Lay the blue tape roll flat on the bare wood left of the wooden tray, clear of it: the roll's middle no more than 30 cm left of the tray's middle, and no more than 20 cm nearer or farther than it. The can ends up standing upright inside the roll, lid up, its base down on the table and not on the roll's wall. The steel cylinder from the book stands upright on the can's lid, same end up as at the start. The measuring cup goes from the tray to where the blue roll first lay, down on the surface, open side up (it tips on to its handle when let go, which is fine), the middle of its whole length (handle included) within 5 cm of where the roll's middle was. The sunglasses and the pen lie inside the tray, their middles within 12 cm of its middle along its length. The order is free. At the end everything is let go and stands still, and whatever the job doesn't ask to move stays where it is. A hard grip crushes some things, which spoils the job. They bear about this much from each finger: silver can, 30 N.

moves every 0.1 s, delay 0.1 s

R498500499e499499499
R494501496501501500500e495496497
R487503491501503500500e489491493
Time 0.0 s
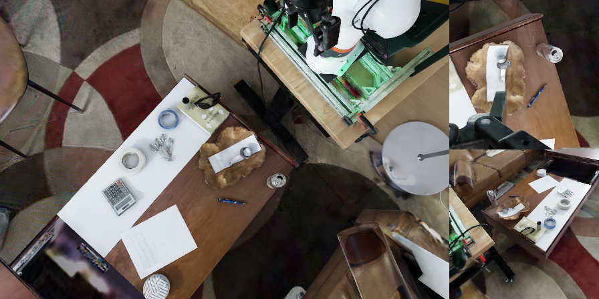C580 R546638332519597484548477416088e631589408

R477504484502505501500e480485487
R467507476503507501500e471480481
R458509468505508501500e461474474
R451512460506510501500e451471467
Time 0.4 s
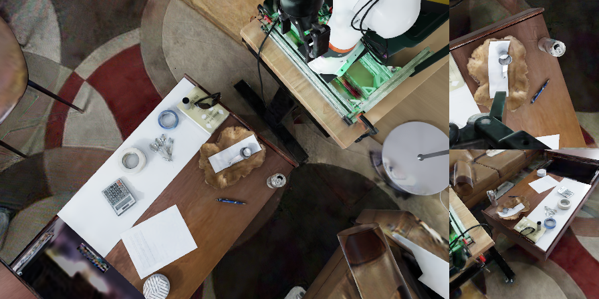C580 R541641329518597484545477414088e627586405

R444518454507511502500e443470460
R438524448508512502500e436471452
R434532443509512502500e430474445
R431541438510512503500e425479438
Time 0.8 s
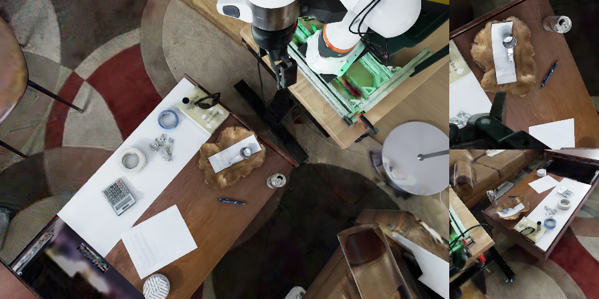C580 R528647316515598486536482409088e614579396

R430550433510512503500e421486432
R432561429510513504500e419495426
R434571426509513504500e419504422
R438581424509513504500e420515418
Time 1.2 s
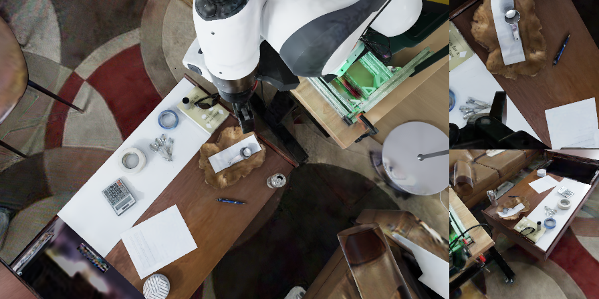C580 R511663298511599492525489404088e595575379

R444591423508512505500e422526416
R450600423507511505500e426537416
R458609424506511505500e432547416
R469578446505508504500e452539439
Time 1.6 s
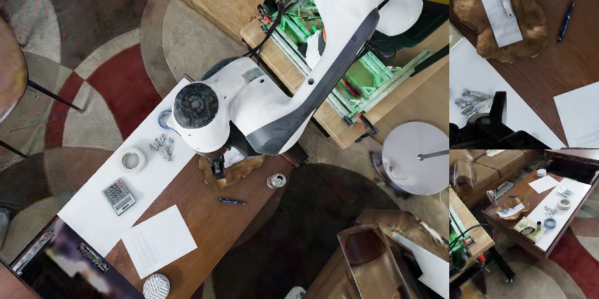C580 R498690277507600497514496401088e575580357

R474583450504508504500e457545441
R479589451503509505500e461552443
R485603449502509506500e463563440
R494619449502509505500e464574438
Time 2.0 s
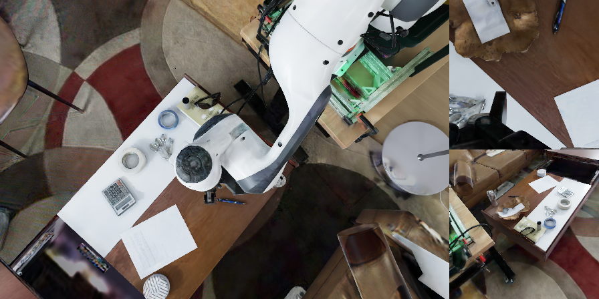C580 R494718263505600500506500400088e562593339

R503627453502509504500e468582439
R508627459501509504500e474586445
R512621466500508504500e480586452
R515613472499508504500e486583461
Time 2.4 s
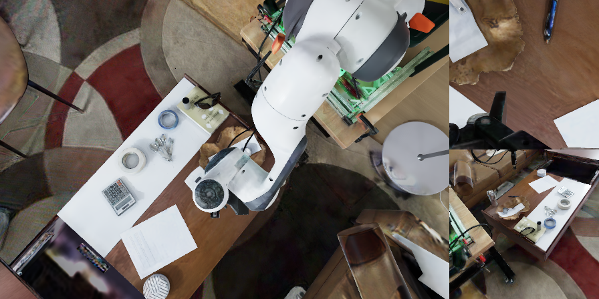C580 R497750253503600502499502400088e554611324

R517603478499507503500e491579468
R518592483499507503500e495573475
R518581487499506503500e498566481
R516569490498505503500e500557486
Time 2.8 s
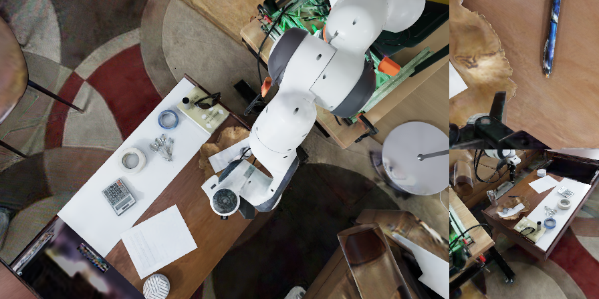C580 R507786249502600503492503400088e551635313

R514556492498504503500e501548490
R509542493498504502500e501537494
R504527493498503502500e501526496
R498513492498502502500e500515498
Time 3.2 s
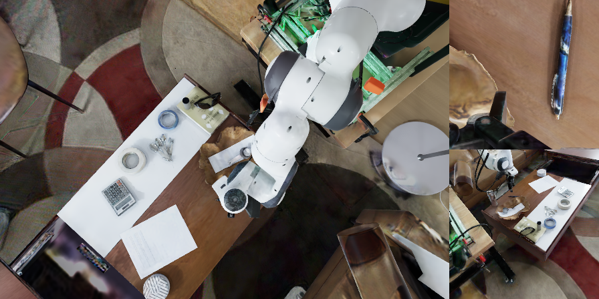C580 R513803250501600502488502401088e552648309

R495504491
R495499492
R495498492
R496499494
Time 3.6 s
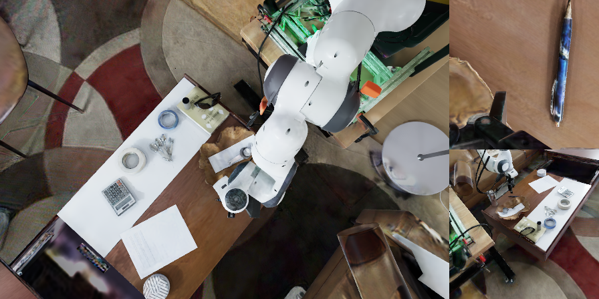C580 R513806249501600501487501401088e552651309

R497499495
R498500496
R498500497
R499501498
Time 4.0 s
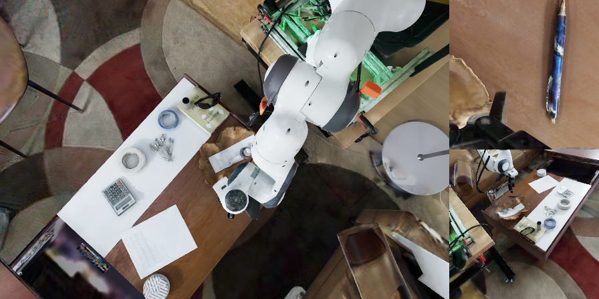C580 R513805248500600501487501401088e552651309

hold
hold
hold
hold
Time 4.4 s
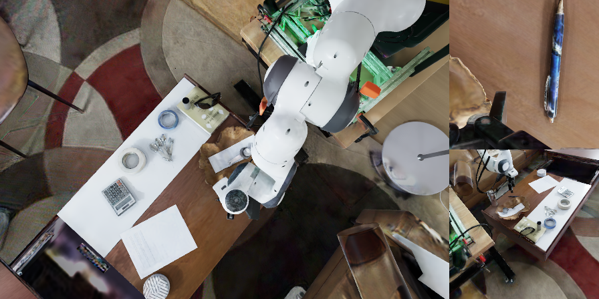C580 R512806247499600500487500401088e552651309

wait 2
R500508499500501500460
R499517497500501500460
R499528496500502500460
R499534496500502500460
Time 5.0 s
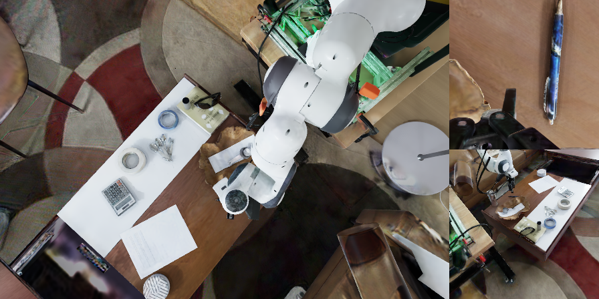C580 R512807247499600500486500401069e552653309

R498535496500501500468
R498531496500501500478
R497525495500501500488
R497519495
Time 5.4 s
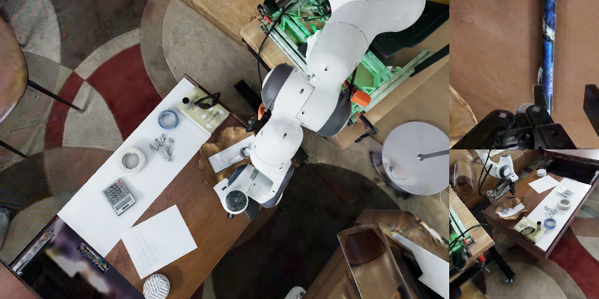C580 R513817247499600500485500401033e552662309

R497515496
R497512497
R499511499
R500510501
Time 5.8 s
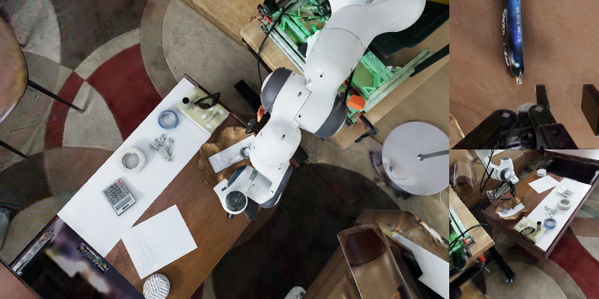C580 R512821246499600499485499401032e552668309

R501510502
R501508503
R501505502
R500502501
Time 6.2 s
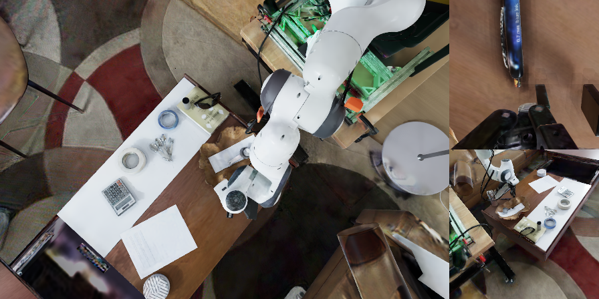C580 R512824246499600499485499401032e553670310

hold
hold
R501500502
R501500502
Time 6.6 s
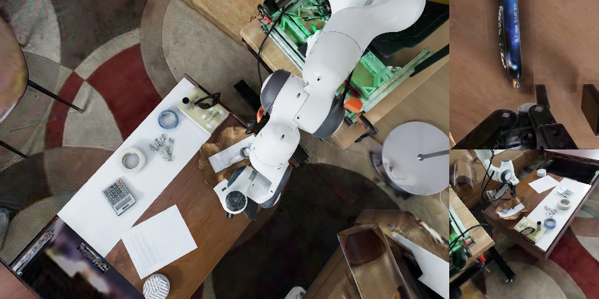C580 R512824246499600499484499401032e553671310

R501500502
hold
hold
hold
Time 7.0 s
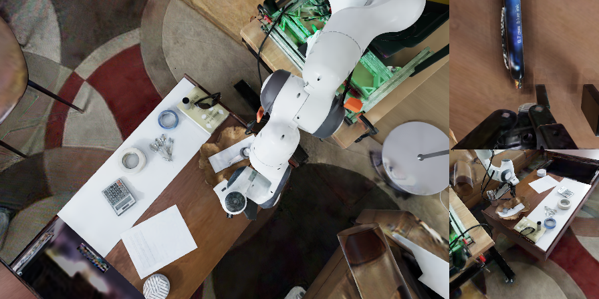C580 R512824246499600500484500401032e553671310

hold
R501492501500500498500
R503483502500499497500
R512480506500497493500
R522478510499496489500
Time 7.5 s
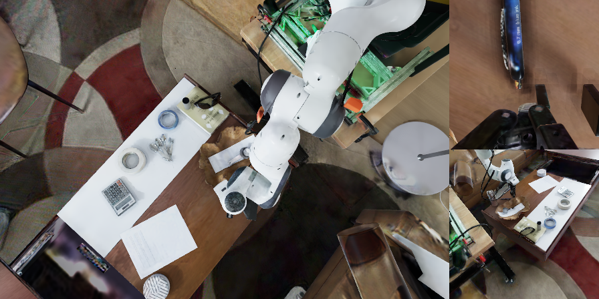C580 R512824246500600500484500401032e552670310

R531480516498495485500
R536482519498494484500
R529484517498495488500
R528486515498494489500
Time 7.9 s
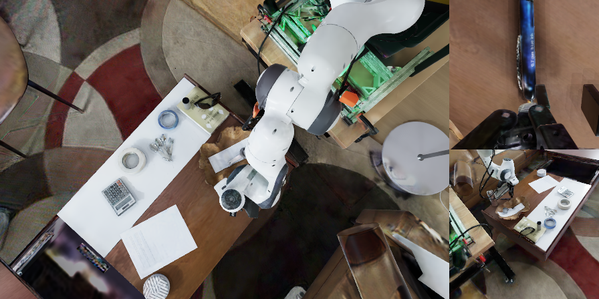C580 R518822248509600500486501401032e549667312

R527488513498494489500
R527490512498494489500
R520489509498496492500
R514493507498497494500
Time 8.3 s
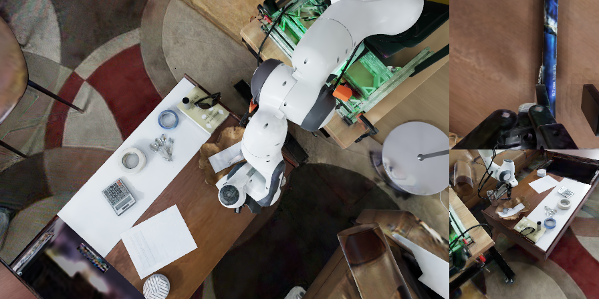C580 R525822251519598500490502401032e545665314

R510495505498497495500
R509498503498497496500
R508500502498497496500
R507503501498497496500
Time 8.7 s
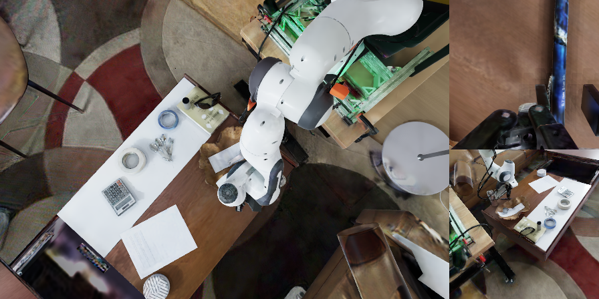C580 R526822253522598500490502400032e544665315

R507505500498497496500
R505504498497498497500
R503502496497498497500
R501500496497498498500
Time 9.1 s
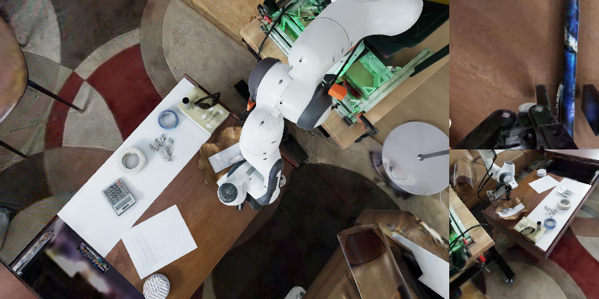C580 R528824254524597501492503400032e544667316

R501499495497498498500
R501498495497498498500
R501497496497498498500
R501497497
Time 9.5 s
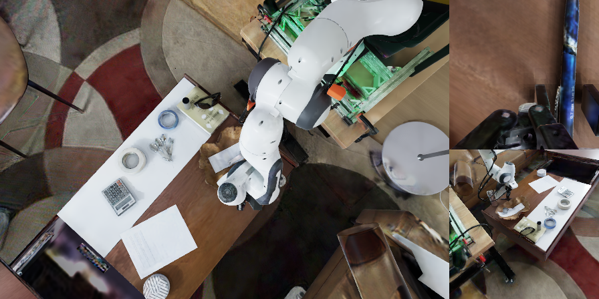C580 R528824254524597500492502400032e543667316

R500498499
hold
hold
hold
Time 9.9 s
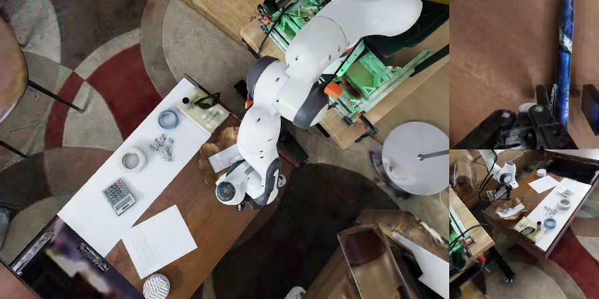C580 R528824253526597499493500400032e542667317

hold
hold
hold
hold
R500500500501500501467
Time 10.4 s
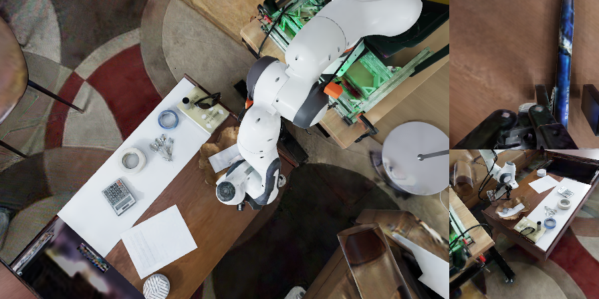C580 R528824253526597499494500400032e542668317

R500500500501500501467
R500500500501500501471
R499499501501501501481
R499499501501501501491
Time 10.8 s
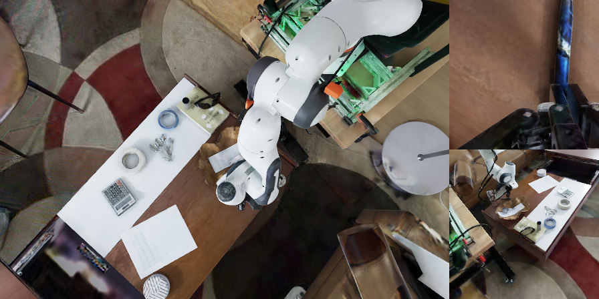C580 R529824253526597499494500400008e542668317

R498499501501501501493
R498487501501501501493
R498475501501501501493
R497460506500497500493
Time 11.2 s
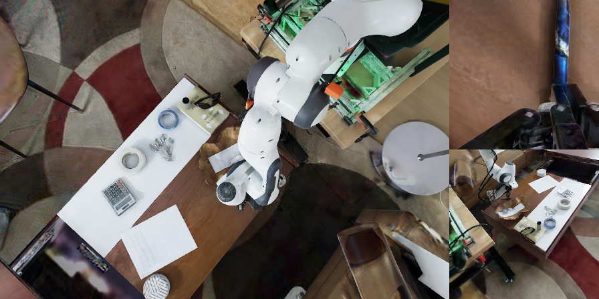C580 R528824253526597499493500400007e543666317

R497446511500493500493
R493445526501489500493
R490448541501485499493
R487459553501483499493
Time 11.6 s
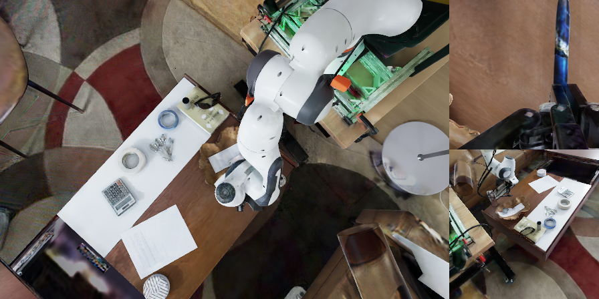C580 R526813253524597499498500400007e541657317

R486468559501483499493
R491478549501486499493
R492482547500486499493
R492483545500485499493
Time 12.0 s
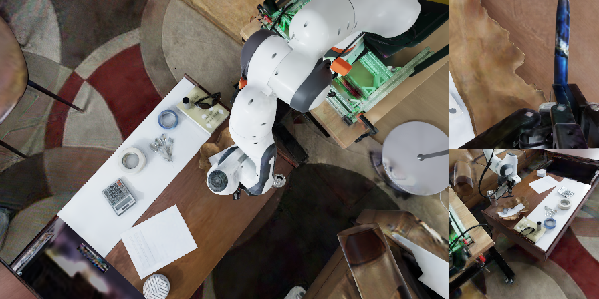C580 R520806267525597504510501401007e536647322

R490483547499484500493
R492485536499487500493
R491485537499487500493
R489485538498486500493
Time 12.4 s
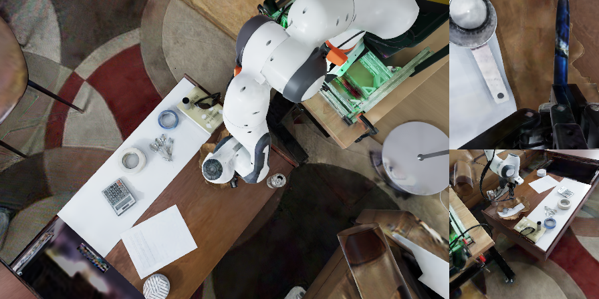C580 R517804279525596508521502402007e533643327

R488485542498484500493
R486490546498483500493
R484494547498483500493
R486497542498484501493
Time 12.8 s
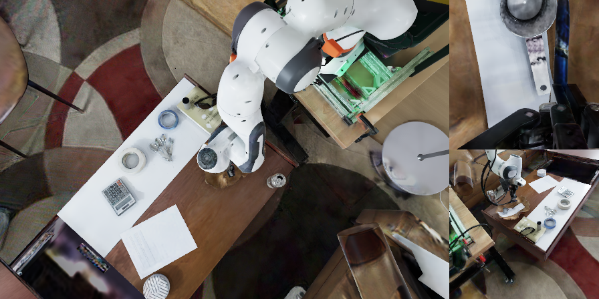C580 R512803290525596511533502406007e530640331

R489508534497485501493
R492515526497485501493
R494520519497486501493
R496522512496488501493
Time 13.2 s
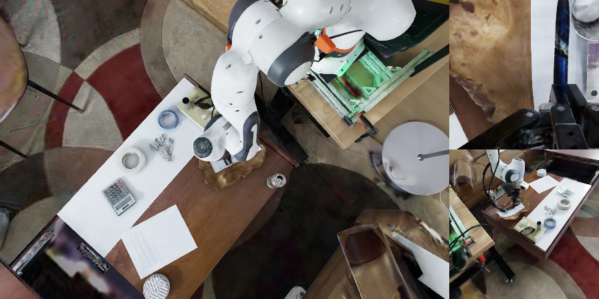C580 R508805302524596515544503410007e527640335

R497524505496490501493
R496523499496492501493
R494522495496493501493
R494520493496494501493
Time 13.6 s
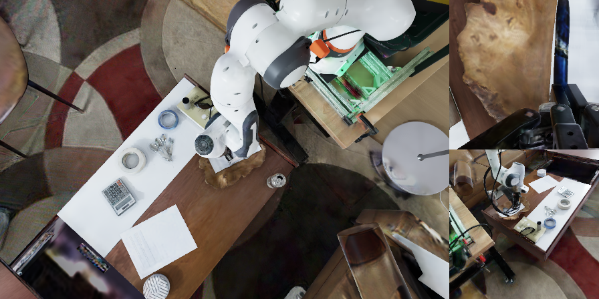C580 R508810306523596517550503413007e527643336

R493518493496495502493
R494517494496495502493
R494516494496495502493
R495516494497495502493
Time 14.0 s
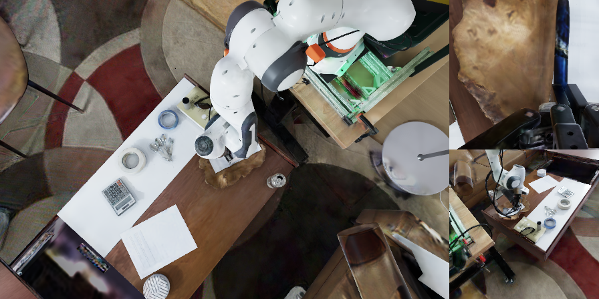C580 R508813306523596517552502414007e526647335

R495514494497495502493
R495511494497495502493
R495508494497496502493
R495506494497496502493
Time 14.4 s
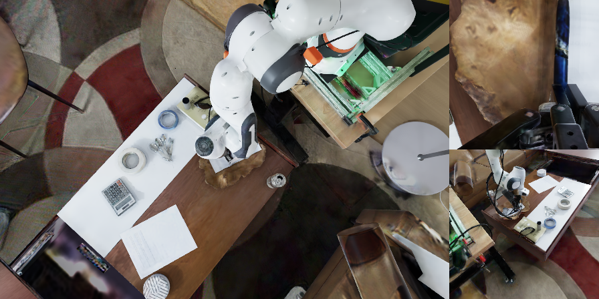C580 R508816307523596517552502415007e526649335

R495505494497496502493
R496505494497496502493
R497505495497497501493
R499504496498498501493
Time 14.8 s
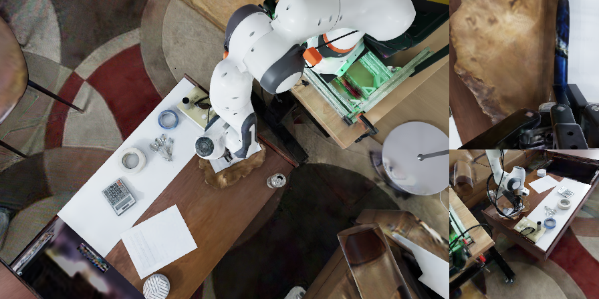C580 R507816306522596516554502416007e526650335

R499503497
R500501498
hold
hold
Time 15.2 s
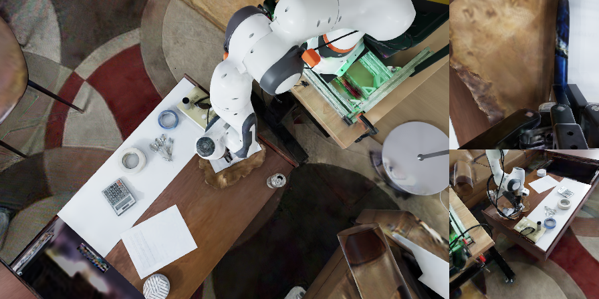C580 R507817305520597515556501417007e526651335

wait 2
R501499500500500499516
R501499500500501499516
R500498500500501499515
R500498501500500499506
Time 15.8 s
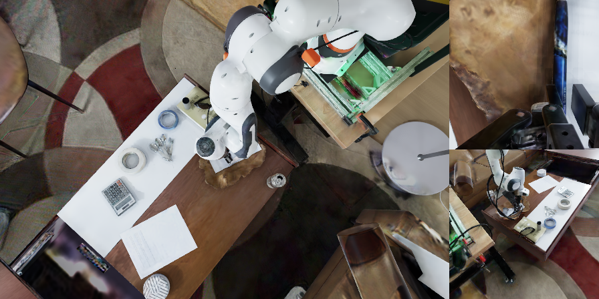C580 R507817305520597515556501417020e526651336

R500490501
R500481502
R493476505500500501513
R486473510500500502513
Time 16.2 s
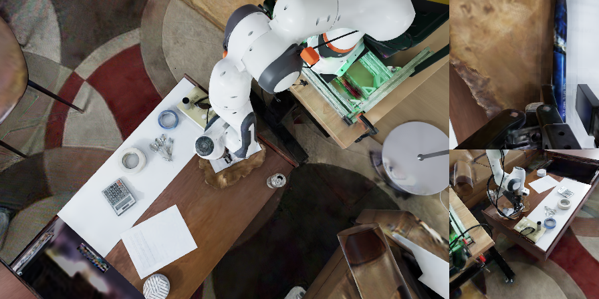C580 R506816304521597514555500417025e525650337

R481475515499500502509
R478479520
R472483524499500503500
R467486526499500503500
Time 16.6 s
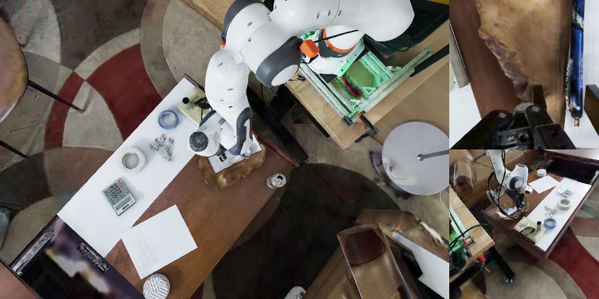C580 R499812306518598512555500416036e524647340

R472489521499499503500
R468490520499499504500
R464491519498499505500
R459492520498499506500
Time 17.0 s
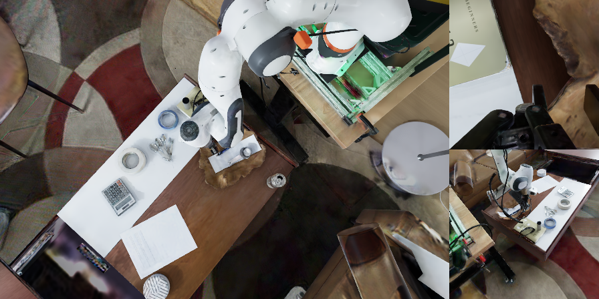C580 R489810313516598510554499416036e521646345

R456492522498500506500
R454493523498500506500
R454494522498500506500
R454495521498499506500
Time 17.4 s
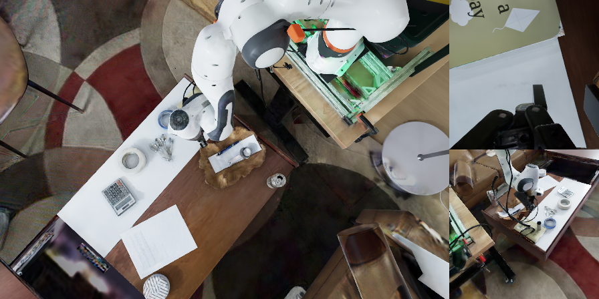C580 R478808318512599507554499416036e519646350

R454497520498499505500
R455499519498499505500
R456501518498500505500
R461502516498500504500
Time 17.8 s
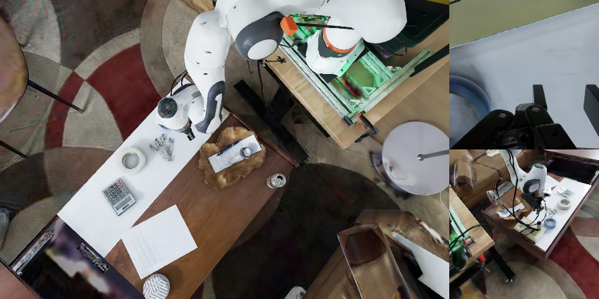C580 R463805325506600504554500416036e517647356

R466503512498500503500
R472503509498499502500
R480503504
R484503503499499501500
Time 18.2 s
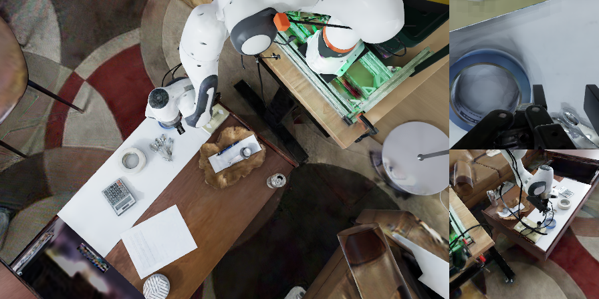C580 R452805330502600502553501416036e516650361

R487502502
R489502502
R490502502
R491502502500500500500
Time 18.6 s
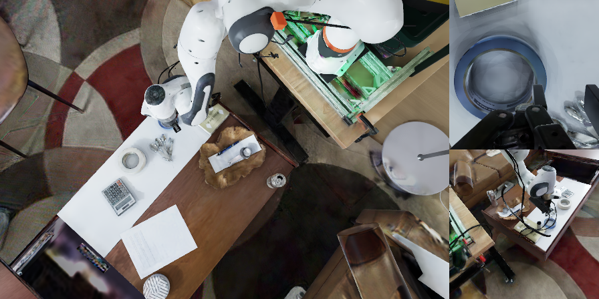C580 R448805332500600501554501416036e515651363

R492502502
R493502502
R494502501
R496502499
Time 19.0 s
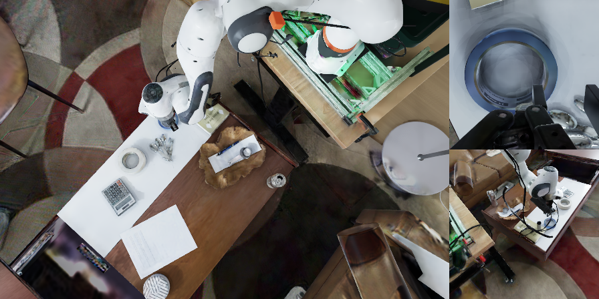C580 R445805333499600500553501415036e515652364

R499502498
R501502498
R502502498
R502501498
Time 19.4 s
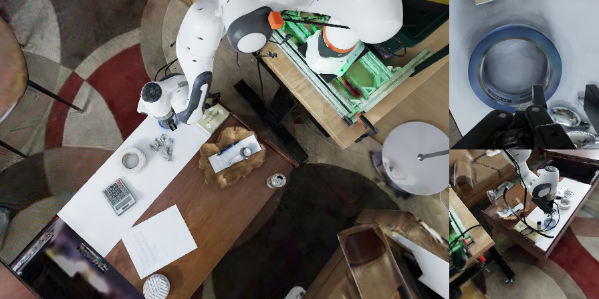C580 R444805333499600500553501415036e515653364

R501501498
hold
hold
hold
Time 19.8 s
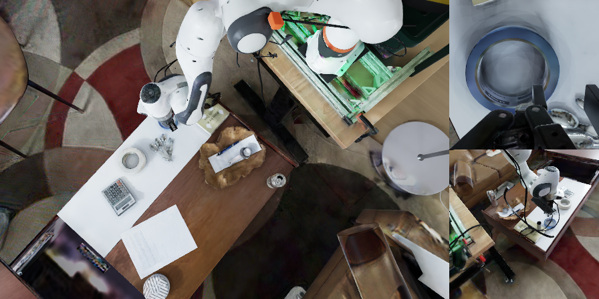C580 R444805333500600500554501416036e515654364

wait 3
R499509499
R498518499
R498529499
R498534498
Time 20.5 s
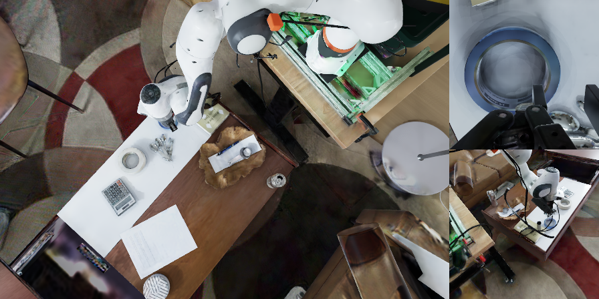C580 R444807333500600501554500416036e515656364

R497535498
R496531498
R495521499
R495516499
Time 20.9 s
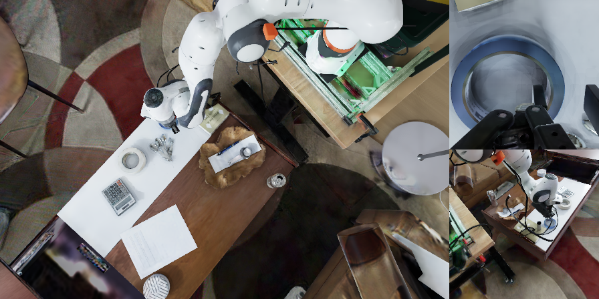C580 R445815333501600500554500416036e515664363

R495513500
R496511500
R497511500
R498512499
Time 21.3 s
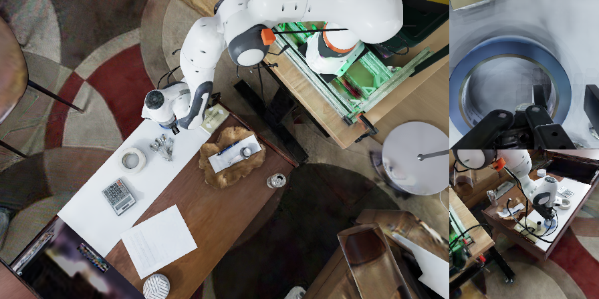C580 R445820333500600500554500416036e516669363

R499512499
R499511499
R498508499
R498505500
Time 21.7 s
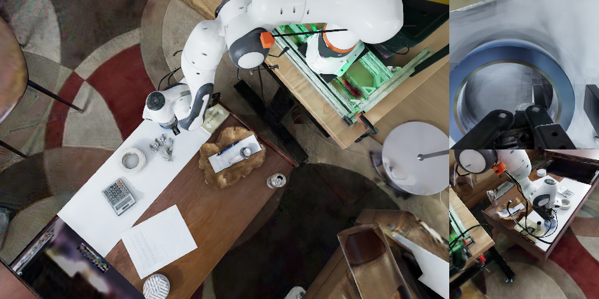C580 R445823333500600501554500416036e517672363

R498502500
R498501499
hold
hold
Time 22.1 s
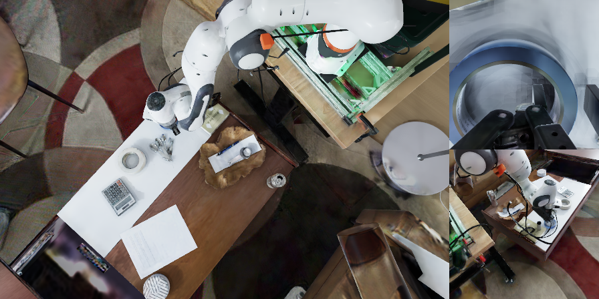C580 R445824333500600501554500416036e517674363

hold
hold
hold
R500500502
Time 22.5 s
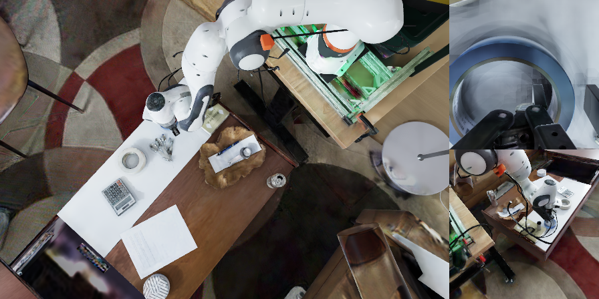C580 R444824332500600500554500416036e517674362

R500500502
hold
hold
hold
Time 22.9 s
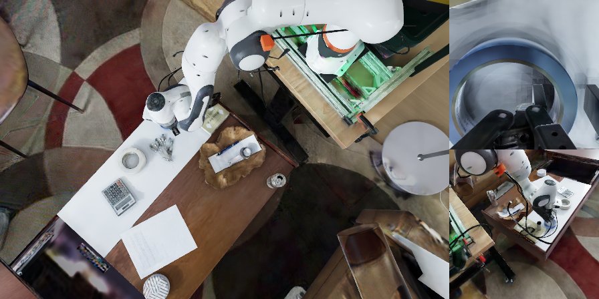C580 R444824333500600501554501416036e517674362

hold
R500499500499500500464
R500499500499500500464
R500499500499500500468
R500499500499500500478
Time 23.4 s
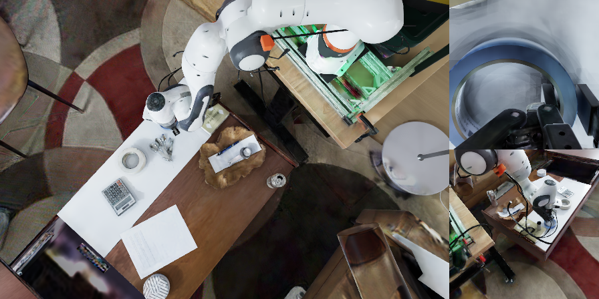C580 R444824333500600501554501416019e517674362

R500499500499500500485
R502500501499500500485
R503488500499500500485
R503476499
R512464489
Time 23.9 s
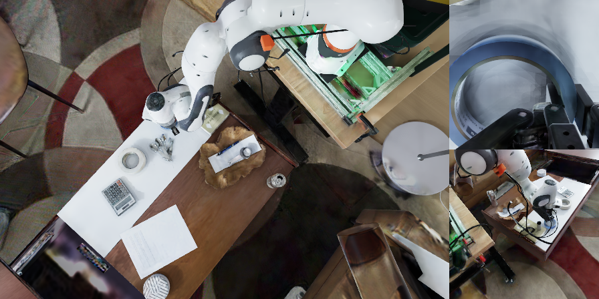C580 R444824333500600501554501416014e517673362

R519453480
R529455471
R537460466
R536470470
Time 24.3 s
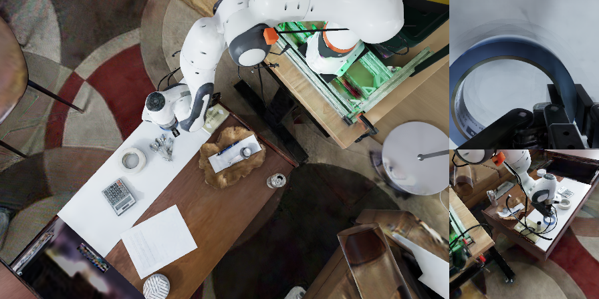C580 R447816327500600499555499416014e516664361

R537478470
R537483472
R534485474
R534486472502501502490
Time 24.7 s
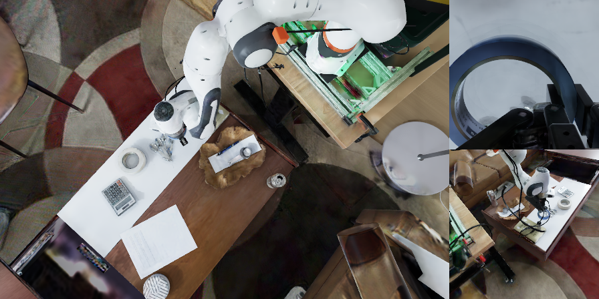C580 R457811317501600498555498417014e517656355

R533485470
R534484468
R527485475
R527485475
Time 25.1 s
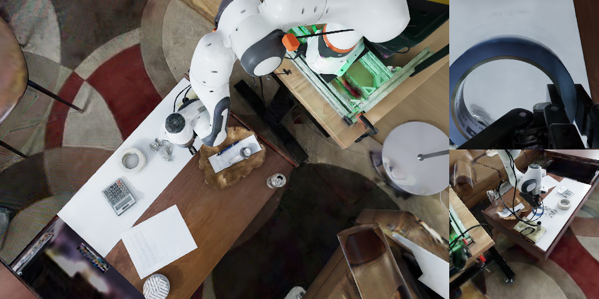C580 R465811308501600499556498417014e519653349

R528485475
R531485472
R526486476
R527486474
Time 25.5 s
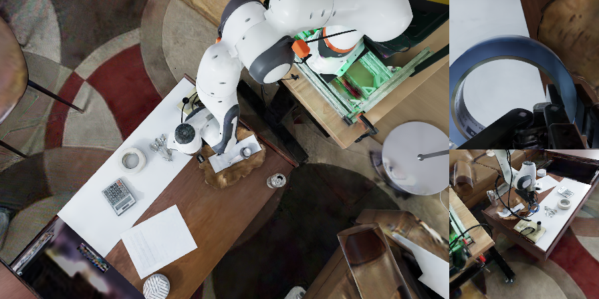C580 R475809299501600499556499417014e522651342

R528486472501501502490
R530486470
R526487475
R527487474
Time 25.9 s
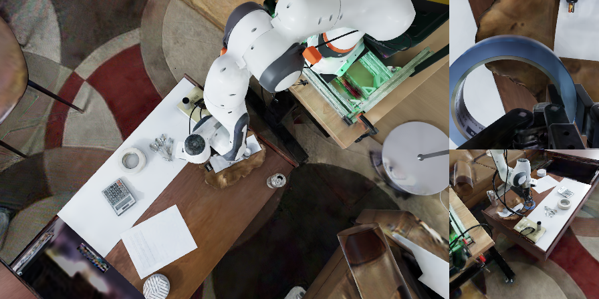C580 R483808290501600500557499418014e526649335

R527486472
R529486469
R525487475
R526487473
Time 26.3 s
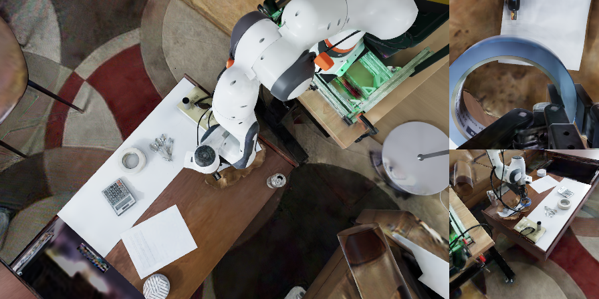C580 R491807281501600500557499418014e530647329

R527487473
R529487469
R525487475
R526487474
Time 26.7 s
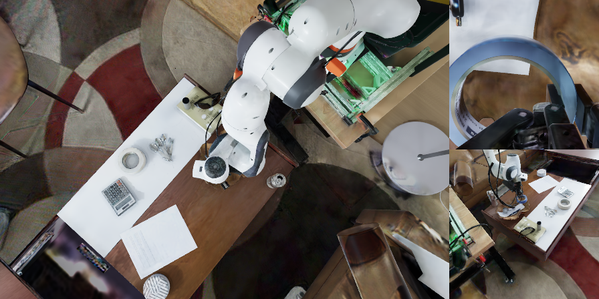C580 R499806272501600500557499418014e535647324

R527487473
R529487470500501501490
R524488475
R525489473
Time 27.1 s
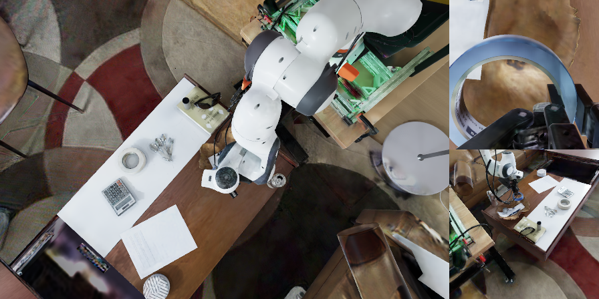C580 R507805264501600500557499418014e539646319

R527490470
R530491466
R524491472
R524498471
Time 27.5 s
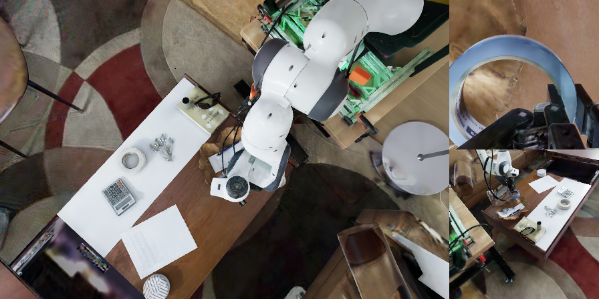C580 R516804255500600498558499418014e545646315

R524505471502502501490
R525512468502502501490
R519512475
R515524478
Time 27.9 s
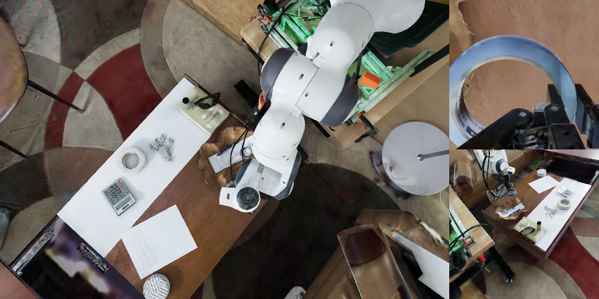C580 R523804248500600499558499418014e549646311

R509532483
R505536485
R504536486
R502526488
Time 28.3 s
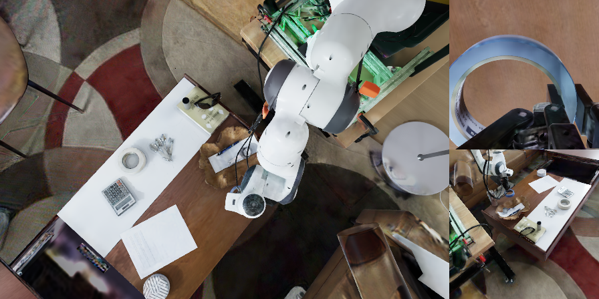C580 R528811243501600499558499419014e553654308

R500522489
R498518491
R497516493
R497515494
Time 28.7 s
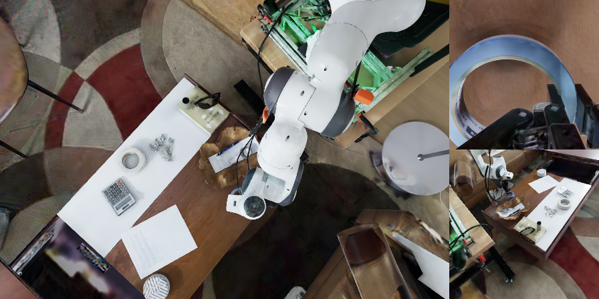C580 R529818242501600499558499418014e554662308

R498514495
R499513495
R499512495
R499512495
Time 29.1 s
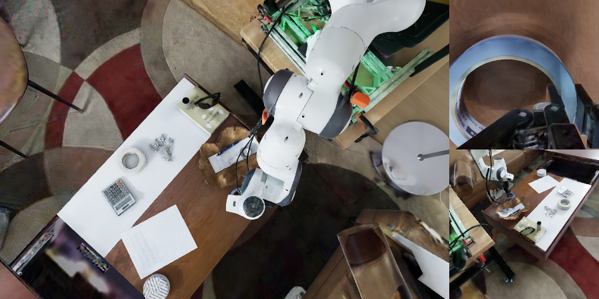C580 R529821242501600499558499418014e554666308

R499509495
R499506495
R499504496
R499502496
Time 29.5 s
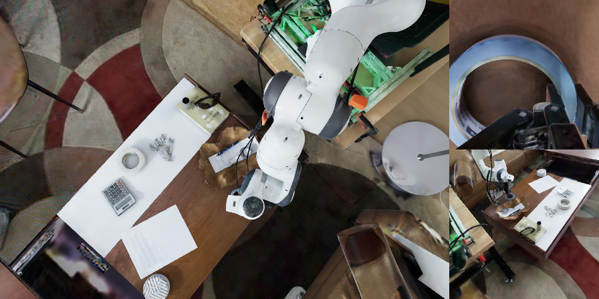C580 R529824241501600499558499418014e554668308

R500501497
R500501498
hold
hold
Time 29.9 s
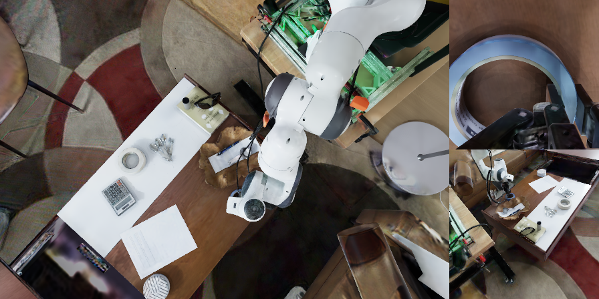C580 R529824240500600500557500418014e555669308

hold
hold
hold
R500500501500499500522
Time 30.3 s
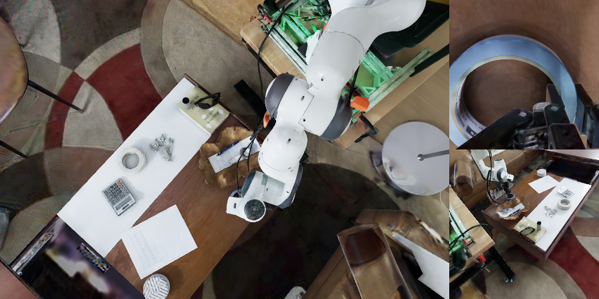C580 R529824240499600500556501417014e556670308

R500499501500499500522
R500499501500499500521
R501499500500499500513
R501489500
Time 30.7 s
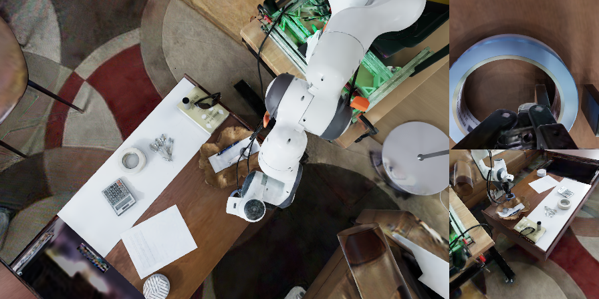C580 R529824240499600500556501417034e556669308

R501479500
R504459503
R508440507
R517428517500498499540
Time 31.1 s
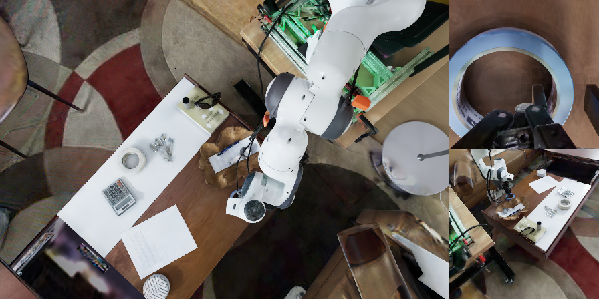C580 R528821239499600500557501418036e556666308

R526421527500498499540
R525438528500499499540
R534443537501499499535
R541447543500499500526
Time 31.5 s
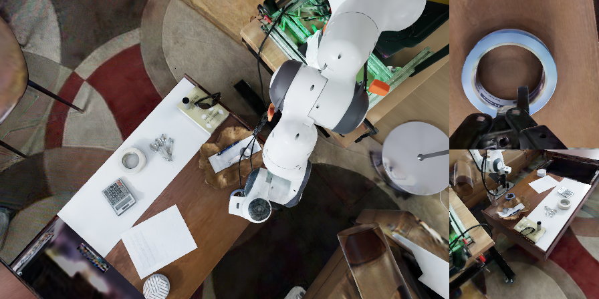C580 R531806241499600500558500418057e555650307

R544452545500499500517
R544454546500499501508
R540456545
R537459542499498501500
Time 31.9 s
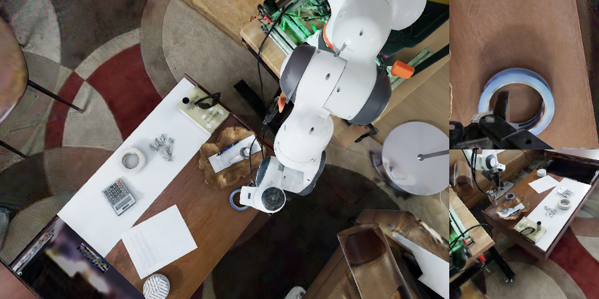C580 R542795251500600501558501419084e559634308

R534462539
R529465534
R525469529
R521473524
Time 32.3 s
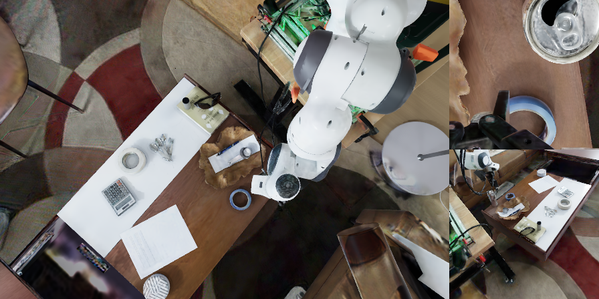C580 R550788260500600502559501419084e563624310

R518477520
R514480516
R512485513
R511488511
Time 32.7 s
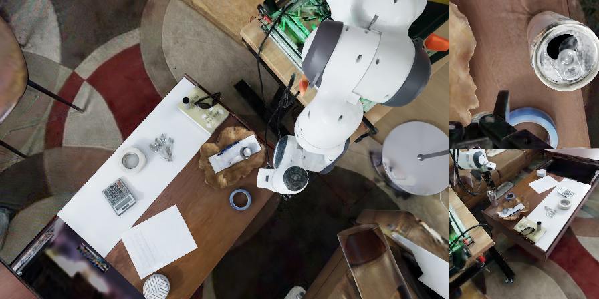C580 R555784265500600502559502419084e566619311

R511491510
R511492510
R511493509
R509492508
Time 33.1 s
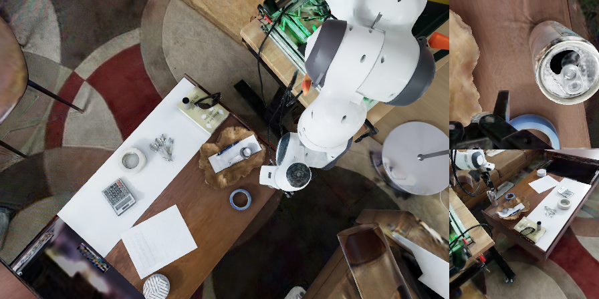C580 R557784268500600502559502419084e567618311

R507491505
R505491504
R504490502
R504490502
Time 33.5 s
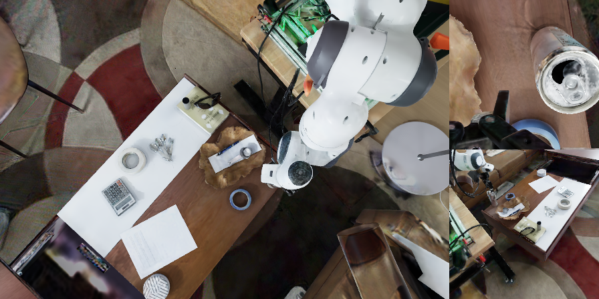C580 R558785269500600502559502419084e568618311

R504490502
R504491502
R503493502
R501495501
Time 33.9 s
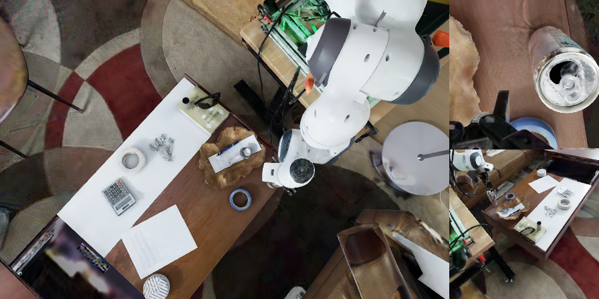C580 R558783269500600501559501419084e568617311

R500498500
hold
R499502500
R500503500
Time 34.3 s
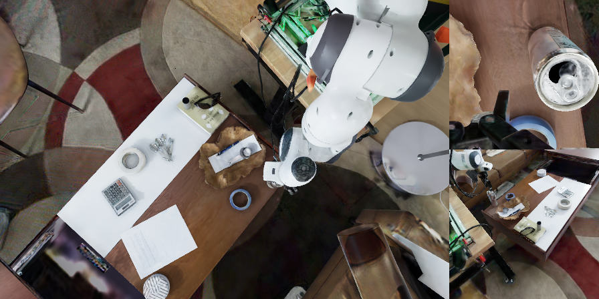C580 R559782270500600500559500420084e569615312

R500503499
R500502499
R500502499
R500502499
R500502499
R500502499
R500502499
R500502499
R500502499
R500502499
R500502499
R500502499
R500502498
R499501498
R499501498
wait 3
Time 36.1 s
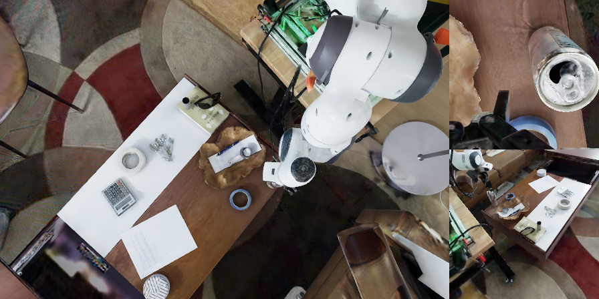C580 R559782269500600500559500419084e568617311

hold
R502507498
R504515497
R505523496
R505527496
R504526496
R501521496
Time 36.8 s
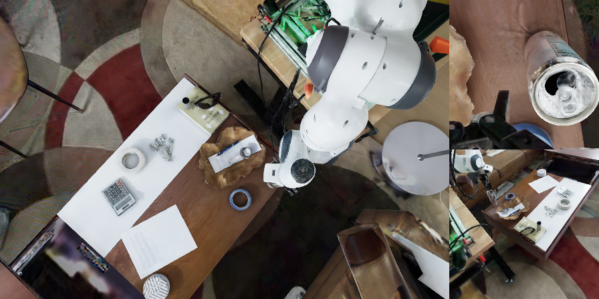C580 R560786269500600500560500420084e568620310

R499517497
R498513498
R498511499
R498510500
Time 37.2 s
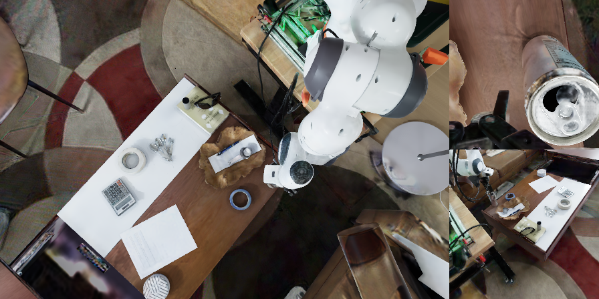C580 R561793268500600500560500420084e568626307

R498510500
R498511500
R498509500
R498506500
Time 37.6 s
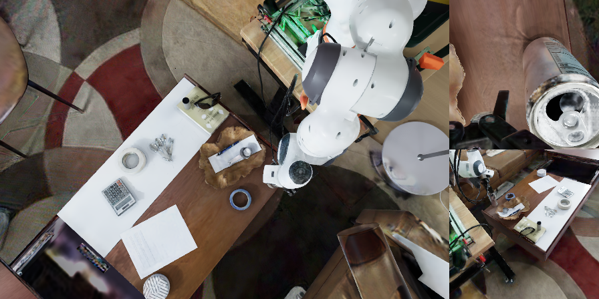C580 R561795269500600500560500420084e568628306

R498503500
hold
hold
hold
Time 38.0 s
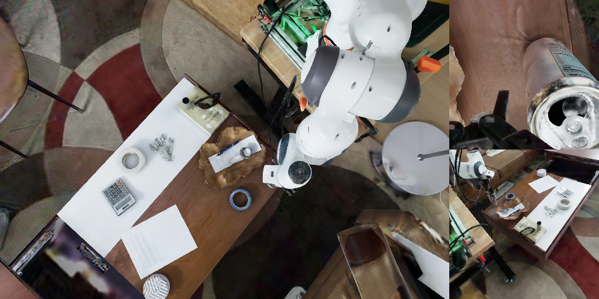C580 R561797269500600500560500420084e568629305

hold
hold
hold
hold
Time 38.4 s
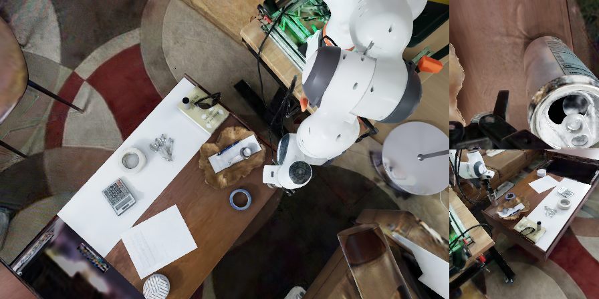C580 R560796269500600500560500420084e569629305

R500500500500500500470
R501500500500500500470
R501500500500499500473
R501500500500499500483
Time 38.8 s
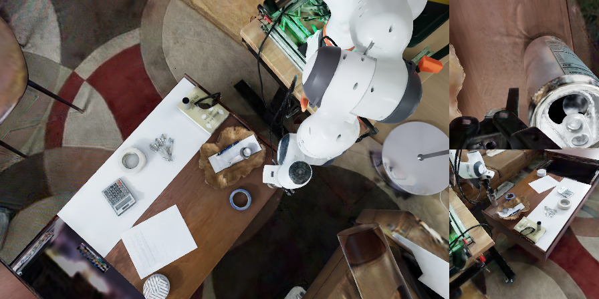C580 R560796268499600500559500419065e569629305

R500500501500499500493
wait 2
R498489500
R497478499
R487466494
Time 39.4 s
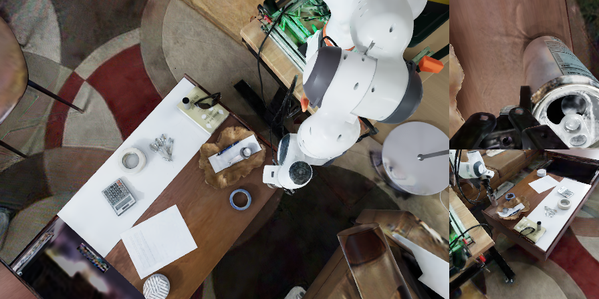C580 R560796268499600500559500420054e569629306

R477456490
R467457489
R462462489
R469472492503499498500
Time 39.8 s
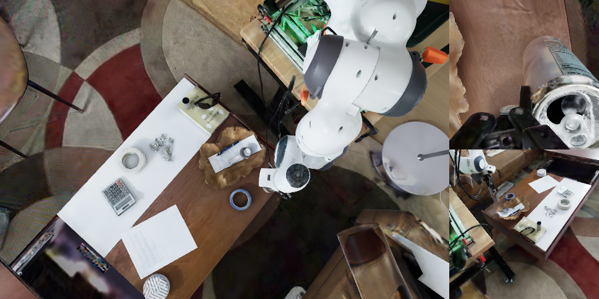C580 R554788263498600498559500419054e567624308

R469481489503499498500
R468488486503498498500
R470491485502498498500
R465492482502498498500
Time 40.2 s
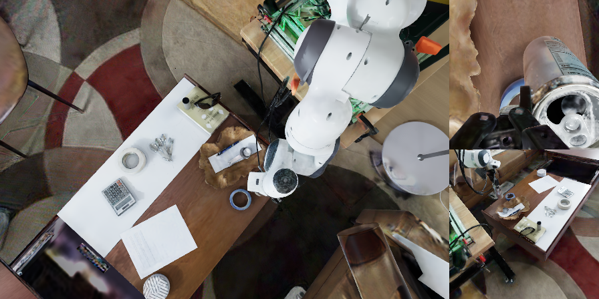C580 R545784260498600498558500419054e562621312

R462494480502498498500
R471497484502498498500
R472501485502498498500
R474504485502498498500
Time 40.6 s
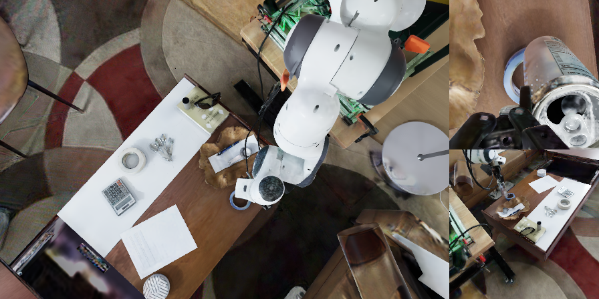C580 R534781254498600498558500419054e557621314

R481504489502498498500
R481507489502499498500
R482508490
R483509491502499498500
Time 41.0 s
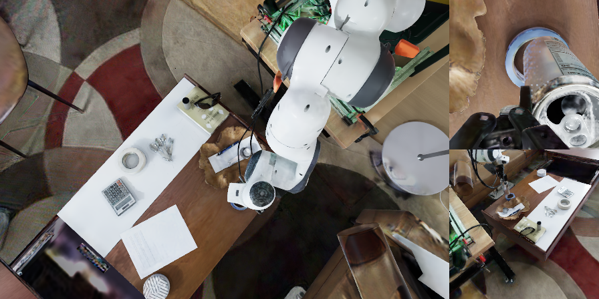C580 R528782251498600498559500419054e554625314

R486507492502499498500
R490509495502498498500
R493510497502498498500
R495510498502499498500
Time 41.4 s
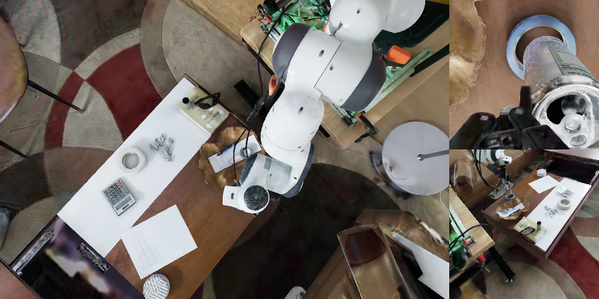C580 R524784248498600499559500419054e553628314

R496510498
R495510498
R495509498
R495508499
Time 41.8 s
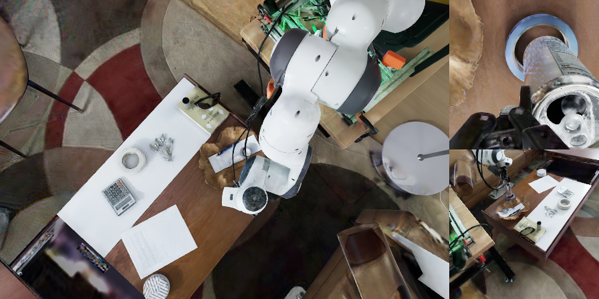C580 R524787248498600499559500419054e552631313

R495505500
R496502501
R496500501
R496499501
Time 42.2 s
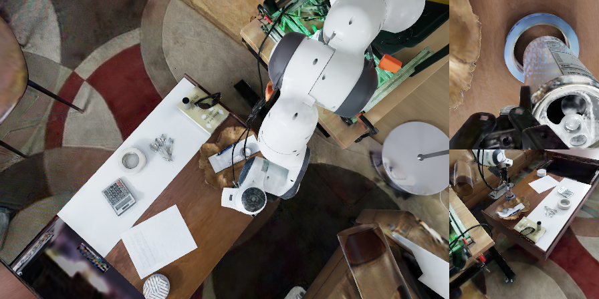C580 R523789247498600499559500419054e552633313

R497498501
R497498502
R497499501
R498499501
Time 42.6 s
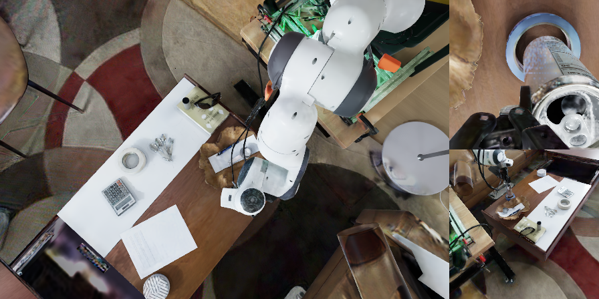C580 R523789247498600500559501419054e551633313

hold
hold
hold
hold
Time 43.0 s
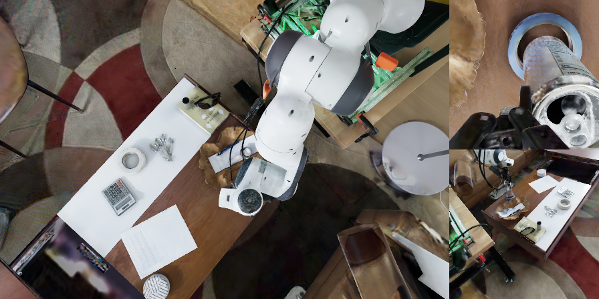C580 R522789248500600500559500419054e550633314

hold
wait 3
R500503499
R500507499
R500511499
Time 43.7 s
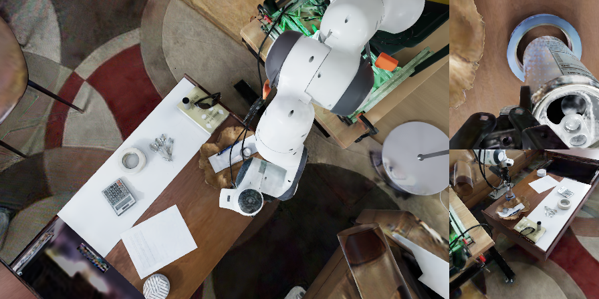C580 R522789248500600500560500420054e550634313

R500514499
R499514498
R499513498
R500511499
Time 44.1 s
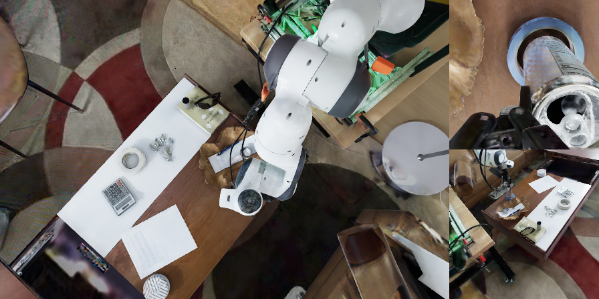C580 R523792248500600501560501420054e550636313

R500511500
R500510501
R500508500
R499506499
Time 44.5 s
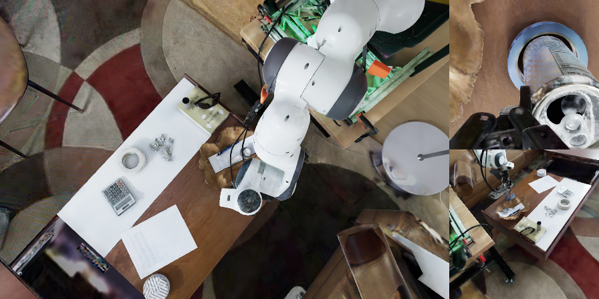C580 R523795249501600502560501420054e549639313

R498503498
R497502497
R497501497
R497501497
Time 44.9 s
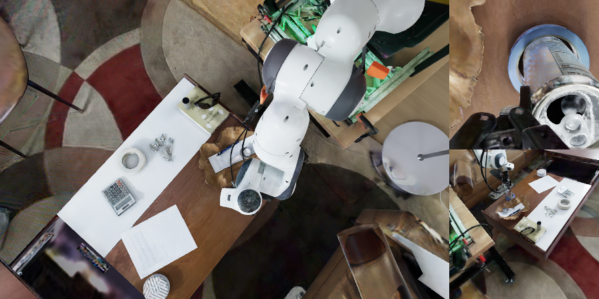C580 R524796249501600502560501420054e549639312

R498501498
R499501499
hold
hold
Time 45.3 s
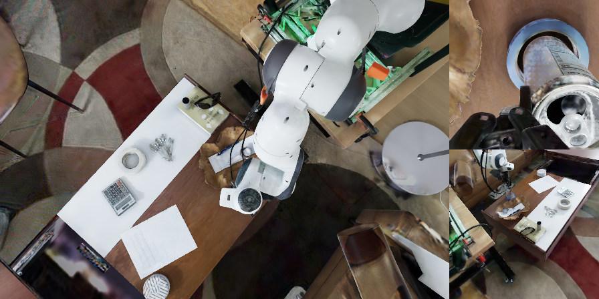C580 R523796248500600500560500420054e550640312

hold
hold
hold
hold
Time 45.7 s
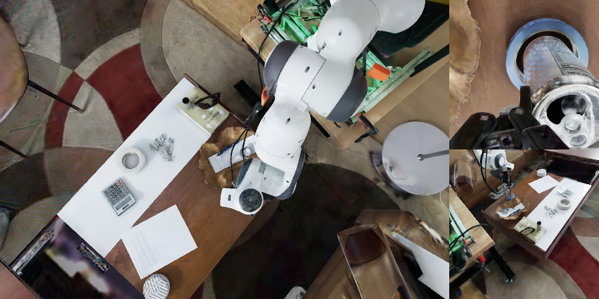C580 R523796248499600500559501420054e550640312

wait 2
R500499501500500500530
R500499500500500500530
R500499500500500500527
R500498500500500500518
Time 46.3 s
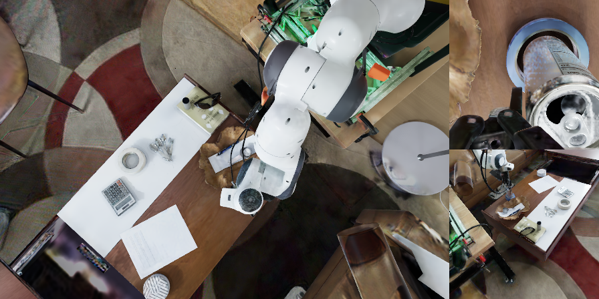C580 R523796248499600500559501420070e550640312

R500487500500500500509
R500476500
R501461504
R503449510
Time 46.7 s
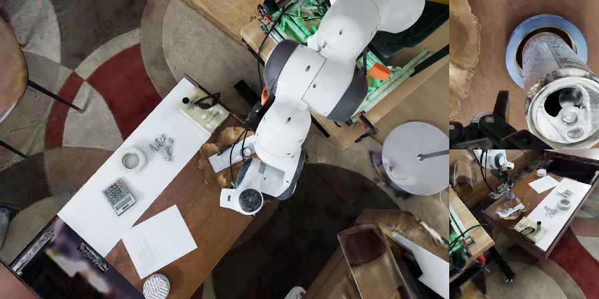C580 R522795248499600500559501420084e550639312

R506451526501500499490
R509456541502500498490
R509470539502500498493
R510483544
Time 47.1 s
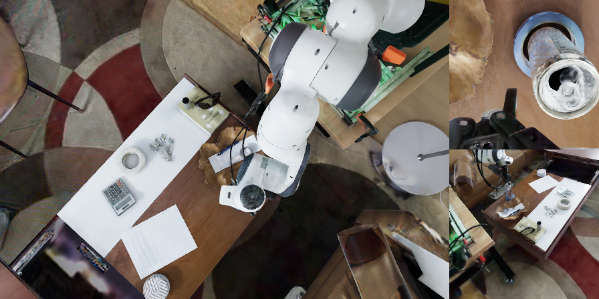C580 R522783251498600500559501419073e551628315

R511493546
R510497538
R509502541
R507504542
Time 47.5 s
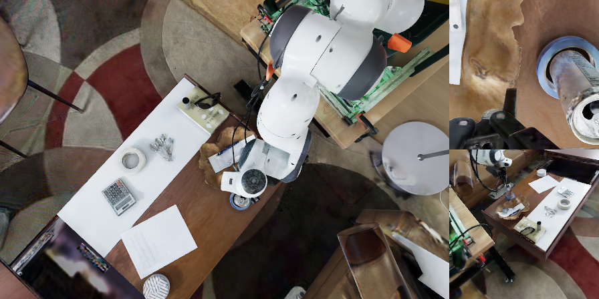C580 R524782262499600500558501419073e550623318

R506502536
R506504540
R506505542
R506506546
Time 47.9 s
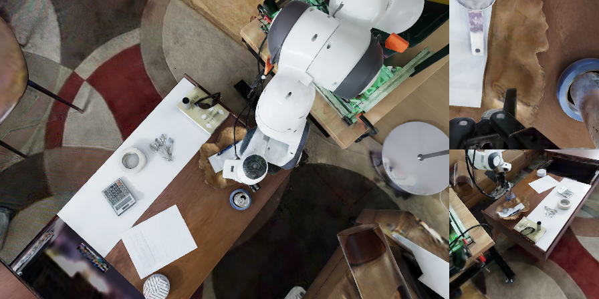C580 R525786273499600501558501419073e549622320

R505503536
R504506536
R504509536499497499500
R504512537499497499500
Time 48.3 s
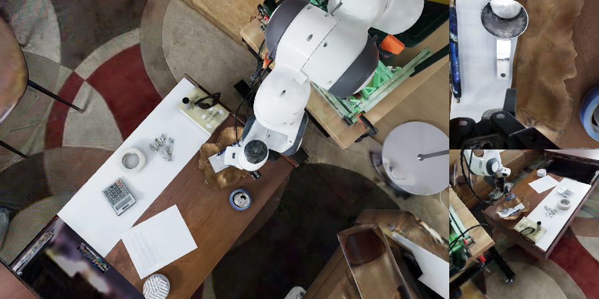C580 R526788285499600501558501418073e547622321

R504519538499497499500
R504524534
R503525528
R503524522
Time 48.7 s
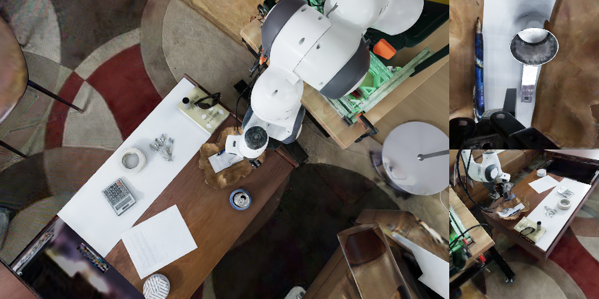C580 R527793295499600500558501418073e545625321

R501517513
R500516508
R498515505
R497515503
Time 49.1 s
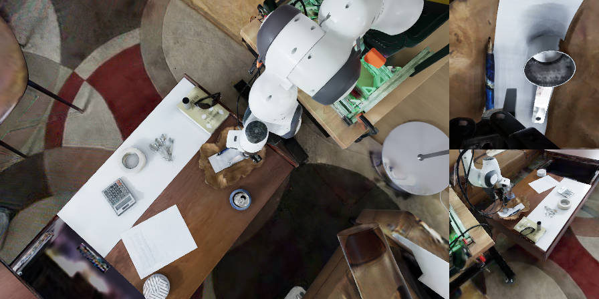C580 R528797300499600500558501418073e544629320

R496516502
R495516501
R495516500
R495516500
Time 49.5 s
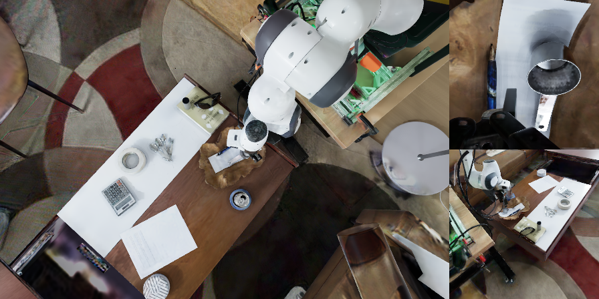C580 R529800301500600500558500418073e543632320

R495515500
R495513500
R495510499
R495508498
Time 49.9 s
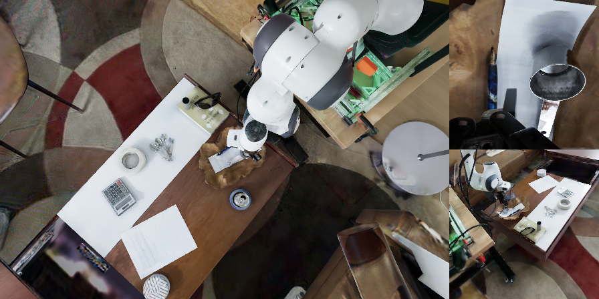C580 R529803302500600500558500418073e543634319

R495506498
R495505498
R496505499
R497504500
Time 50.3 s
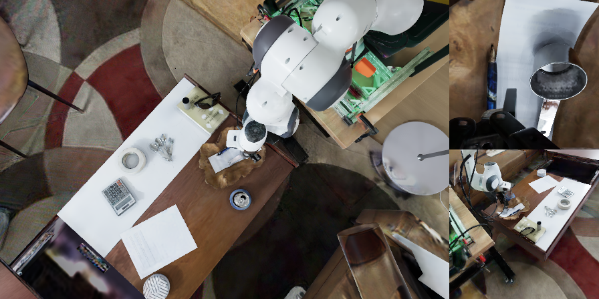C580 R528804302499600500559500419073e542635319

R499503500
hold
hold
R502499499
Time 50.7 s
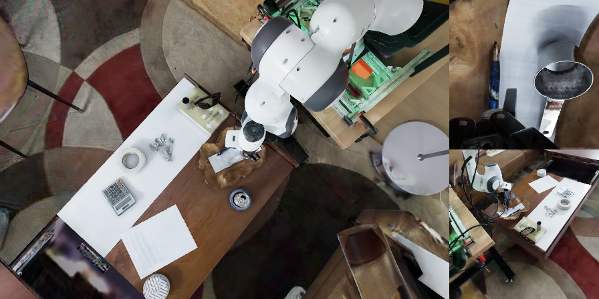C580 R527805302499600500560500420073e542637319

R502498499
R502498499
R501498499
hold
hold
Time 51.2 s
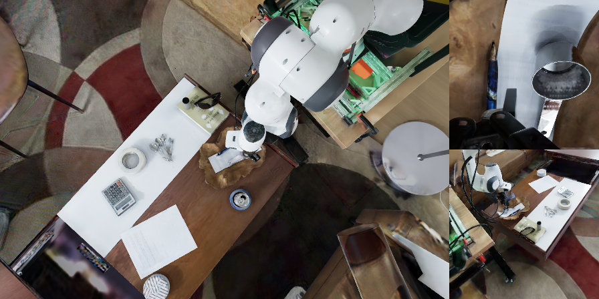C580 R528805301500600500560500420073e542637319

hold
hold
hold
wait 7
R502500502
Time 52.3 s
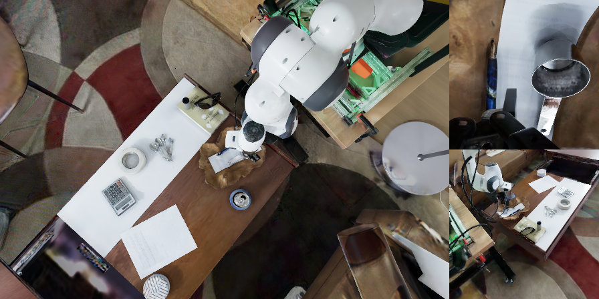C580 R527804301499600499560500420073e542637320

R502500502
R502506500
R502513498
R501520498
R501526497
R500529497
R498528496
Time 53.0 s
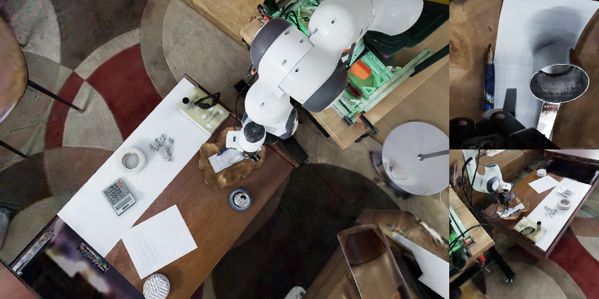C580 R528806301500600500559500420073e541638319

R498526496
R498524496
R498522497
R498522497
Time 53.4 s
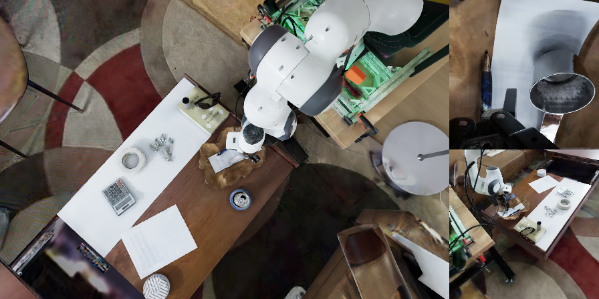C580 R529811301501600500559500419073e541642319

R498521497
R498520497
R498517497
R498514497
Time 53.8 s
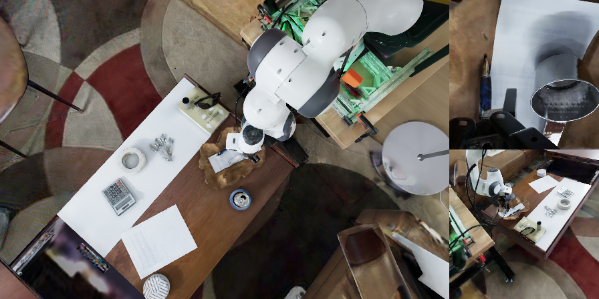C580 R529813301501600500559500419073e541645318

R498512496
R498511496
R498510497
R499508498
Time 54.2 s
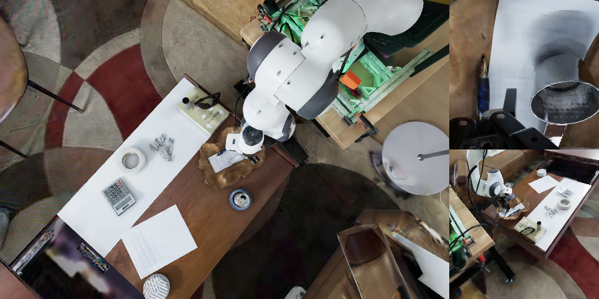C580 R529815301501600500559500420073e541646318

R499505500
R498502501
R498499501
R498497501
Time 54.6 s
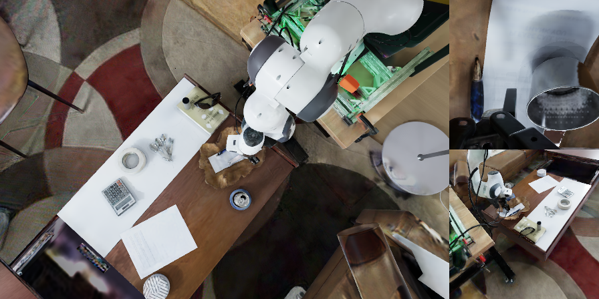C580 R529818300500600500560500420073e541649317

R499497501
R500497501
R501497500
R501497500
R501497500
R501497500
R501497500
R501497501
R501497501
R501498501
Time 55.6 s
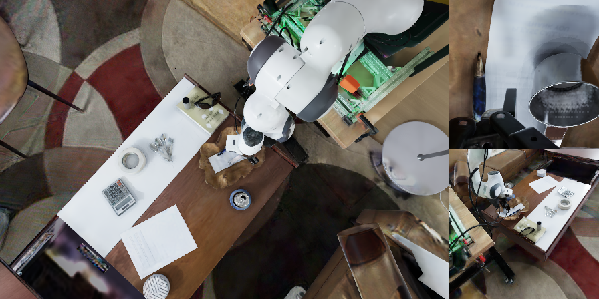C580 R528817300499600499560500420073e541649317

R502498502
R502499502
R502499502
hold
hold
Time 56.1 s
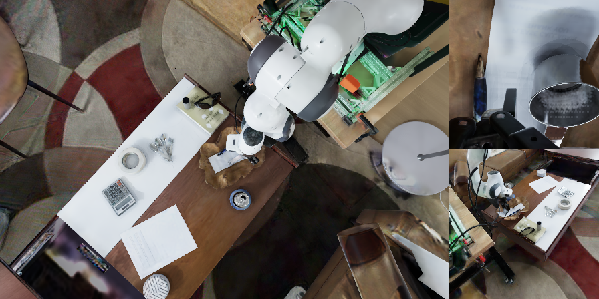C580 R528817301499600500560500420073e541649317

hold
hold
R500500500501500500460
R500500500501500500460
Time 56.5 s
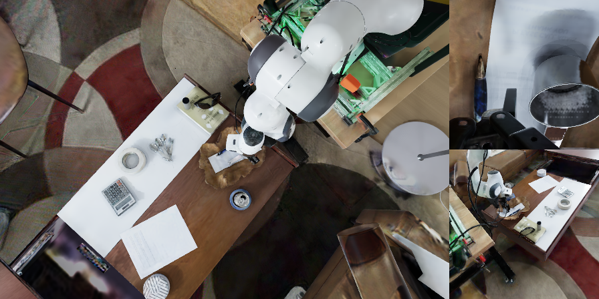C580 R528817301500600500560500420072e541649317

R500500500501500500460
R499500500501500500460
R499500501501500500460
R499500501501500500460
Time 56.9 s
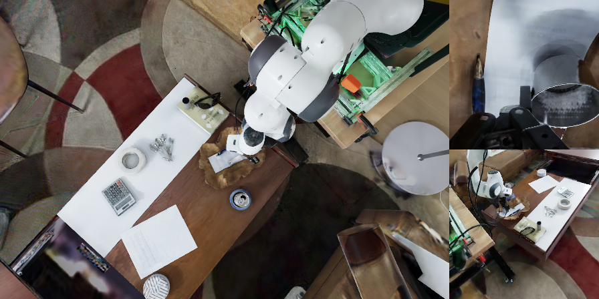C580 R529817300499600500560500420054e542648317

R499490501500500500460
R499479501
R493467504
R487458508
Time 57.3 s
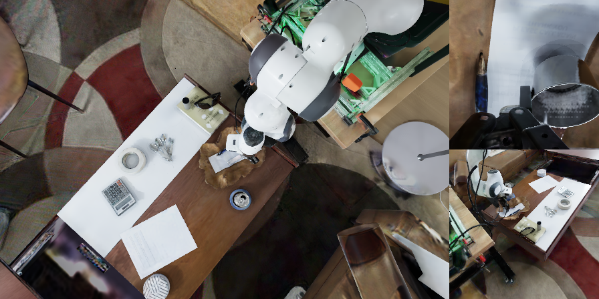C580 R528815300499600500560500420054e541646317

R476461515
R468466521
R475478519
R472487521
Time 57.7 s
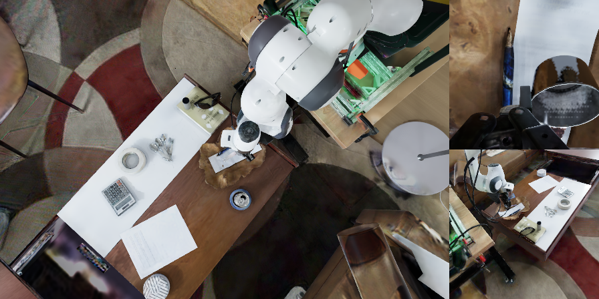C580 R521805303498600501558502419054e539637321

R470494520499497498490
R479498513499497498490
R473500512499497499490
R467502511498497499490
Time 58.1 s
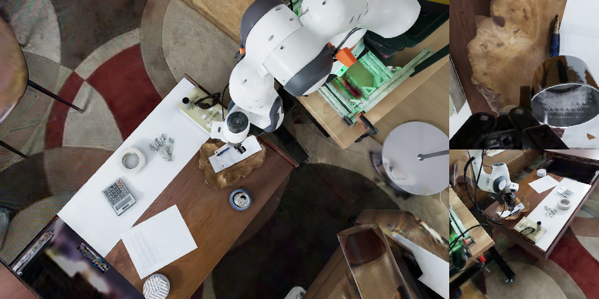C580 R513802311499600502558502418054e534634329

R463503511498497499490
R458504514498497499490
R455505516497497499490
R453506517497497499490
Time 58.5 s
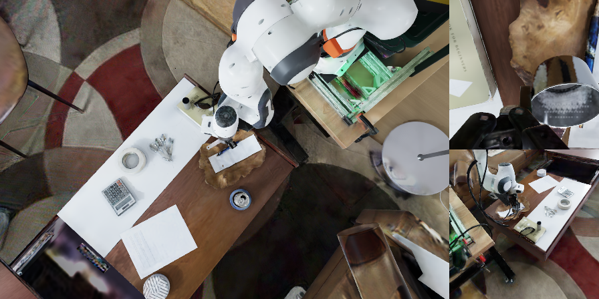C580 R505802315499600502558503418054e529634335

R465507510497497499490
R465508509497497499490
R464510509497497500490
R459512511497497500490
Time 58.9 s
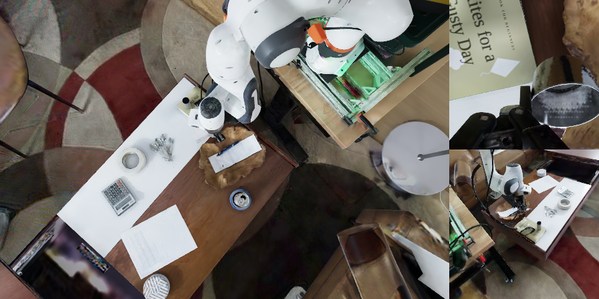C580 R492801322499600503558502418054e524634346

R467512507497497500490
R464513509497497500490
R462513511497497500490
R456513513497497500490
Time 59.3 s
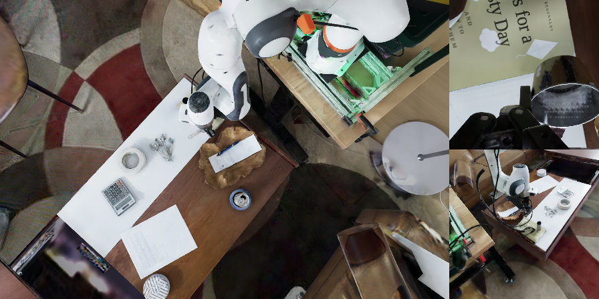C580 R483801327499600503558503418054e520635353

R464512509497497500490
R462513510497497500490
R460513511497497500490
R455514513497498500490
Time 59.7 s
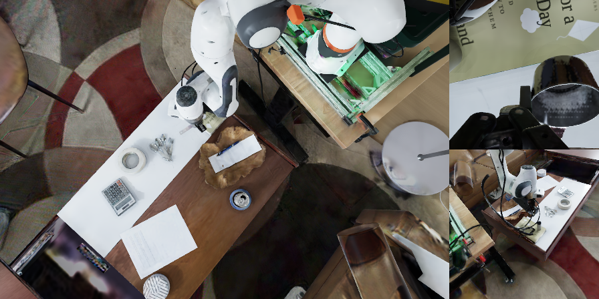C580 R473801332500600503558503419054e518638359

R463513509496498500490
R461514511496498500490
R459515512496498500490
R464514509497498500490
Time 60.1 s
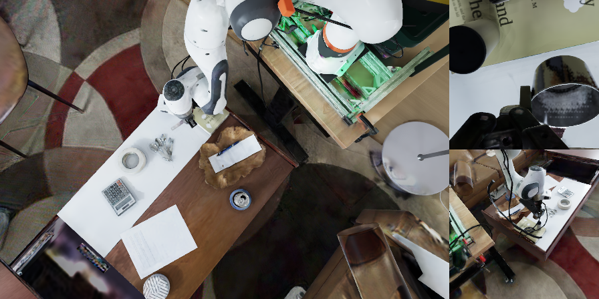C580 R463802337500600503558502419054e516641366

R460518511496498501490
R458521512496499501490
R466521507496499501490
R469527506496499500490
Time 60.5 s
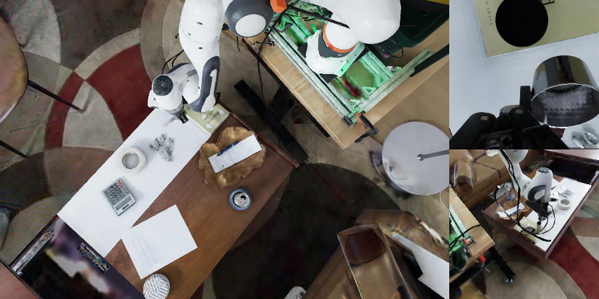C580 R453803342500600503559503419054e515646370

R473531504496499500490
R475532503496499500490
R478529501496500501490
R483528500496500501490
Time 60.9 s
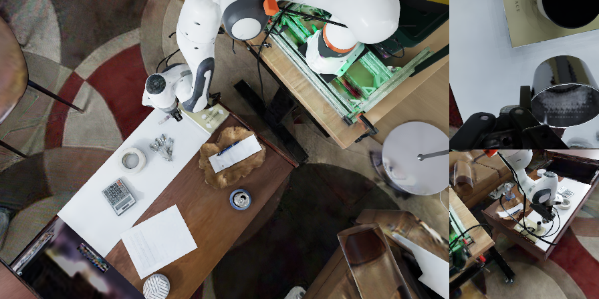C580 R448808345500600504560503420054e514653372

R487527498496500501490
R490525498496499500490
R491523497496499500490
R492521498496500500490
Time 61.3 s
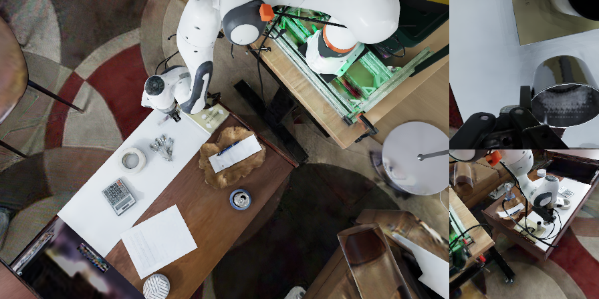C580 R446812345500600503560503420054e514659372

R492520498496500501490
R492520498496500501490
R493518498496500501490
R493515498496500501490
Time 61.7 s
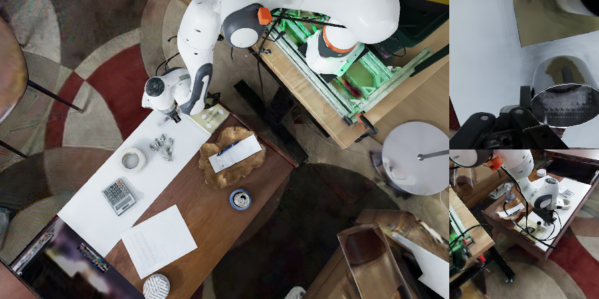C580 R445815345500600503559503420054e514662372

R493513498496499501490
R493511498496499501490
R494510498496499500490
R495509498497500500490
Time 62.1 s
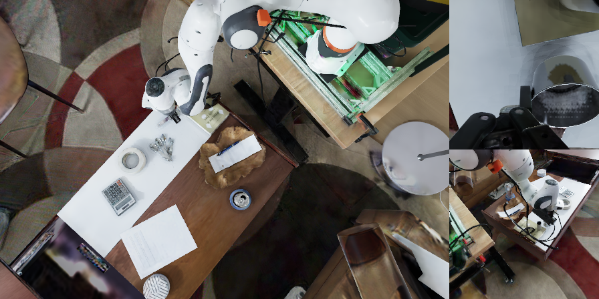C580 R445817345500600502560502420054e514665372

R497507500
R498504500
hold
hold
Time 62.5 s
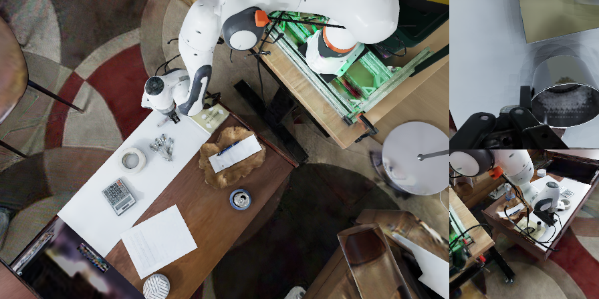C580 R443819345500600500560500420054e515668373

R501498499
R502498500
R502498500
R502498501
R501498501
R501498501
R501498501
R501498501
R501498501
R501498501
R501498501
R502498501
R501499501
R501499500
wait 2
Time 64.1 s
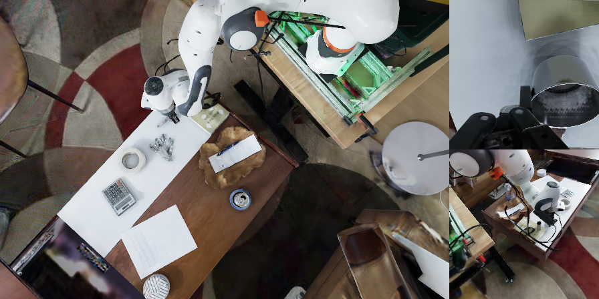C580 R443819344500600500560500420054e515668373

hold
hold
hold
hold
R500500500500500501523
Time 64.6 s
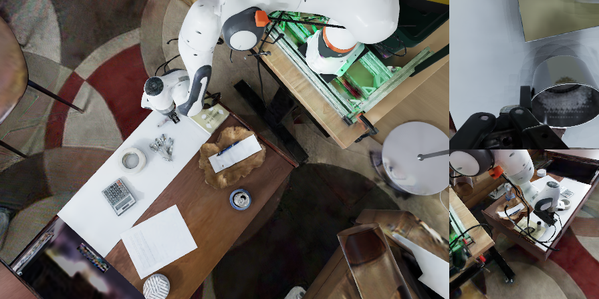C580 R444819345500600500560500420054e515668373

R499500500500500501523
R499499499500500501523
R499499499500501501516
R499488499500501501507
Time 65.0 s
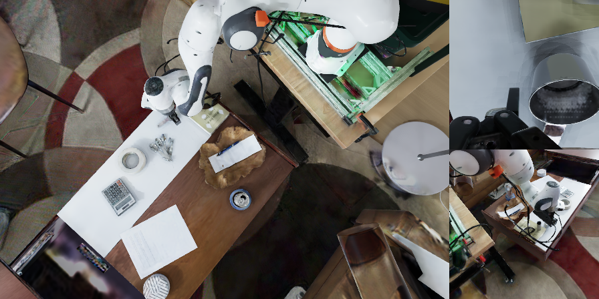C580 R444819345500600500560500420073e515667373

R500477500
R508457505499500501481
R516441510499500501481
R531435519499500500485
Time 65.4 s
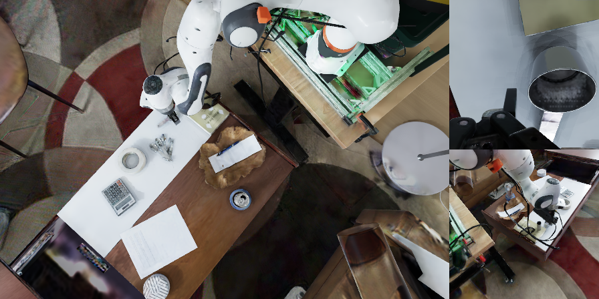C580 R443813345499600501560501420068e514661373

R543434526499500499495
R547446527
R547457524
R537473516
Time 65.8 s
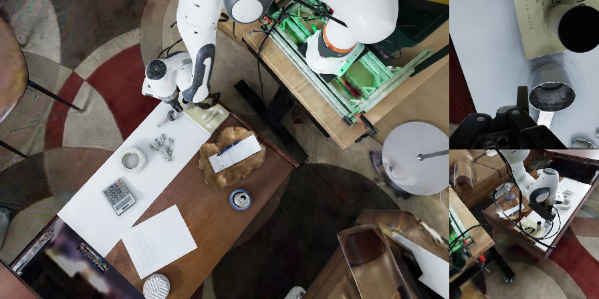C580 R452797352500600501559500419058e515641377

R526485508
R516493503
R509498500499498502500
R506500500499498503500
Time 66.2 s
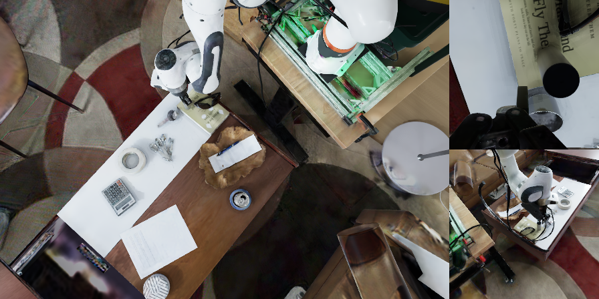C580 R461792356502600501558500419058e517632379

R503500500499498503500
R499500498499498503500
R496499497499498502500
R494499495499498502500
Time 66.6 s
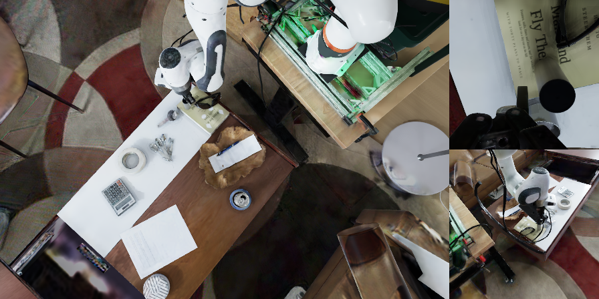C580 R463792358502600501558500419058e518631380

R494498495499498502500
R494499495499498502500
R494499495
R495500496
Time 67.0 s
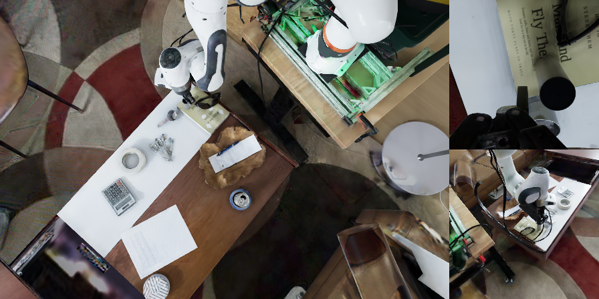C580 R463792357501600501559500419058e518631380

R497501496
R497501498
R497501499
R498502500
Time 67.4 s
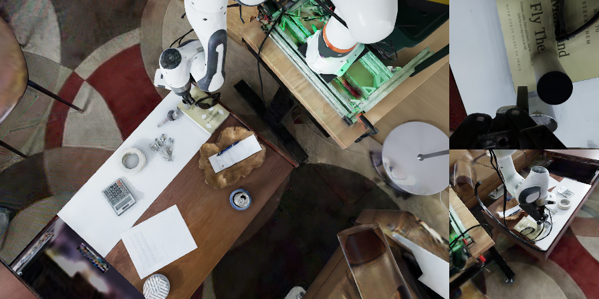C580 R462792356500600500560500420058e518631380

R498502501
R499502500
R499502499
R500503499
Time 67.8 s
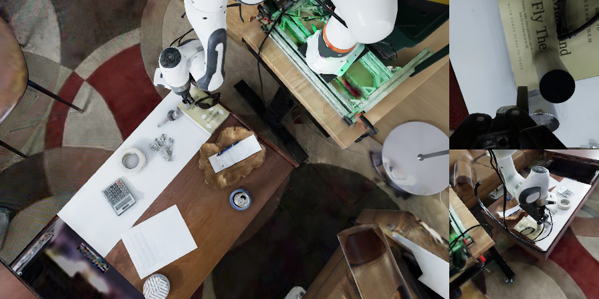C580 R462791357500600500559500420058e518631380

R500503499
R500503500
R500503500
R500502500
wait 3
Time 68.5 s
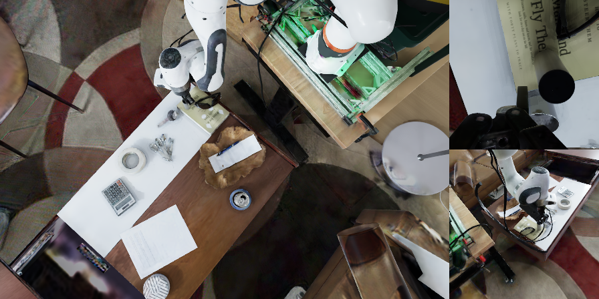C580 R462792356500600500559500420058e517632380

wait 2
R499510501
R499518501
R498521501
R498523502
R498522502
R497519502
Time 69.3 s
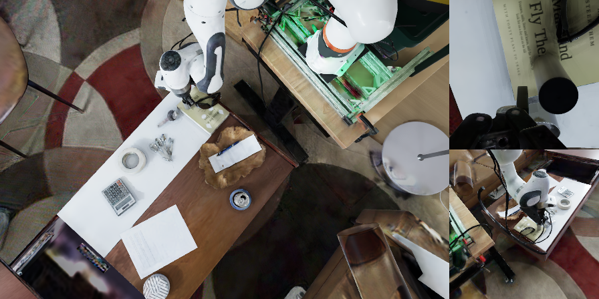C580 R462797356501600499559499419058e516636381

R497516503
R497513503
R497512502
R497511502
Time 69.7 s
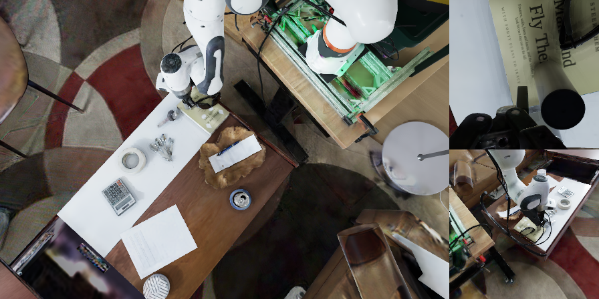C580 R463801356502600499559499419058e515640381

R497511502
R497508502
R497505502
R497503502
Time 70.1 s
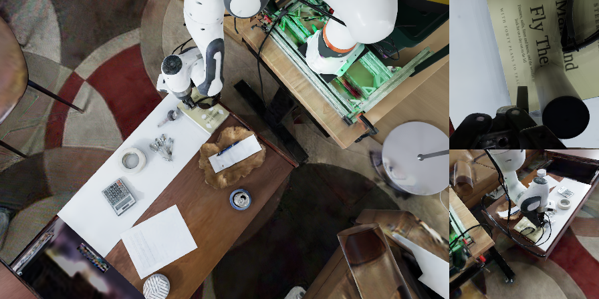C580 R463804356502600499559499419058e515642380

R497501502
R498501502
hold
hold
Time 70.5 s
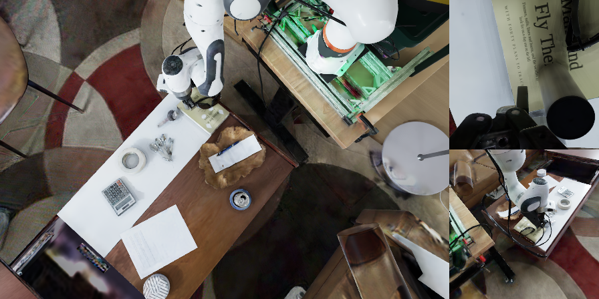C580 R462804357500600500559500420058e515643379

hold
hold
hold
R500500500500500500460
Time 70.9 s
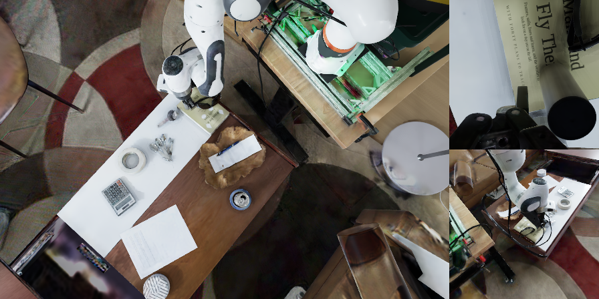C580 R462805357500600500560500420058e515643379

R500499500500500500460
R500499500500500500460
R500499500500500500460
R500499500500500500465
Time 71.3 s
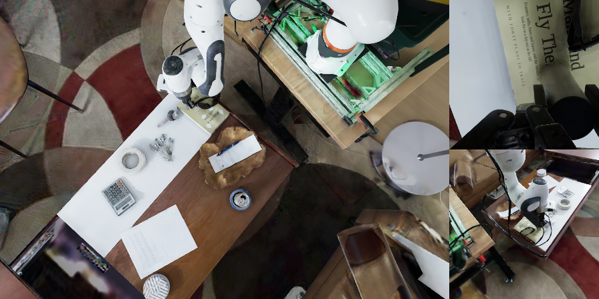C580 R462805357500600500560500420033e515643379

R500499500500500500468
R500488500500500500468
R500477500500500500468
R502461497
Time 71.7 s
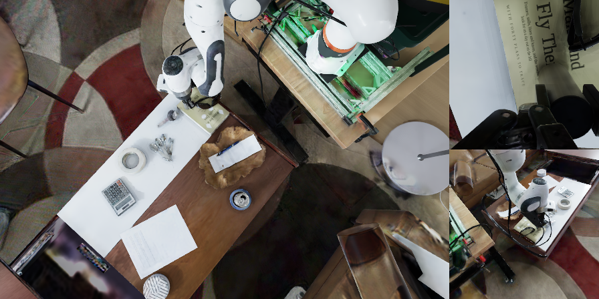C580 R462804357499600500560500420032e515642379

R506446493500501500490
R516442482
R526444472500503498490
R534454464500504497490
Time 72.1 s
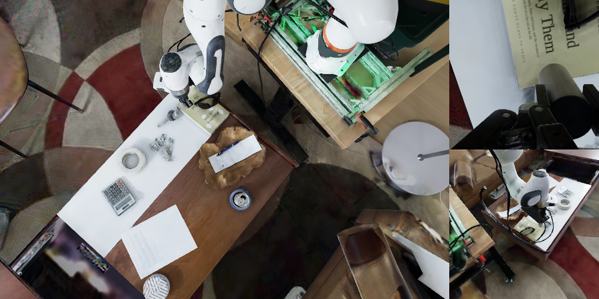C580 R459797355497600500560501420032e516636378

R538464460501504497490
R533474469501504497490
R532479469501504497490
R530481469501505498490
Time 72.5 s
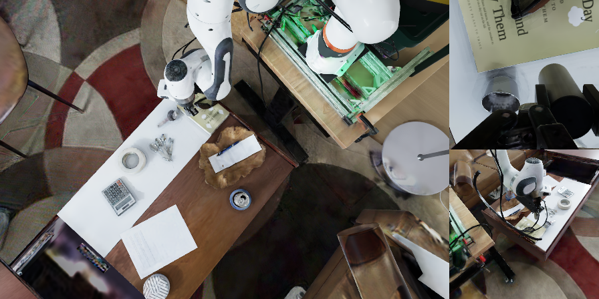C580 R467787342498600499560500420032e519627372

R529482469501505499490
R529482466501505499490
R530481464501505499490
R530480463501505499490
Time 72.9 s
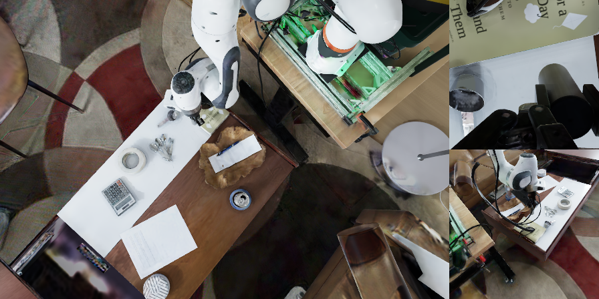C580 R474785331499600499558500419032e521624365

R524482474501504500490
R523482475501504500490
R524482474501505500490
R526482469501505500490
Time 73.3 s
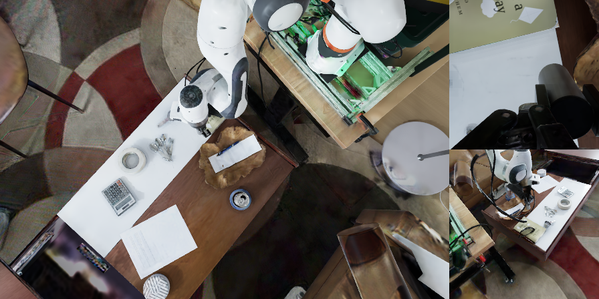C580 R480783320499600499557500418032e524621357

R523484476501505499490
R524483474501504499490
R524483473501505499490
R527483469501505499490
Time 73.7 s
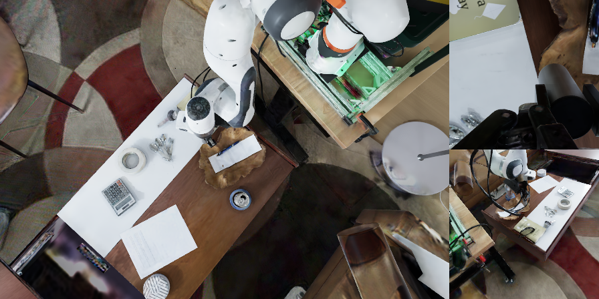C580 R485781311499600499556500417032e527620351

R523484476501504499490
R525484473502504499490
R526483472502505499490
R528482468502505499490
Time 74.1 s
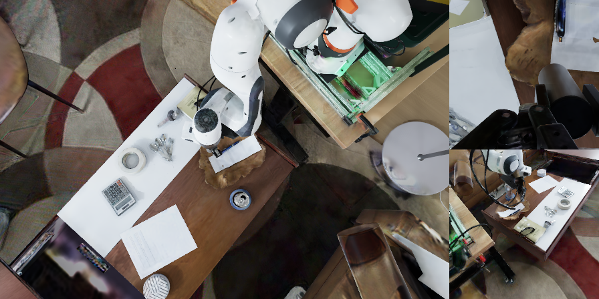C580 R491779300499600498554499416032e530618345

R523484477502504499490
R524484476503504499490
R524484475503505498490
R526483471503505498490
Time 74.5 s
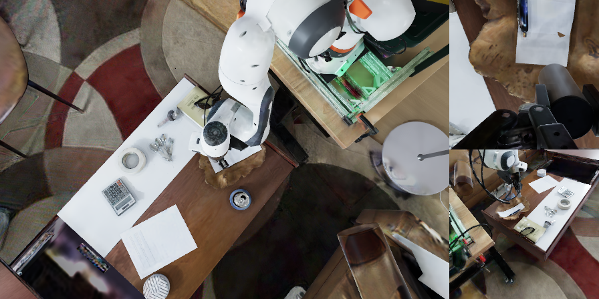C580 R497777290498600497553499415032e534617340

R521485478503504498490
R522484474503504498490
R522485472504505498490
R524484467504505498490
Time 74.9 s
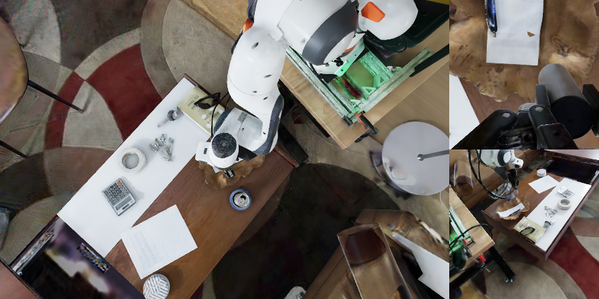C580 R503775281498600497552498414032e538616335

R520486474504504498490
R521486472503504498490
R522486471503504498490
R523485467503505498490
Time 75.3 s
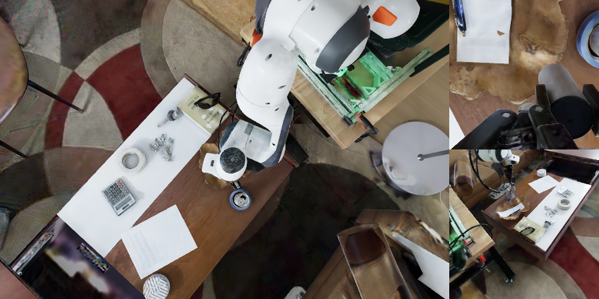C580 R509773271498600497551499414032e542616330

R520487474503505498490
R521487472503505498490
R521488473503504498490
R520488474504504498490
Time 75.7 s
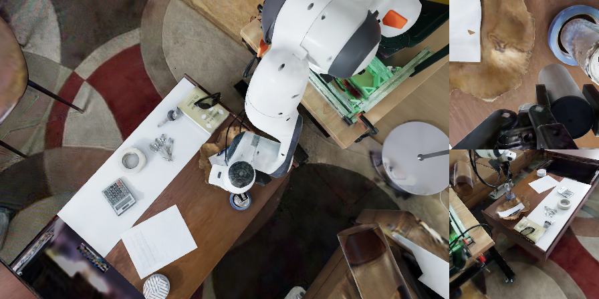C580 R514771261498600497549498413032e546616327

R515490482504504498490
R514492484503504498490
R512494487503504498490
R512496488503504498490
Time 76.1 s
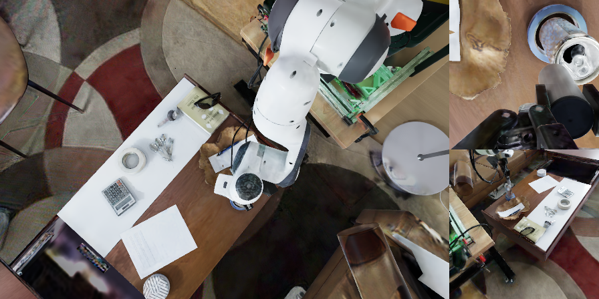C580 R518769254498600498548499412032e549616324

R511497490503504498490
R510500491503503498490
R509503493503503498490
R508506495503503498490
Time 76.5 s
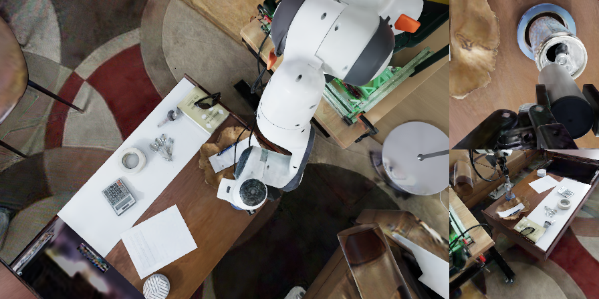C580 R520768250497600497548499412032e550616322

R507507495503503498490
R507507495503503498490
R506506496503503498490
R505504498503503498490
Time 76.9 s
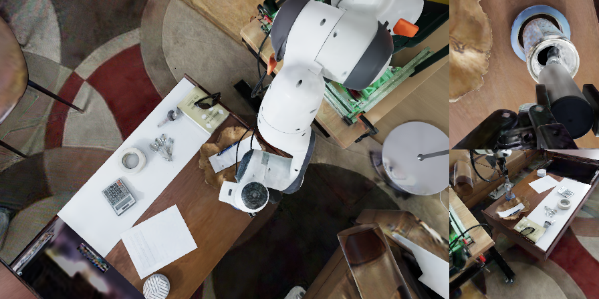C580 R521770249498600497547499412032e550618321

R504502500503503498490
R503500501503503498490
R503499502503503498490
R503499501503503498490
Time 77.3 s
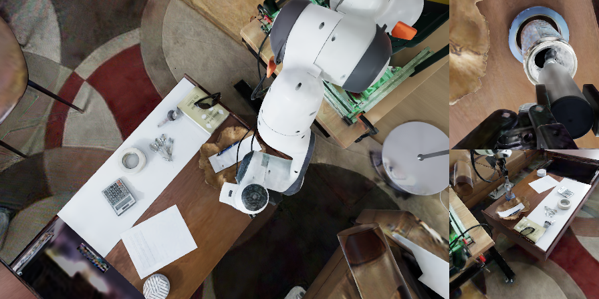C580 R522771248498600498547499412032e550619320

R503499500
R503499499
hold
hold
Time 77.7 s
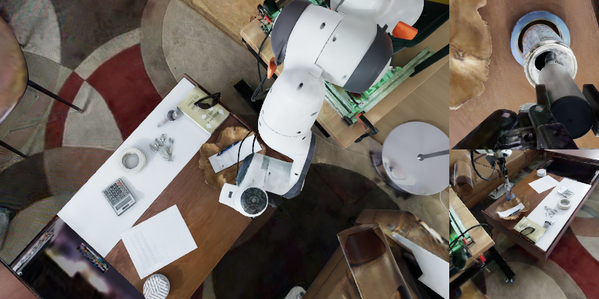C580 R523771248500600501545501411032e551619320

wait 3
R499503500
R498506500
R498506500
R498507500
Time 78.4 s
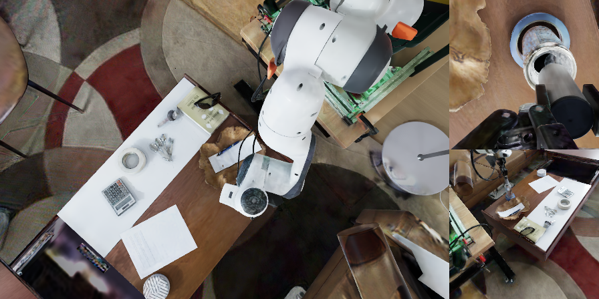C580 R523771248500600501545501410032e551619320

R498508501
R498506501
R497504500
R497502499
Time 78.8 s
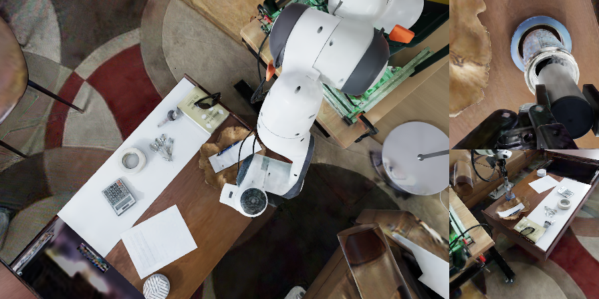C580 R523773249501600502544501410032e550621319

R496500499
R496500499
R496500499
R497500500
R497500500
R498501500
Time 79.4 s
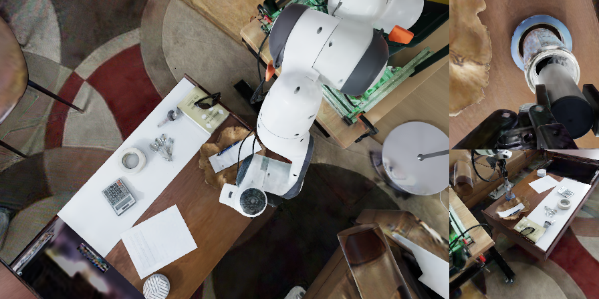C580 R523773249500600501544501410032e550621319

hold
hold
hold
hold
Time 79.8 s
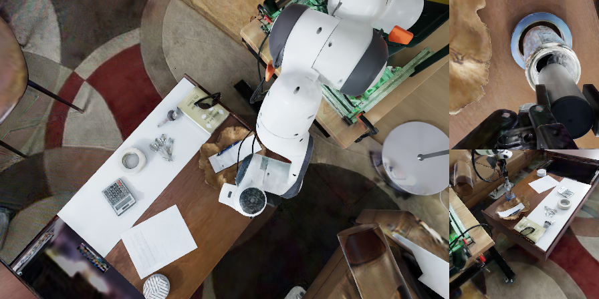C580 R522774248500600501544501410032e550621319

hold
hold
R501500501500499501540
R500499501500499501540
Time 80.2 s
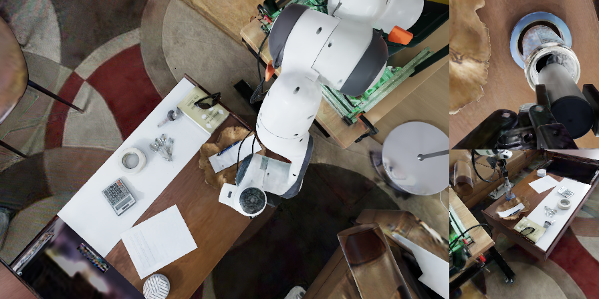C580 R522774248500600500544500410032e550621319

R500499501500499501540
R501499502500499500535
R501489502500500500526
R501478502500500500517
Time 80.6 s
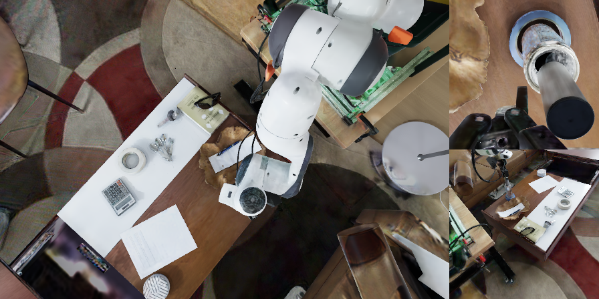C580 R522774248500600500544500410063e550621319

R500461504500500500508
R501446508
R499443523501500499464
R498446538503500498464
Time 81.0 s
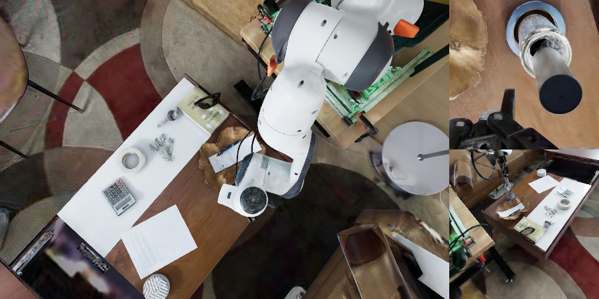C580 R520767246498600498545499410074e551617322

R496464552503500498468
R496480559503500497478
R500491549503500497487
R500500544
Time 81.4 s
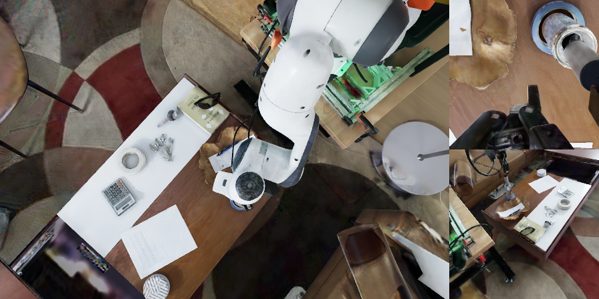C580 R516758258498600500544501410041e551608329

R499505541
R498505535
R495508539
R492509541
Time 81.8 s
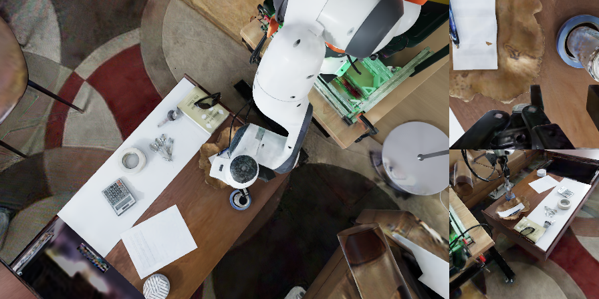C580 R515761269499600501544501410039e549606332

R490512544
R493508533
R493510534
R492512534
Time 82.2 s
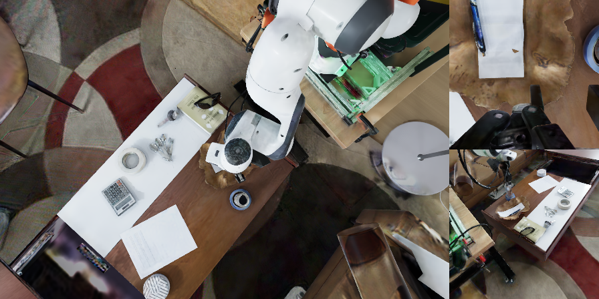C580 R512765280499600501544501410039e546607335

R491516539
R492513531
R492515533
R491516534
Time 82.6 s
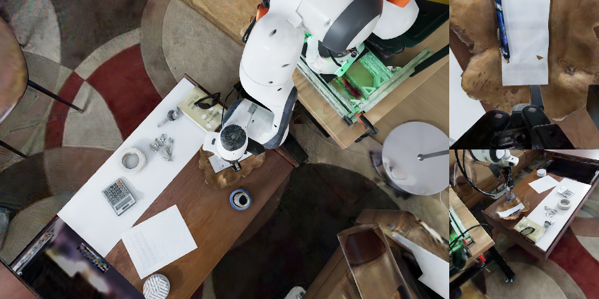C580 R509769290499600501544501410039e543608338

R490518538
R492514530
R491515532
R491516533
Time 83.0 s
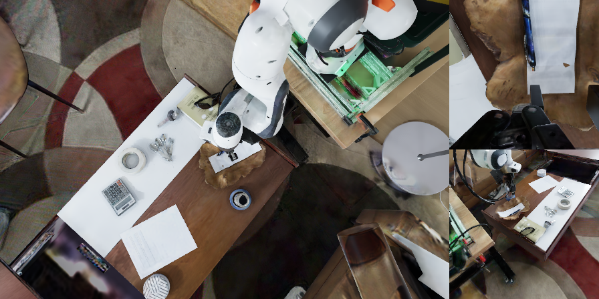C580 R506773299499600501544501410039e540610340

R489518538
R492515530
R491516531
R491517533
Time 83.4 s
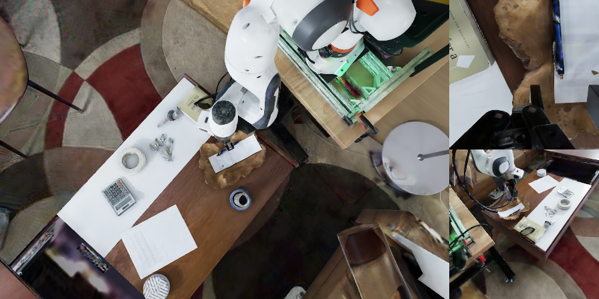C580 R502778310499600501544501410039e535613343

R489518537
R492515529
R491516531
R490517533
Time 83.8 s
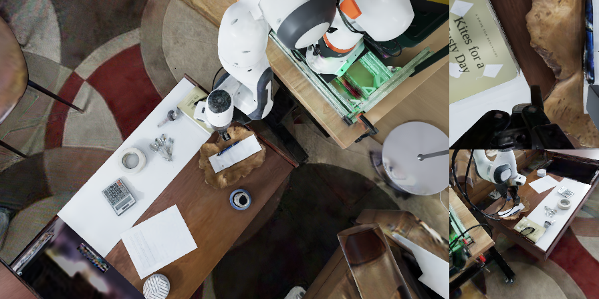C580 R500783320499600501544501410039e531617346

R488519537
R489516529
R487517530
R485519531
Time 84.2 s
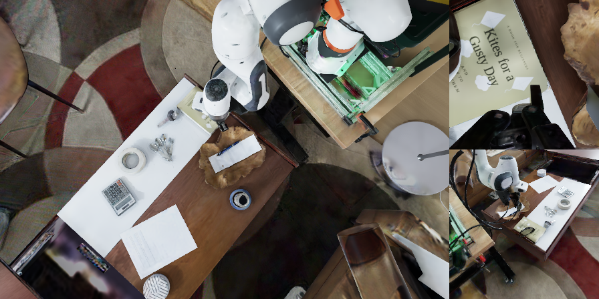C580 R498787331500600501544501410039e527620351

R483521535
R486518527
R485519529
R486519528
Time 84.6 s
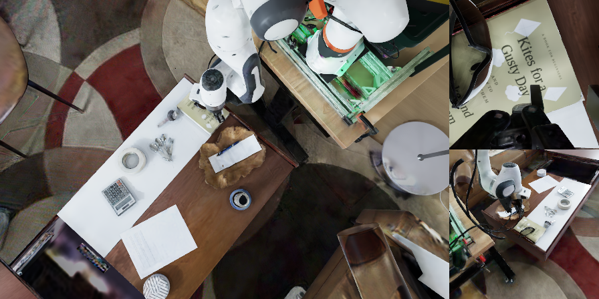C580 R495792341500600501544501410039e523624356

R486518527
R486517526
R488514519
R489512515
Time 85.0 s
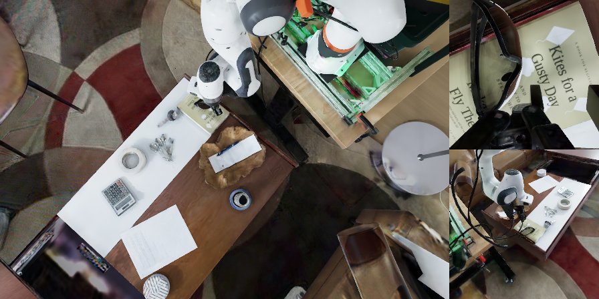C580 R492796349500600501544501410039e520628361

R490511511
R491509510
R492508509
R492508509
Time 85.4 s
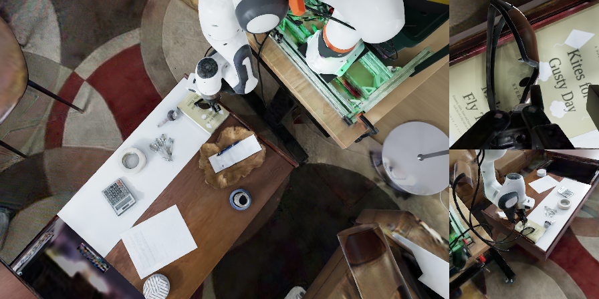C580 R490798353500600501544501410039e519630364

R492507509
R492507509
R492507509
R493506506
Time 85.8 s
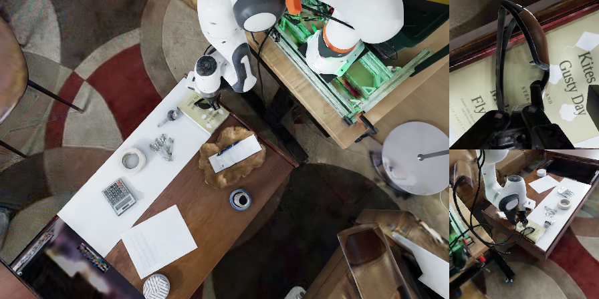C580 R490800355500600501544501410039e518632366

R494505504
R495504501
R495503500
R495502500
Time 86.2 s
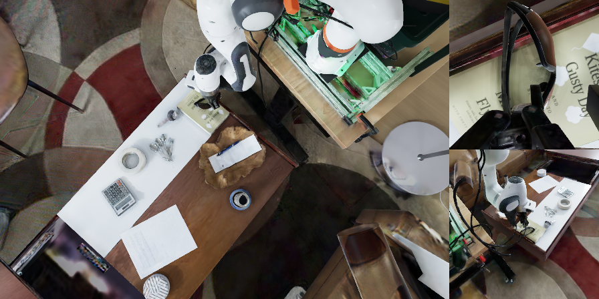C580 R489800356500600501544501410039e518633367

R496502500
R497502500
hold
hold
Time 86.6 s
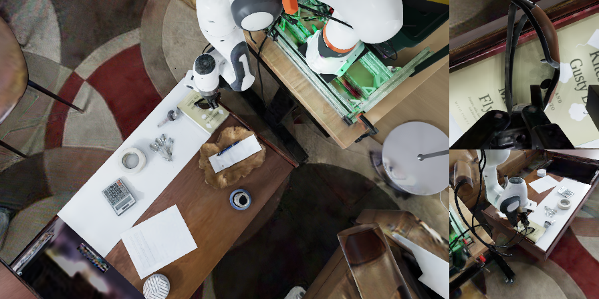C580 R488801357499600501545501411039e518633368

hold
R501499499
hold
hold
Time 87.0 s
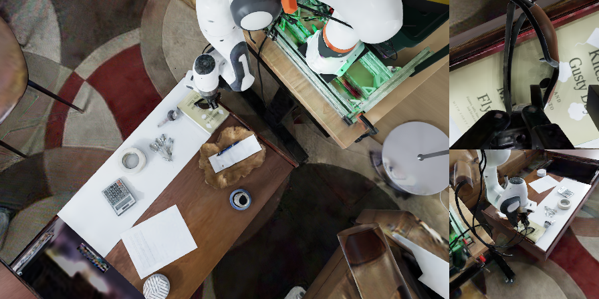C580 R488801356499600500545500411039e517634368

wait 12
R500506501
R500513501500501500500
R499522502500502500500
R499528502
R497531502500503500500
R495530501500503501500
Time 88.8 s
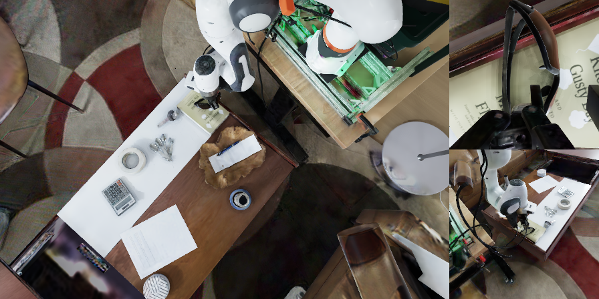C580 R489804357501600500545500410039e517636368

R494527501500503501500
R494523500500503502500
R494521500500503502500
R494519500500503502500
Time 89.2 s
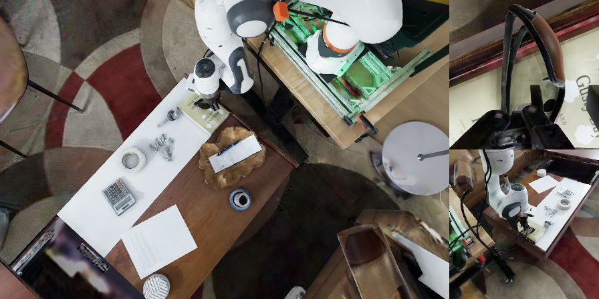C580 R489810357501600500545500410039e516641368

R494518500500503502500
R495518500500503502500
R495515500500503502500
R495512500500503502500
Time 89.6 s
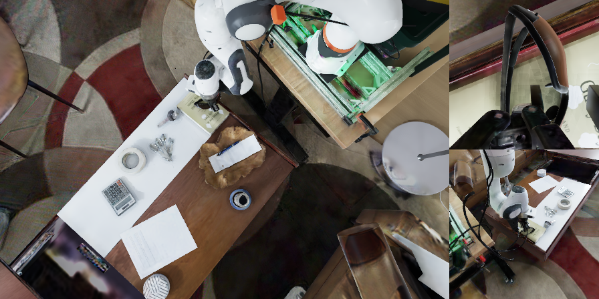C580 R489813357502600500545500411039e515644368

R495510499500503503500
R494508499500503503500
R495507499500503503500
R495507500500503502500
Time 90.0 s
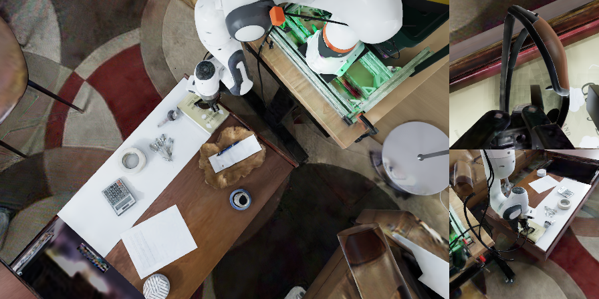C580 R489814357501600500544500410039e515646368

R496507500500503502500
R497506499
R498504499
hold
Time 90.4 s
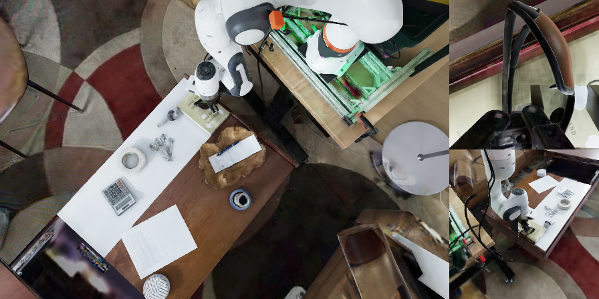C580 R488815357500600500542500409039e515647367

hold
R500498501
R500498501
R501498501
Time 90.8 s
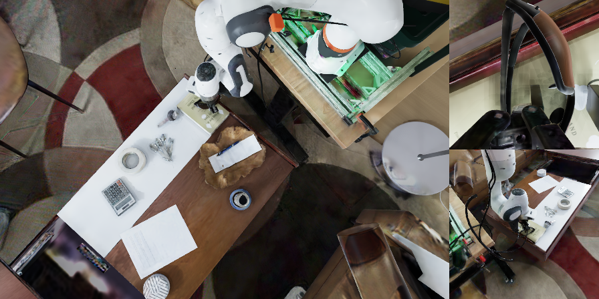C580 R488816357499600500542501409039e515648366

R501498500
R501498500
R501498500
R501498500
R501498500
R501498500
R501498500
R501498500
R501498500
R501498500
R501498500
R501498500500500500460
R501498500500500500460
R501498500500499500464
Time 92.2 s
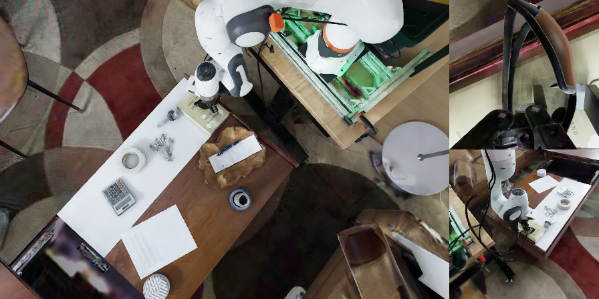C580 R488816357499600500542501409031e515648366

R501498500500499500474
R501499500500499500483
R501499500500499500492
R501490499500499500493
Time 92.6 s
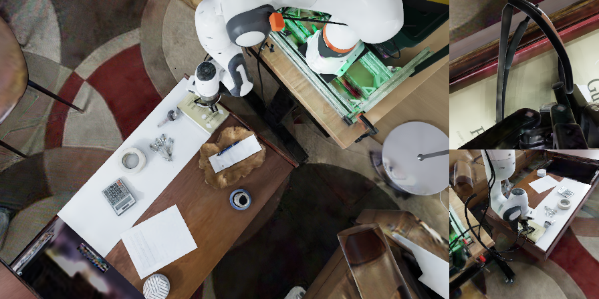C580 R488815357499600500542501409007e515647366

R501480498500499500493
R505474489
R509471481500497500493
R515476472500497500493
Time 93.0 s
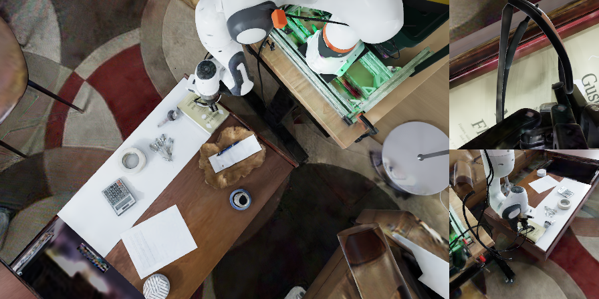C580 R488811356499600500542500409007e516644366

R519483466500497499493
R521491462501498499493
R521497461501498500493
R521500459
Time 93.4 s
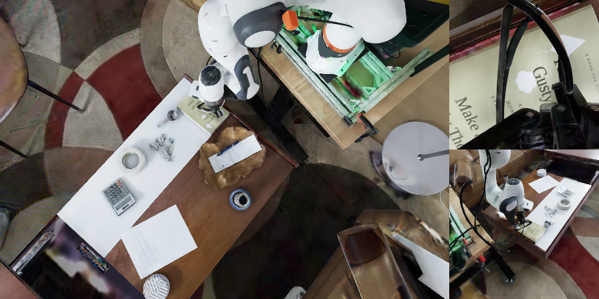C580 R494806347500600499546499411007e518639359

R521502458501499501493
R520503459
R513502472
R512503473502499501493
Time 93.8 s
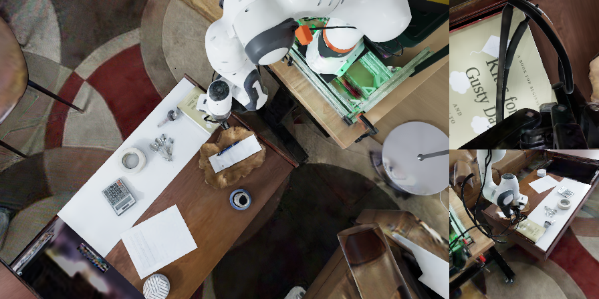C580 R501806333501600499548499412007e521638348

R513503471
R515504466501499501493
R513504471
R515505467501500501493
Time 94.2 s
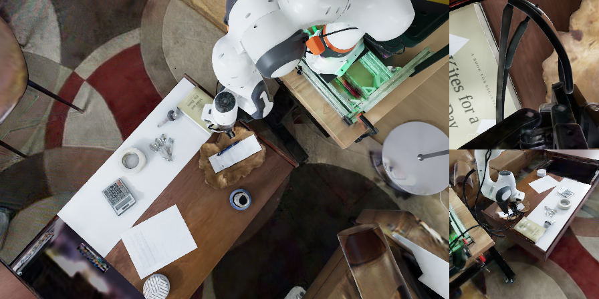C580 R506806324501600499550499413007e525638340

R516505464501500501493
R518506460501499501493
R514506466
R514507464
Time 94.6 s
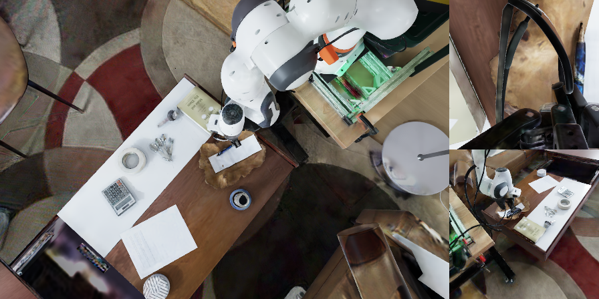C580 R512807314500600499552499415007e530638333

R513508462501500501493
R510508467
R511512465501499501493
R512515465
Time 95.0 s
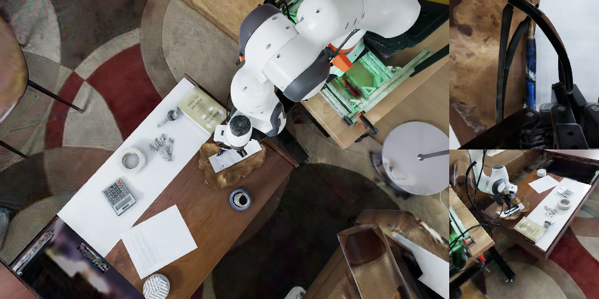C580 R517806304500600498554499416007e535639326

R508516474
R508522476
R506527480503500500493
R505529481
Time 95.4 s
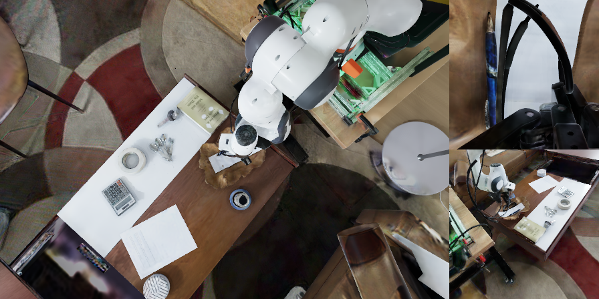C580 R521807297499600498555499416007e539640321

R503527485
R501527489
R500526492
R499526495
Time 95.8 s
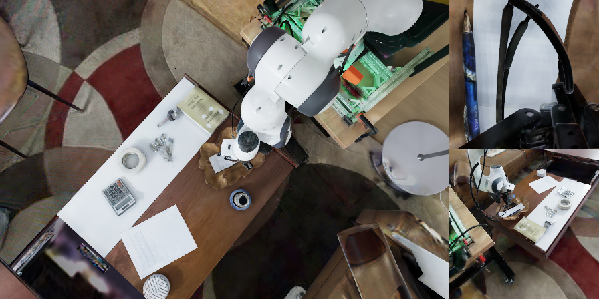C580 R523811293499600498556499417007e540644319

R498525496
R498524496
R499524495
R499523495502501500493
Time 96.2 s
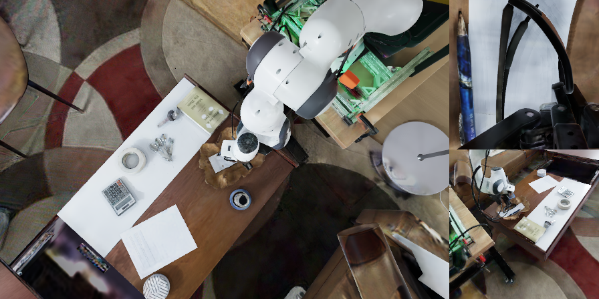C580 R523815293499600499556499417007e540647318

R499521495
R499518495
R499515496
R500513496
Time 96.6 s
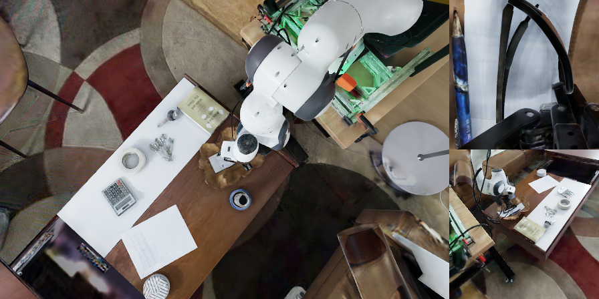C580 R523818293499600499556499417007e540650318

R500512496
R500511497
R500508497
R500505499
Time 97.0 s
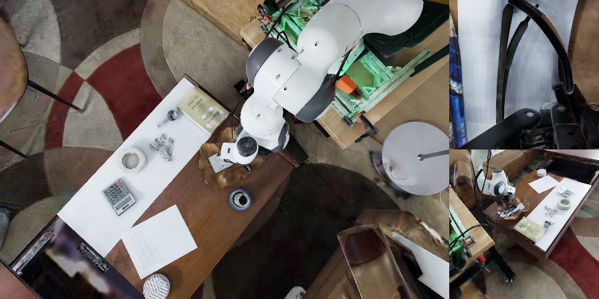C580 R523820292499600500556501417007e541652317

hold
hold
R500499502
R500499502
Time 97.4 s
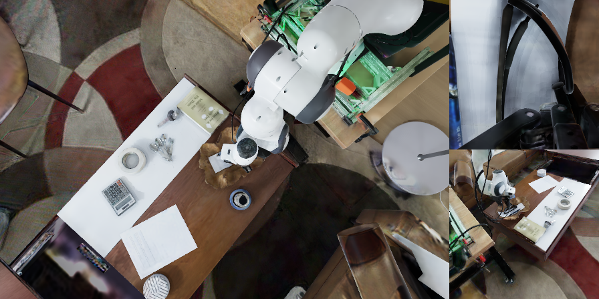C580 R523821291499600500555501417007e541653317

R500499502
R500499502
R500499502
R500499502
R500499502
R500499502
R500499502
R500499502
R500498501
R501498501
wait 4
R501498500500500499529
R500498500500500499529
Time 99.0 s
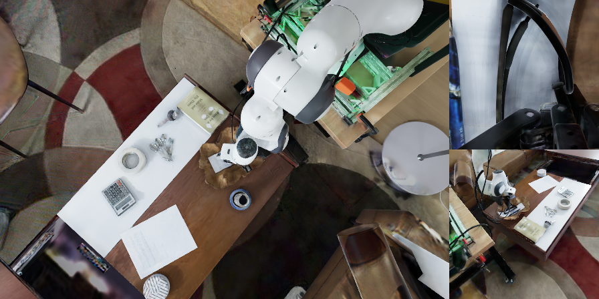C580 R523821292499600501555501416007e541653317

R500498500500500500528
R500498498499499500518
R500487497499499500509
R500477497
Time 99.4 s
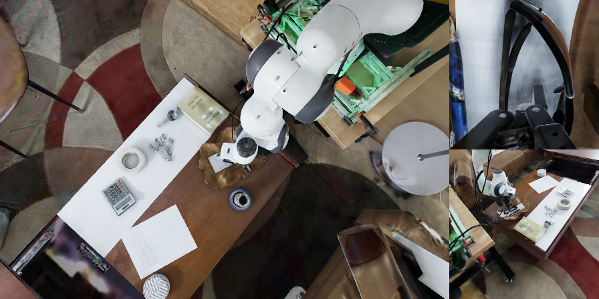C580 R523821293499600501555501416036e541652317

R500458498499499500540
R501442500500499500540
R503429504500499500540
R506422508500499499539
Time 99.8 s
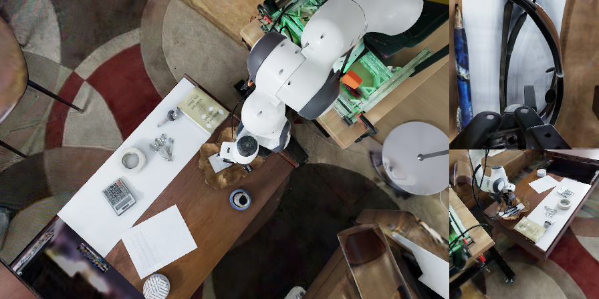C580 R522814292499600500554501416048e541646318

R508427511501499499530
R508435512501499499521
R507456510501499499512
R505475507
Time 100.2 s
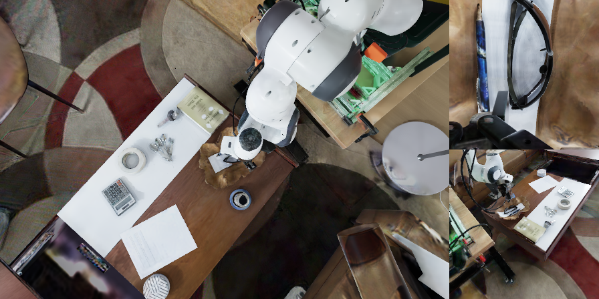C580 R523793293498600500554500416086e543626322

R504489504
R501498501
hold
R498501497
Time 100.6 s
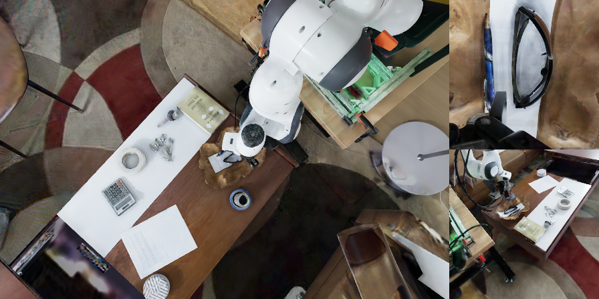C580 R524788295499600500554501416088e545621324

R498500497
R497500497
R497500497
R497501497
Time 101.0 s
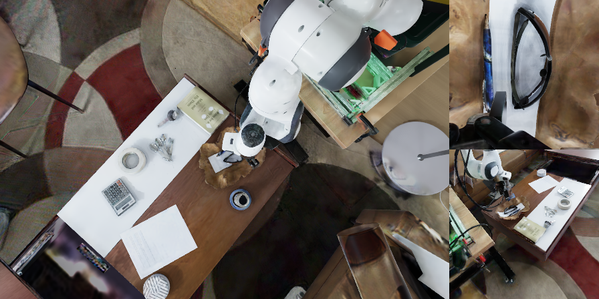C580 R525788295500600500555500417088e544621325

R498501498
R499501499
hold
hold
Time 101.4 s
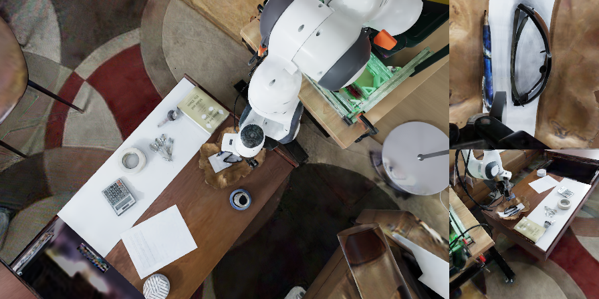C580 R524788294499600500555500417088e544621325

hold
hold
hold
hold
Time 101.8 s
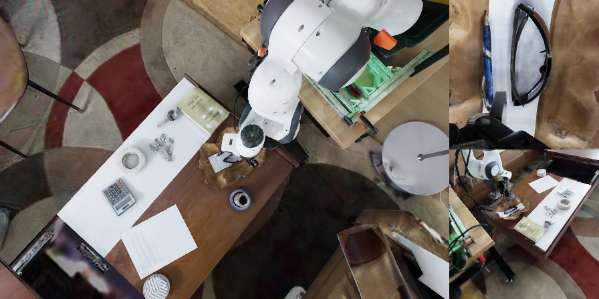C580 R524788294499600500555500417088e544621325

hold
hold
hold
hold
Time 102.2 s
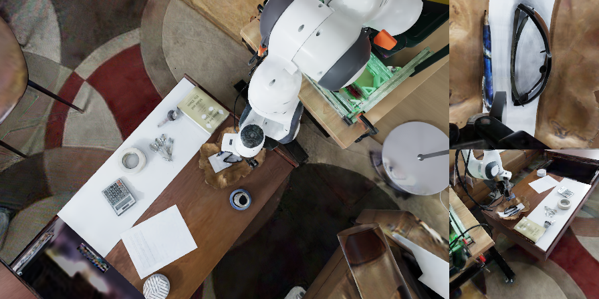C580 R524788294499600500555500417088e544621325

hold
hold
hold
hold
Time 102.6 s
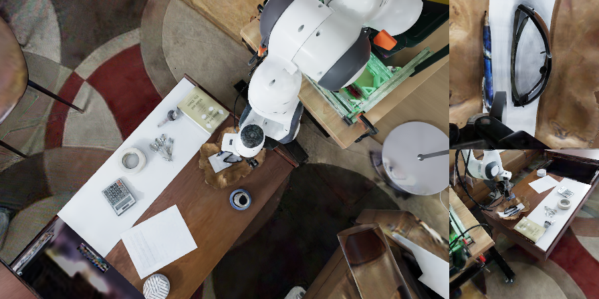C580 R524788294499600500555501417088e544621325

done
